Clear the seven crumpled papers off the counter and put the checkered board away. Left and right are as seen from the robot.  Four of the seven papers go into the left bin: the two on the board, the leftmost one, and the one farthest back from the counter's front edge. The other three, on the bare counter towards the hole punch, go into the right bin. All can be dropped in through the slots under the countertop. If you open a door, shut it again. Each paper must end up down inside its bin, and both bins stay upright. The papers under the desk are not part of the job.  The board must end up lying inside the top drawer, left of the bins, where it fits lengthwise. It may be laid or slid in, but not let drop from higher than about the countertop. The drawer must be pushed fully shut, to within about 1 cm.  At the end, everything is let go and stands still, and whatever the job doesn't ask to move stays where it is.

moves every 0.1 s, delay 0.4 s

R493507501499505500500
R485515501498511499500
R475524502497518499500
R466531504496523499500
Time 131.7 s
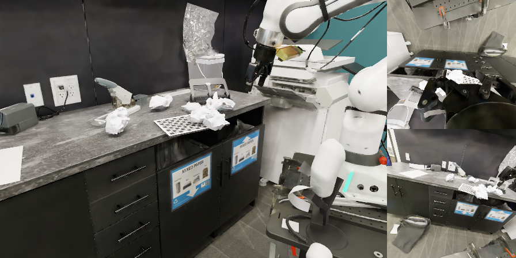C520 R553553495485597519435505424088e663467419

R462534506495526499500
R459536507495528499500
R458536507495528499500
R458536506496528499500
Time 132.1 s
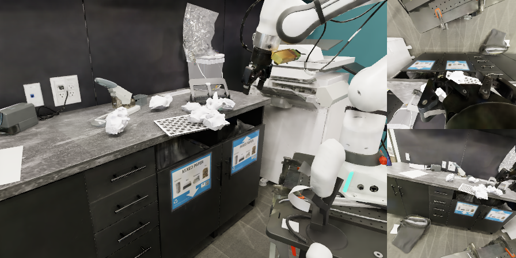C520 R550558494488597519426504433088e656464421

R459536505496528500500
R460535505497529500500
R462534506498529501500
R463534506499528501500
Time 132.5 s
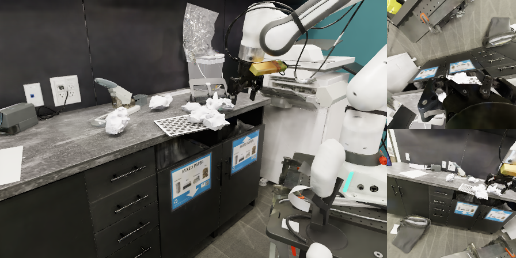C520 R542567494495598518412504452088e642459426

R464533505499528501500
R465533504499528501500
R465532503500528502500
R466532503500528503500
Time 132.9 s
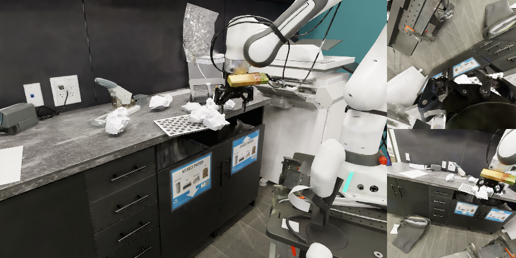C520 R533577494500599516403504478088e627457435

R467531502501528503500
R469531502501528504500
R470529502501528504500
R471528501501528504500
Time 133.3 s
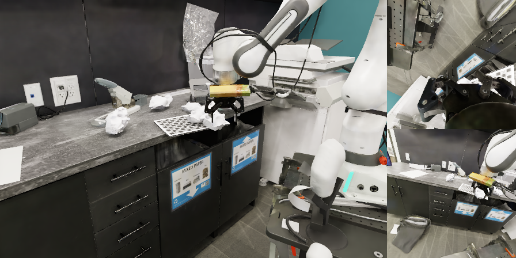C520 R524588494505599515400504509088e614458446

R473526500501528505500
R475523499502525505500
R479518499502520504500
R483514500502518503500
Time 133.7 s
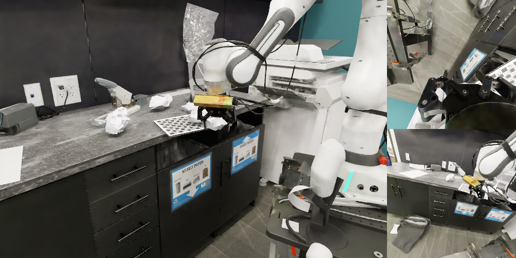C520 R519595494507599515405502532088e606460454

R485511501502516503500
R487509502502515503500
R488509502502513503500
R490506502502510503500
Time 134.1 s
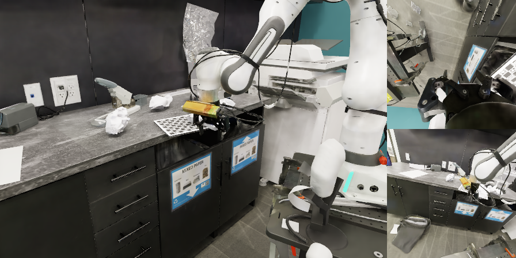C520 R514602493508599514415499553088e599464461

R490507501502510503500
R489507501502511503500
R490506501502510503500
R491504501502507503500
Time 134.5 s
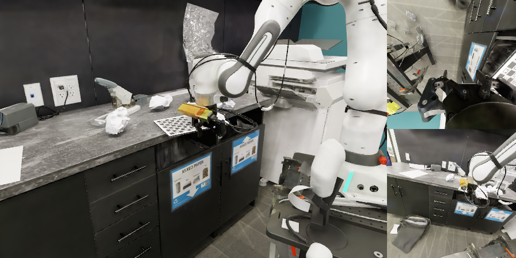C520 R512605492508599514424497564088e596465463

R492503502502504502500
R493501502501502502500
R493500502
R494499503
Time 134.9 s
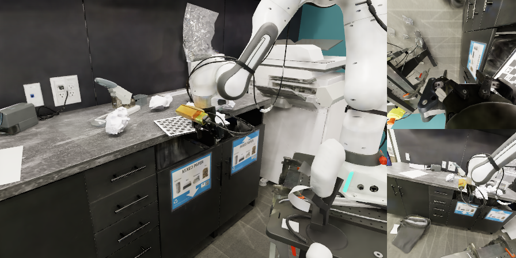C520 R511607492508599515430495571088e594466464

R495500502
R497500501
hold
hold
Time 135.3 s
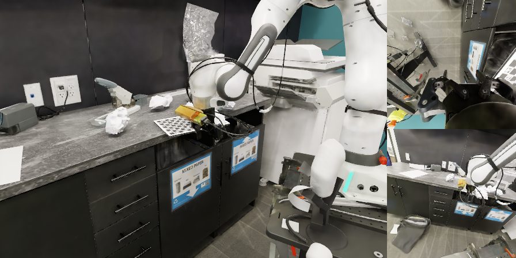C520 R510607492508599515431494572088e594467464

hold
hold
hold
R493498504
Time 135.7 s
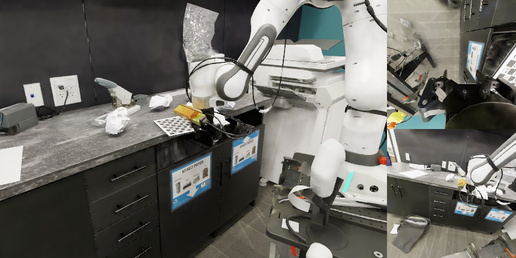C520 R509607493507599515432493573088e593467464

R486496509
R481496512
R480497513
R482499513
R483500512500499497500
R484501512500499496500
R484500513500499496500
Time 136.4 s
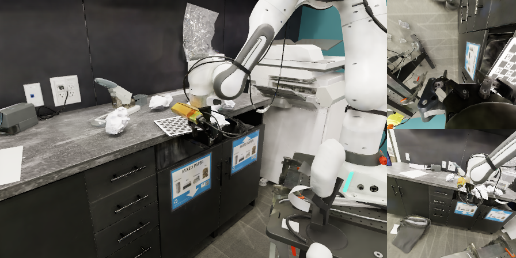C520 R505606495505599516433492573088e592468465

R484500514500499496500
R484500515500499497500
R490500511500498497500
R495500508499498497500
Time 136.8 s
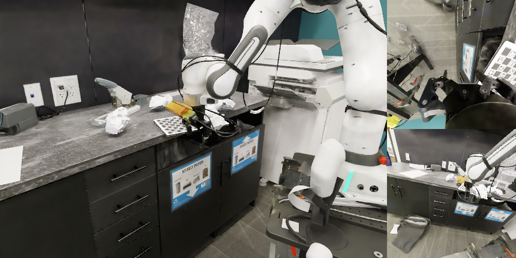C520 R499606498504599516433491574088e589471467

R506490502499498496500
R515481498499498496500
R518461499499498496500
R521443500499498497500
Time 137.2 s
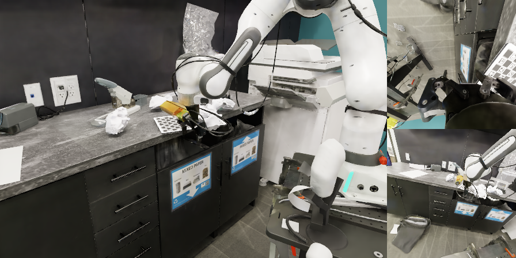C520 R494607501504599516434491574088e586473469

R526431508499498497500
R532428516499498497500
R537444522499498497500
R538462523498498497500
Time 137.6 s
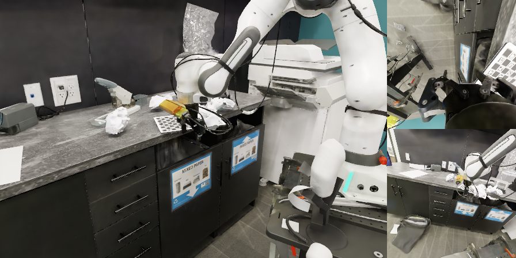C520 R494604502505599516434491574088e587472468

R536478520497498497500
R532487515497498497500
R526492508497498497500
R523492504497498497500
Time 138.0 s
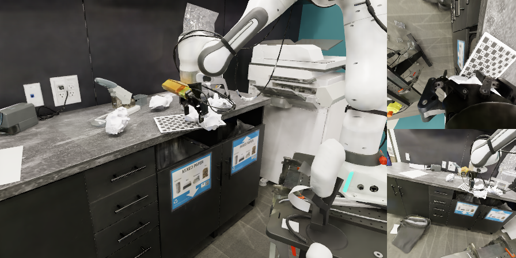C520 R497585509505598518434489574088e595466464

R521492501497498497500
R521491501497498497500
R521491501497498497500
R521491501496498498500
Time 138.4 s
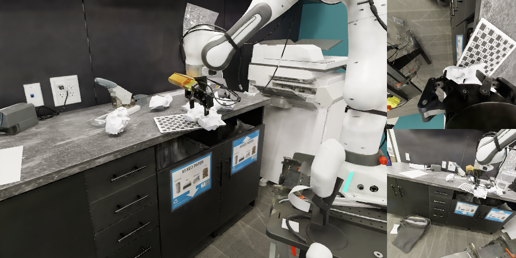C520 R502582516505598519434489574088e598465463

R520491501496498498500
R520491501497498498500
R519492498497498498500
R517493495497498498500
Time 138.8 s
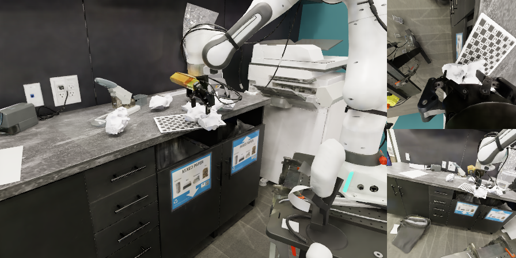C520 R504581519505598519434490574088e599464463

R515494493497498498500
R515494492497498498500
R515494492497498498500
R514494493498498498500
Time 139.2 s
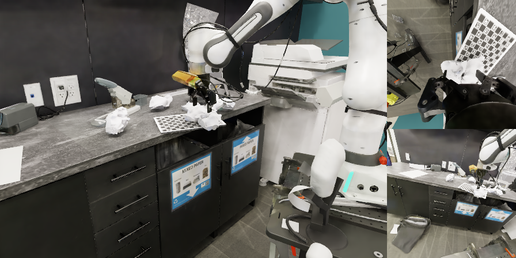C520 R505581521505598518434490574088e600464463

R510495495
R505497496
R501500497
R499502499
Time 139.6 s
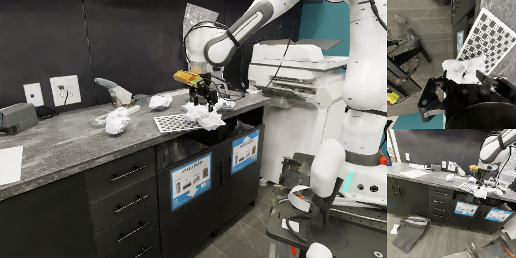C520 R507580520506598517433492574088e601464463

R498502500
R497502502
R497501502
R497501502
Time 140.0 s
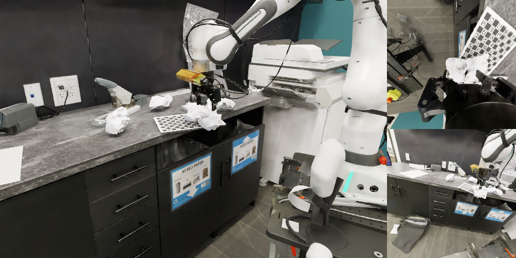C520 R510579519507598516432493573088e603462461

R497501501
R497501501
R497501501
R497501501
R497501501
R497501501
R497501501
R497501501
R498501501
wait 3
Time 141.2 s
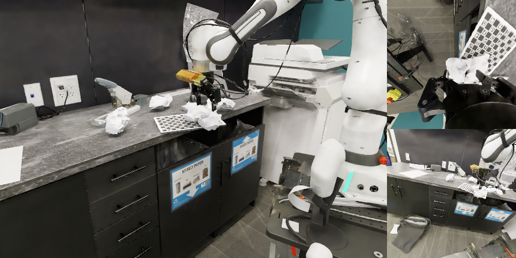C520 R510579519507598516432493573088e603462461

hold
hold
R503512501
R506525501500499500500
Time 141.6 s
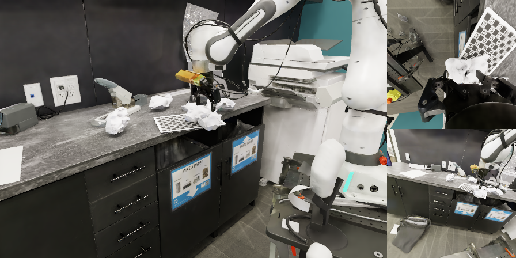C520 R509579519507598516432493573088e602463462

R507537503
R507546506
R507546508
R506543508
R504529506
R503516504
R502506502
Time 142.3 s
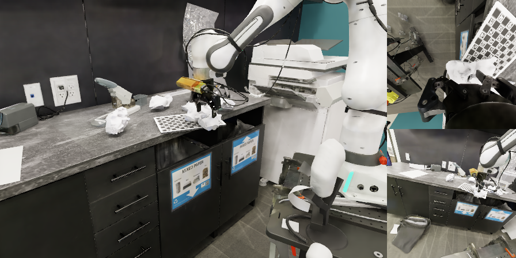C520 R510588519508599515431495572088e600465465

R502500502
R502499502503500501460
R503500501502500501460
R504500499501500500460
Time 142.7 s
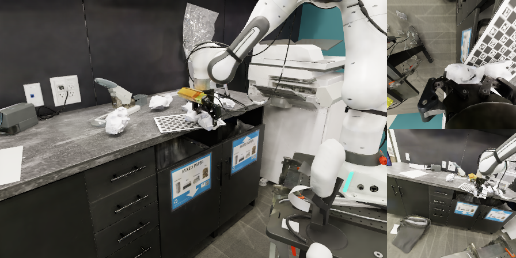C520 R511597521508599514431496572088e596467469

R503499498501500500460
R503498498501500500460
R503498498500500500460
R503499498500500500460
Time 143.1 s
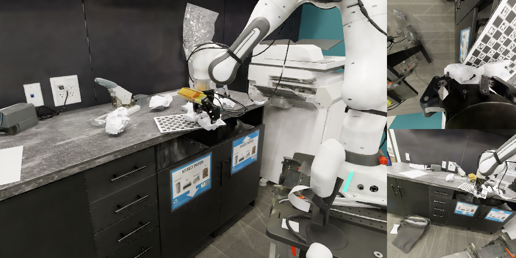C520 R511598522507599515431494572070e596467469

R502499499500500500460
hold
hold
hold
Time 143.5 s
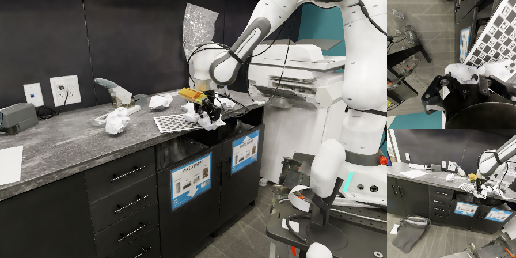C520 R511597521507598516431493572065e596467468

hold
R496487498
R494475495
R492466493
R493462491
R496471492
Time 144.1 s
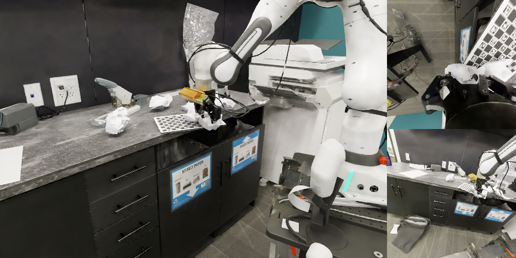C520 R512597521507598516431493572065e597467468

R499482494498499497490
R500492496497499497490
R501499498497499497490
R500500498496499497490
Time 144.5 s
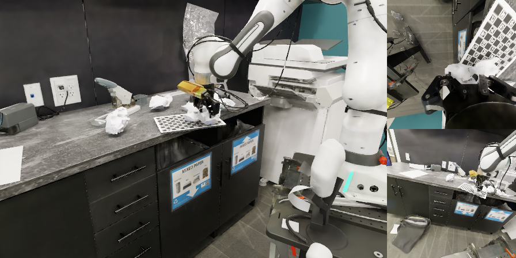C520 R509589520504598518432490572065e599465465

R500500498496499497490
R499500499497499498490
R497500500
R497502501
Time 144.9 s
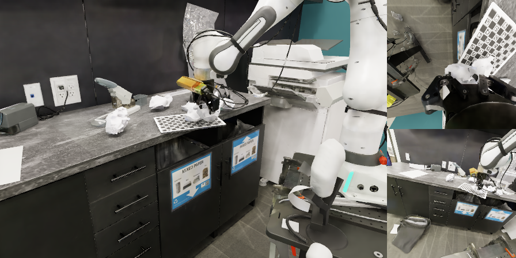C520 R509586520505598519432490573065e601464463

R498503502
R499503502
R499503502
hold
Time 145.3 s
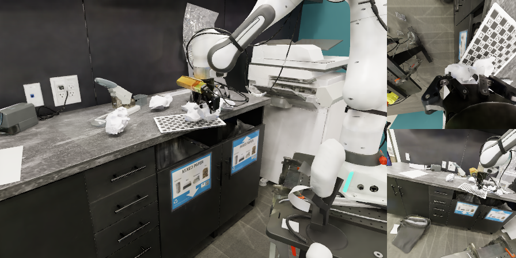C520 R510585519507598517431492572065e601464463

hold
hold
hold
hold
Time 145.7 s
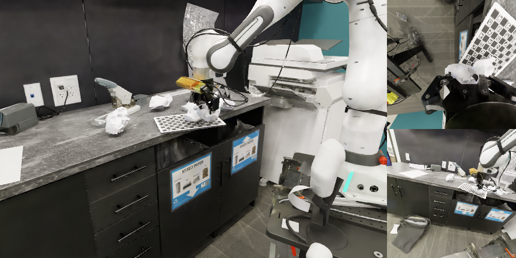C520 R509586519507599516431493572065e600464464

hold
R504501489504497497490
R506502477509493495490
R511507465513490492490
R515511455516489490490
R517508461515492492490
R518511464516491492490
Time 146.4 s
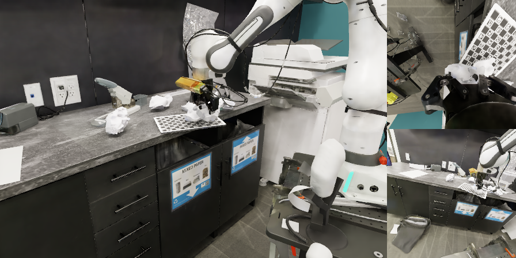C520 R509586518507598516430493571065e600464463

R518514468517490492490
R517512476515492493490
R512520477515491493490
R507528480515490493490
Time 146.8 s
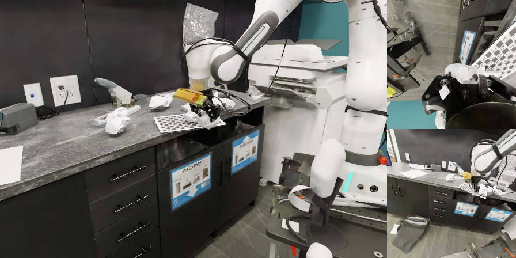C520 R510591507513595529421492561065e598464460

R504529485513491494490
R499538488513491494490
R495543493514490493490
R492541496513490494490
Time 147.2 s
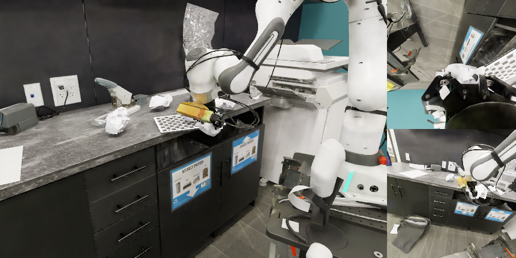C520 R513595499517589543414492551065e596464457

R486544502513489494490
R481545509514489494490
R480542513514489495490
R477542519514489495490
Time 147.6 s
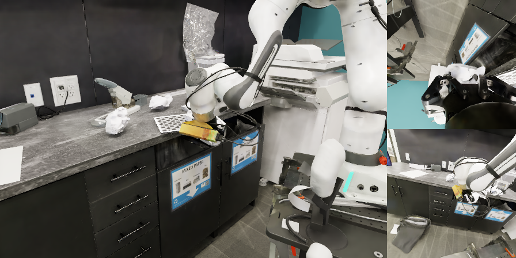C520 R514605495518581555409493540065e588469458

R475540523514488495490
R475536525514488496490e461539494
R474532530514487497490e464539492
R473528534515487497490
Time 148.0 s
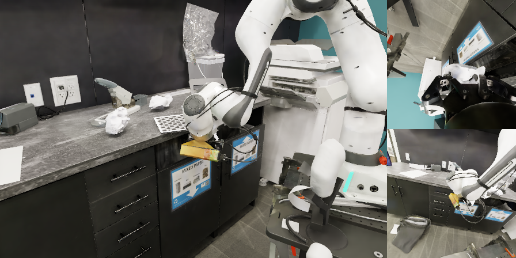C520 R511617496517573566404496528065e577477460

R473524535515487497490
R471521538515487497490
R470518539516487498490
R470516540516487498490
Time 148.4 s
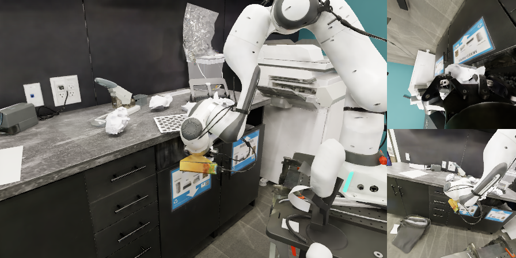C520 R506627504512564576401500516065e567487461

R468512540516486498490
R467509540516486499490
R467506538516486499490
R466504538516486499490
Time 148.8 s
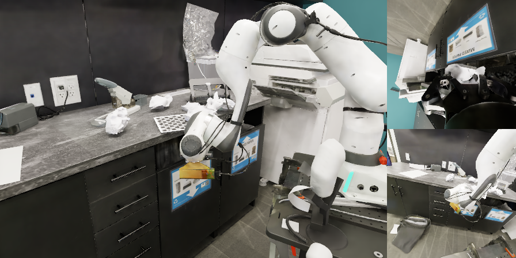C520 R499633515506553585400503505065e560497461

R465503538516486499490
R466502535515487499490
R466502536514487498490
R465503536513486498490
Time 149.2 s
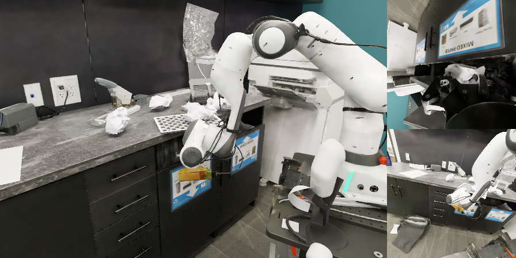C520 R492635528497541591400506494065e556506462

R472502526510489498490
R474504524508489497490
R475505521506489496490
R476505520505489496490e499520511
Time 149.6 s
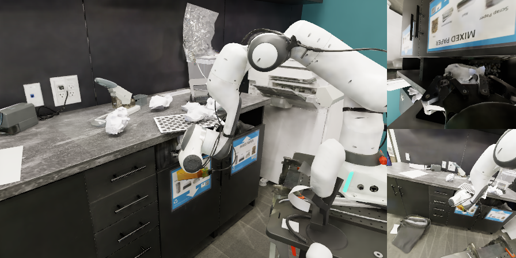C520 R485635540488529595402509485065e553514463

R479506516504491496490e500516512
R483508515502492496490
R485509512501493496490
R486509509500493496490
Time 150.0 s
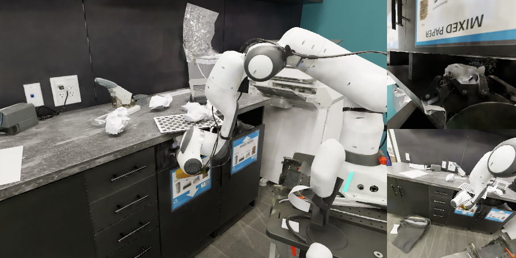C520 R479635549481521596403512479065e552520464

R487509506499493496490
R487509505499493496490
R487509505499493497490
R488509505499493497490
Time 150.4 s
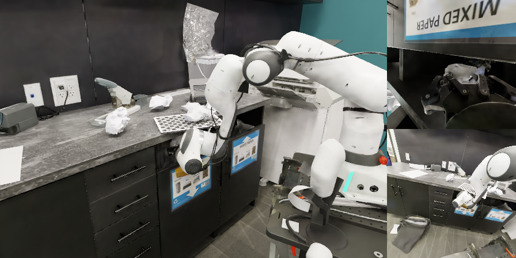C520 R476635554478517596404515475065e552524467

R489509504499494497490e503506510
R490508502498494497490e503504509
R492508500498495497490
R493507498498496497523
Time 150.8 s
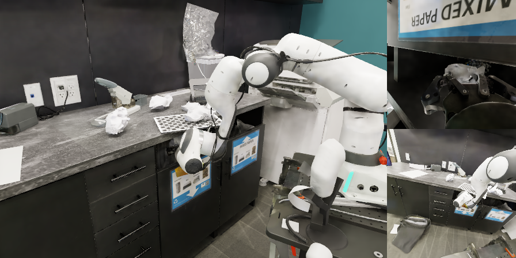C520 R474636557476517595405516473065e552526469

R492507496498496497523
R492507494498495498523
R493507494498495498516
R495506496498496498507
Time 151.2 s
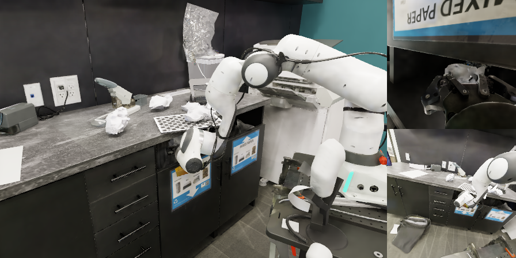C520 R474636559474517595406517472065e553527471

R497504498
R499502500
hold
hold
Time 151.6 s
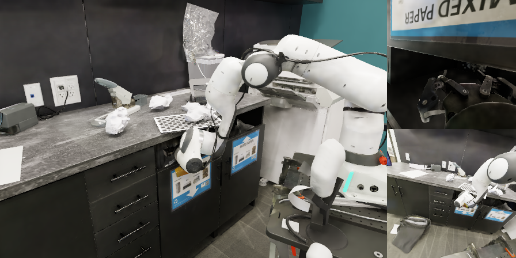C520 R472637558472518594407518469088e553527471

hold
hold
hold
hold
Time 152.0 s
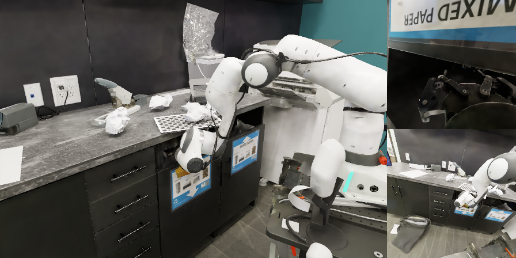C520 R472638557471519594407519467088e553527471

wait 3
R506497486500504502500
R512495472500508505500
R514494470500508505500
R520489461500510506500
R525485457500512506500
R531481454499514507500
R528480463499511506500e502472490
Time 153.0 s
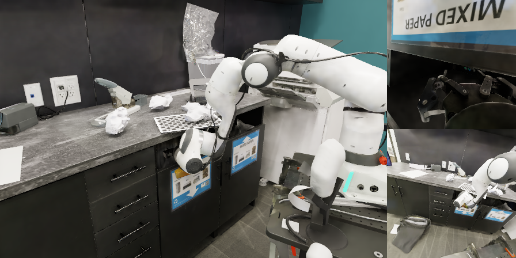C520 R472639555473520594406517469088e553527471

R529477462498511506500e505468492
R532476463497512507500
R536475460496514507500
R532477467497512506500
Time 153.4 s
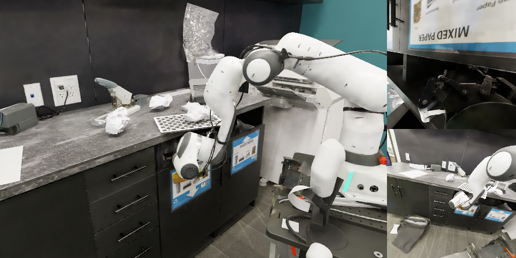C520 R475639544481522596403513477088e552524467

R532474466496512506500
R533472465496512506500
R535469461495513506500
R532472467497511505500
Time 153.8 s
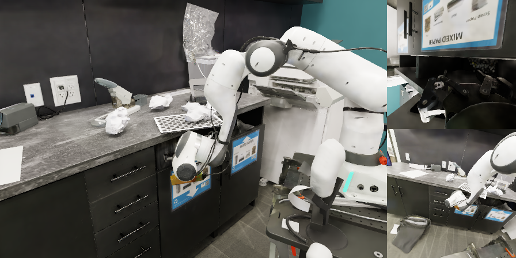C520 R479635533489525596401508486088e552518464

R534462461496513506500
R537454455494516507500
R537442450492519508500
R531450462495515506500
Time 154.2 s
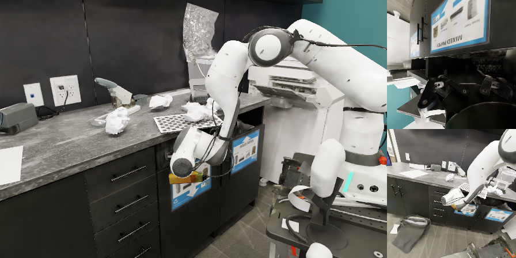C520 R484631523497531595400504495088e554511462

R531444465495516507500
R531440475494519506500
R531433478491523507500
R524430495490524507500
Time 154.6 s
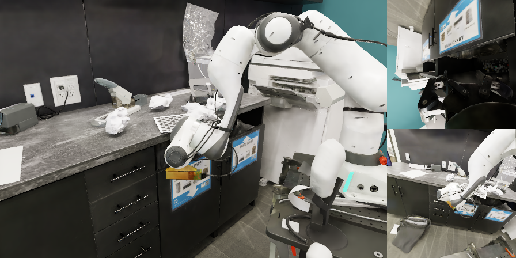C520 R488621510507539592400498508088e558501460

R518432511489524505500
R513445527489523503500
R509460535489521502500
R507472536490520501500e504500512
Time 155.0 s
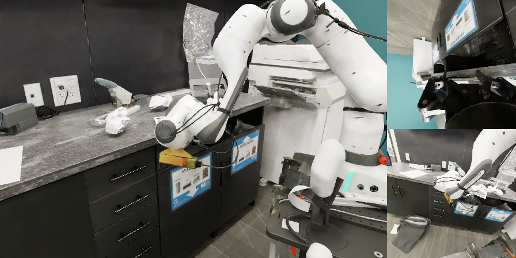C520 R491605502519548585404492525088e564490458

R505481535490518500500e498506512
R504485531491517500500
R503490525492515500500
R503494520493513499500
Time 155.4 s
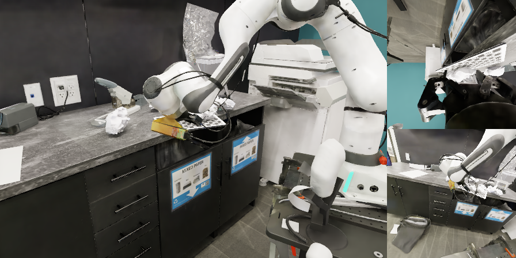C520 R492588511531559574411490545088e571482461

R503499513494511498500
R504501509494510498500
R505502506495509498500
R506502504495508498500
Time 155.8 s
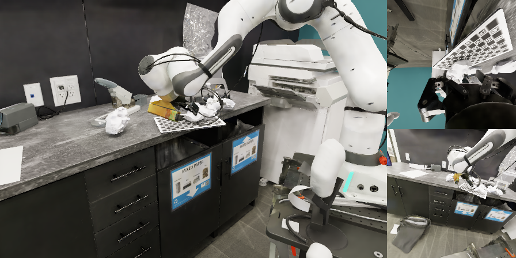C520 R491582522538566565418491557088e572483465

R507502503496508497500
R507502502496508497500
R507502502496507497500
R507502502496507498500
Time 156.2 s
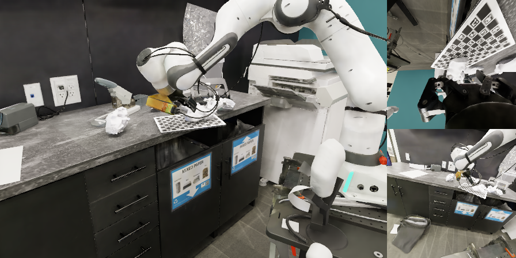C520 R490580528540570559422492562088e571485467

R507502500496506497500
R508503497497506497500
R508504494497505497500
R508505492498504496500
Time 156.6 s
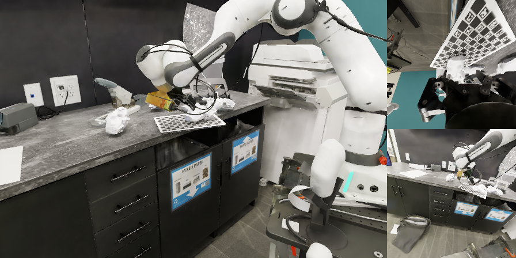C520 R489579531542572556424493565088e570487469

R509505492498504496500
R509504492498504496500
R506503493498503497500
R503501494
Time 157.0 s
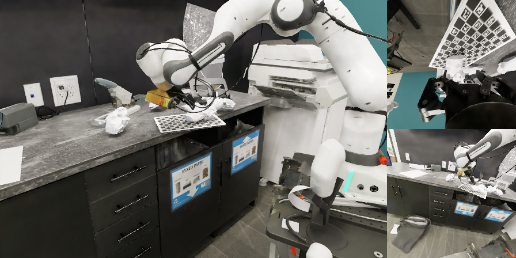C520 R489579532542572555425493566088e570488470

R501500496
hold
hold
hold
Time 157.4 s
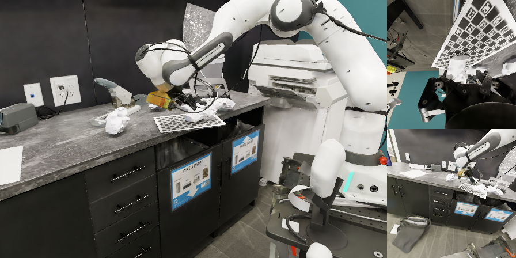C520 R491580531546572552427496568088e569488470

R501500502
hold
hold
hold
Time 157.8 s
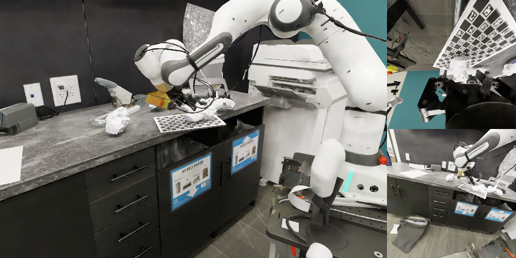C520 R491580530546572552428497569088e569489470

hold
hold
R506509507
R513518515
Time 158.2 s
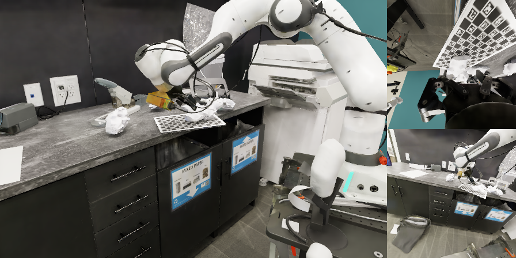C520 R491580530547572552428497569088e569489470

R518527521
R521535525
R521536525
R520534524
R514522516502498502500
R507513509502498502500
R502505503502498503500
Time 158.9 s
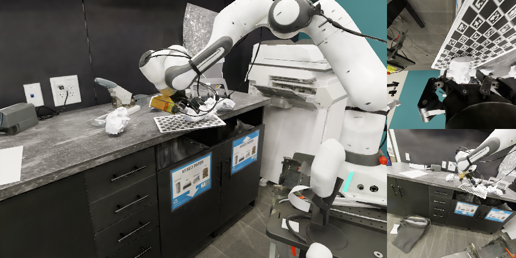C520 R496586535548572550429499570088e569490472

R499502501503498503500
R499502501503499503460
R500501501503499503460
R501501500502499503460
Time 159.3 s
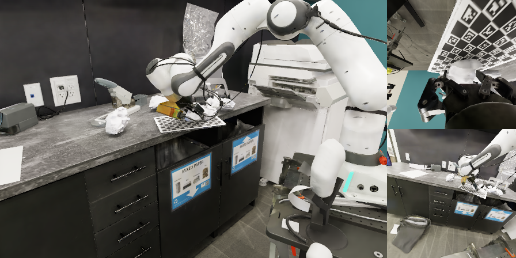C520 R500593540549572550428500570088e570491475

R502500500501500502460
R503498500501500501460
R503499500500500501460
R502499500500500500460
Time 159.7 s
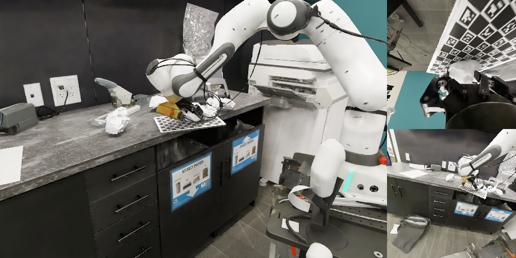C520 R500594541547572551428498569069e570490475

R501499500500500500460
R500499500500500500460
hold
hold
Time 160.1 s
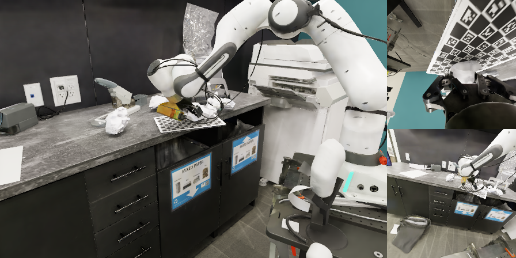C520 R500594541546572552428497569057e571490475

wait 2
R499487500
R499475500
R500466500
R501462499
R504471498498500497490
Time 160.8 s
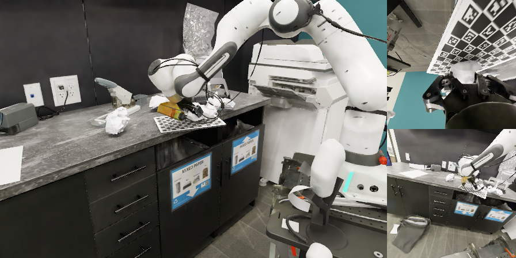C520 R500593540546572552428496569057e571489475

R506483497497500496490
R507494496497501496490
R507500496496501496490
R507501495496501496490
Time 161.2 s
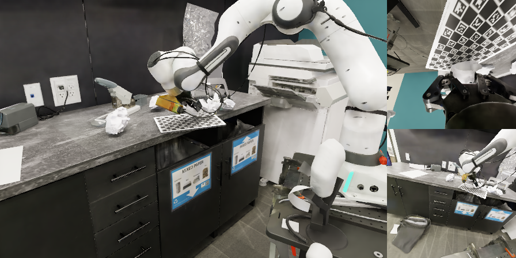C520 R499585541544572554427493568057e573486473

R506501495496501496490
R504500496497501497490
R501500498
hold
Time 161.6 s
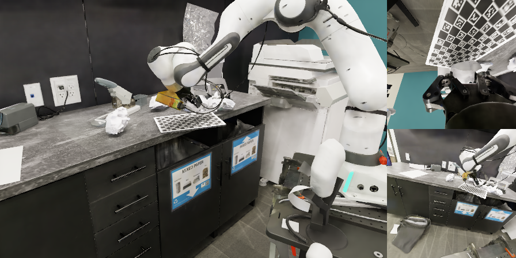C520 R499582542544572554427493568057e574485473

R498499501
R497499501
R497500501
R498501501
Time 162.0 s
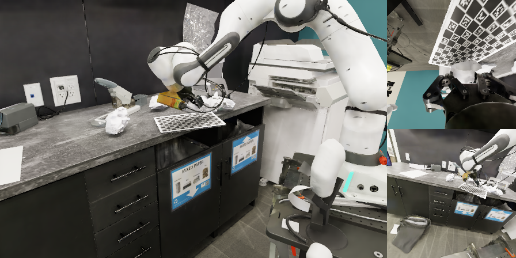C520 R501582540546572552428497569057e574485473

R498502501
R499502500
R499502500
R499502500
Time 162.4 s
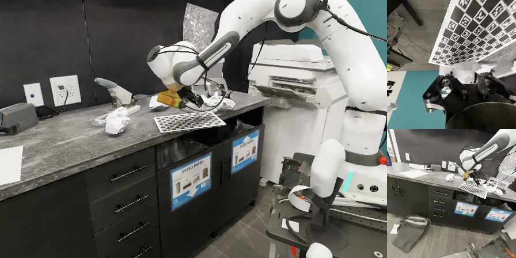C520 R501582540546572552428497569057e574485473

hold
hold
hold
hold
hold
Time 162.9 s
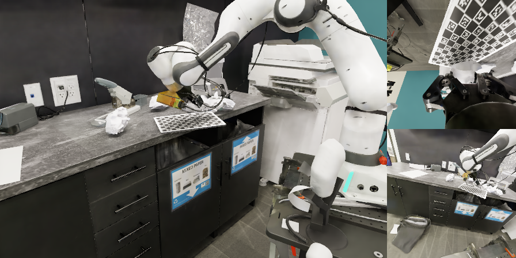C520 R500582540546572552428497569057e574485473

R503500486502498498490
R505501471504496497490
R506501471504496497490
R510500464507496496490
R514495462509495496490
R518492458510494495490
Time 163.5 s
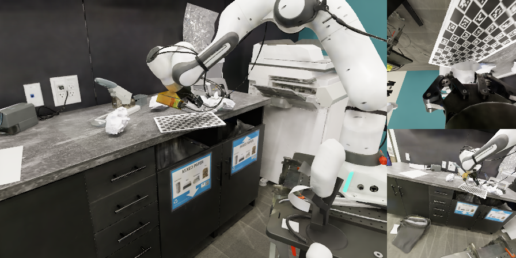C520 R500582539547572552427498569057e574485473

R517491468509495497490
R518492467509495497490
R518493467509494497490
R519495462510493497490
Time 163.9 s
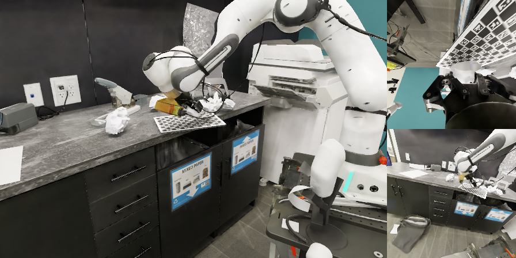C520 R500585528548568555425500566057e572485469

R517495471509494498490
R516501470509493498490
R516507471509493498490
R517512468509492498490
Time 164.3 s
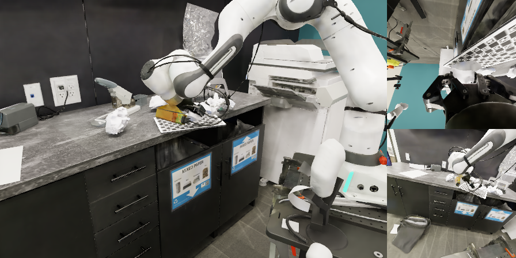C520 R502585516549563560422501562057e572482464

R514509476508494499490
R512515478508493499490
R509523481508492499490e494502484
R508531479508491499490e489508483
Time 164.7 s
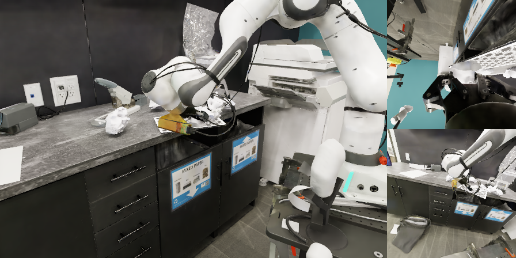C520 R505587506548558566418501558057e572481460

R506527485507493500490
R501533492506491500490
R496538500506490501490
R494545503505488501490
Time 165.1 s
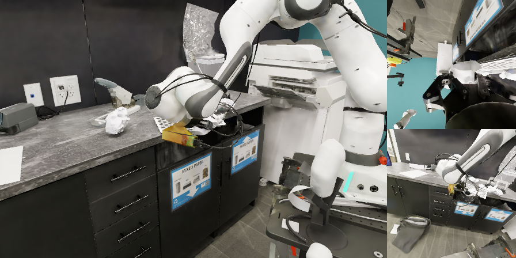C520 R508592497546553572415502553057e570482456

R489549511505487501490
R485549518504486501490e482523492
R482546525504485501490e483524493
R484532520503489502490
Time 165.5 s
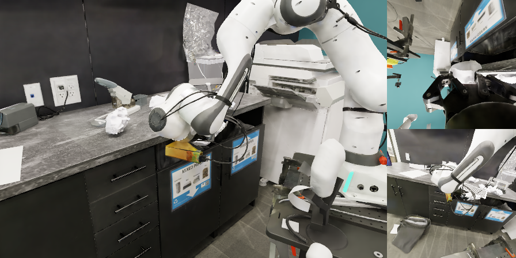C520 R508601493542547578411502546057e566486453

R481526523503489503490
R477524527503488503490
R473526533503486503490
R479523526502489503490
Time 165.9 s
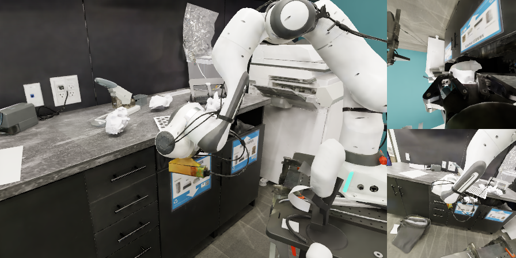C520 R506614497533543584407503535057e561493452

R479523528503489502490e491517498
R476522530504488502490e490519497
R472522535505486502490
R478518526503488502490
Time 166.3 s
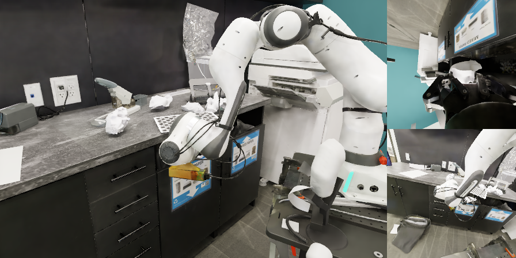C520 R500620505525540588403502526057e558498453

R477518528504488501490
R475516530504487501490
R471516536506485501490
R477514527504488502490
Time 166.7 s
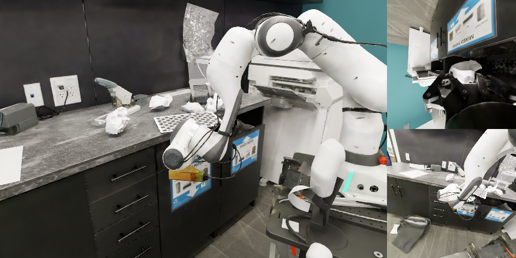C520 R494625516515535593401502515056e555504453

R478515529504488501490
R475514530504487501490
R474513532504486501490
R474514536503485501490
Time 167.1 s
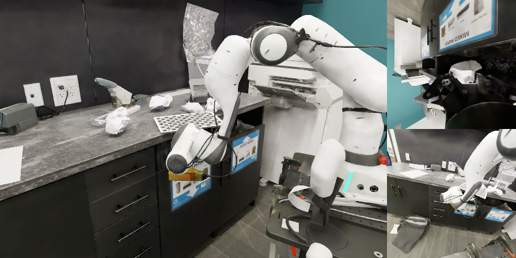C520 R489627524507530595400502506056e553509454

R475516538503485500490
R481515528501488500490
R483515526500489500490
R484515523499490500490
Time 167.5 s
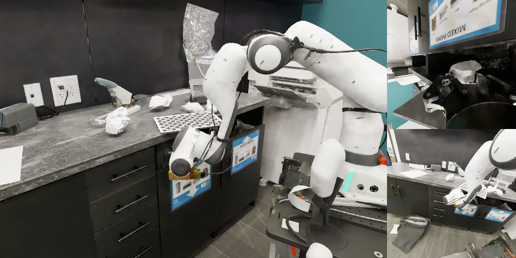C520 R483629533497523597400503496056e551514456

R484514522498490500490
R487513519497491500490
R489513516497492499490
R491512513497492499490
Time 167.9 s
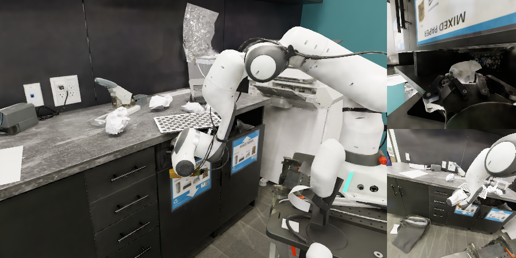C520 R477631543487518597401505486056e550519459

R492512511497493499490e504504516
R493512510497494499490e504503517
R495513509496494499490
R496512509496495499490
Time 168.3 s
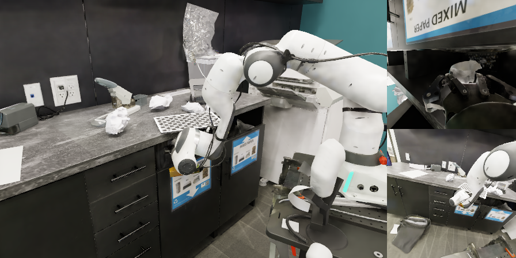C520 R474632548481517597402506480056e550522461

R495511508496495499490
R495511504496495499490
R496511502496496499490
R498511500496496499490e503499510
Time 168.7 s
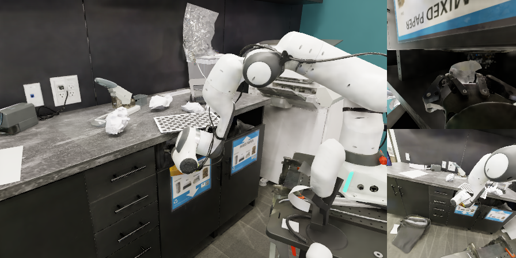C520 R472632552478517596403507476056e551524464

R499511499496496499532e503499510
R500511499496497499532
R501509499496498499532
R501508499496498499523
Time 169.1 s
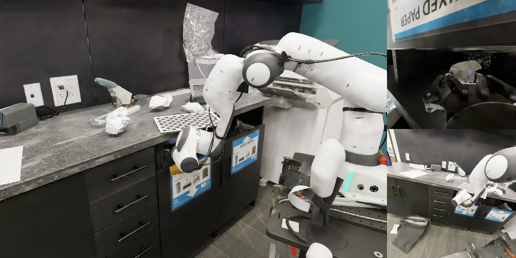C520 R470632554476516596404507474056e551525466

R500506498497498499514
R501503498498499499505
R501500498
R501499498
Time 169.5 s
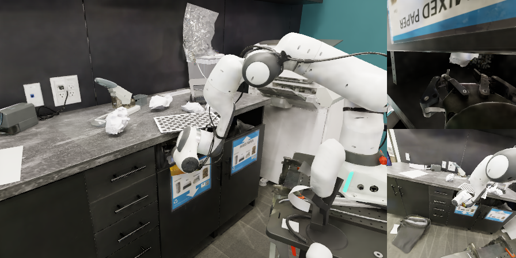C520 R470634554475518595404507473078e552525467

R501498499
R502498500
R502498500
R502498500
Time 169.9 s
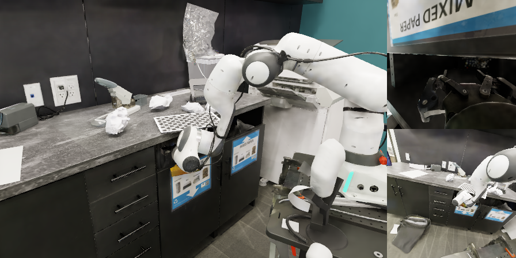C520 R470636554473520594404507472088e552525468

R502498500
R502498500
R502498500
R502498500
R501498500
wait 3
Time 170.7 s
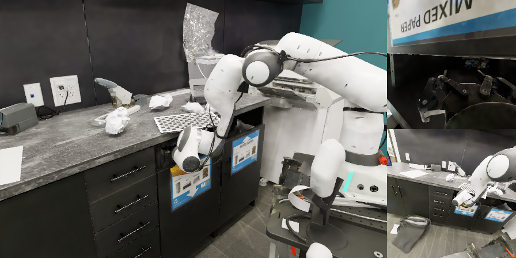C520 R470636553473521594404507472088e552525468

hold
hold
R501503485503497496500
R503506471505495491500
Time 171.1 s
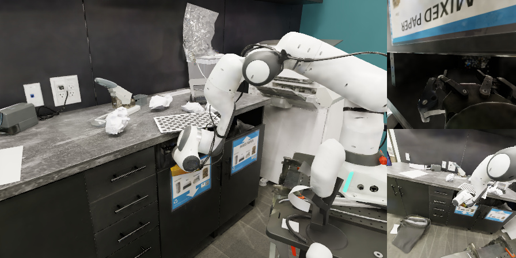C520 R470635553474521594404507472088e552524468

R503504457507492487500
R502498449508491484500
R502491456508492486500
R502483458507491484500
R503478459506491482500e504469483
R503479470505493486500
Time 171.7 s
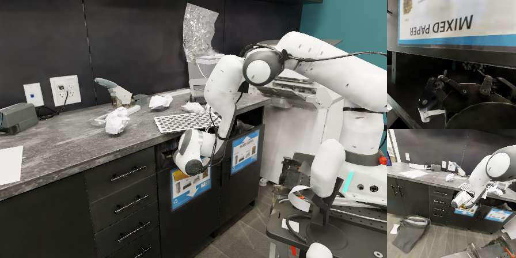C520 R471638546471522593407516467088e551523465

R502478467504493484460
R500477464504492482460
R500482471504493486460
R498484466503492485468
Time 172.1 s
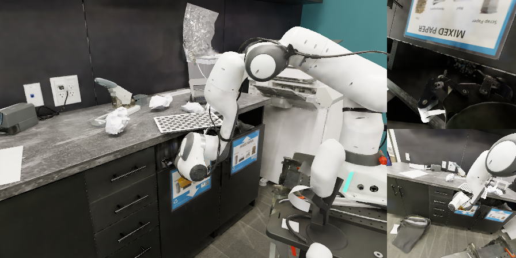C520 R471637533466524591415533460088e551518459

R497486462503492482478
R497489470502494486488
R494489466502493485500
R492491463503492483500
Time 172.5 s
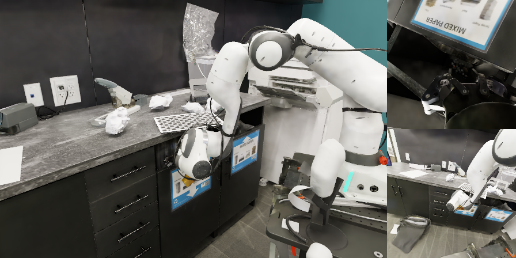C520 R471632524463526589425548455059e553511456

R494493471502494486500
R491494467503493485500
R487495464503491483500
R489496472503493487500
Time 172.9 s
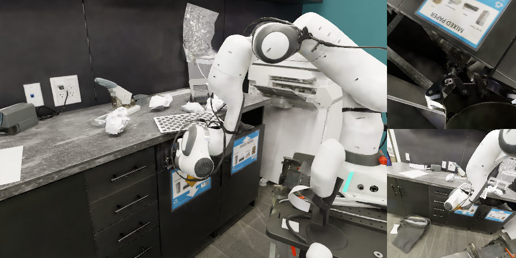C520 R470630514460531587438560450042e554506452

R484496469503492486500
R481497468503491484500
R483498475503493487500
R476496473503493486500
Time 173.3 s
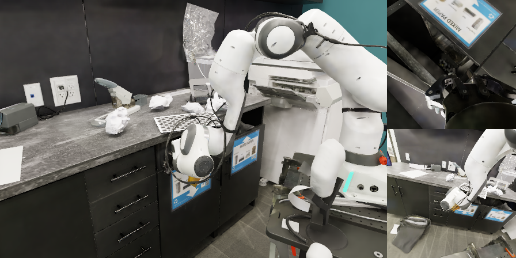C520 R467629503458535584453570447042e555503449

R470497472503491484500
R473498478502493487500
R469497476502492486500
R467498474503491485500
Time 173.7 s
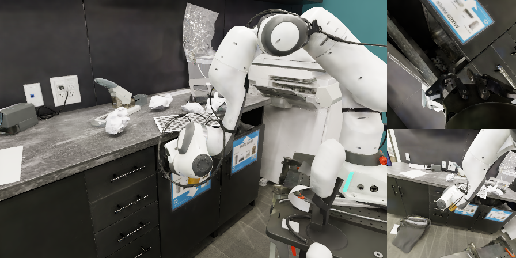C520 R464628494456540580470578445042e556501447

R472499479502493488500
R470497475502491487500
R469497472503490485500
R474499478502492488500
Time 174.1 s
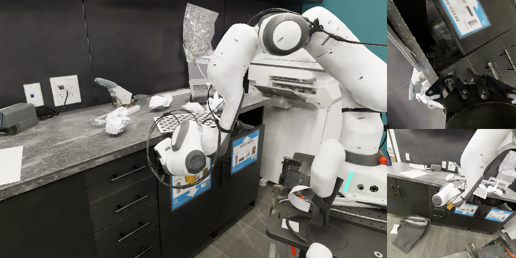C520 R457627486455545577488583445042e556501446

R472497474502491487500
R471497471503489485500
R468498470503487483500
R466500471503487483500
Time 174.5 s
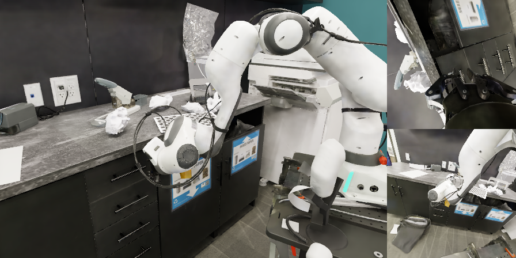C520 R451624478454550573507584446042e556501445

R472503481502491488500
R472512492501494490500
R474519500501496492500
R475522503500497493500
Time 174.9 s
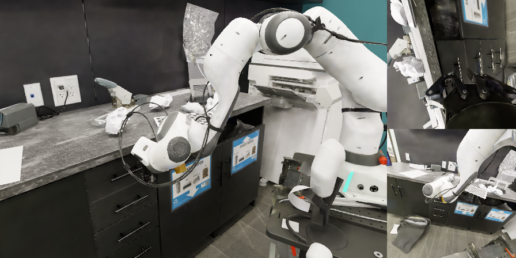C520 R444621469453556568527583451042e555501444

R477524507500498495500
R480523508
R483521509
R485520508
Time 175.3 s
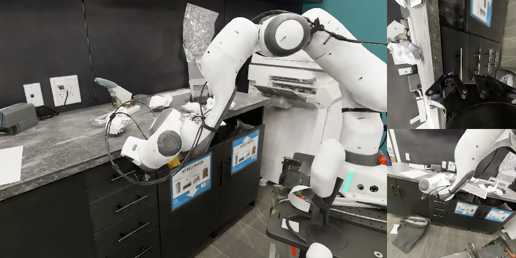C520 R439620465453559565540581457042e555503444

R485519508
R486518508
R486518508
R488516506
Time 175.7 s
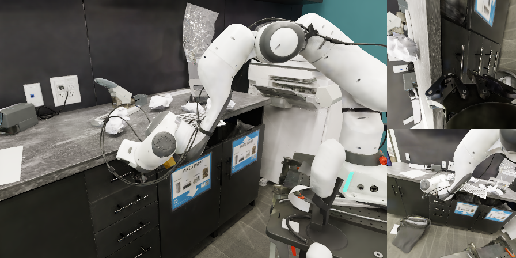C520 R435623466453560565545579459042e553507445

R490514504
R492513503
R493512502
R493512502
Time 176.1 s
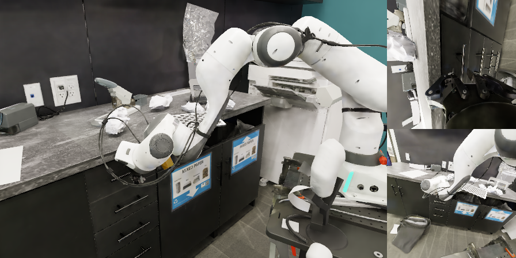C520 R433625468453560565545579459042e552510446

R494512502
R494510502
R494507502
R495502502
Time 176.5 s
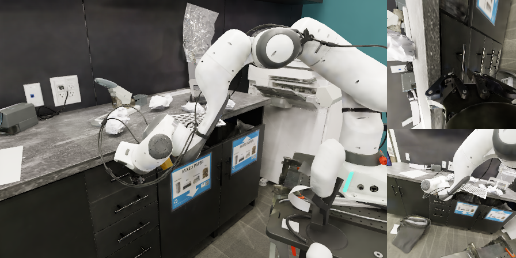C520 R433626468453560565545579459042e551511446

R497499501
R499497501
R501497500
R502498500
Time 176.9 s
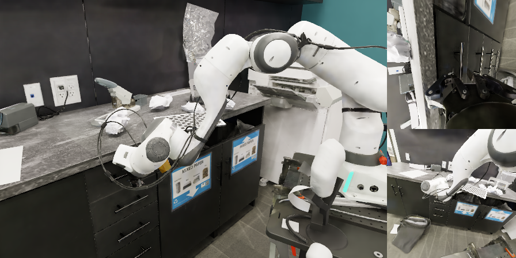C520 R432629468454561565544579457042e550514446

R503498500
R503498501
R503498501
R503498501
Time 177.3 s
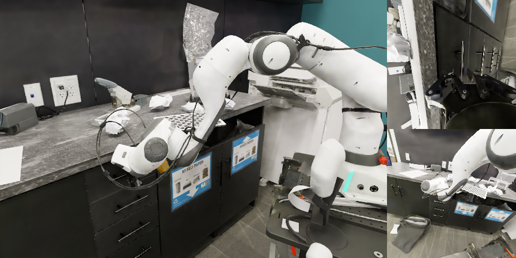C520 R430629469454561565544579457042e550515446

R503498501
R503498500
R503498500
R503498500
R503498500
R503498500
R503498500
R502498500
R501498500500500499460
R501499500500500500460
R500500500500500500462
R500501500500500500472
R500501500500500500482
R498499502500500500488
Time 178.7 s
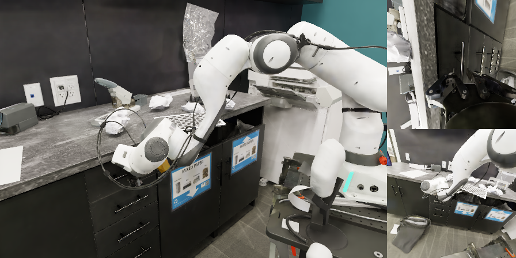C520 R431628469454561565544579457028e550514446

R498499502500500500488
R498499502500500500488
R498499502
R498499502
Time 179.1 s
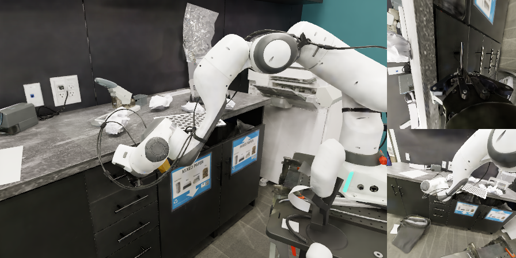C520 R432629468454561565544579457012e550514446

R498499502
R498499502
R508499492
R517499482
R528499472499500499490
R538499462
R542499457498500499490
R546499454498500499490
R547499452497500498490
R548499452497500498490
R540499460497500499490
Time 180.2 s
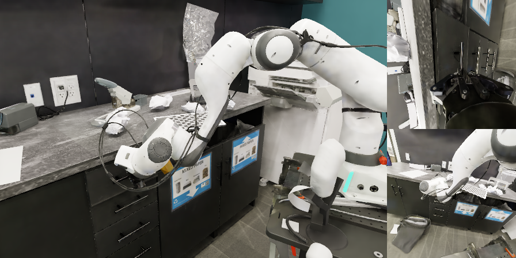C520 R436629464455562564545578456012e551511445

R540499460497500499490
R541499459497500499490
R543499457496500498490
R538499462497500499490
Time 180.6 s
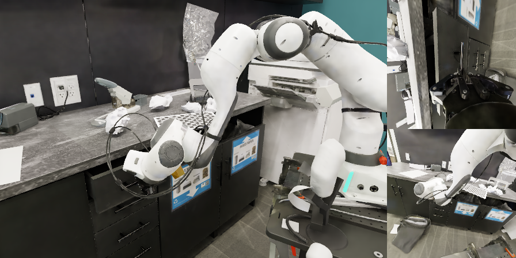C520 R446629454457564563547576455012e554504442

R539499461497500499490
R540499460497500499490
R543499457496500499490
R537499463497501499490
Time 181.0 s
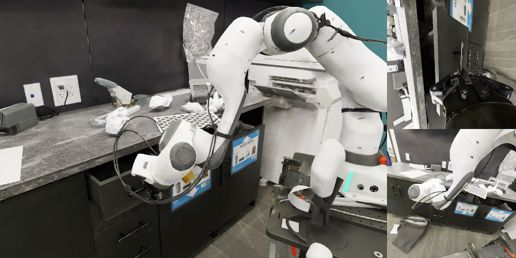C520 R455629445458567562549573453012e556499440

R538499462497501499490
R539499461497501499490
R542499458497500499490
R536499464497500499490
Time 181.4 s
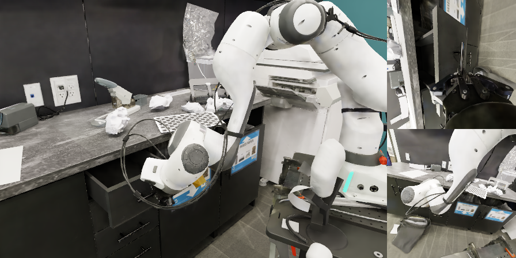C520 R464629436460569560551571452012e559495437

R538499462497500499490
R539499461496501499490e513486481
R541499459496501499490e514486480
R536499464497501500490
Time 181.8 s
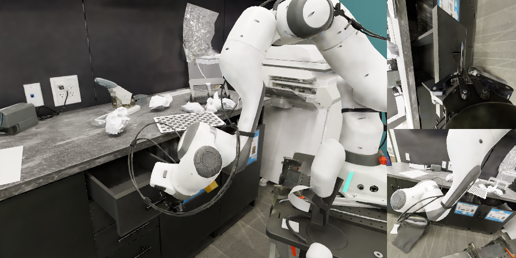C520 R474629426462572558553568450012e561492435

R537499463497500500490
R536499465497500500490
R535499466497501500490
R532499469497501500490
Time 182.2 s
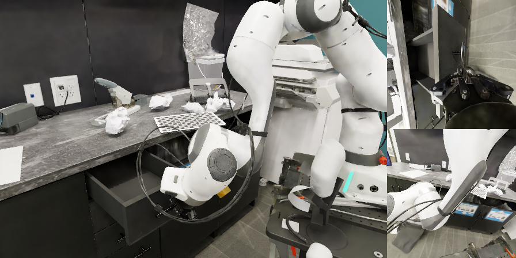C520 R482629419464574557555566449012e564489432

R527499474
R523499478
R520499481498501501490
R518499483
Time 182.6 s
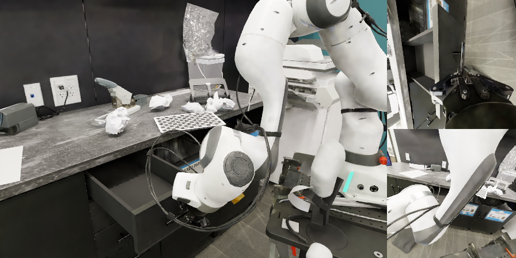C520 R490629411465576555556564447012e566487429

R517499484
R516499485498501501490
R516499485
R516499485
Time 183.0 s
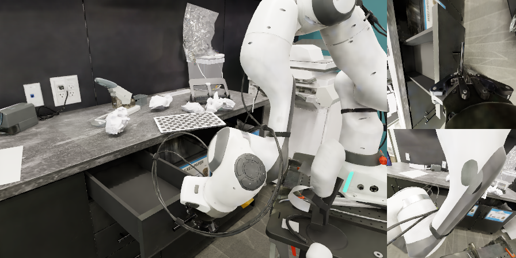C520 R495629406466577554557563447012e567486427

R516499486
R514499487
R512499489
R510499491
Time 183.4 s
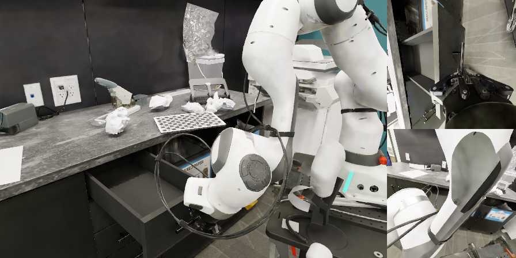C520 R497629404466578553557562446012e568485427

R509499492
R508499493
R508499493
R506499495
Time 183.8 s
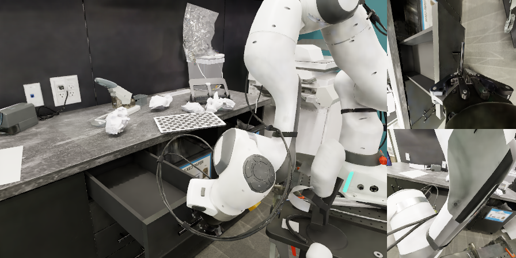C520 R498629402466578553558561446012e568485426

R503499498
hold
R498499503
R497499504
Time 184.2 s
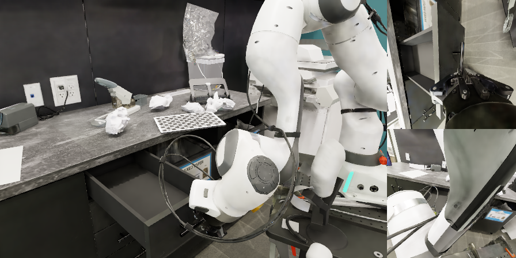C520 R500629401466578553557562446012e569485425

R497499504
R499500502500501499537
R500500500500501499537
R500500500500500499536
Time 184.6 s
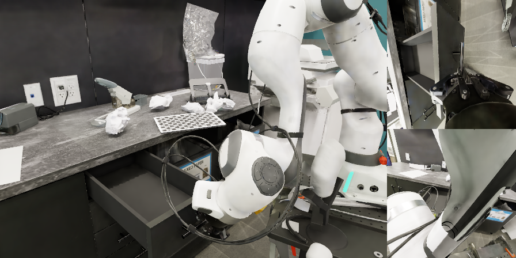C520 R501629400466578552556562445012e569484425

R497500499500499500527
R500485495501500500517
R502470491502500501508
R501451503505502502500
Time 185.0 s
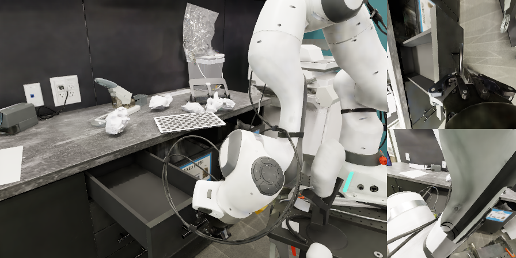C520 R502629400467578553556561444028e569484425

R498437516509502503500
R494437538511502504500
R491442553512502505500
R491457557511501505500
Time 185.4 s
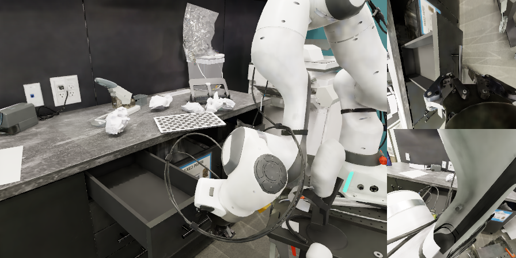C520 R504623399468577555554563444050e573481425

R491471557510500504500
R489480553509498504500
R488488538507497503500
R488492537506497504500
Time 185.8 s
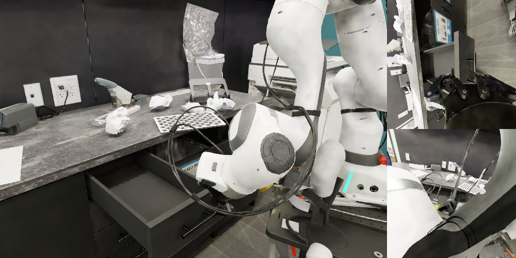C520 R504607408466569564547571448050e581474426

R488494538506496506500
R488494544507496508500
R489496535505496506500
R490498536505496506500
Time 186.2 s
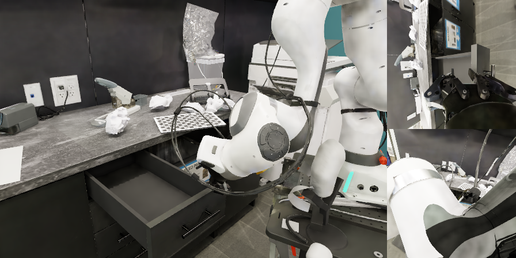C520 R503601423465561571543578454050e586469429

R489499538505496507500
R489499543506495509500
R490500535505496507500
R491501536505496506500
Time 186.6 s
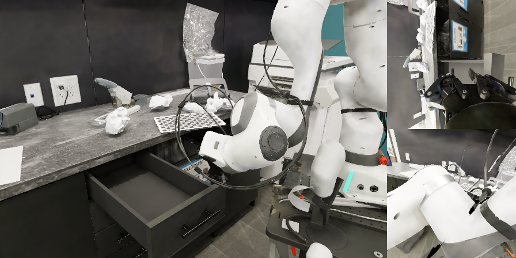C520 R503599436460554574539583460050e587468431

R490501537506495507500
R490502542507495508500
R491503533505495506500
R491505535505496506500
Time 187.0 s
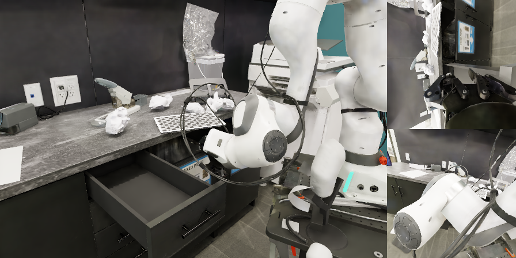C520 R503599447456547576533588465050e587468433

R490505536506495507500
R490506542507495508500
R491508534505496505500
R491510535505496505500
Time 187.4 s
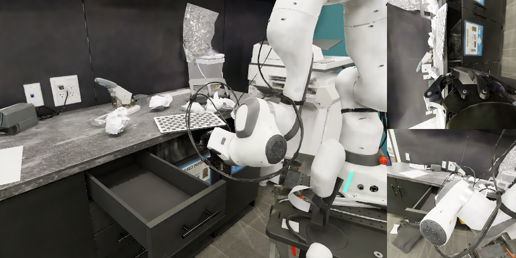C520 R503598459451539578528592472050e587468435

R490510537506496506500
R490509543508496507500
R491511534506497505500
R491513535506496504500
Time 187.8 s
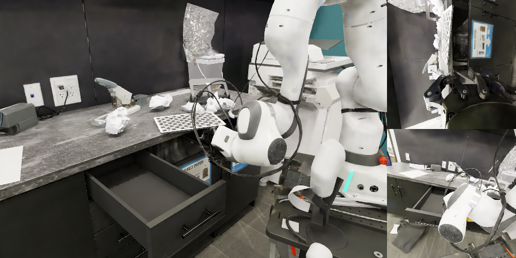C520 R503597471447530579521595478050e585469438

R490512537506496505500
R491510543507495506500
R491512535505496504500
R492513537505496504500
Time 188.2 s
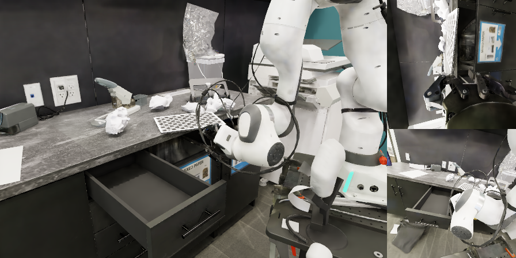C520 R504596482444521580514598485050e582470440

R491512535505496504500
R490512535505495504500
R491513533505495503500
R490514525504496502500
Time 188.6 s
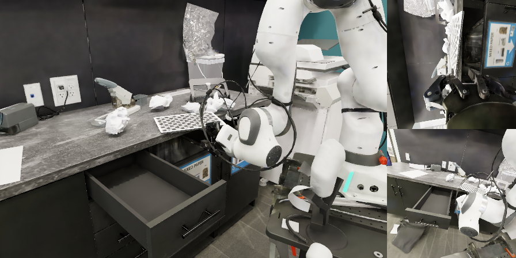C520 R505596494442512581508599491050e579473443

R490514521503496501500
R488514517502496501500
R487513516502496501500
R487513515502496500500
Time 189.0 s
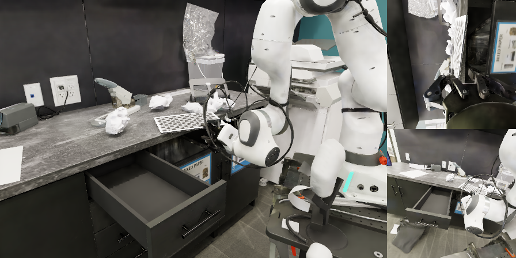C520 R505595503440505580503600496050e576475445

R487513515502497500500
R487514515501497500500
R487514515501497500500
R487514514501497500500
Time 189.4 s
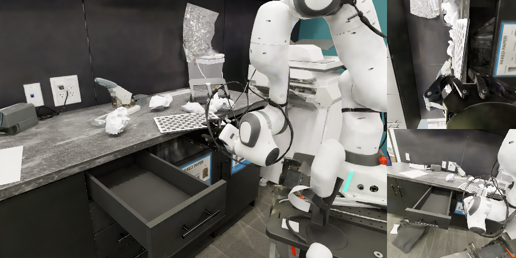C520 R506595508439502579501600498050e574477447

R487514511501497500500
R486514508501497499500
R486515506501497499500
R486514505501497499500
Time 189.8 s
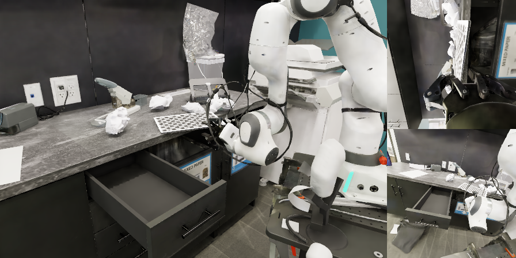C520 R506595511438501579500600499050e574477448

R487514505501497499500
R487514505501497499500
R489513505
R493511504
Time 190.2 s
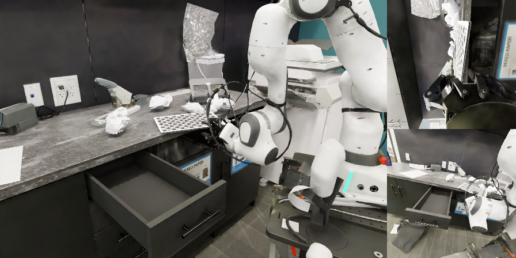C520 R506595512438500579499600499050e573478449

R496507502
R499503500
hold
R501497499
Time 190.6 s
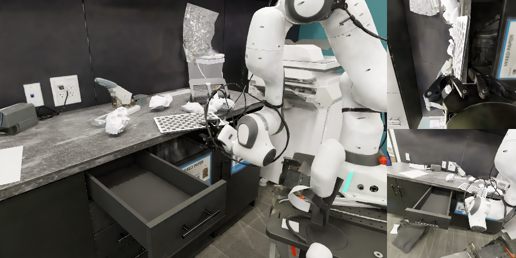C520 R503598513436500577500600500050e571480449

R501496499
R501496499
R501496499
R501496499
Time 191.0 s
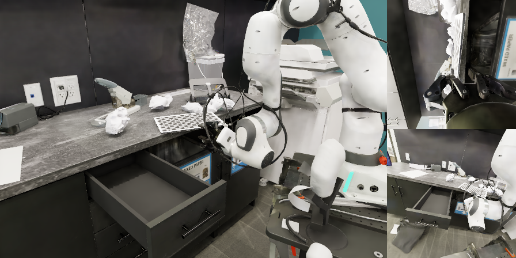C520 R502600513436500577500600500050e569482450

R501496499
R501496499
R502497498
R502498498
R503500498
R502500498
R502501499
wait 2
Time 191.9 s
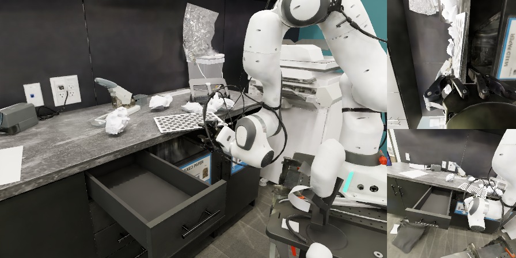C520 R502599513436499577499600500050e569482450

hold
hold
R492501508
R485500516
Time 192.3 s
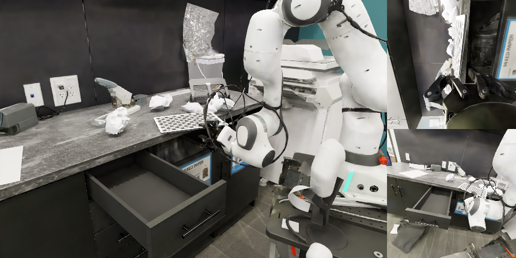C520 R503599513436500577500600500050e570481450

R478501526
R473502535
R473505537
R474508536
R481511527500501497500
R486513518501501496500
R491514511501501496460
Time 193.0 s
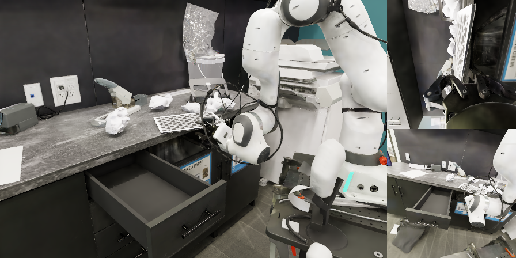C520 R497596519435499576498600500050e570482452

R493513507501501496460
R494512507501501497460
R495512507501501497464
R495509507501501498474
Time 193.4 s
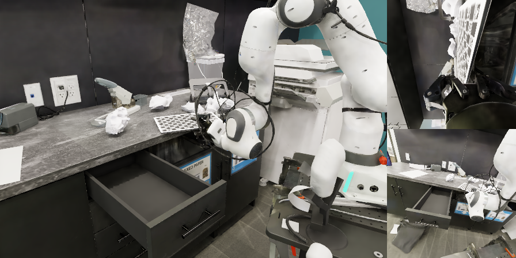C520 R494596524436499577497600499048e570482454

R496505507501501499484
R498501505501501500493
R500499503500501500493
R502499501500500500493
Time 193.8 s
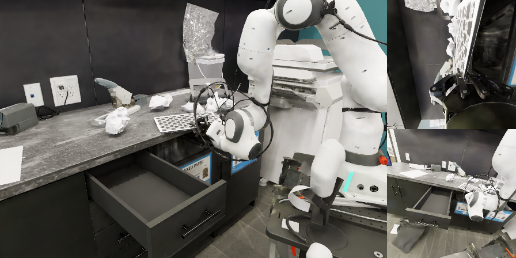C520 R493599524436500577500600499007e568484454

R502499500
R502499500
R502499500
R502499500
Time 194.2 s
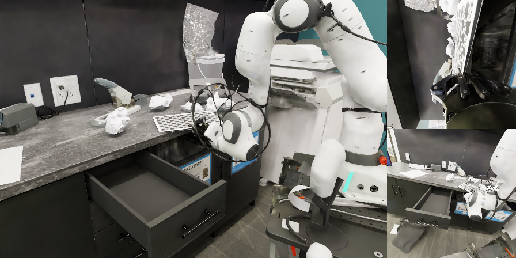C520 R492599525436500577500600500007e568485454

R505496492
R509493483
R511484477
R514475470
R513467470
R512460473
R509464481
R507470487
R506476492
R504480493
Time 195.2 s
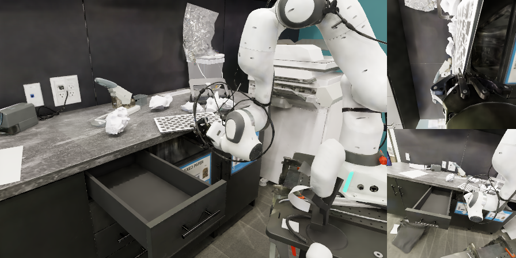C520 R494597521436501577501600499007e570482453

R503482494
R502484494
R501487495
R501491497
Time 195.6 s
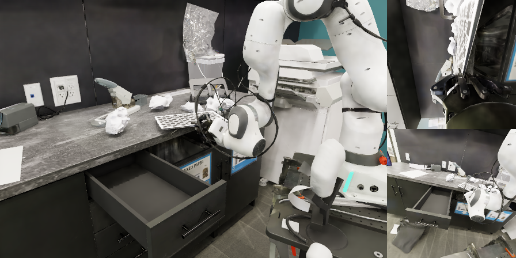C520 R495593518436502577501600499007e574478452

R501496499
hold
hold
R499501501
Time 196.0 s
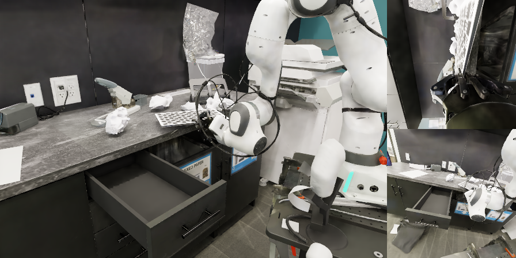C520 R496589517436501577501600499007e576476451

R499501501
R499501501
R499502501
R499503501
R499503500
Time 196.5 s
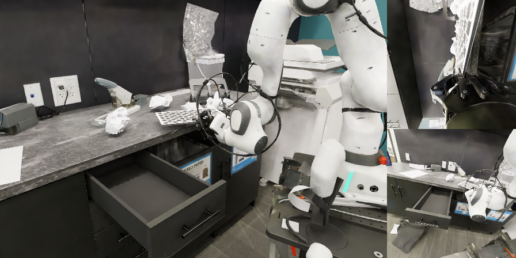C520 R496588516436501577500600499007e577475451

R499503500
R499503500
R498502500
R498501501
R498501501
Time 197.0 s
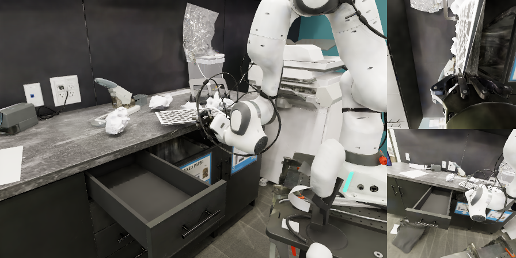C520 R496588517436500577500600500007e577475451

R498500501
R498500501
R493491488498504501493
R488482475495508502493
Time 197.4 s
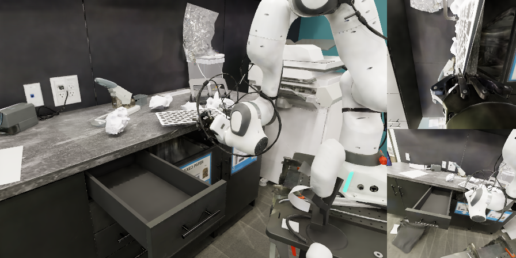C520 R496589516436500577500600500007e577475450

R484477463493511501493
R482472455492511500493
R483471454490511499493
R489477468492508499493
R489480470491509499493
R489483469490510498493
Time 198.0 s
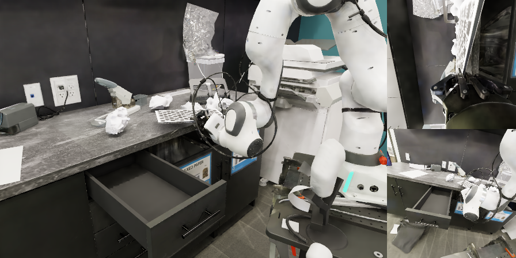C520 R494586510443500582497600497007e577474448

R486484463489512498493
R486486469491507498493
R483486467491508499493
R482487467490509500493
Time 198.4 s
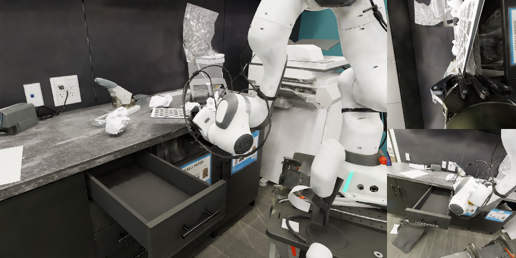C520 R490579498455507589495599490007e581471443

R480487464489511501493
R478485458489512501493
R477485455490513500493
R479486456491513500493
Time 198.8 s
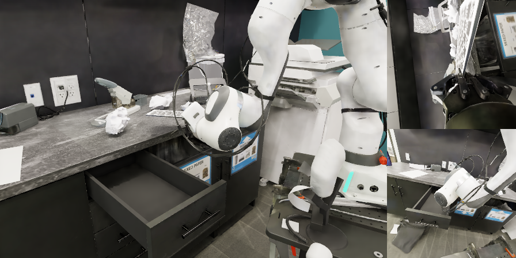C520 R487576489464513592493598483007e582471440

R482486456492513498493
R485486456492513497493
R487485455492513496493
R488487467494509497493
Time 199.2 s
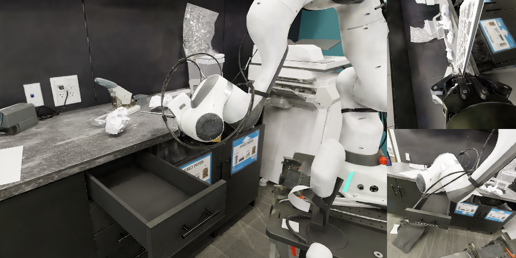C520 R483572475478526594488595471007e581471437

R489486466494508497493
R491486465493509496493
R492483460492511496493
R491485468494508497493
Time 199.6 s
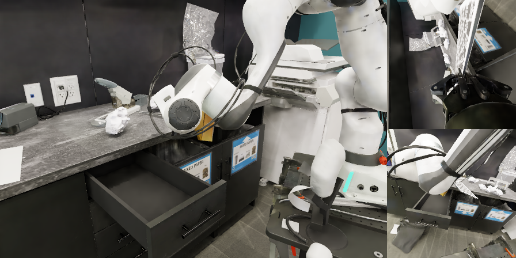C520 R482569464490534594486593465007e579473433

R487488465492509498493
R484492463491511499493
R484495472492509500493
R475502474492510503493
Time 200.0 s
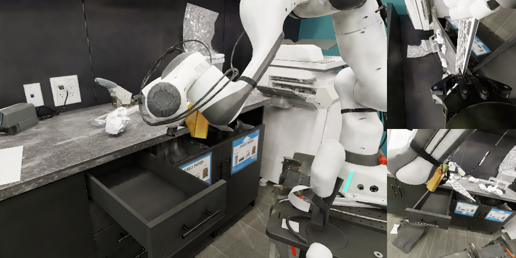C520 R482564451502543590484590458007e576476430

R468510477491511505493
R461520482491512508493
R456527486491513511493
R463524492494511511493
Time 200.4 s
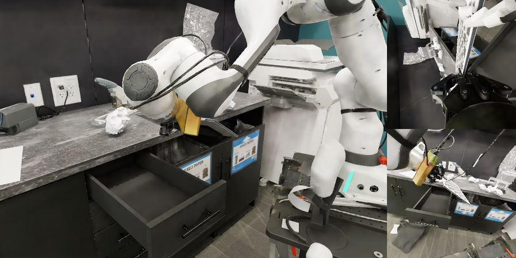C520 R481563442510550586481586453007e573480428

R464528497496510512493
R463530500496510513493
R465528501496508512493
R465533502496507512493
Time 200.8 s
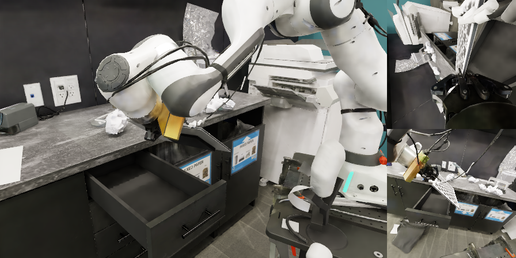C520 R473568436516559579471579446007e566488426

R465538504496507513493
R469535504496506512493
R473539506497505511493
R478541507497504509493
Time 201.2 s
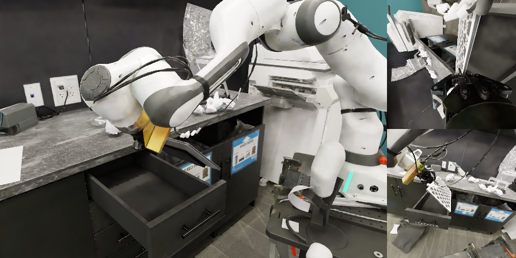C520 R467577435518563575461575446007e560497425

R482531506498502508493
R485533507499501507493
R488536508499501507493
R489527507500501506493
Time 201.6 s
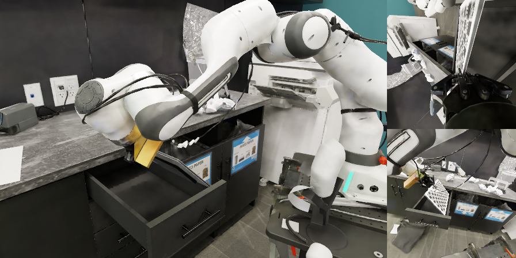C520 R462588435518567572453570446007e556504426

R491530509500500506493
R493532510501500505493
R491525508497500509521
R490518506493500512521
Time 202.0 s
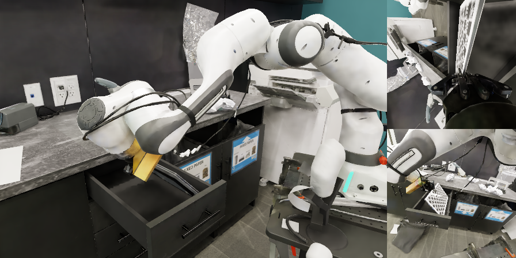C520 R461599436518569570451568446007e554509426

R488513504490499515540
R491510504488500516532
R496512504487500517540
R500514504486500517535
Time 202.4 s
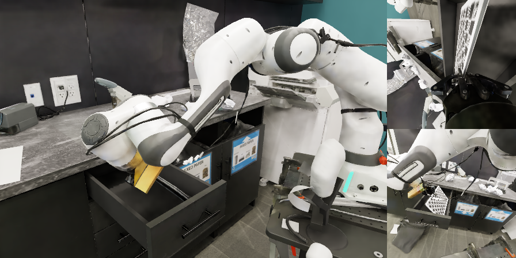C520 R461608437517570569449566445013e553512427

R501518502486500516528
R500521500486500516519
R499524497486500516509
R497526494486500516500e508483514
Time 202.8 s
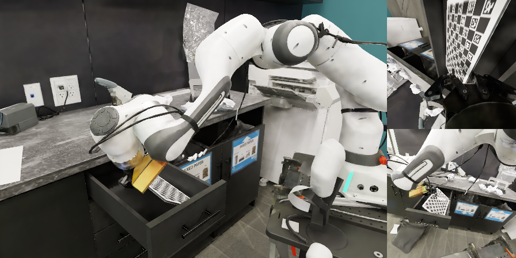C520 R456613437508579561441553439051e553508432

R497527494487501516500e506487513
R496527496487501516500
R501504488491501513500
R506483480494501510500
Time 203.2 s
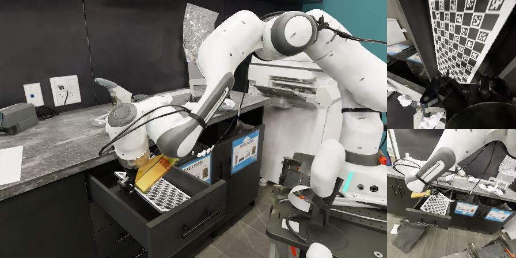C520 R454621436497587549435535432075e555503438

R517469474497501509500
R526463469497501510500
R535464469498501510500
R534473479499500509500
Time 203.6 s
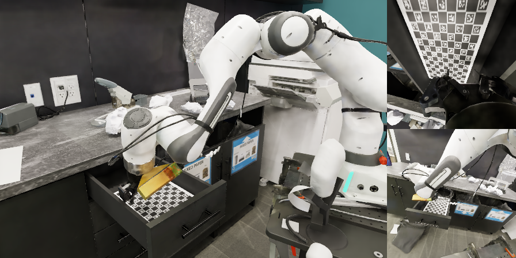C520 R453628433488592538431520430074e556501440

R538478483499500508500
R541481484498501509500
R544482481497501510500
R538484484497501509500
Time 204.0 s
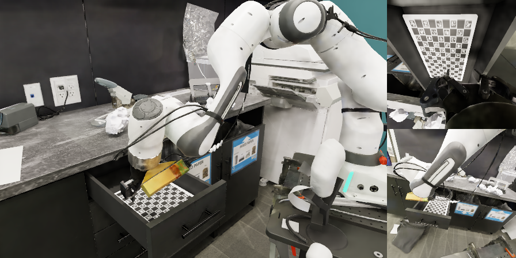C520 R457619424483591537429515431074e560494439

R539483481498500508500
R539482478498500508500
R541482473497500509500
R534484477497500508500
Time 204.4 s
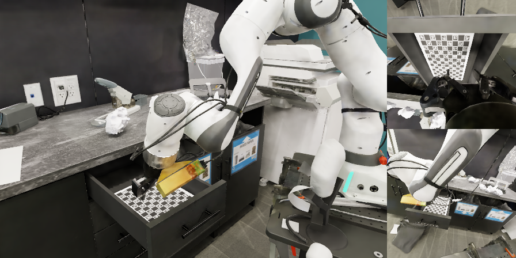C520 R466615418478590538428511432074e566485436

R535487475496500507500
R535490473496500507500
R538493469496499507500
R530495476496499506500
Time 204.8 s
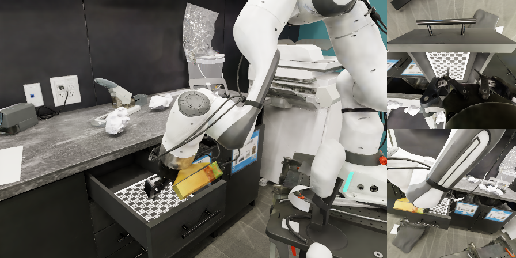C520 R476611412474589538427508432074e572479434

R531501475495498505500
R531507475494498505500
R525508481494499504500
R527516481494499503500
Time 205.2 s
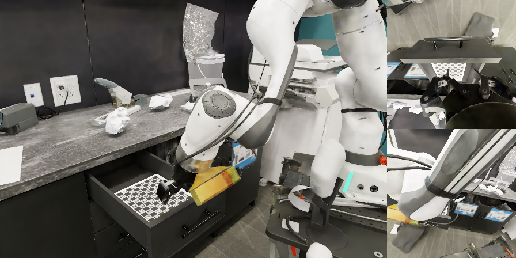C520 R485608404471588538426505432074e578475431

R528521481494498503500
R529530483495497503500
R529538485496497503500
R522532488496498502500
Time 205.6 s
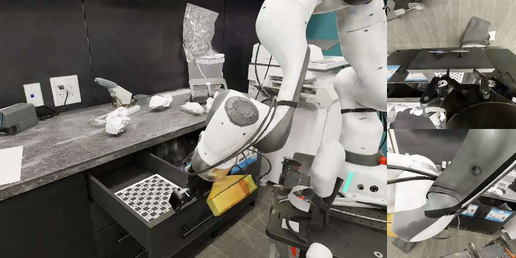C520 R492610398469588536427502432074e580473429

R518533493497499502500
R513531496497499502500
R512530498498499502500
R511526497497499501500
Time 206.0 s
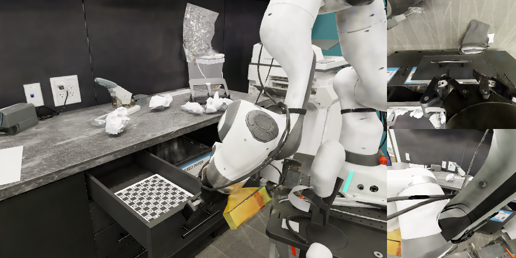C520 R500617394466587535428500430074e579474427

R510524497498499501500
R508520498e495507489
R506518498498499502500
R506516498498498502500
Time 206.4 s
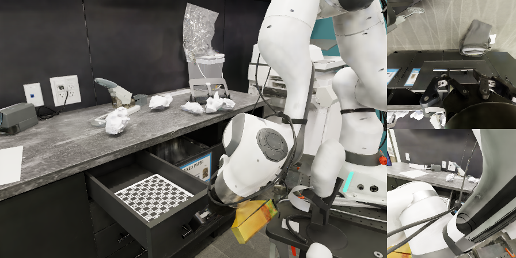C520 R503624394465586537429501430074e577477425

R505516496498498501500
R506516497
R505516498498499501500
R504514497
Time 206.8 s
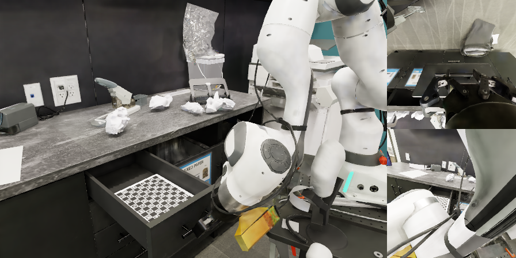C520 R505629396464585539429502430074e575479423

R503511496497499501500
R502508495497499501500
R501506495497500501500
R501506495497500501500
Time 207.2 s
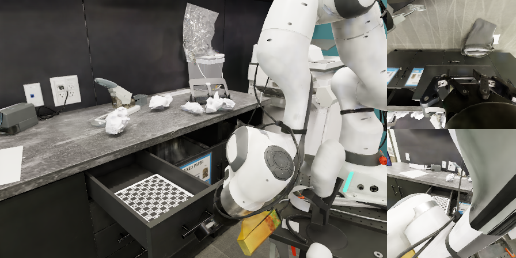C520 R506632397463584540430503429074e574480421

R501506495497500501500
R501506495497499501500
R501505496497499500500
R501504497
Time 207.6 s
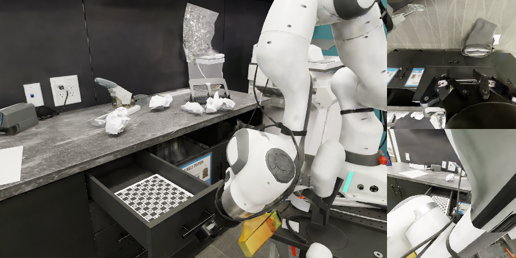C520 R507632397463584540430503429074e574481421

hold
hold
hold
hold
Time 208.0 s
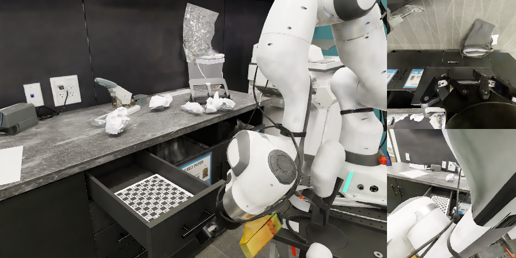C520 R507634396462584538430501429074e573481420

hold
R490499510
R481499520
R471499529
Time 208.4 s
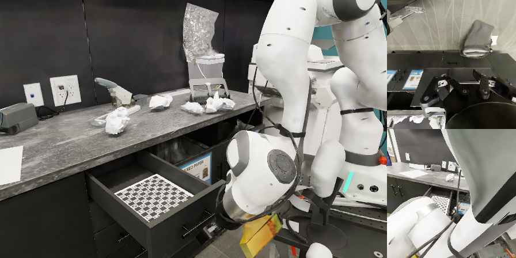C520 R507634395462585537430500429074e573482420

R466500535
R467501535
R461499540
R458498543
R457498544
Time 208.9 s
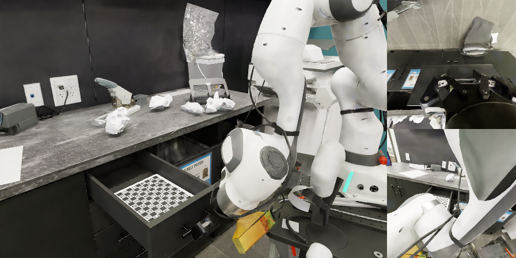C520 R503634399462585537430499429074e572482422

R464498536
R464498536
R464498537
R461498539
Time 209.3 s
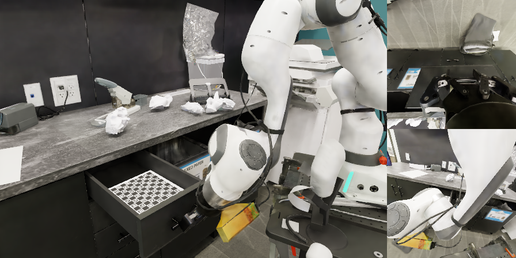C520 R494635408462585536430499429074e569484426

R467498534
R464498536
R463498537
R460498540
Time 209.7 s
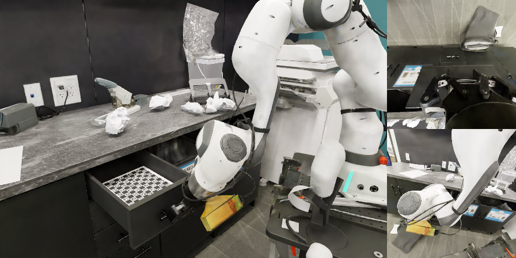C520 R485635417462585536429499429074e567486429

R466498534
R464498536
R463498537
R460498539
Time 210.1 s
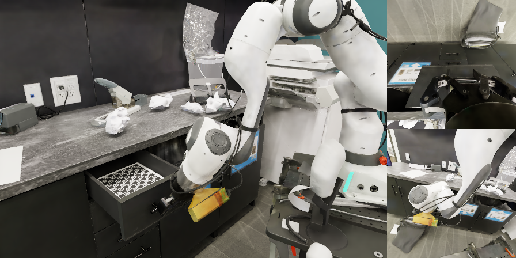C520 R477635425462585536430499429074e564489433

R466498534
R464498536
R463498537
R460498540
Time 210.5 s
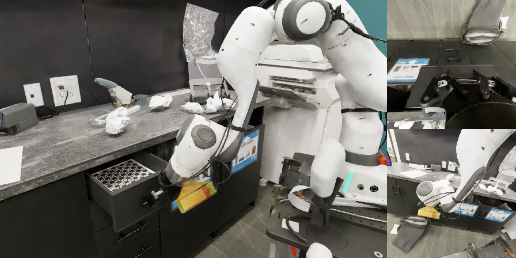C520 R468635434462585536430499429074e561492437

R465498534
R464498536
R462498537
R460498539
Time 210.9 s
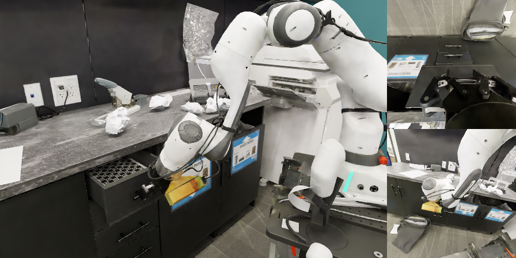C520 R458635443462585537430499429074e558496441

R466498533
R464498535
R465498534
R469498530
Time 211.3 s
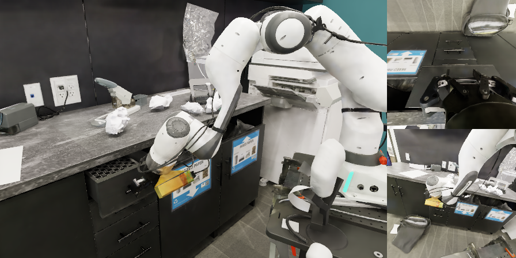C520 R451635451462585537430499429074e556500445

R470498528
R473498525
R476498523
R481498518
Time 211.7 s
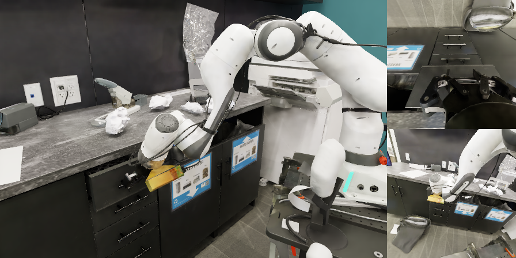C520 R443635459462585537430499429074e554506449

R484498516
R486497514
R488497514
R488497515
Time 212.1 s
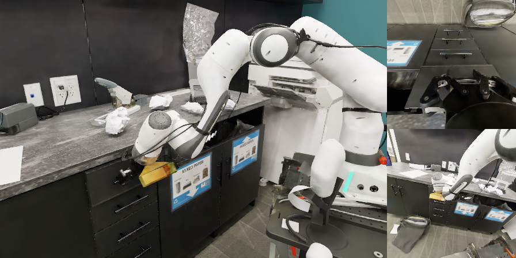C520 R437635464461585536430498428074e552510452

R489497516
R489496516
R490496514
R492495514
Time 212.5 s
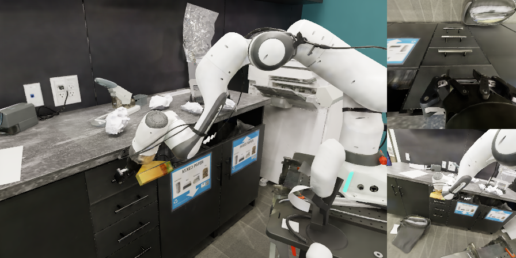C520 R434635466460585536430498428074e551513454

R492494514
R493493514
R494493514
R494493514
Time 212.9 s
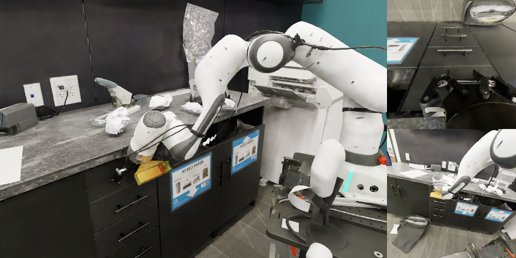C520 R432636467461585535431498428074e551515455

R494492514
R494492514
R494492514
R503486504504502499514
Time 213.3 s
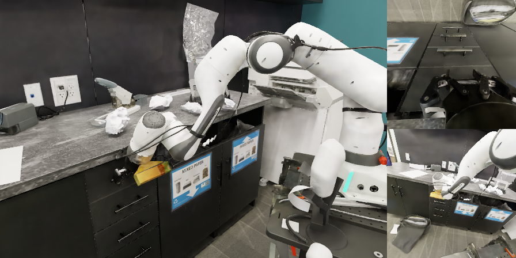C520 R432636467461585535431498428074e551515455

R512479494505503501514
R518474487506504502511
R525452490507507506500
R531434495507509509500
R532418508507511513500
R530433512505510509500
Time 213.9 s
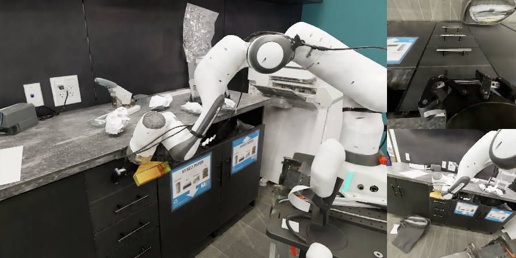C520 R431635466459584536431497428087e551514453

R531432518504510510500
R525435528504512512500
R519431537506513515500
R511440542506513515500
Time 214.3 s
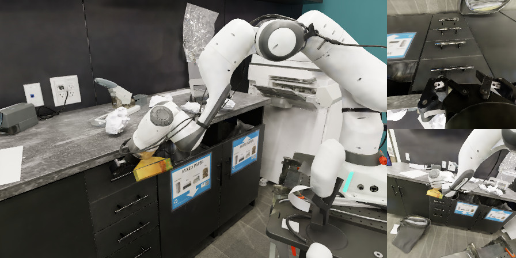C520 R433620462452576543428493432088e555503447

R504451543505512513500
R499463542504511512500
R500476533504509509500
R494480533504508509500
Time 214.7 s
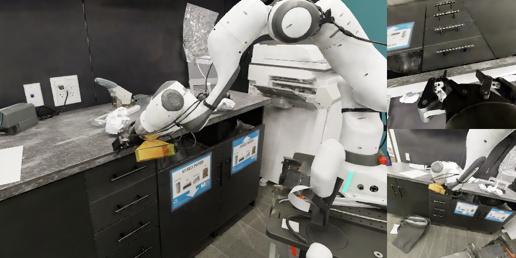C520 R434601469445567550424484438088e561491445

R488482533504508509500
R485483534504508510500
R483486533504507509500
R486492526503506507500
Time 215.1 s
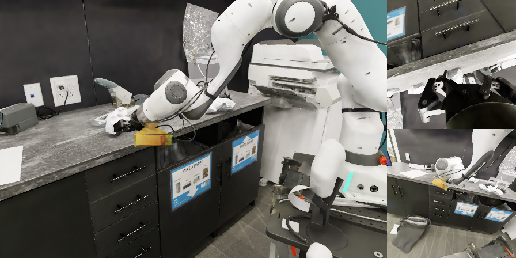C520 R433591481442559556421476443088e564488445

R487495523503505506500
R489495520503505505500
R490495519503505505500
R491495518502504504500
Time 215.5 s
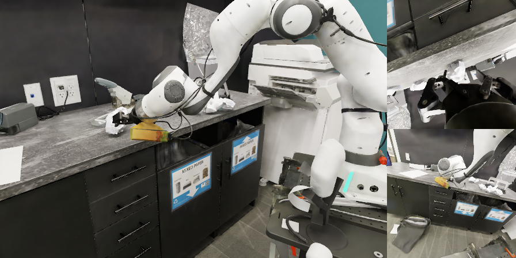C520 R429586489440553560421470447088e563489446

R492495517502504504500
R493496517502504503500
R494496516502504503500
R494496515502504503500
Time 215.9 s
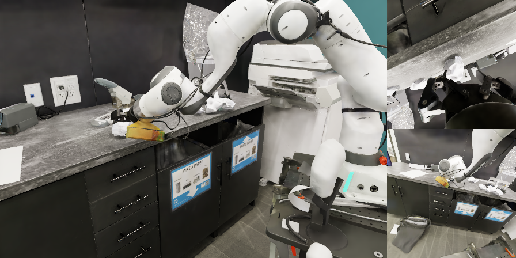C520 R426585493439550562421467449088e562491447

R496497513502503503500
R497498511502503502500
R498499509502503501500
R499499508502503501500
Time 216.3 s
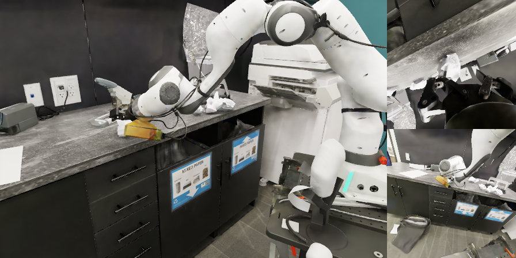C520 R425584495439548563421465450088e561492447

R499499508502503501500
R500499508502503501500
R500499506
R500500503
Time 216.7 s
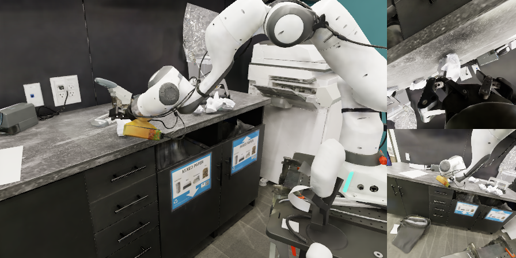C520 R424583496439547563421464450088e560493447

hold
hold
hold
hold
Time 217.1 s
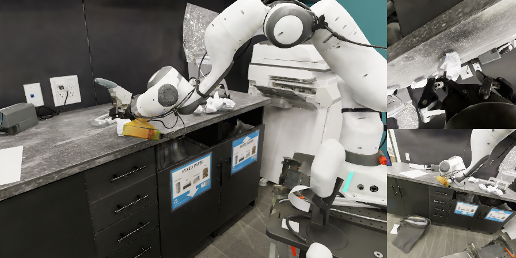C520 R424583498440545566420464452088e560494447

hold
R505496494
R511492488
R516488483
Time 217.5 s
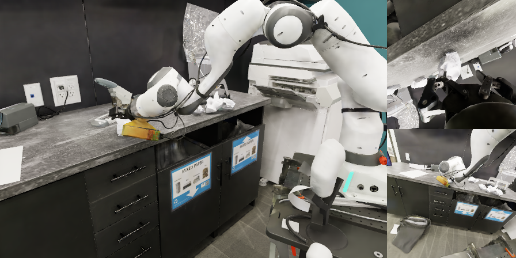C520 R424583498440545566420464452088e560494448

R522484479
R520481485497498496500
R517480493494497492500
R515480502491494488500
R513482506488491485500
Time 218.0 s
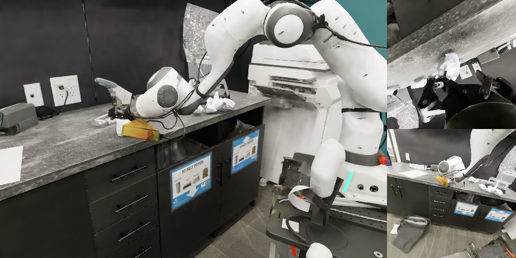C520 R424583496439545566421463451088e560493447

R513486508487488485500
R513488507487486486500
R515492504487485487500
R517495501487485488500
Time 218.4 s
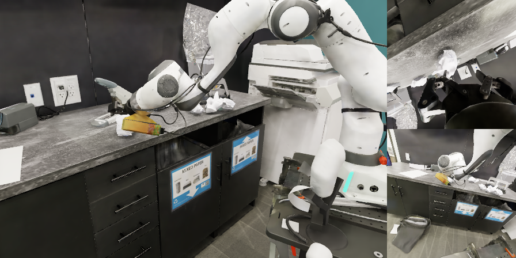C520 R425578495440550563420465452088e563489449

R520497499488484489500
R521498497488484490500
R523499497489483491500
R524500497489483491500
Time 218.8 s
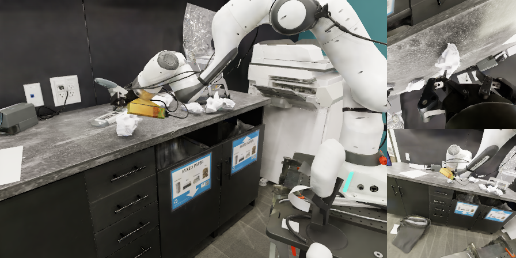C520 R426575500442566548421470447088e567487459

R521499496492487494500
R520499497493488495500
R519500496494489496500
R518501496494489496500
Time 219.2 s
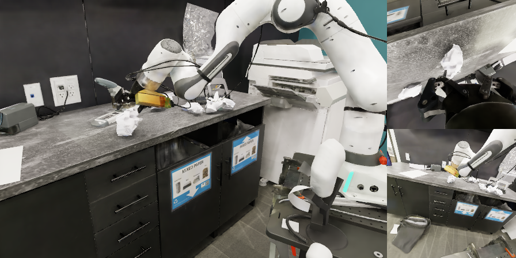C520 R429575501444575534425471441088e570486467

R517502498496491496500
R516504500496492496500
R515506500496492495500
R513506499495492495500
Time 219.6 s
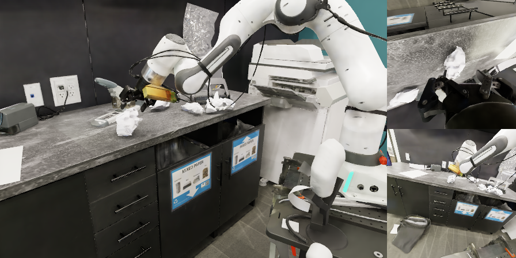C520 R432575502444580522430469436088e575485474

R511506498496493496500
R508505497498495498500
R506506496499497498500
R505506494499497498500
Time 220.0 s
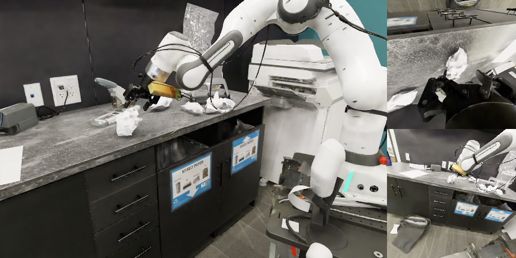C520 R435575504445582516433468433088e578485478

R505505494
R505504495
R505503497
R505502499
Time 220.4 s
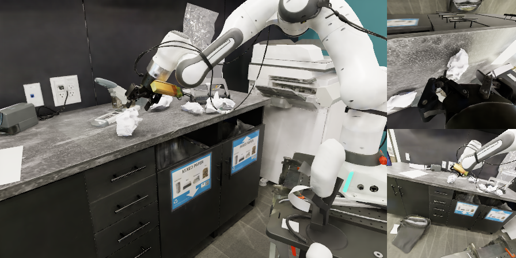C520 R436575505446583512435468432088e579485481

R504500500
R503499501
R502498501
R502498501
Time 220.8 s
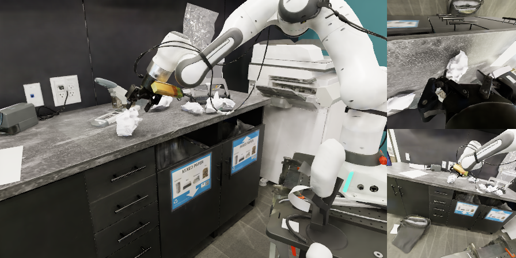C520 R437576503447584510436468431088e579485481

R502498500
R502498500
R502498500
R502498500
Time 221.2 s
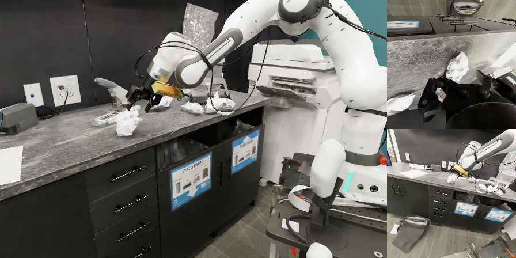C520 R437577503447584510436468430088e579485481

hold
hold
hold
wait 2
R491512501500503501500
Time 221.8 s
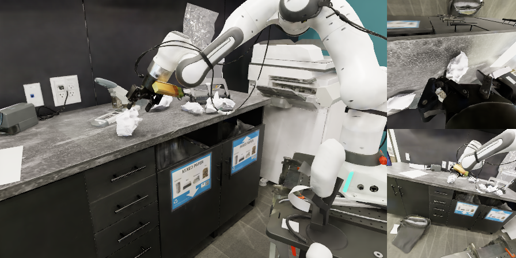C520 R437576503447584510436468430088e580485481

R483523500500505501500
R476533501500505501500
R466539501500504502500
R461540503500502503500
R459540506500501503500
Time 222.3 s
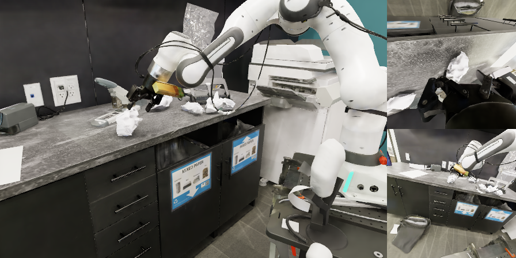C520 R438577504448585511435469431088e579485480

R466530507500501504500
R472520506500501504500
R478511505501500504500
R481505503501500504500
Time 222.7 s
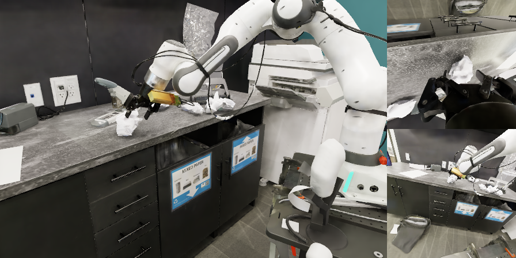C520 R435586503450586512432470433088e574489480

R483504501501500503460
R484504500501500503460
R487506500501500503460
R490505500500500502460
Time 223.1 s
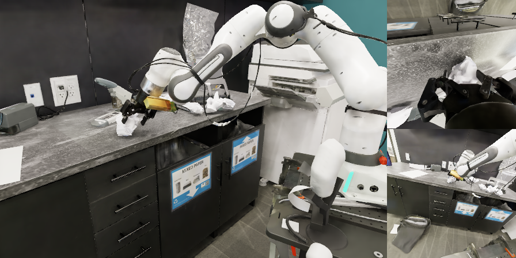C520 R431591504450586512432469434088e570495481

R494504501500500502460
R498504501500500501460
R500504500500500500460
R502504500500500499460
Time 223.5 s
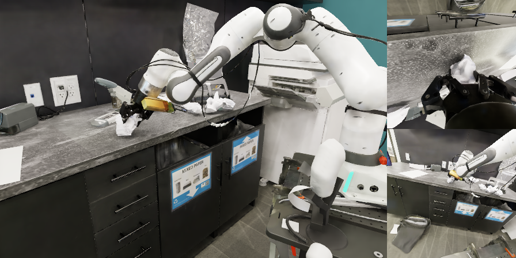C520 R428591504448584513433469433063e569497481

R503504500500500499460
R503504500
R503503499
R503503499
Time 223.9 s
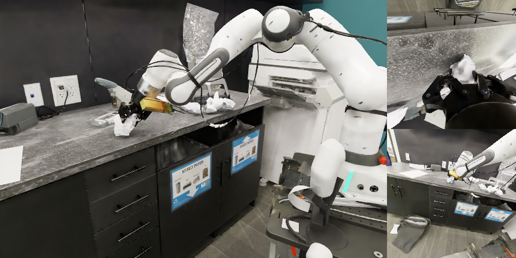C520 R426591505447584513433468433059e568499481

R503503500
R503491500
R504479500
R504469499
R505460499
R508466499
R511474499499500497490
R513484498499500496490
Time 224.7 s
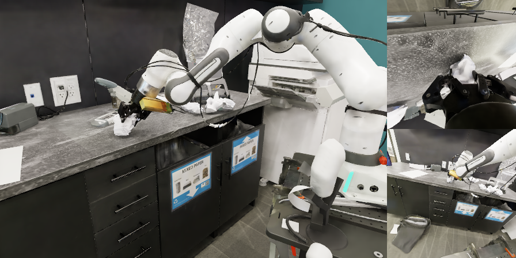C520 R425590505446583513434467433059e568499481

R513490498499500496490e508484495
R513492497499500496490
R513491497500499496490
R513491497501499496490
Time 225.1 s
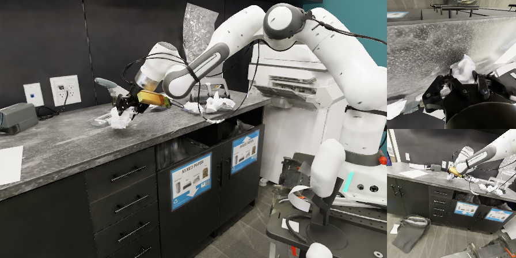C520 R424583505445582514434466433059e569497481

R511493497501499497490
R509496497501499498460
R506500499500499499460
R503502501500499500460
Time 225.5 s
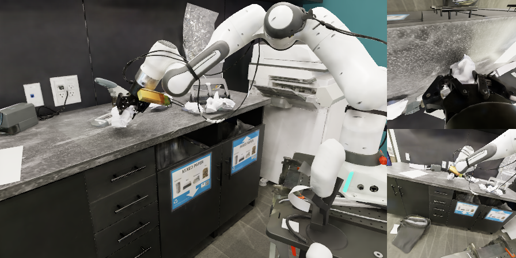C520 R424582505446583513433466434059e569496480

R500503502
R498502502
R497500501
R496500501
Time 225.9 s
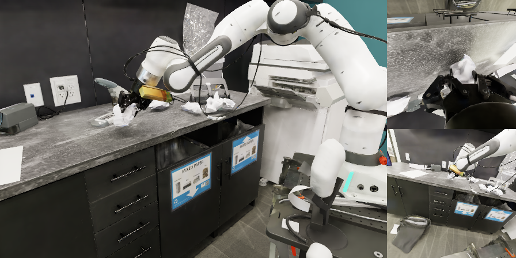C520 R427580504448584513432469433058e571493479

R496499500
R496499500
R496499499
R496499499
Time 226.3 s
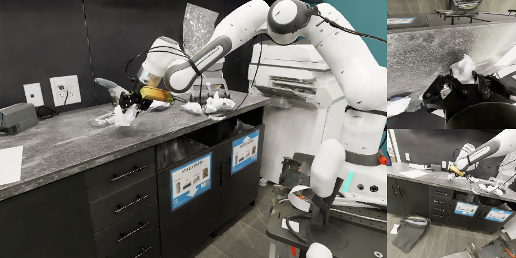C520 R428581505448585513432469433058e571493479

R496500499
R496501499
R497501500
R497502500
R498502501
R498501501
R498501501
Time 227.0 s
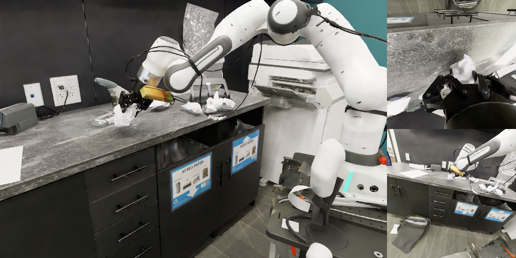C520 R428581505448584513433468433058e571493479

R498500501
R498499501
hold
hold
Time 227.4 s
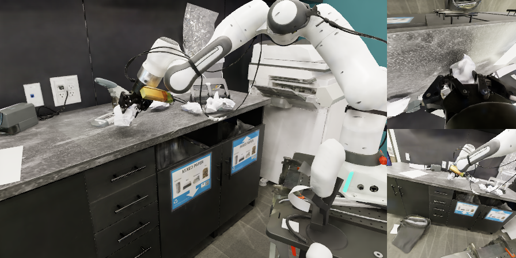C520 R427581504447584512433468433058e571493480

hold
hold
hold
R515501495504503497490
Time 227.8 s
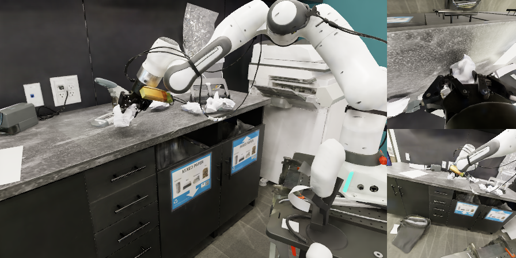C520 R427581505447584512433468433058e571493480

R529502491507505495490
R534502490508506495490
R546498487509508494490
R555493488510509494490
R563491488511510494490
R557490491509509496490
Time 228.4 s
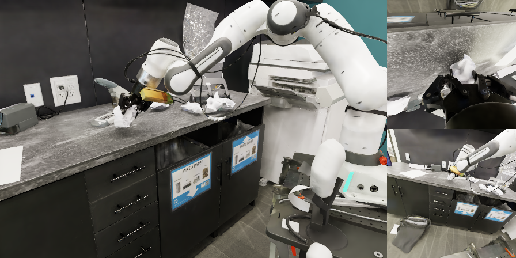C520 R428583504448584515433471432058e571492478

R560490491508510496490
R562491491509510496490
R566493490510511496490
R558493491508510496490
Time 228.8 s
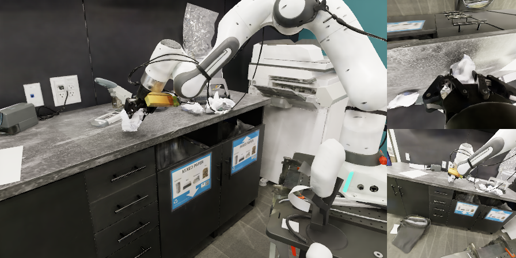C520 R437584500454585525428481433058e573485471

R560495491508510496490
R562496492509510496490
R566498492511511495490
R558497494509510496490
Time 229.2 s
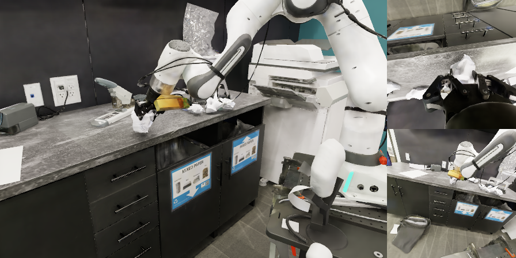C520 R449584496458584535425489435058e578477464

R557500495510510497490
R557504497511511498490
R560509497512511498490
R551507498510510499490
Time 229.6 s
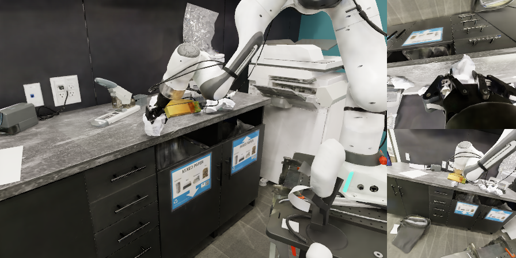C520 R461586493464583543421497439058e583472459

R547511500510509499490
R545515505511509500490
R546521507512510500490
R538517507510508501490
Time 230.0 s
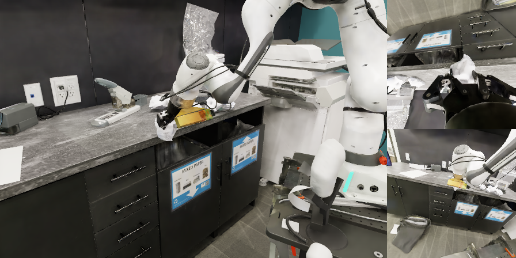C520 R473590490470579553417506444058e586469455

R532523509510508502490
R526528514510507502490
R524532516510507502490
R520537520510507503490
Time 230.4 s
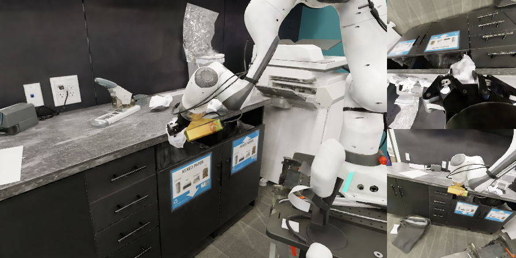C520 R484597490475575561415513449058e586469453

R516539523511507504490
R510536525511506505490
R503532526510505505490
R497528528510505506490e470527496
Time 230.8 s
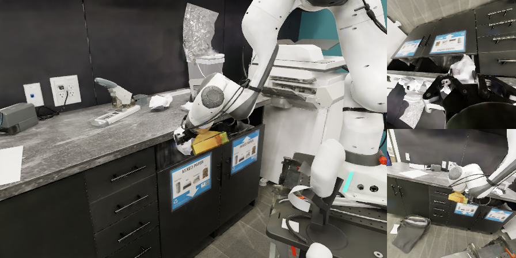C520 R491606493478570568413517454058e582472453

R494525529510504506490e471528496
R492522532511503507490
R490520533511503507490
R488516535511503508490
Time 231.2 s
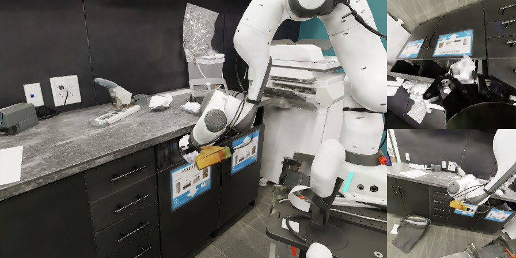C520 R495618498480564574411519459058e573479454

R486513537511502508490
R484508539512501509490
R483505540512501509490
R480502543512500509490
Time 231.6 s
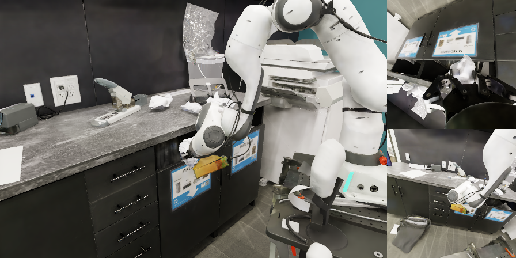C520 R494626506479557580409520463058e566486454

R478500545512500509490
R482497535510500508490
R481497536509500508490
R479496539509499508490e492522514
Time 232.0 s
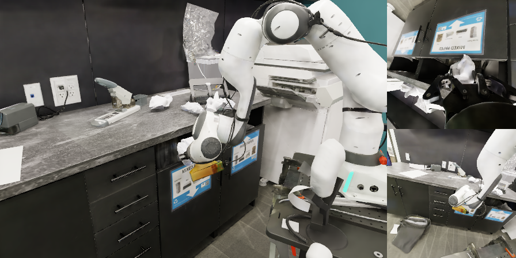C520 R490630517477548585408518465058e561494456

R478495543509498509490e494523518
R478497548509498509490
R478500549508498508490
R483500538506499507490
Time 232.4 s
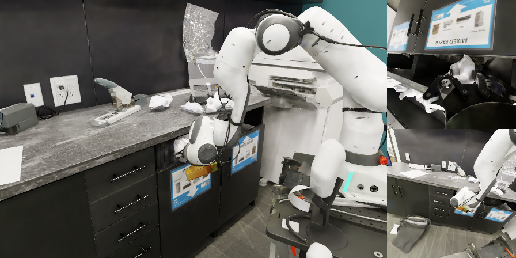C520 R485631527474540588408517465058e557501458

R483501534505499506490
R483501530505498506490e499520519
R483500529504498506490e500519521
R487500526503499505490
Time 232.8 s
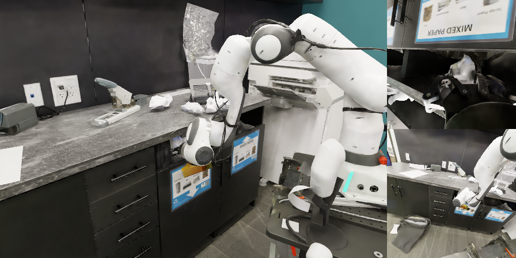C520 R479631539470532590408515464058e555508463

R490500523502500505490
R490500519502499504490
R490499515502499503490
R491500513502499503490e504509515
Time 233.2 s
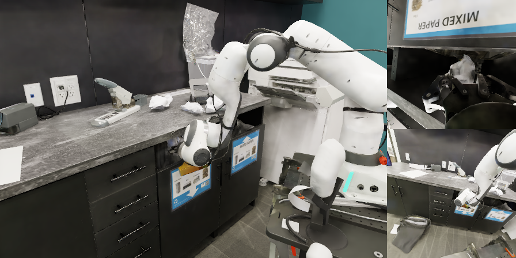C520 R475633547467528590409514462058e554513467

R492500512501499503490e505508517
R494499513
R495498515
R496496513
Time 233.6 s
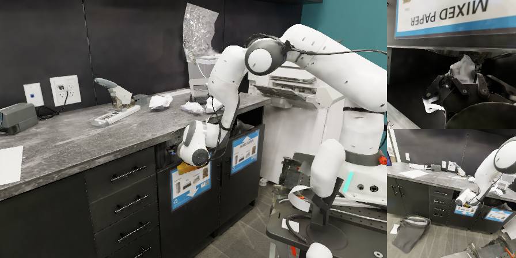C520 R472634551466527590409514462058e555517470

R496495509
R496495505e503501508
R497495504502499500531e503500507
R498494504502499500531
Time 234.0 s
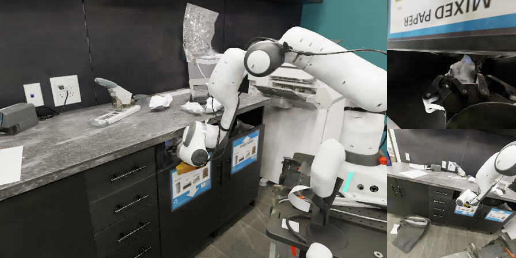C520 R471636554466527590408512461057e555519474

R500495505502500500531
R501496503501500500522
R500497501501500500513
hold
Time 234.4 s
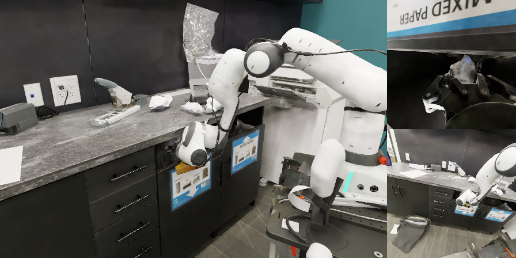C520 R470636555465526590409512461062e556520475

hold
hold
hold
hold
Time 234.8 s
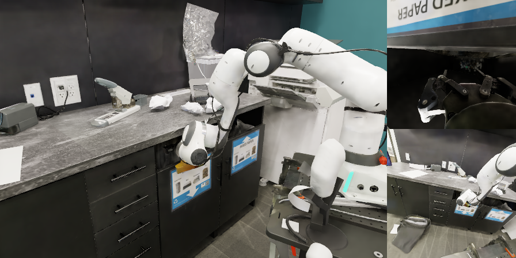C520 R470635556465525590409512461088e556520476

hold
hold
hold
hold
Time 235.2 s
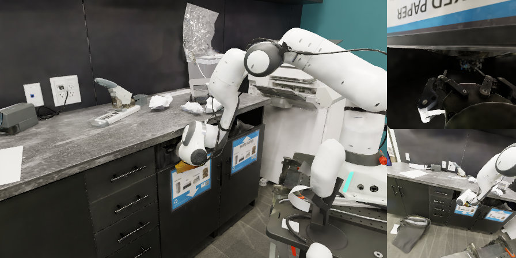C520 R470635556465525590409512461088e556520476

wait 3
R510498488
R519496476499500498500
R521495473
R525488466497499498500
R529481463496499499500e513456496
R534477461495500499500e518450497
R531479468495500500500
R533476470494500500500
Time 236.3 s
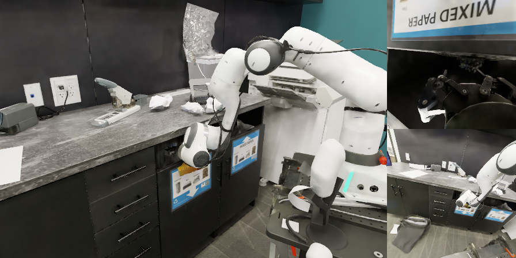C520 R473636552465526590409515461088e556518475

R535474470493499500500
R534473470493500501500
R537467466491499501500e532446497
R540463463489500501500e540440496
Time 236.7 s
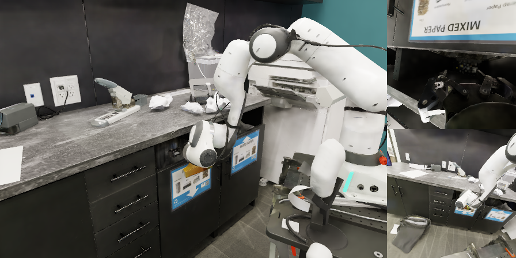C520 R479633542465530589410516459088e559509474

R541454465487500502500
R540447468485500502500
R533440477485502503500
R527434484485503504500
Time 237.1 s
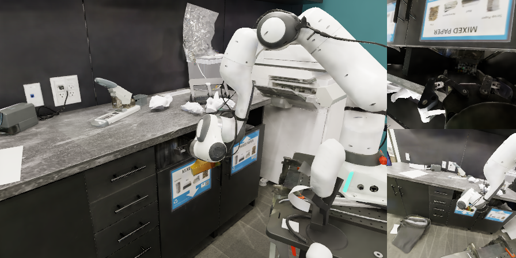C520 R487627534464535587411516457088e564498473

R515433497486505505500
R505436508486506506500
R493444520488507506500
R484452529488507507500
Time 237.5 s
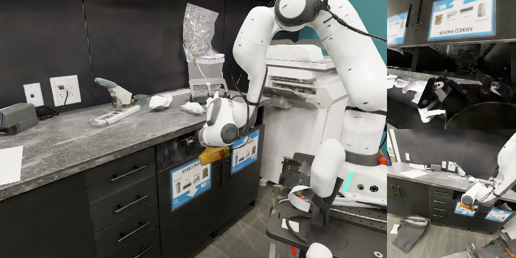C520 R494614526463544582412510454088e576483471

R476465533489507506500
R471476536490507506500
R468483537491507506500
R473493527492505505500
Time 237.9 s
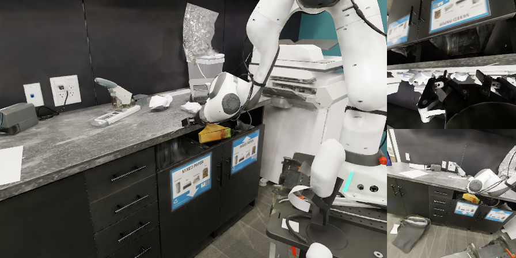C520 R495596529464550579409500458088e588471467

R471499528492505504500
R468503531491505504500
R464503536491505505500
R468503531492504505500
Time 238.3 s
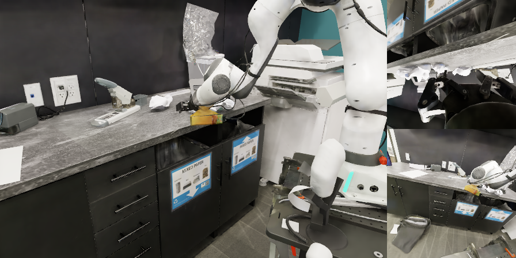C520 R488585540466552579407493465088e590470469

R467505533492504505500
R465506535492504505500
R461505538492505506500
R466505532493503505500
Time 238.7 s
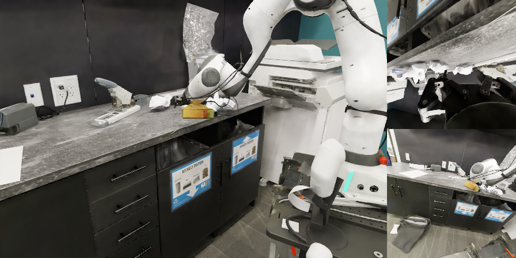C520 R482583548469554578405488470088e588474472

R465506533493503506500
R463507535492503506500
R460505539492504507500
R465505532493503506500
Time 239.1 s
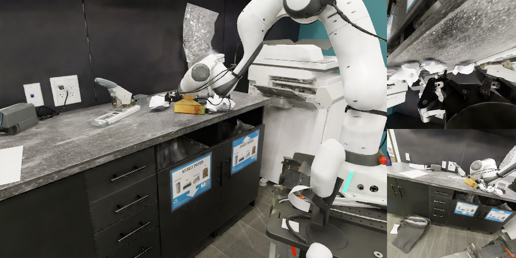C520 R475582557471556578404484475088e584479478

R463506533493503506500
R463506531493503506500
R464505530493503507500
R466504529494503507500
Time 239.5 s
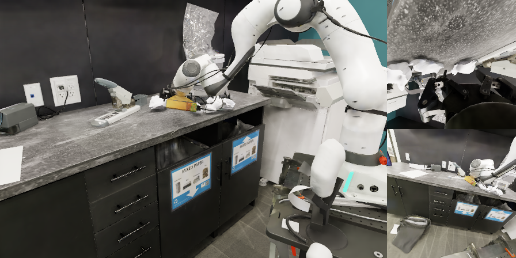C520 R468582567472558577404480480088e580486483

R471505524494502506500
R475504520495502505500
R478504517495501505500
R480503514496501504500
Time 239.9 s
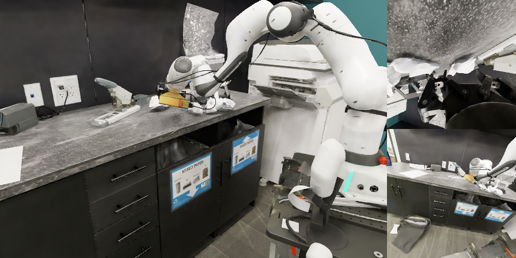C520 R461582575473560575404476485088e576494487

R482503512496501504500
R484503511496502504500
R485503511496502504500
R486502511497502503500
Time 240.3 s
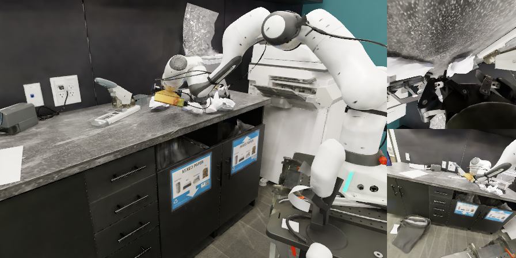C520 R456582580473561574405473487088e574500490

R488503509497502503500
R491503507497502502500
R493504504497501502500
R494503503498501502500
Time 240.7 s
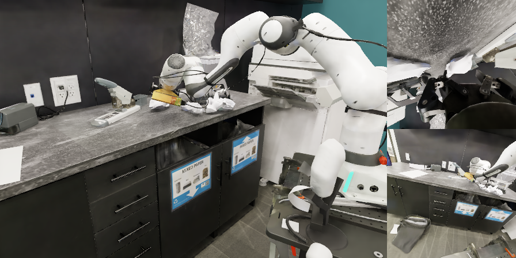C520 R453582583472562573405471488088e573504492

R495503502498501502500
R495503502498501502500
R495503501
R496502501
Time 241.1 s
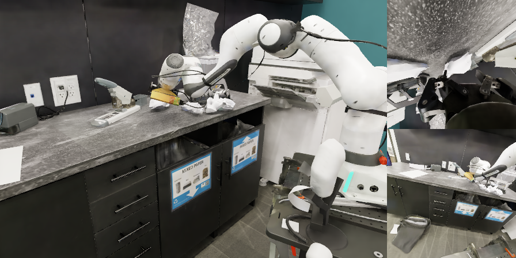C520 R452582584472562573405470489088e572506492

R497501500
hold
hold
hold
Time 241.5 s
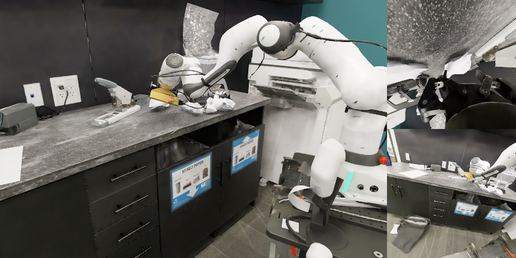C520 R451583584472563572406469490088e572508493

hold
R496507509
R493515519500498499500
R489524528
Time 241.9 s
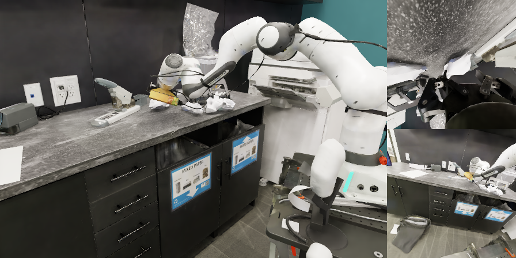C520 R451583585471563572406468490088e571509493

R486530534
R484531535
R484529534
R487520526
R492511518
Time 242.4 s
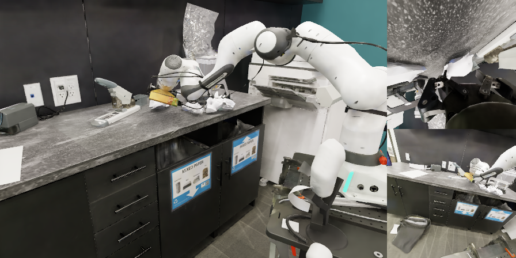C520 R449587590472564572405470489088e569517494

R495503510502502502500
R496497505
R497495502501502500460
R498496500501501500460
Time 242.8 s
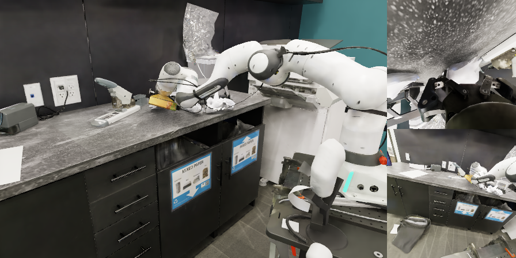C520 R446594596470565570405470488088e567532496

R499498499501501500460
R500501499500500500460
R501502500500500500460
R502501501500500500460
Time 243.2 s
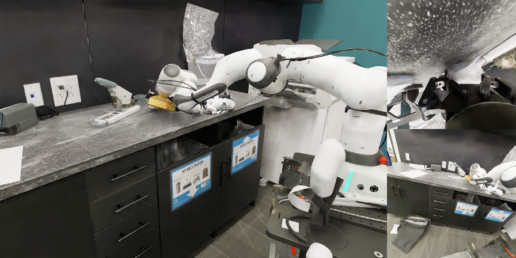C520 R445594598470563571406468489079e566539494

R501501501500500500460
hold
hold
hold
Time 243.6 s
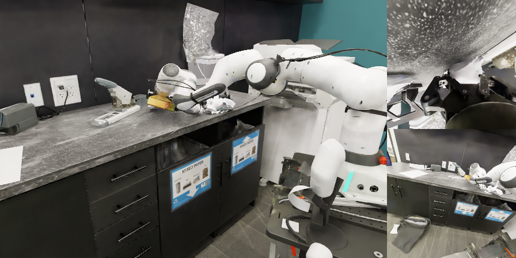C520 R445594598470563572406468489070e565540494

hold
R501488501
R501476500
R501466500
R501459499
R501468496
R502481494
R503492493499499497490
R503498493498499497490
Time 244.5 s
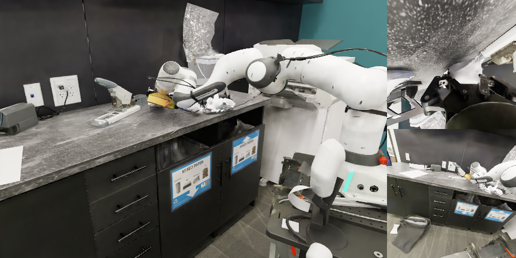C520 R445589599470562572406467489070e565539494

R503499494498499497490
R503497495
R502498495
R502502493
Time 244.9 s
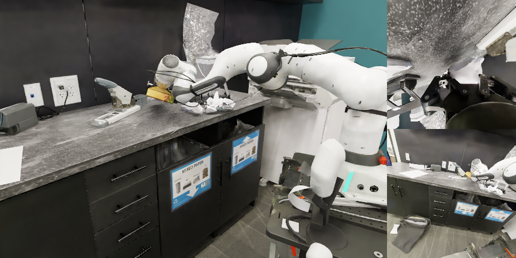C520 R444584600470562573406467489070e566535494

R501508492
R500511493
R500510496
R500506499
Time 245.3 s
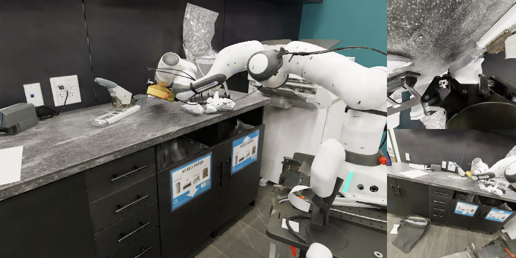C520 R445581600470562573406467489070e566533495

R499502501
hold
R499498501
R498498501
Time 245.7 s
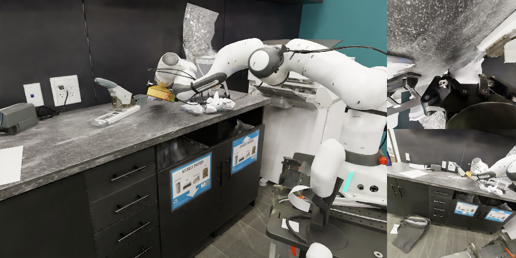C520 R445583598471564572405470489069e566530495

R499498501
R499498501
R499498502
R499498501
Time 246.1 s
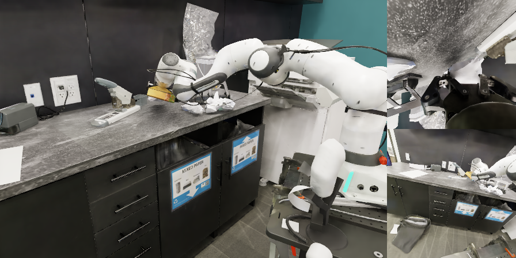C520 R445583598471564571405469489069e566530495

R499499501
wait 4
R504502487500503497490
R509503473499506494490
R517503460499509491490
R524500453500510490490
R532497452501511489490
R533495464502509491490
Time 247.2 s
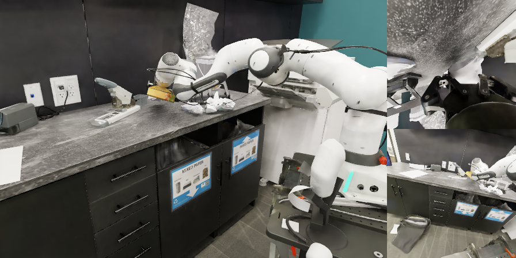C520 R445583597472564571405470490069e566529495

R538496467502509492490
R542497467503508492490
R545498463504508492490
R539496468504507494490
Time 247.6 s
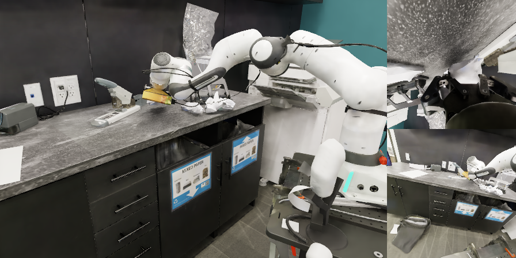C520 R447585585482568571403477497069e566520491

R540494466505506494490
R542493465506506495490
R545493462506506495490e514450473
R539493469506505496490e512458475
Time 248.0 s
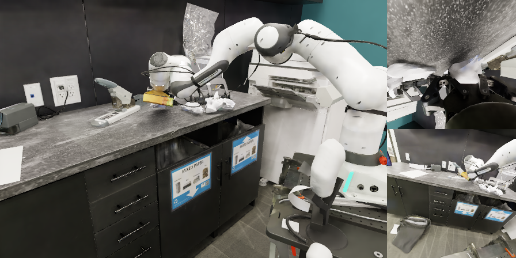C520 R454586575492569572401484504069e567509488

R541491468506505496490
R543491465506505496490
R546492462506506497490
R540492468506505498490
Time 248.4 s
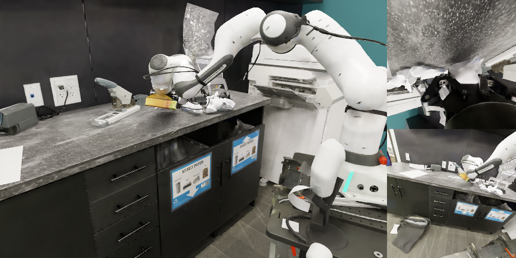C520 R462586564499567575401489508068e570499484

R540491468507504498490
R541491467507503498490
R543492464508503498490
R537491471508502499490
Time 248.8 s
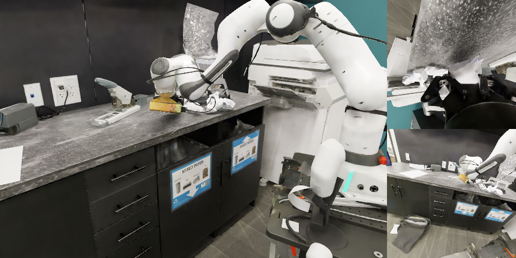C520 R470586556504565576401492511068e572492479

R537493470508501499490
R538494469508501499490
R540496466509501499490
R534495472508501499490
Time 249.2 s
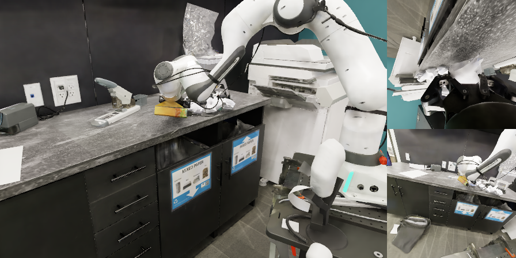C520 R478586547509562578401495515068e574485474

R533499471508500500490
R533503471507499500490
R535507468508499500490
R529505474507499500490
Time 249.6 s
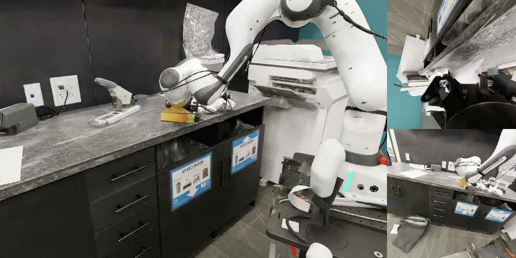C520 R487587538512557581401497516068e577480469

R526509475506498500490
R524514476506497500490
R520513481505497500490
R519519482505496500490
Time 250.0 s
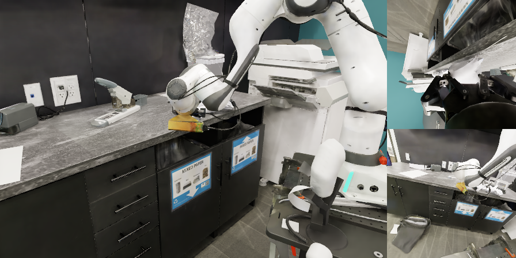C520 R495590529513553583401499517068e578478466

R516525483504495500490
R513534486504494500490
R510542488503494500490e482515497
R504547493503493500490e477522499
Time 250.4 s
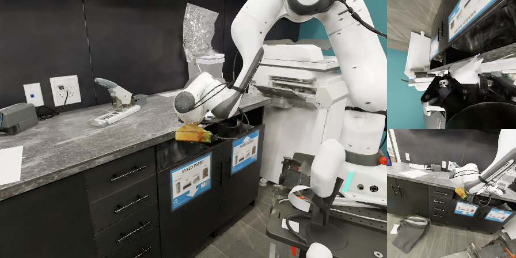C520 R503597522513550585401501515068e577478463

R498550497503492501490
R489550504503491501490
R483550510502490502490
R474546518503490502490
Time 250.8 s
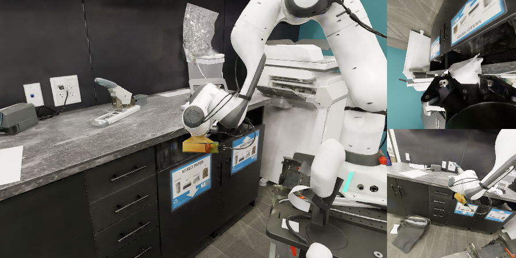C520 R507605518511549587401502511068e575480463

R468542523503490503490
R462536527504490504490
R458532530504489504490
R460527528504490504490
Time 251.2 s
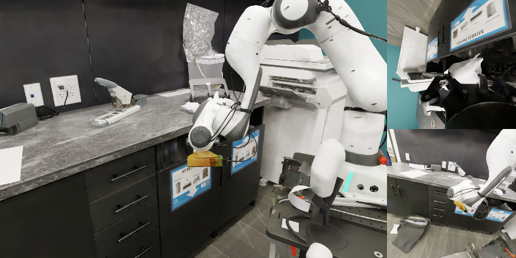C520 R507618519505545589400504503068e568487464

R459523529504490504490
R458520530504489504490
R456519531504489504490
R466516522502491504490e493526513
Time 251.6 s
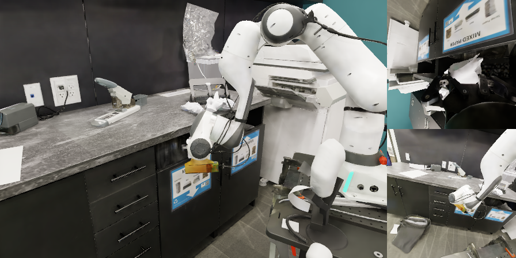C520 R499626528497540591400504495067e562497467

R466515523502491504490e495527515
R465515526502491504490
R471513522501492504490
R471514523500492503490
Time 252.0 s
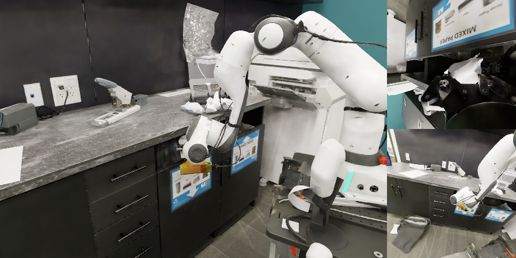C520 R489630537488535593401503486067e559504470

R473514522500492503490
R473512521500492503490e501522518
R477511517499493502490e503519518
R480512514499494502490
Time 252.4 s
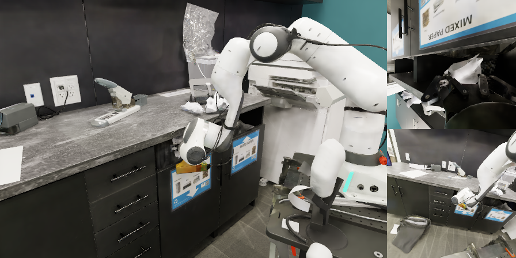C520 R481631544481531593402501480067e558510473

R483512512498494501490
R483511509498494501490
R484510507498494500490
R485509506498495500490e506512516
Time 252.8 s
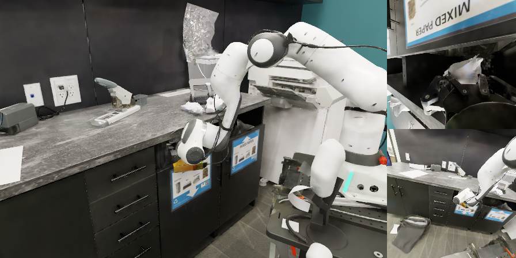C520 R476632550476528593403499475067e558515476

R486509506498495500490e507512518
R488510507498495500490
R491508508499496500490
R492508505499496499490
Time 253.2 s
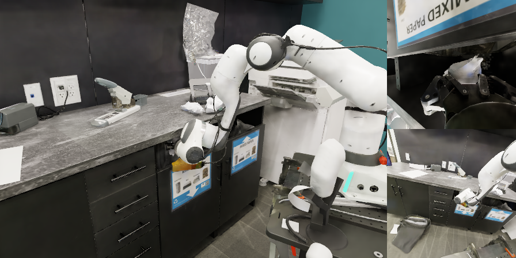C520 R473633553473527592404498472067e558517479

R492508500499497499490
R492507498499497499521
R493507497498497499521
R494507498499497499521
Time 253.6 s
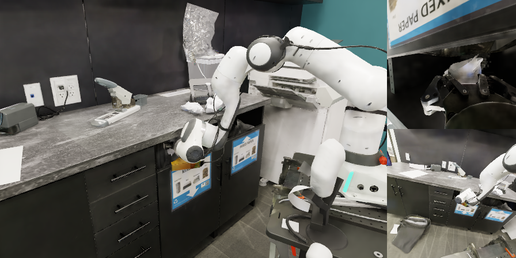C520 R471633555470528591405497470067e560519482

R495506498499497499514
R496506499499497499505
R497505500
R498503501
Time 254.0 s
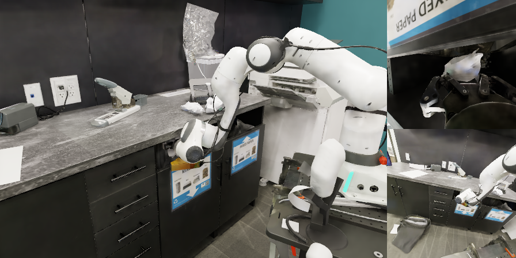C520 R470633555470527591405497469079e560520483

hold
hold
hold
hold
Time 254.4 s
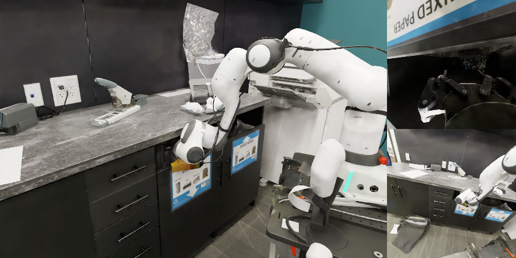C520 R469635555468528590406498467088e560521483

hold
hold
hold
hold
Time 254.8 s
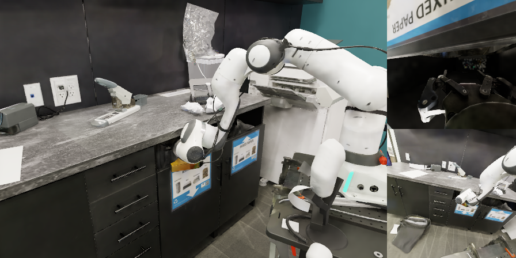C520 R469635555468528590406498467088e560521484

hold
R511505491497501495500
R522511482494501490500
R534513475490501485500
R544510470487502482500
R541501475488502484500
R545492477487501484500
R549487477485501483500
R543487481488501486500
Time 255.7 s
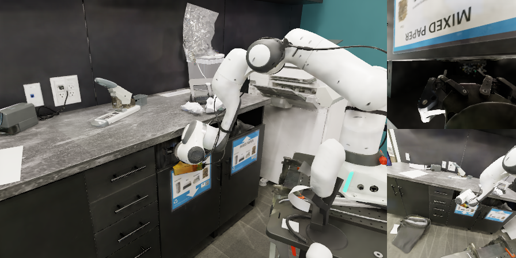C520 R472640551470536588406505466088e560520484

R547482482486500486500
R551480481484500485500
R544482485487500488500
R547477488486500487500
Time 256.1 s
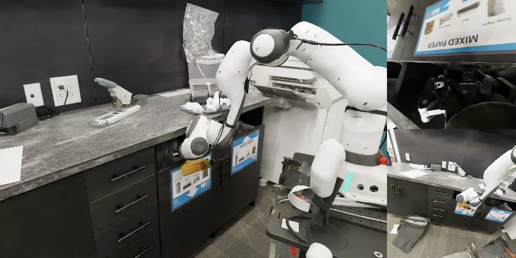C520 R481642545477551583408515465088e564512485

R550474488484500487500
R544477489486500489500
R548471494484499490500
R553468497481498489500
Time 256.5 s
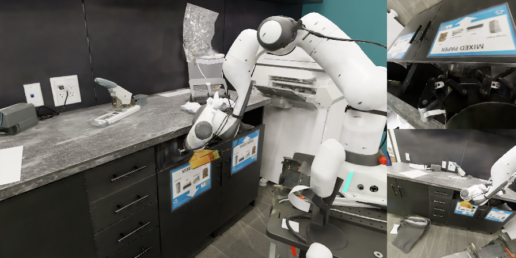C520 R491640542483565574411522461088e570502487

R558464503479496490500
R559460509479495493500
R556459514482494496500
R554460515484494497500
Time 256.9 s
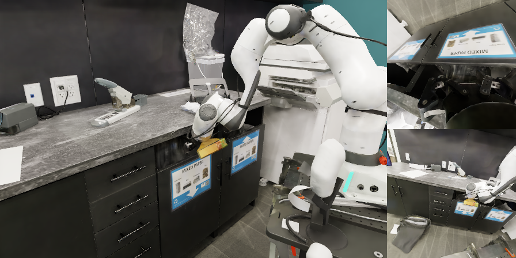C520 R500635541489577563414525455088e578494489

R549463515486493499500
R544465514487493500500
R541467514489492501500
R540468515491492502500
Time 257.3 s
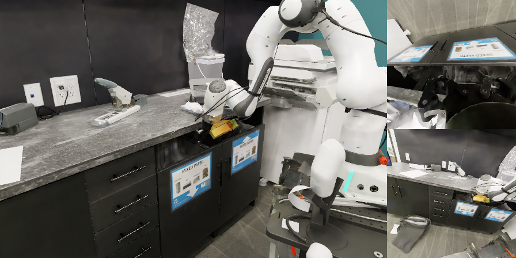C520 R513626547491589545419520445088e591485492

R538469515493491502500
R538470514495491502500
R536471513496491502500
R534473511497491503500
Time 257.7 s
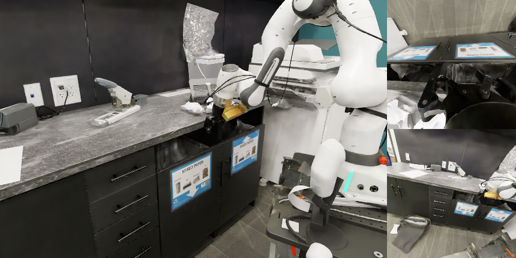C520 R523616555486593533425512435088e604479493

R533473511498490503500
R532474511500489503500
R532474512501489504500e533489488
R531475513501488504500
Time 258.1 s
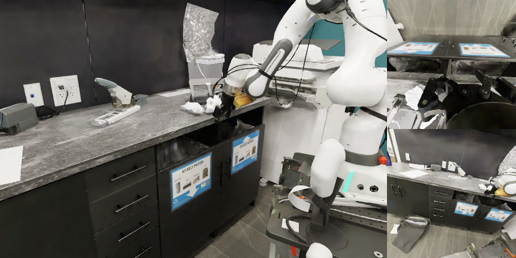C520 R531607564479594527432506427088e616476494

R530475515501488505500
R528475517502487506500
R526477522501486508500
R523480525500485510500
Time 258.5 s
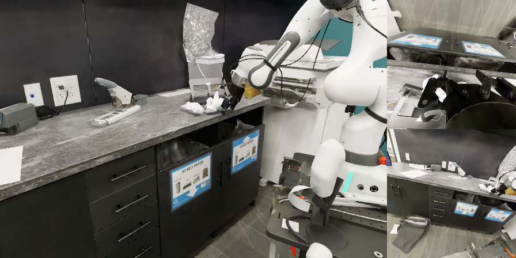C520 R539598572471592526441504420088e628474494

R516487520498487509500
R507492515497490509500
R500497507496493507500
R495500501495495505500
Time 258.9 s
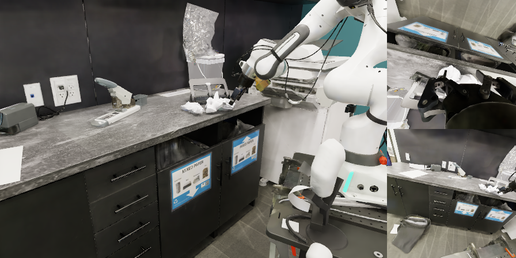C520 R548588581462589527452506412088e640474492

R495501499495496503500
R497501499495496502500
R500500500495496502500
R501501498495497502500
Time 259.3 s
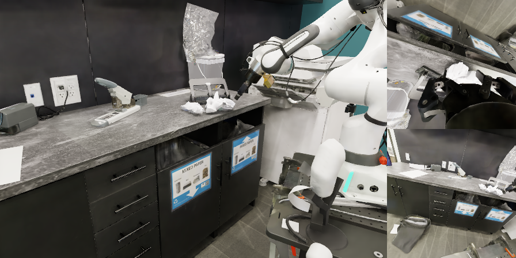C520 R552583588453585525461505408088e653480495

R501503496495498501500
R499505493495499500500
R498506491495499500500
R498506491495500499500
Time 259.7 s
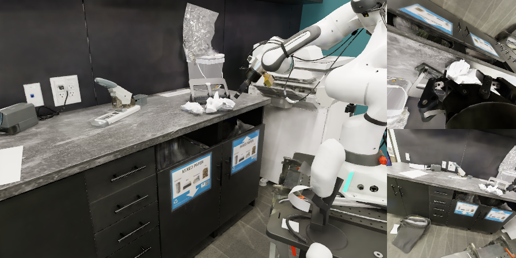C520 R552582590450583523464504407088e656484497

R499506491495500499500
R499505493496500499500
R499504495497500499500
R500502498
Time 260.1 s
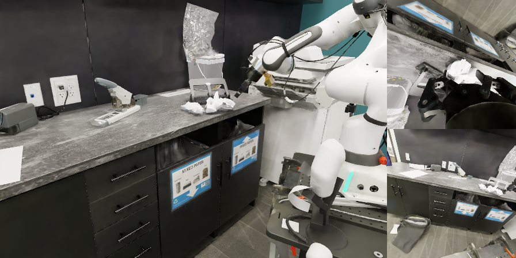C520 R552581591448582523465503406088e658485498

hold
hold
hold
hold
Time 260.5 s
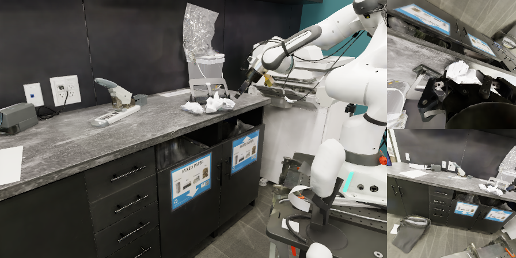C520 R552583589449584519465500406088e658485498

R492511503
R485522505
R479532507
R475537510
R475536513
R477535514502502502500
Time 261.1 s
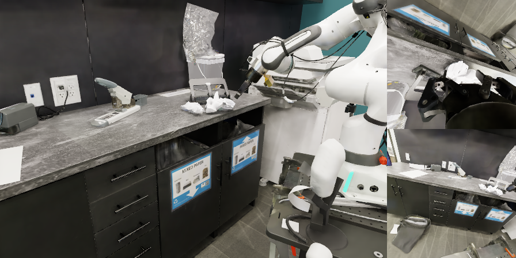C520 R552584589449584519465500406088e657486499

R484524512502502502500
R491514510502503502500
R496505508502503502500
R500501507502504502500
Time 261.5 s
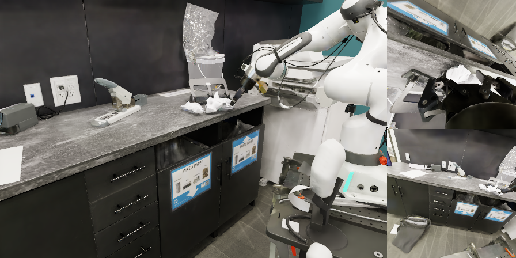C520 R545594590450585516467499406088e651490504

R500500506502503501460
R500501504502503501460
R500502503502503501460
R499502501501502501460
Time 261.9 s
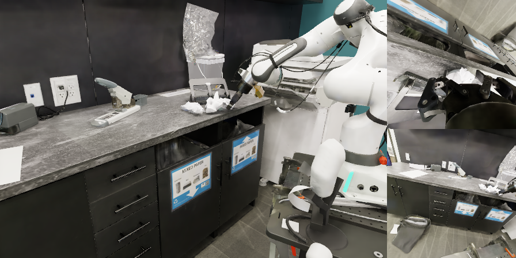C520 R542598591449585516468498405088e648493508

R499502499500501501460
R500503497500500500460
R500503497500500500460
R500503497500500500460
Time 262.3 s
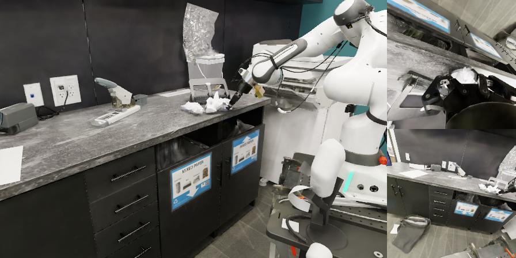C520 R542598593449584519466500406061e648494508

R500503497499500499460
R500502497
R500502497
R500502497
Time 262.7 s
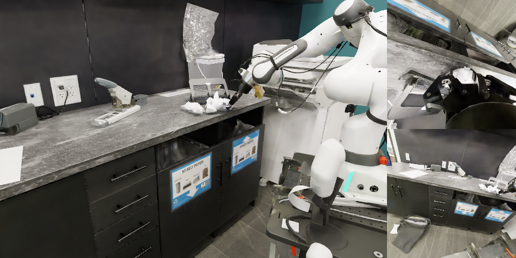C520 R542598593449583520465500406056e648494508

R500502497
R508490497
R516478497
R522468497
R528460496
R525467495
R519477493500498497490
R512487492500497497490
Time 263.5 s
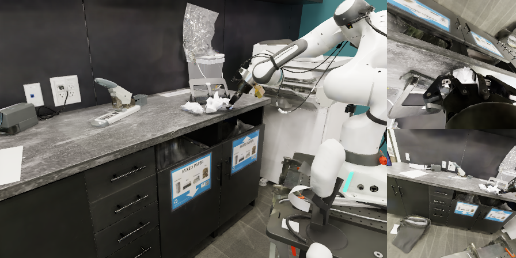C520 R543595593448583520464500407055e650493507

R507492492499497497490
R507492494499497498490
R507491495500497498490
R508491497500498498490e498488491
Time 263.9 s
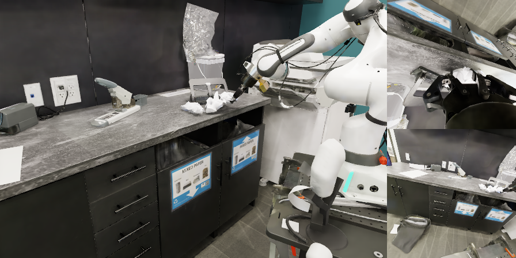C520 R547589594448583521462499407055e654491504

R507493498
R505497498
R502499499
hold
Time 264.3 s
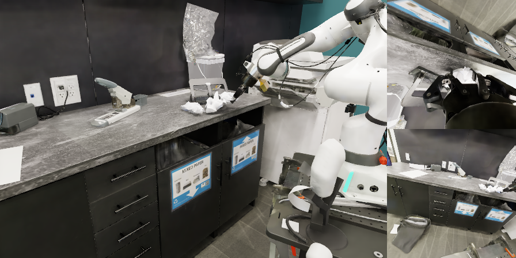C520 R548588593447583519464499407055e655490504

hold
R499501501
R499501502
R499501502
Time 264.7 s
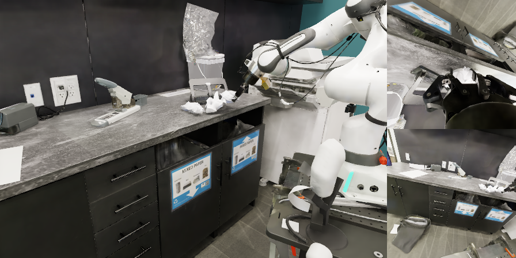C520 R549587592449584519465500406055e654488502

R499501502
R499501502
R499501502
R499501502
R498500502
R498500502
R498500502
R498500502
R498500502
R498500502
R498499502
R498499502
R498499501
R498499501
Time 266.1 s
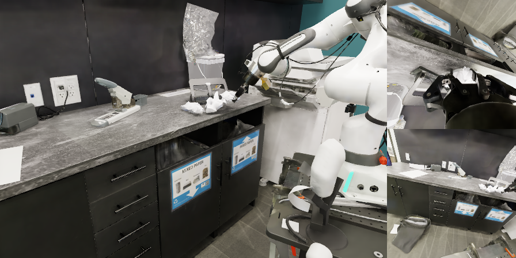C520 R550587592449584518465499406055e654488502

hold
hold
hold
hold
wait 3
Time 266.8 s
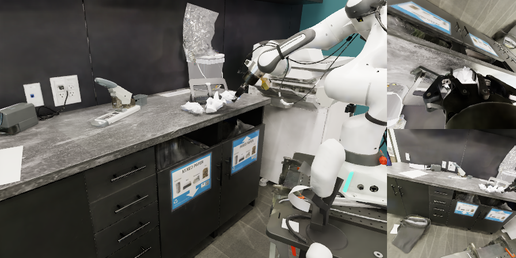C520 R549587592449584519465499406055e654488502

R506502504502504496490
R510503509503508492490
R517503512505514487490
R522500514506519483490
R526492511508523481490
R529485508509525480490
R534481502510526482490
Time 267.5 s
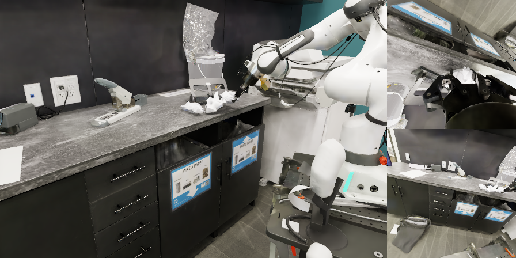C520 R549589594450584521463501407055e651487502

R537479495510527484490
R543484487509526486490
R547489480508525487490
R550497475508524489490
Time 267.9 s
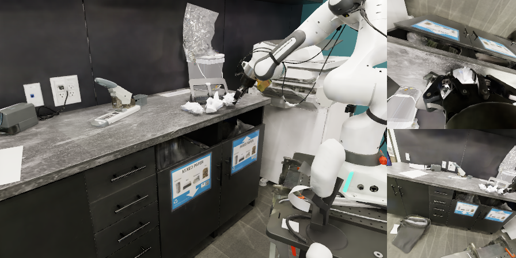C520 R553591598468589533447512416055e637479499

R552504471507524490490
R553512470507524490490
R553517471507523491490
R548525475508522492490
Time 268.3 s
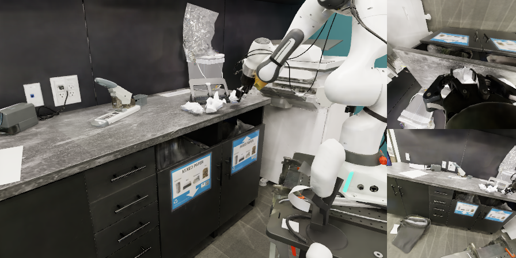C520 R561587598488587547433528431055e624471490

R544530478508521493490
R536537485509519495490
R528542491509517496490
R519547498510515498490e483519524
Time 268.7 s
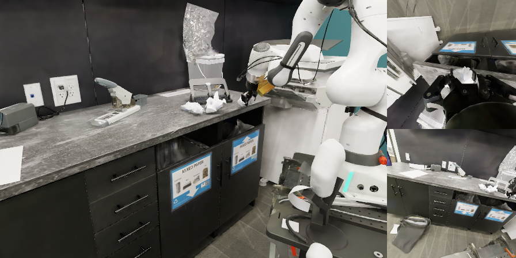C520 R573592593504584554424538447055e621468485

R513551504510513499490e481525530
R509538507509510500490
R503537514510508501490
R500537519511507502490
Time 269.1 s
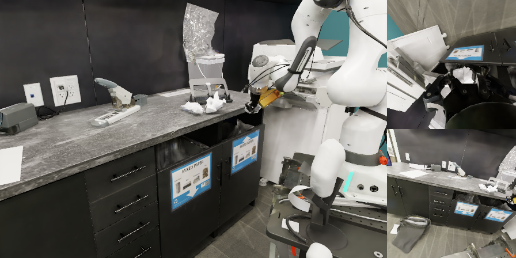C520 R581602588516580558418544463055e618470487

R500533519511506502490
R495537523512505503490
R491538527514503503490
R490534526513503503490
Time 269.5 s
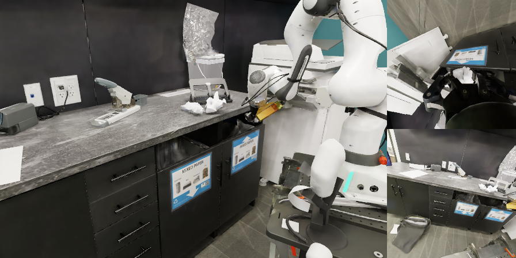C520 R582615589521575563415546473055e613477495

R485532530515501505490
R480529535516500506490
R482522532515499506490
R479519535516498507490
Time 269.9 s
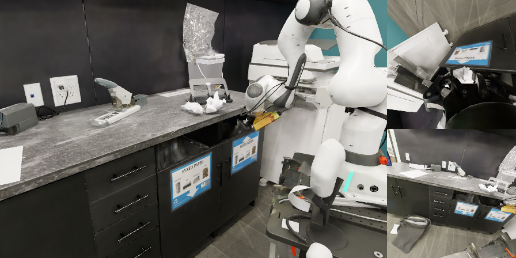C520 R580624593520570569414546479055e610484501

R476516538517497508490
R479511532515497507490
R476510534515496507490
R474508537516495508490
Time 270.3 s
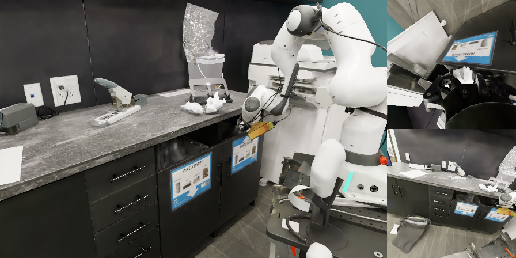C520 R574632601515561578412545483055e606494508

R476505534515495508490
R475505536515495508490
R473505537516495508490
R479503529513496507490
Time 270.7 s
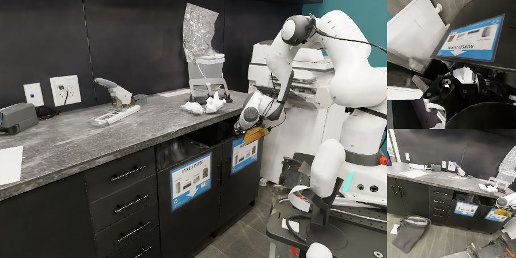C520 R568635609509552585411542483055e604501511

R479504528512496507490e487530506
R481503527511496507490e486528504
R481501528511496507490
R484500523510496506490
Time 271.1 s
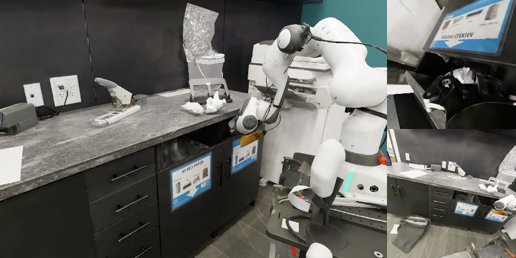C520 R561636618501541591410540483055e602509514

R487501520508497505490
R491502518507498505490e487520500
R493501517507498505490e486518498
R492501515506498505490
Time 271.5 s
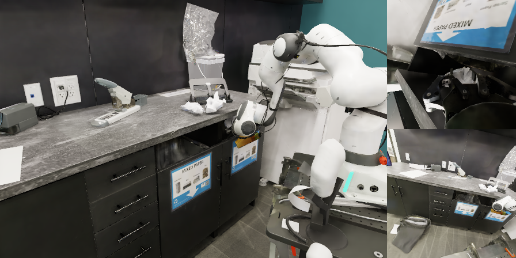C520 R556637625495533594409538482055e599516515

R491501512506497504490
R492501512505498504490
R494502512505498504490
R496501511504498504490e490513498
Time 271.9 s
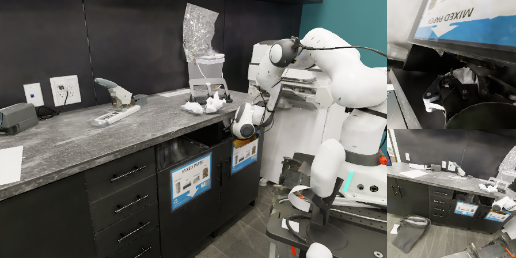C520 R553637629492529595409537481055e596520515

R498501508504499504490e491510498
R498501505503499504490
R498501503502499503533
R501501503501500503533
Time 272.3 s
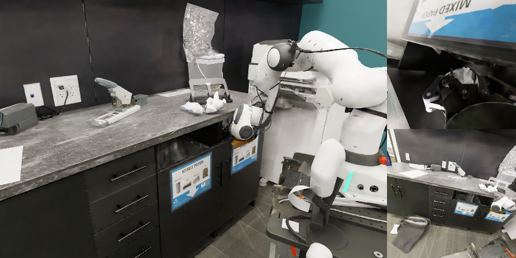C520 R550638631490526596409537481055e594523515

R503501503501500503533
R502501502501500503524
R501501501501500502515
R500500500501500501506
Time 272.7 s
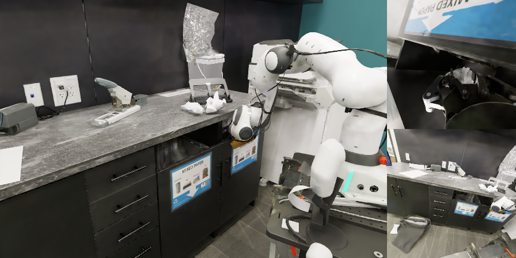C520 R549638632489524596409536480059e592525514

hold
hold
hold
hold
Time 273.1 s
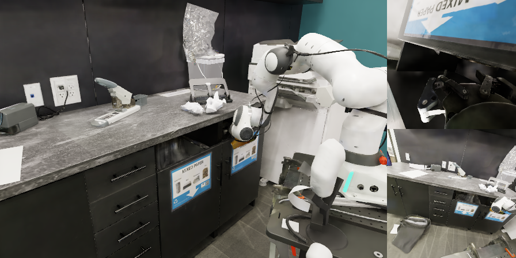C520 R550638633488523597408534481088e592526514

hold
hold
hold
hold
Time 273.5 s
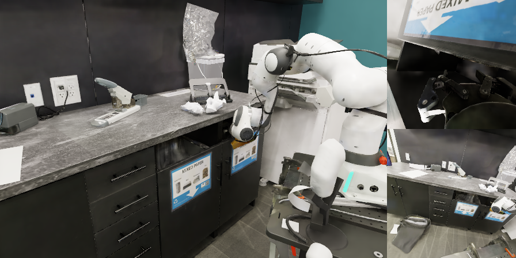C520 R550638633488523597408534481088e592526514

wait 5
R508496487498501501500
R515492474496503503500
R516491473495503503500
R519485465494505504500
R521479460493506504500
R524476453492508505500
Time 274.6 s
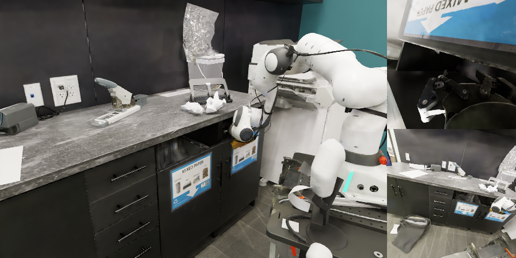C520 R550638632488523597408534481088e592525514

R521479461494507504500
R521477459494507504500
R521477456494508504500
R522476451493509504500e517451485
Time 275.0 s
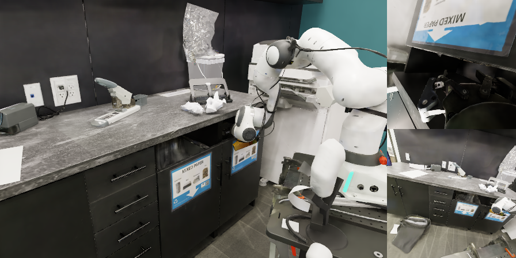C520 R553638624490527596406530482088e592519513

R518478460494508503500e518459488
R517475459494508504500
R518473459494508503500
R518471454494509504500
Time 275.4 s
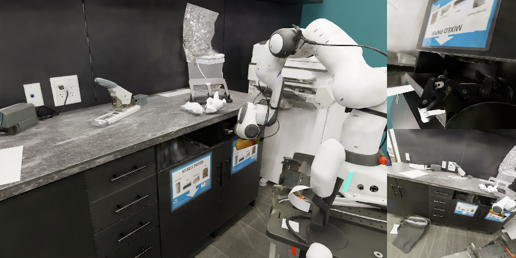C520 R557635614494532595404526485088e594509510

R514474462495507503500
R511465455495509505500e519456476
R510458448494511508500e522449469
R505447442493512511500
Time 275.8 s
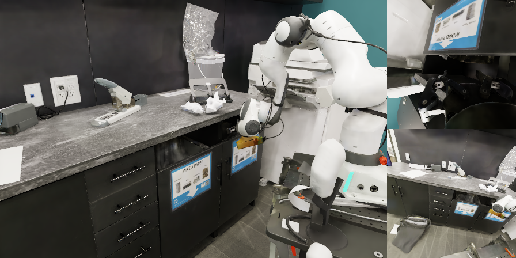C520 R560631603498537593403521490088e597500507

R501438440493512512500
R491432445494513514500
R483430449494513516500
R470434459494512518500
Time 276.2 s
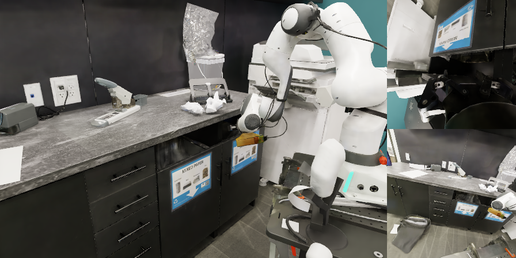C520 R560624591503542591401515497088e600490502

R461438468494512518500
R457450479495511517500
R456461487495510515500
R455470494495509513500
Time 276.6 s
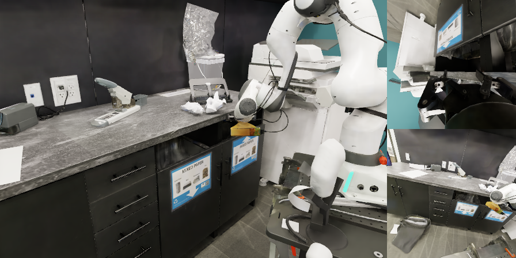C520 R555608577508547588400502508088e603476490

R466482499495506509500
R464485503495505508500
R464487504495505508500
R462488505495505508500
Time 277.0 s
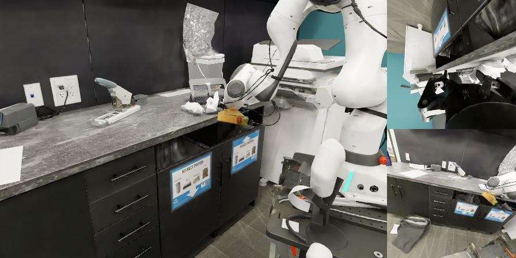C520 R544593570511551586403487520088e604469480

R462491504495505507500
R469495504495504505500
R474497504495503504500
R478498504496503503500
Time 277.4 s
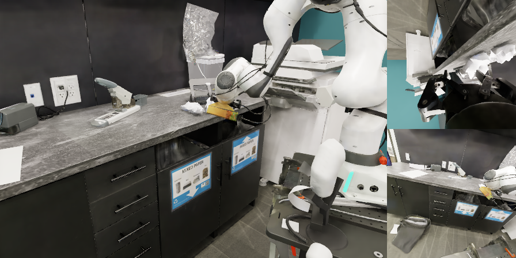C520 R535587570511553584406479526088e603469479

R480498504496503503500
R481497504497503502500
R482497503497503502500
R483497503497503502500
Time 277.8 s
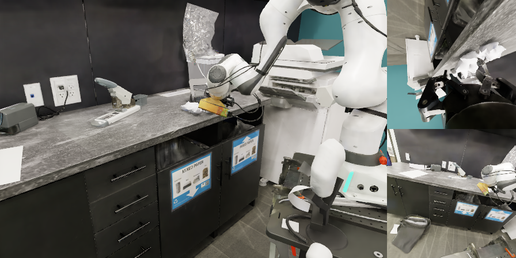C520 R527585570511555583408474530088e601470480

R483497502497502502500
R485497502497502501500
R488498502497502501500
R491499502
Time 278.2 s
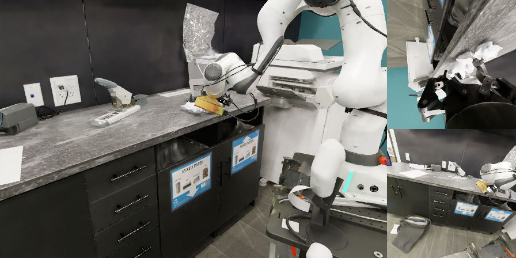C520 R524584571511557582410472532088e600471481

R492499502
R493500502
R493499501
R494499501
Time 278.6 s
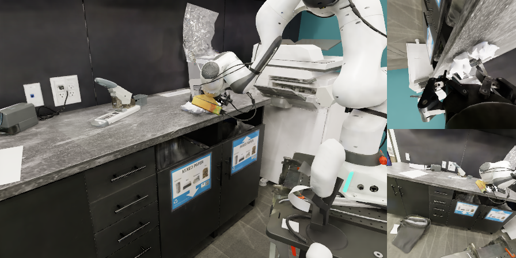C520 R522584571511557581411470533088e599472481

R496500501
R498500501
hold
hold
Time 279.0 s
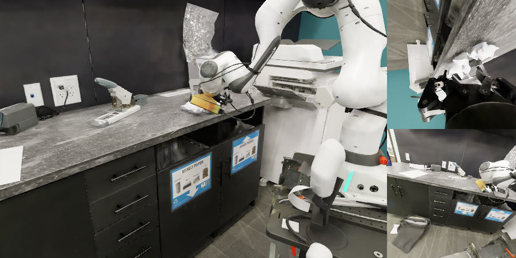C520 R521583571512558580411471535088e599472482

hold
hold
hold
R504507511
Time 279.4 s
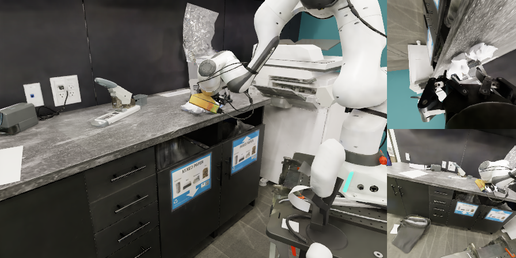C520 R519584571512559580411471535088e599473482

R506514522500499500500
R507521532
R504527538
R501529537
R498529536499497502500
R495521525499497503500
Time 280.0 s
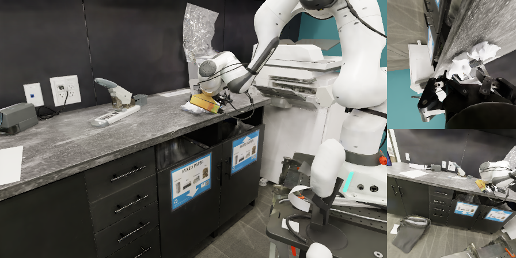C520 R521585574514559580411472536088e598474484

R493513516499497503500
R492506508500497503500
R493501504500496503500
R494500502500496503460
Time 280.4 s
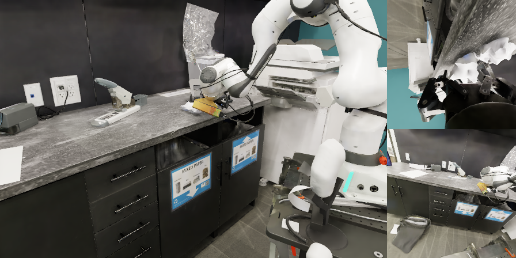C520 R524592584515558580411473537088e597479490

R494500501500496503460
R497501501500498502460
R499501501500499502460
R500501500500500502460
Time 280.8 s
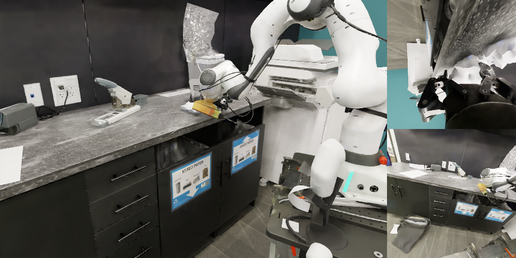C520 R524594586515558580411473536086e596481492

R501501500500500502460
R501501499500500501460
R501501498500501501460
R501501498500501500460
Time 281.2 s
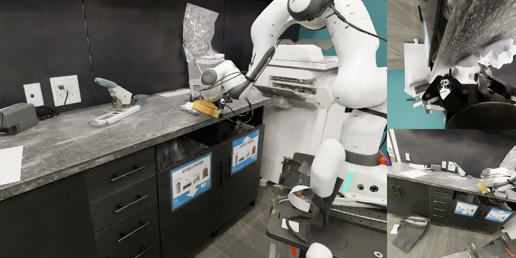C520 R522594587512558580410472534062e596481492

R501501498
R501501497
R501501498
R501501498
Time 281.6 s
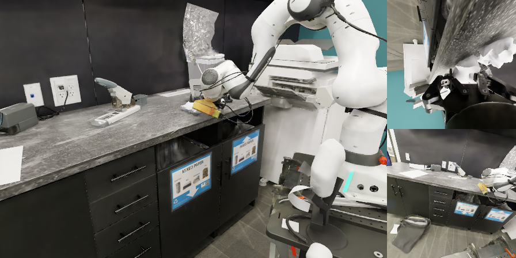C520 R522594587511559580410471534060e597481492

R501489498
R501476498
R501466498
R503458499
R505464499
R507474499
R507485497499499497490
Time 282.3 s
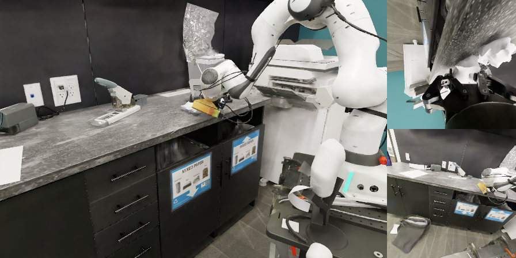C520 R521593587511559580411470534060e597481492

R507491497498499497490
R506493498498499497490
R505492499
R503493499
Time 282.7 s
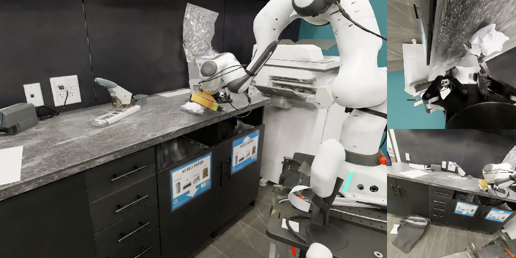C520 R521585587511558581412468535060e599478489

R501496499
hold
hold
R499502500
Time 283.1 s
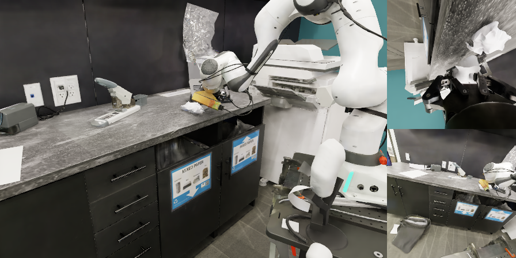C520 R522584587512559580411471535060e599477488

R499502501
R499501501
R499501501
R499501501
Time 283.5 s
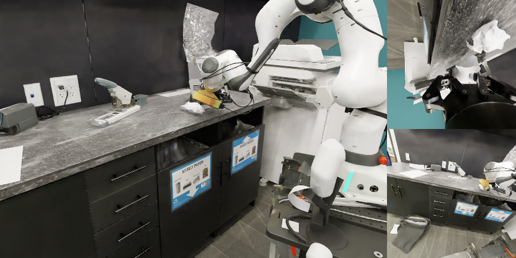C520 R523583586512559580410472534059e600476488

R499501501
R499501501
R499501501
R499501501
R499501501
R499501501
R499501501
R499501501
R499501501
R499501501
R514503499502499497490
R528505497504498494490
R530505497504498494490
R539501493506497493490
R545494490508497492490
R551490487509496491490
R542487487508497493490
R544487486508497493490
R546488486509497492490
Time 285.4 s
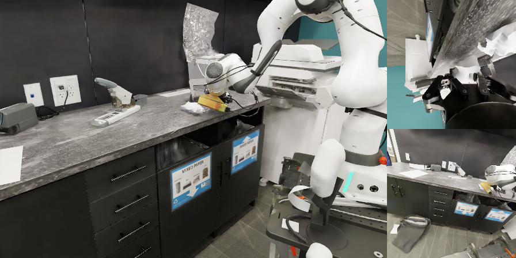C520 R530587587514557581408477532059e601475488

R551490485510496490490
R542490488509498492490
R541496489508497492490
R540501491508497491490
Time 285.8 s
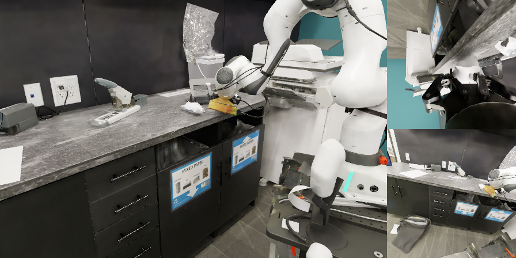C520 R541588584515553583406483528059e604472484

R543507492508496490490
R534504494507497492490
R531510496507496492490
R528515498507496492490
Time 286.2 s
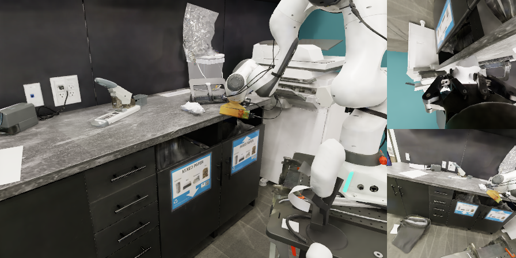C520 R553590582517548586404490524059e606469481

R529523499506495491490
R521520500505496493490
R519524502505496493490
R517527505505496493490
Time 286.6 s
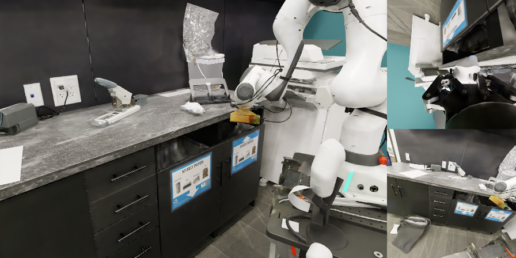C520 R564595580518545588402498521059e607470482

R513522505505496494490
R513527506505495494490e501521527
R513528508505495494490e502523529
R512530509505495494490
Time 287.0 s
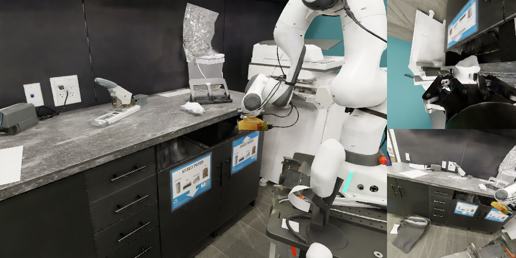C520 R571603579519542589402507518059e607472486

R511531510504495494490
R507531513504494495490
R504530516505494495490
R503529520505493494490e504534531
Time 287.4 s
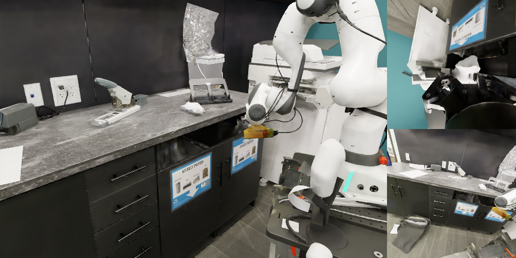C520 R577612580519540590402514515059e606478493

R501530522506493494490e506536532
R498529527505493494490
R495527530505492493490
R488522534506492493490
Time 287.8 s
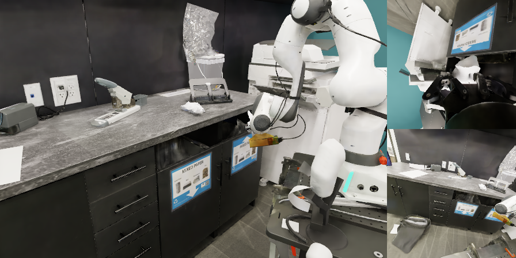C520 R582622582518538591403520511059e606485500

R484517537507492493490
R479512541507491494490
R475508544507491494490
R471504547508491494490
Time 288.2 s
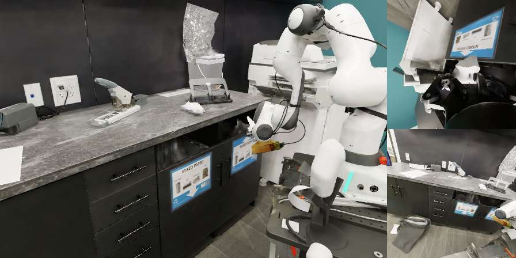C520 R584631587515536592403525506059e608494508

R467502548507491494490
R465501547507490495490
R463501547506490495490
R462500547506490496490
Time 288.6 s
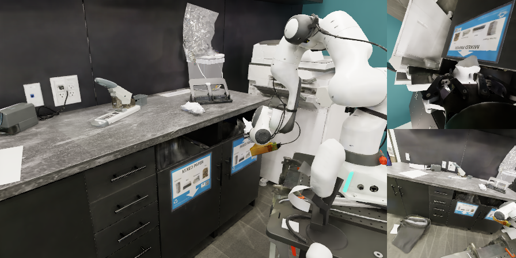C520 R581635597511531594405530501059e607501512

R464500544505491496490e478525502
R463499544505490496490e475526500
R462498544506490496490
R467498533505491497490
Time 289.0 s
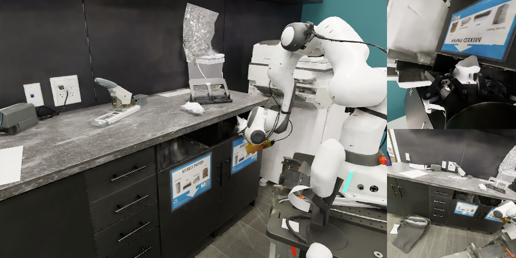C520 R573634610506526596406533497059e605508515

R470500531505492497490
R473502529504492496490e480524498
R474502528504492496490e478524497
R475500524504493497490
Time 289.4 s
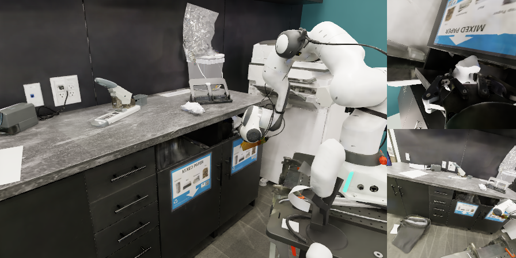C520 R566634621501522597407536493059e601513515

R475500520504493498490
R478501517503494499490
R481502515503494499490e483517496
R483502514503494499490e482516495
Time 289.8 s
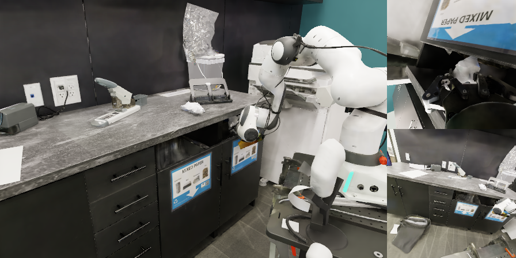C520 R562634628497520598408539490059e598518515

R482500513503494499490
R481500512503495500490
R482500511502495501490
R484500509502496501490
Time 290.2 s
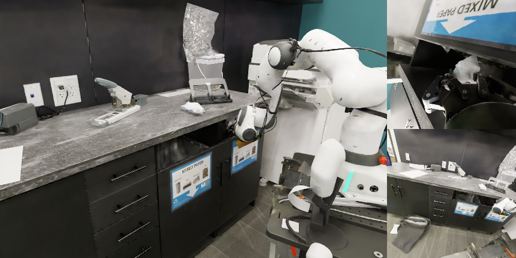C520 R559634633495518598410541488059e595522515

R487500507502496501490e488510495
R487500505502496501490e488508495
R487499503501497501529
R487499501501497502529
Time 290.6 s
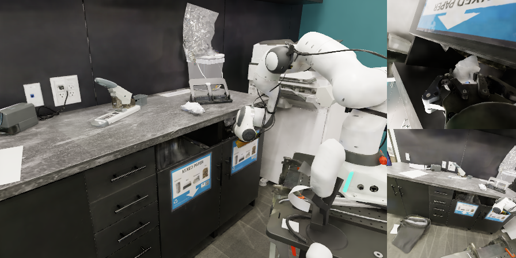C520 R557635636493517598410542486059e592525514

R489498501501498502529
R491498501501498502521
R492499501501498501512
R494500500
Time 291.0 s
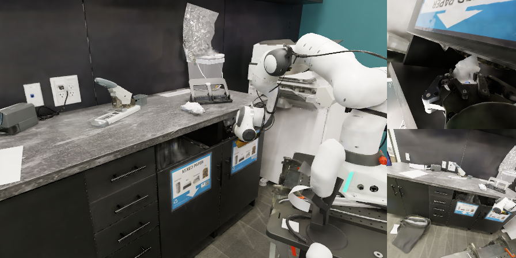C520 R556635637491517598411543485063e591526514

R496500500
hold
hold
hold
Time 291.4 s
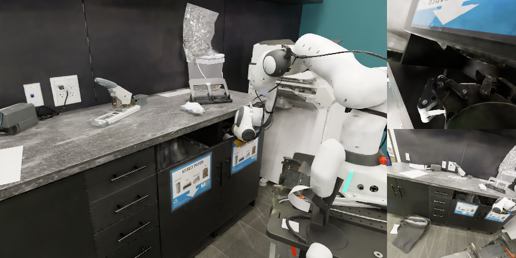C520 R554634637490516598411542484088e590526513

hold
hold
hold
hold
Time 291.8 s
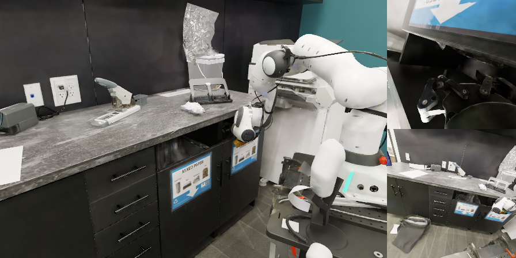C520 R554635637489516598411542484088e589527513

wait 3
R503499485498500500500
R506497471496500500500
R506496466496500500500
R506489456495500500500
R506482450495499500500
R507477444495499500500
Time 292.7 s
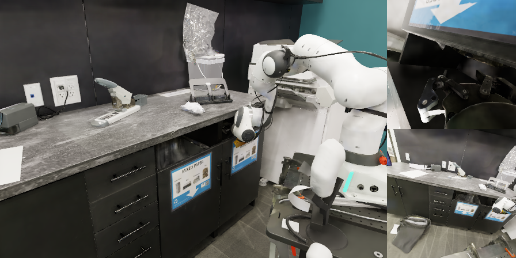C520 R554635636489516598411542483088e589526513

R507477451496499500500
R507473450496499499500
R507471448496499499500
R506470444495498499500
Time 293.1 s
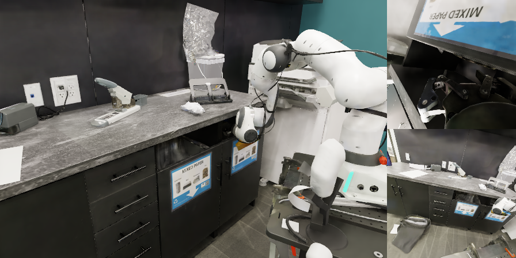C520 R555637627488523597411541480088e588520511

R505472452496499500500
R504469451496498500500
R503467451495498500500
R502465447494498500500
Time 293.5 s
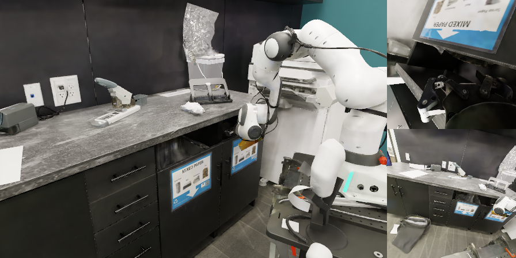C520 R556634615487529595412540476088e588510508

R502469454495498500500
R499460447493498501500
R497452439492498501500e526440461
R491442433491498502500e531435452
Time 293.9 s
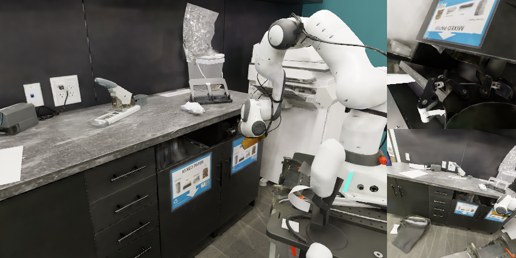C520 R556629604486534593412539472088e589499503

R495450448494500501500
R495445449494500501500
R489444452493500501500
R479440451492500502500
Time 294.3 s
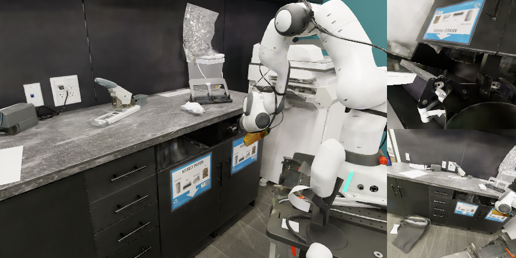C520 R553622591482541590413535467088e593488496

R463438458492501503500
R452440465493501504500
R450452476495501504500
R452465487496501503500
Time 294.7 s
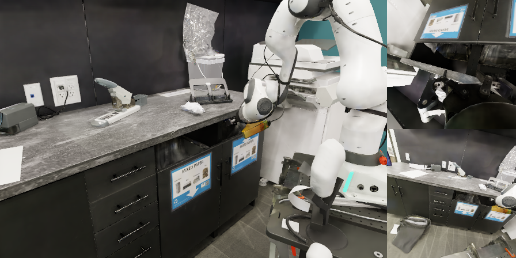C520 R548609578479548585412528463088e598475485

R455476496497501502500
R467486500497501501500
R466490503497501501500
R465494504497501501500
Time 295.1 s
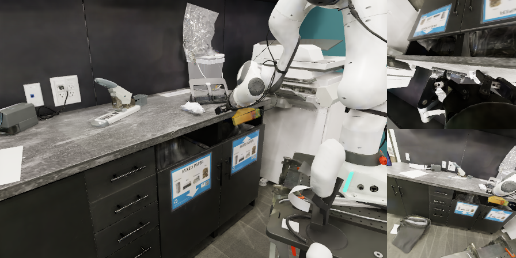C520 R531592568476553581409518461088e602468475

R463496505
R464498504498501500500
R472501504
R477502503498501499500
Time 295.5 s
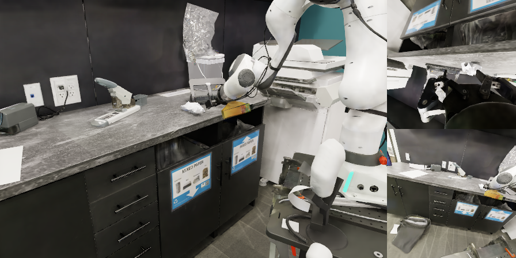C520 R522587567475554580409513462088e601467474

R482502503
R484502503499500499500
R486502502
R488502502
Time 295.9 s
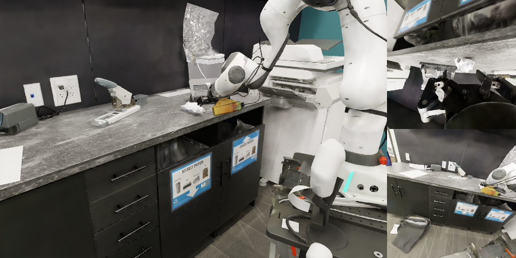C520 R512585568474555579408510463088e598469475

R488502501499500499500
R488502501
R488501501
R492502501
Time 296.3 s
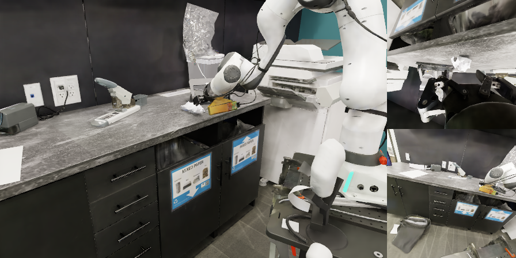C520 R508585569473555579408509463088e596471477

R495502500
R497503500
R498503500
R499503500
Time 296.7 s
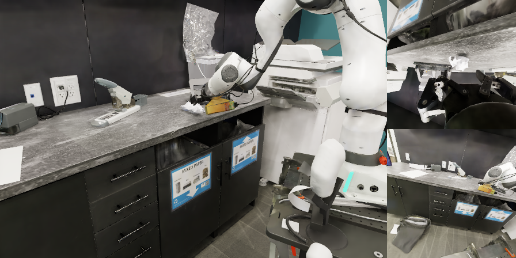C520 R505584569472555579408507462088e595472477

R499503500
R499502500
hold
hold
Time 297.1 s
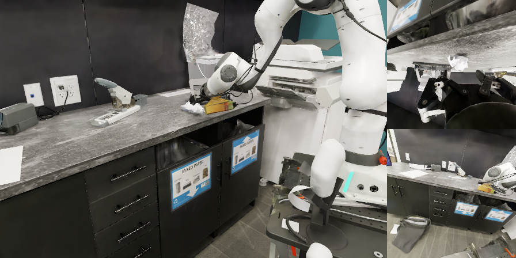C520 R504585569472555579408507462088e595472478

hold
hold
hold
R497506511
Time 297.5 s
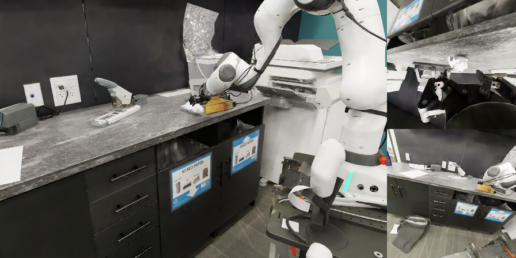C520 R504585569473556578408509462088e595472478

R494512522
R491519533
R489525539
R489527540
R488527538
R490519527
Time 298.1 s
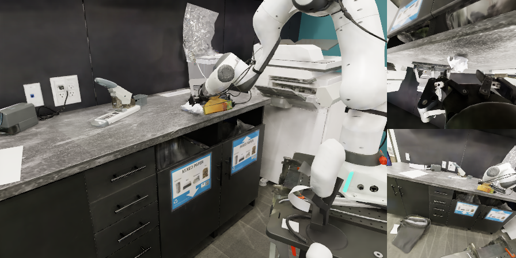C520 R503586571474556579408509463088e593474480

R492511517
R495504509
R497499504
R499497503500498501460
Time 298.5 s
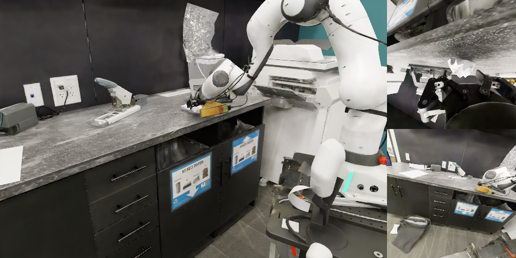C520 R501593581476556579407510464088e589481486

R500498502500498501460
R501499502500499501460
R502500501500500501460
R502500500499500501460
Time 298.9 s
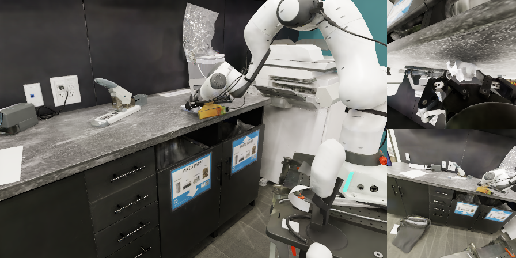C520 R499595584475556579407509464086e588484489

R501500499499501501460
R500500499500501501460
R500500499500501501460
R500500498500501501460
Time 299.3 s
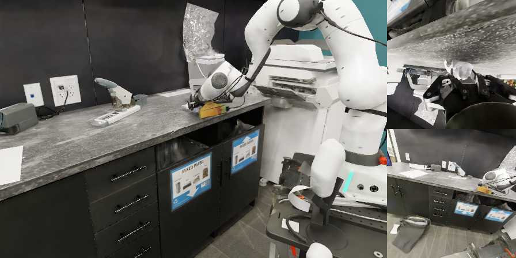C520 R499595584474556579408510462049e588484489

R500500498500500501460
R500500498500500500460
hold
hold
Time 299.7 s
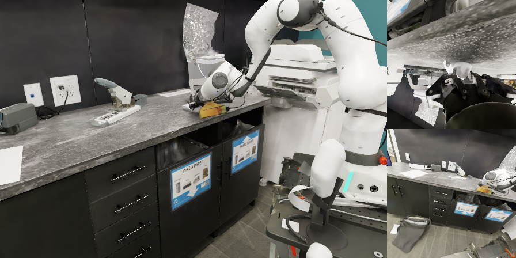C520 R499595584474556578408509463040e588484489

hold
hold
R501488499
R501475499
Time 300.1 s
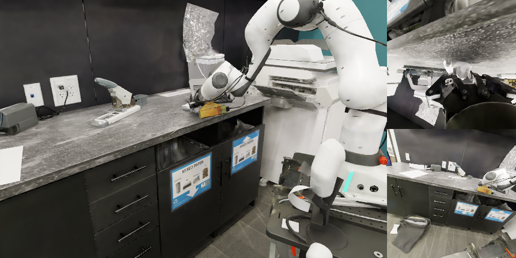C520 R499595584473556578408508463040e588484489

R501465499
R502458500
R504467499
R507479498
R509491498
R509497498499500497490
R509498499499500497490
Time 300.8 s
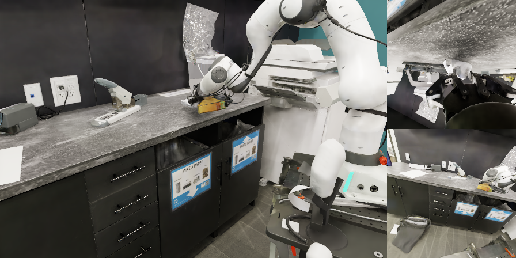C520 R497587584472555579407507463040e590482487

R508497499
R507496499
R505496499
R503497499
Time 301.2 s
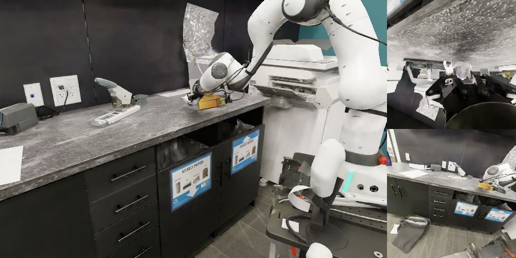C520 R497585584472555579408507463040e591480486

R502499500
hold
hold
hold
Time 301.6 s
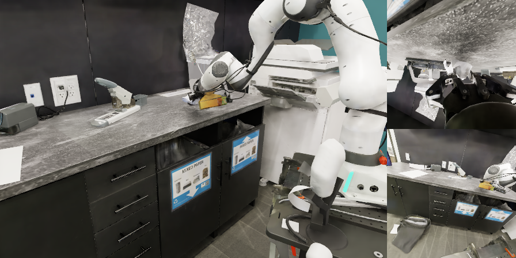C520 R499584584473556578408509462039e591479486

hold
R498500501
R498500500
R498500500
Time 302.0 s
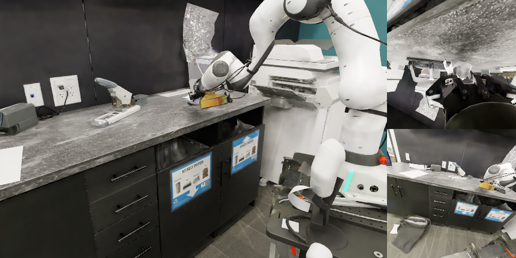C520 R499584584474556578408509463039e592478485

R498500500
R498500501
R498500501
R498500501
R498500501
R498500501
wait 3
R514502497502503499490
R528503493503505498490
R530503492503505498490
R541500488505507499490
R547495486507508500490
R555493484509509500490
R545491486508507500490
R547490485508507501490
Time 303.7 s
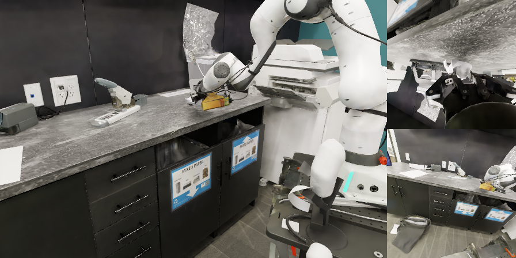C520 R503586583476557579407511464039e593478485

R548489484509507502490
R554490483509508502490
R544490485508506502490
R544490484508506502490
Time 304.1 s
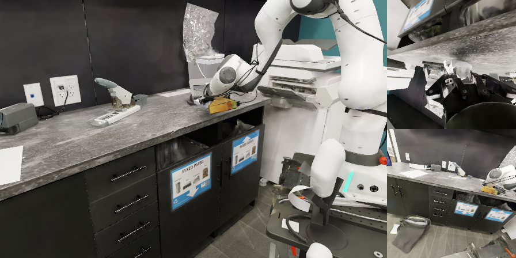C520 R514587581483554582405514471039e595474481

R545490484509506502490
R550491483510507503490
R540491485509505503490
R541492484508505503490
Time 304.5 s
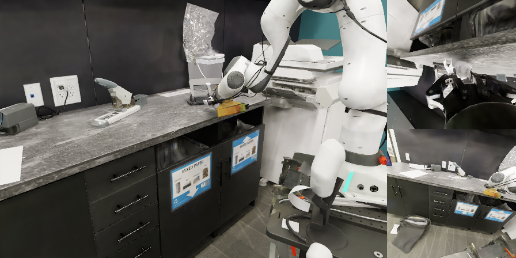C520 R526587578488550586404516477039e599470478

R542493483508505503490
R547495482509506502490
R537494485508504502490
R537496485508504502490
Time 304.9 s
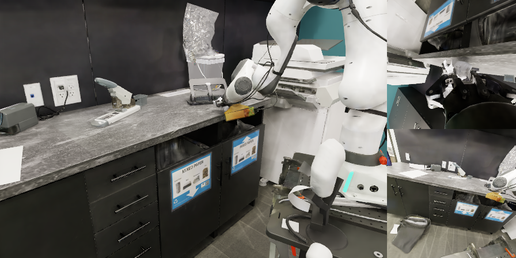C520 R538588574494546589403517484039e601468474

R538497485508504502490
R536497487508503503490
R538502487507503502490
R540505489507503502490
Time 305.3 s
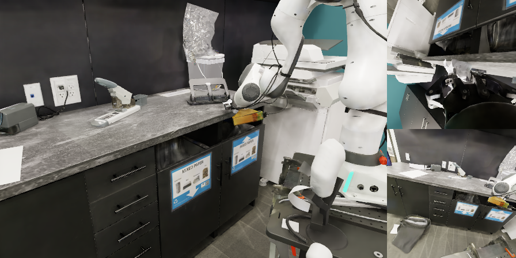C520 R550591571500543590402519490039e603466472

R534504491507503501490
R532512497506502501490
R530519502505502500490
R524520505504501500490
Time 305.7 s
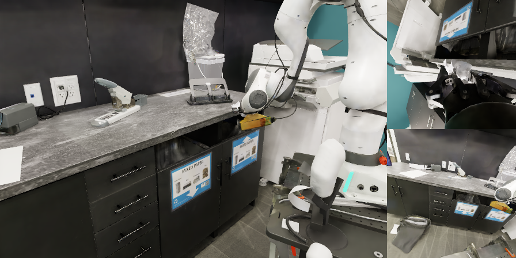C520 R561594567505540592402521496039e604465472

R518528513503500499490
R512532520503499499490
R506529522503499499490
R500532530503498499490e487529538
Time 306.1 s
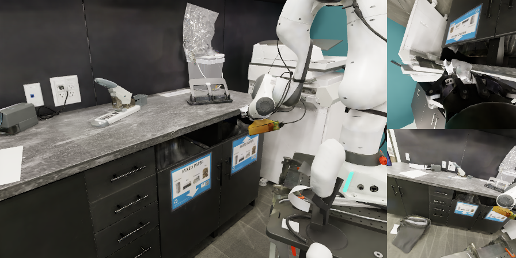C520 R571598566509538592403524500039e604466473

R495534535502497499490e488532541
R493530533502497500490
R490530537502496499490
R485530539503495498490
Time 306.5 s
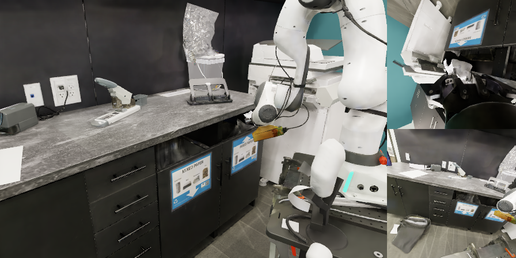C520 R576607569512538592404528501039e601471480

R484525535503495498490
R482525539504494498490e495533532
R482524543504494499490e497535532
R481524547505494499490
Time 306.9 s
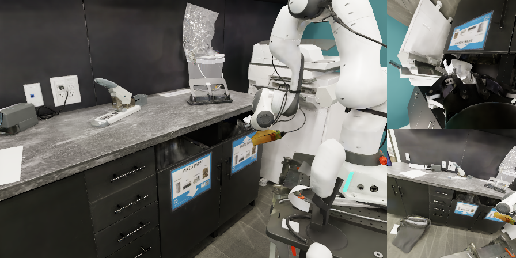C520 R577615577511539592405530499039e598478489

R485518537504495499490
R481516537506494500490
R478514539507493501490
R475513545508493501490e499536524
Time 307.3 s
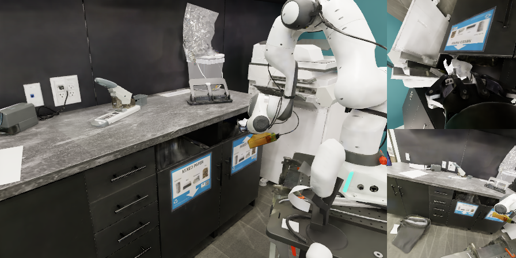C520 R573623588508537593405532496039e596487498

R481510537507494501490e501530520
R481510539508494501490
R479509541509494502490
R476507543510493502490
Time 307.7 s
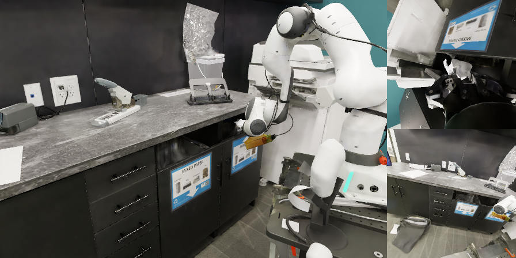C520 R569626597505534594406532493039e596494503

R473506546510492502490
R473506547510492503490
R479504537508494502490
R480504534507494502490
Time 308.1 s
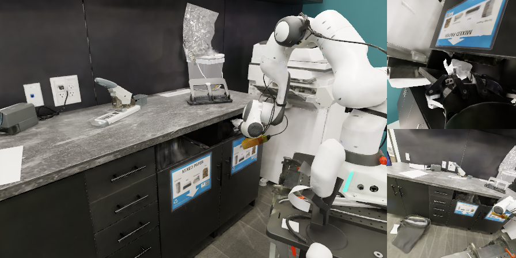C520 R565629607501529596406532491039e596501508

R481504531506494502490
R480503529506493502490
R482504525505494502490
R484505521503494502490
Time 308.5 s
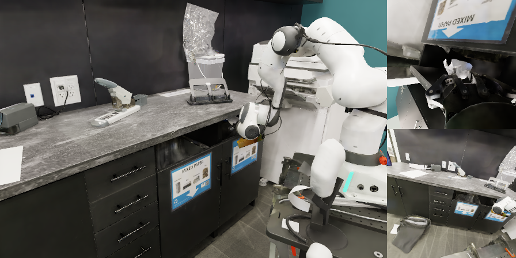C520 R560629619497523597406532489038e596509512

R485505518502494502490
R486504516502494501490
R487503514502495501490e491514500
R487503512501495501490e490513499
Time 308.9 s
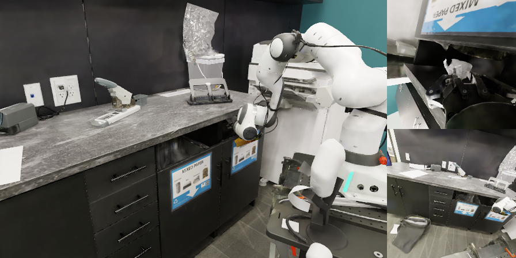C520 R557629626494518598406532488038e595515513

R486503511501494501490
R484503510501494502490
R484502508501494502490
R485503505501495502490
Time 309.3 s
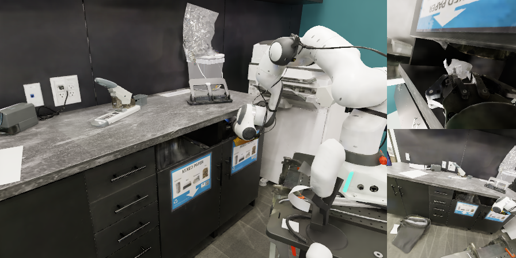C520 R556630630492517598406532487038e595518514

R487503502501495502490
R487503501501495502540
R488502500501495502540
R488502500501496502540
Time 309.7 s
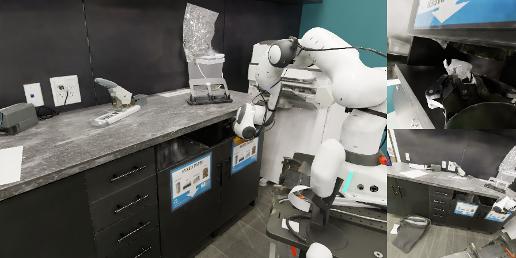C520 R555630633491516598406533486038e595520515

R490501500501497502540
R492501499501498502532
R496501500500498501522
R500500500500499501513
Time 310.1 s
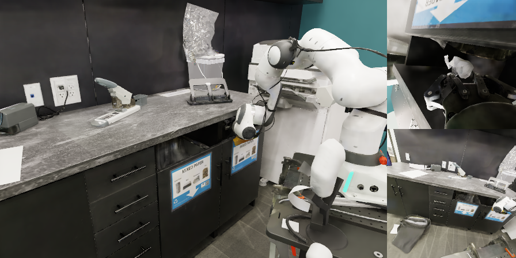C520 R554630634490516598407533485052e594521515

R502500501
R503499500
R501500500
hold
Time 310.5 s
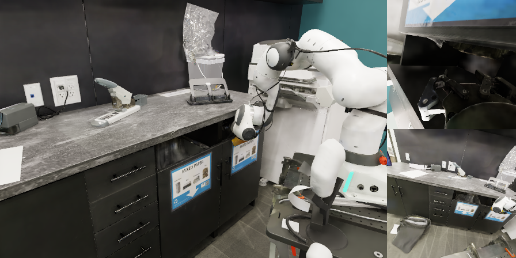C520 R551631633487515598407531483086e593522514

hold
hold
hold
hold
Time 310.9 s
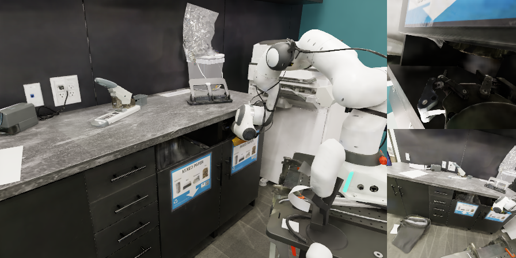C520 R552631634487515598407531482088e593522514

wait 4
R506502487500504499500
R511504474500507498500
R518504461500506498500
R523500453501505498500
R525494451502503497500
R525488448502503496500
R524484446502503495500
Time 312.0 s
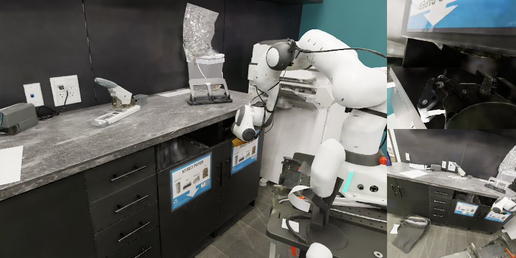C520 R553633631489517598406530484088e593521514

R522482446502503495500
R521481447502502496500
R521482452502501498500
R521482458
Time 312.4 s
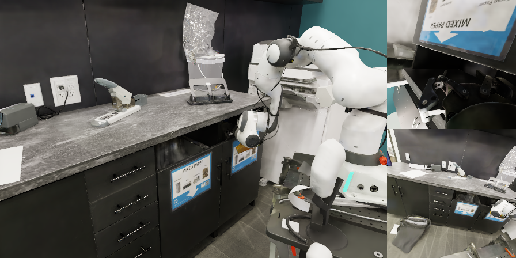C520 R558637620491518598406532485088e592518513

R520482464
R517482472503500500500
R514483477504499501500
R512483481504499502500
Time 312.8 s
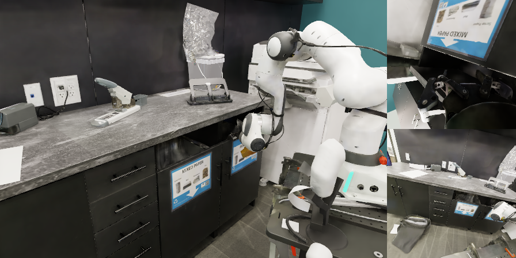C520 R562637607491519598408535485088e591512510

R511484483504498502500e506487497
R510484485504497503500e507488498
R511485486503498503500
R512485487503498503500
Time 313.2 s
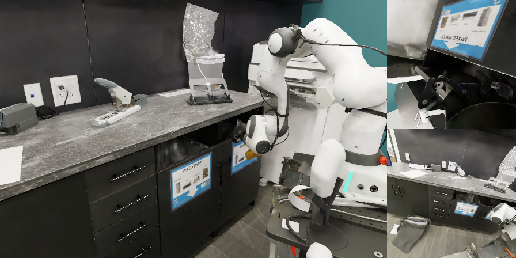C520 R566637600491519598407534485088e591509509

R511485488503498503500
R508485490503499502500
R506485493503500501500
R505484495503500501500
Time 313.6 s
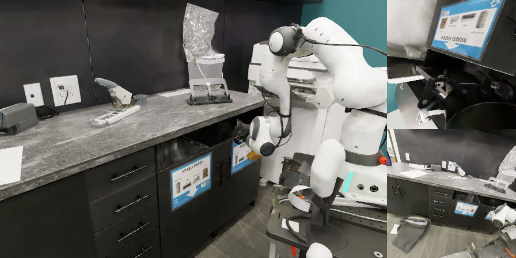C520 R567637597489518598407532483088e592508509

R504484496503500501500
R505484496503500501500
R504487496
R503491496
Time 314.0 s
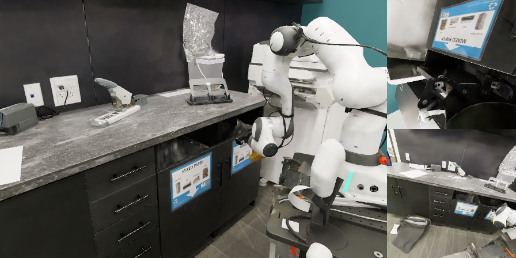C520 R568637595487518598407531482088e593507510

R502495498
hold
hold
R500502501
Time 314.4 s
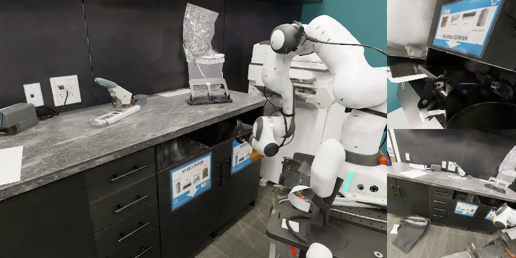C520 R569634594487516598406530483088e594506509

R500502502
R500502502
R500502502
R500502502
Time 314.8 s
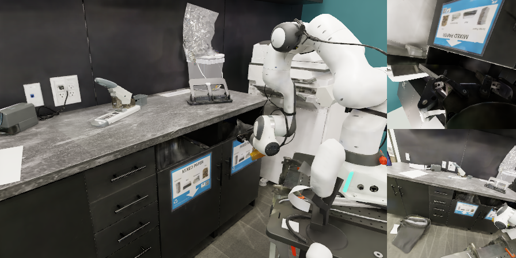C520 R570632594487515598406530483088e594505509

R500502502
R500502501
R499502501
R499502501
R499502501
R499502501
R499502501
R499503501
R499503501
R499503500
R499502500
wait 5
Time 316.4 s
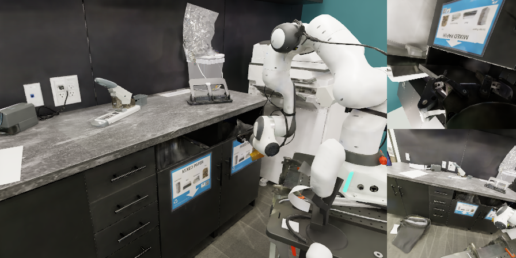C520 R570633594487515598406530483088e594505509

hold
hold
hold
hold
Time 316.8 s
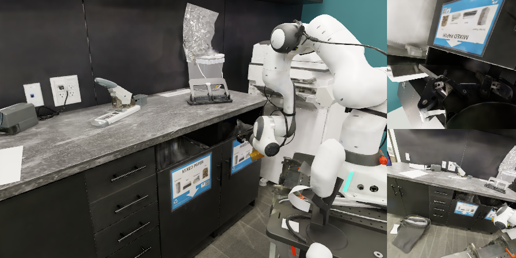C520 R570633594487515598406530483088e594505509

hold
hold
hold
hold
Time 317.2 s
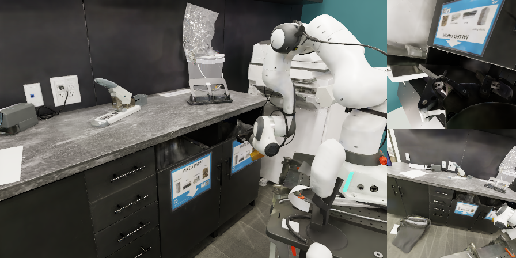C520 R570633594487515598406530483088e594505509

hold
hold
hold
hold
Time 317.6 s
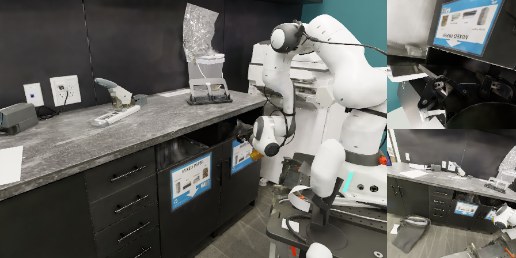C520 R569633594487515598406530483088e594505509

done
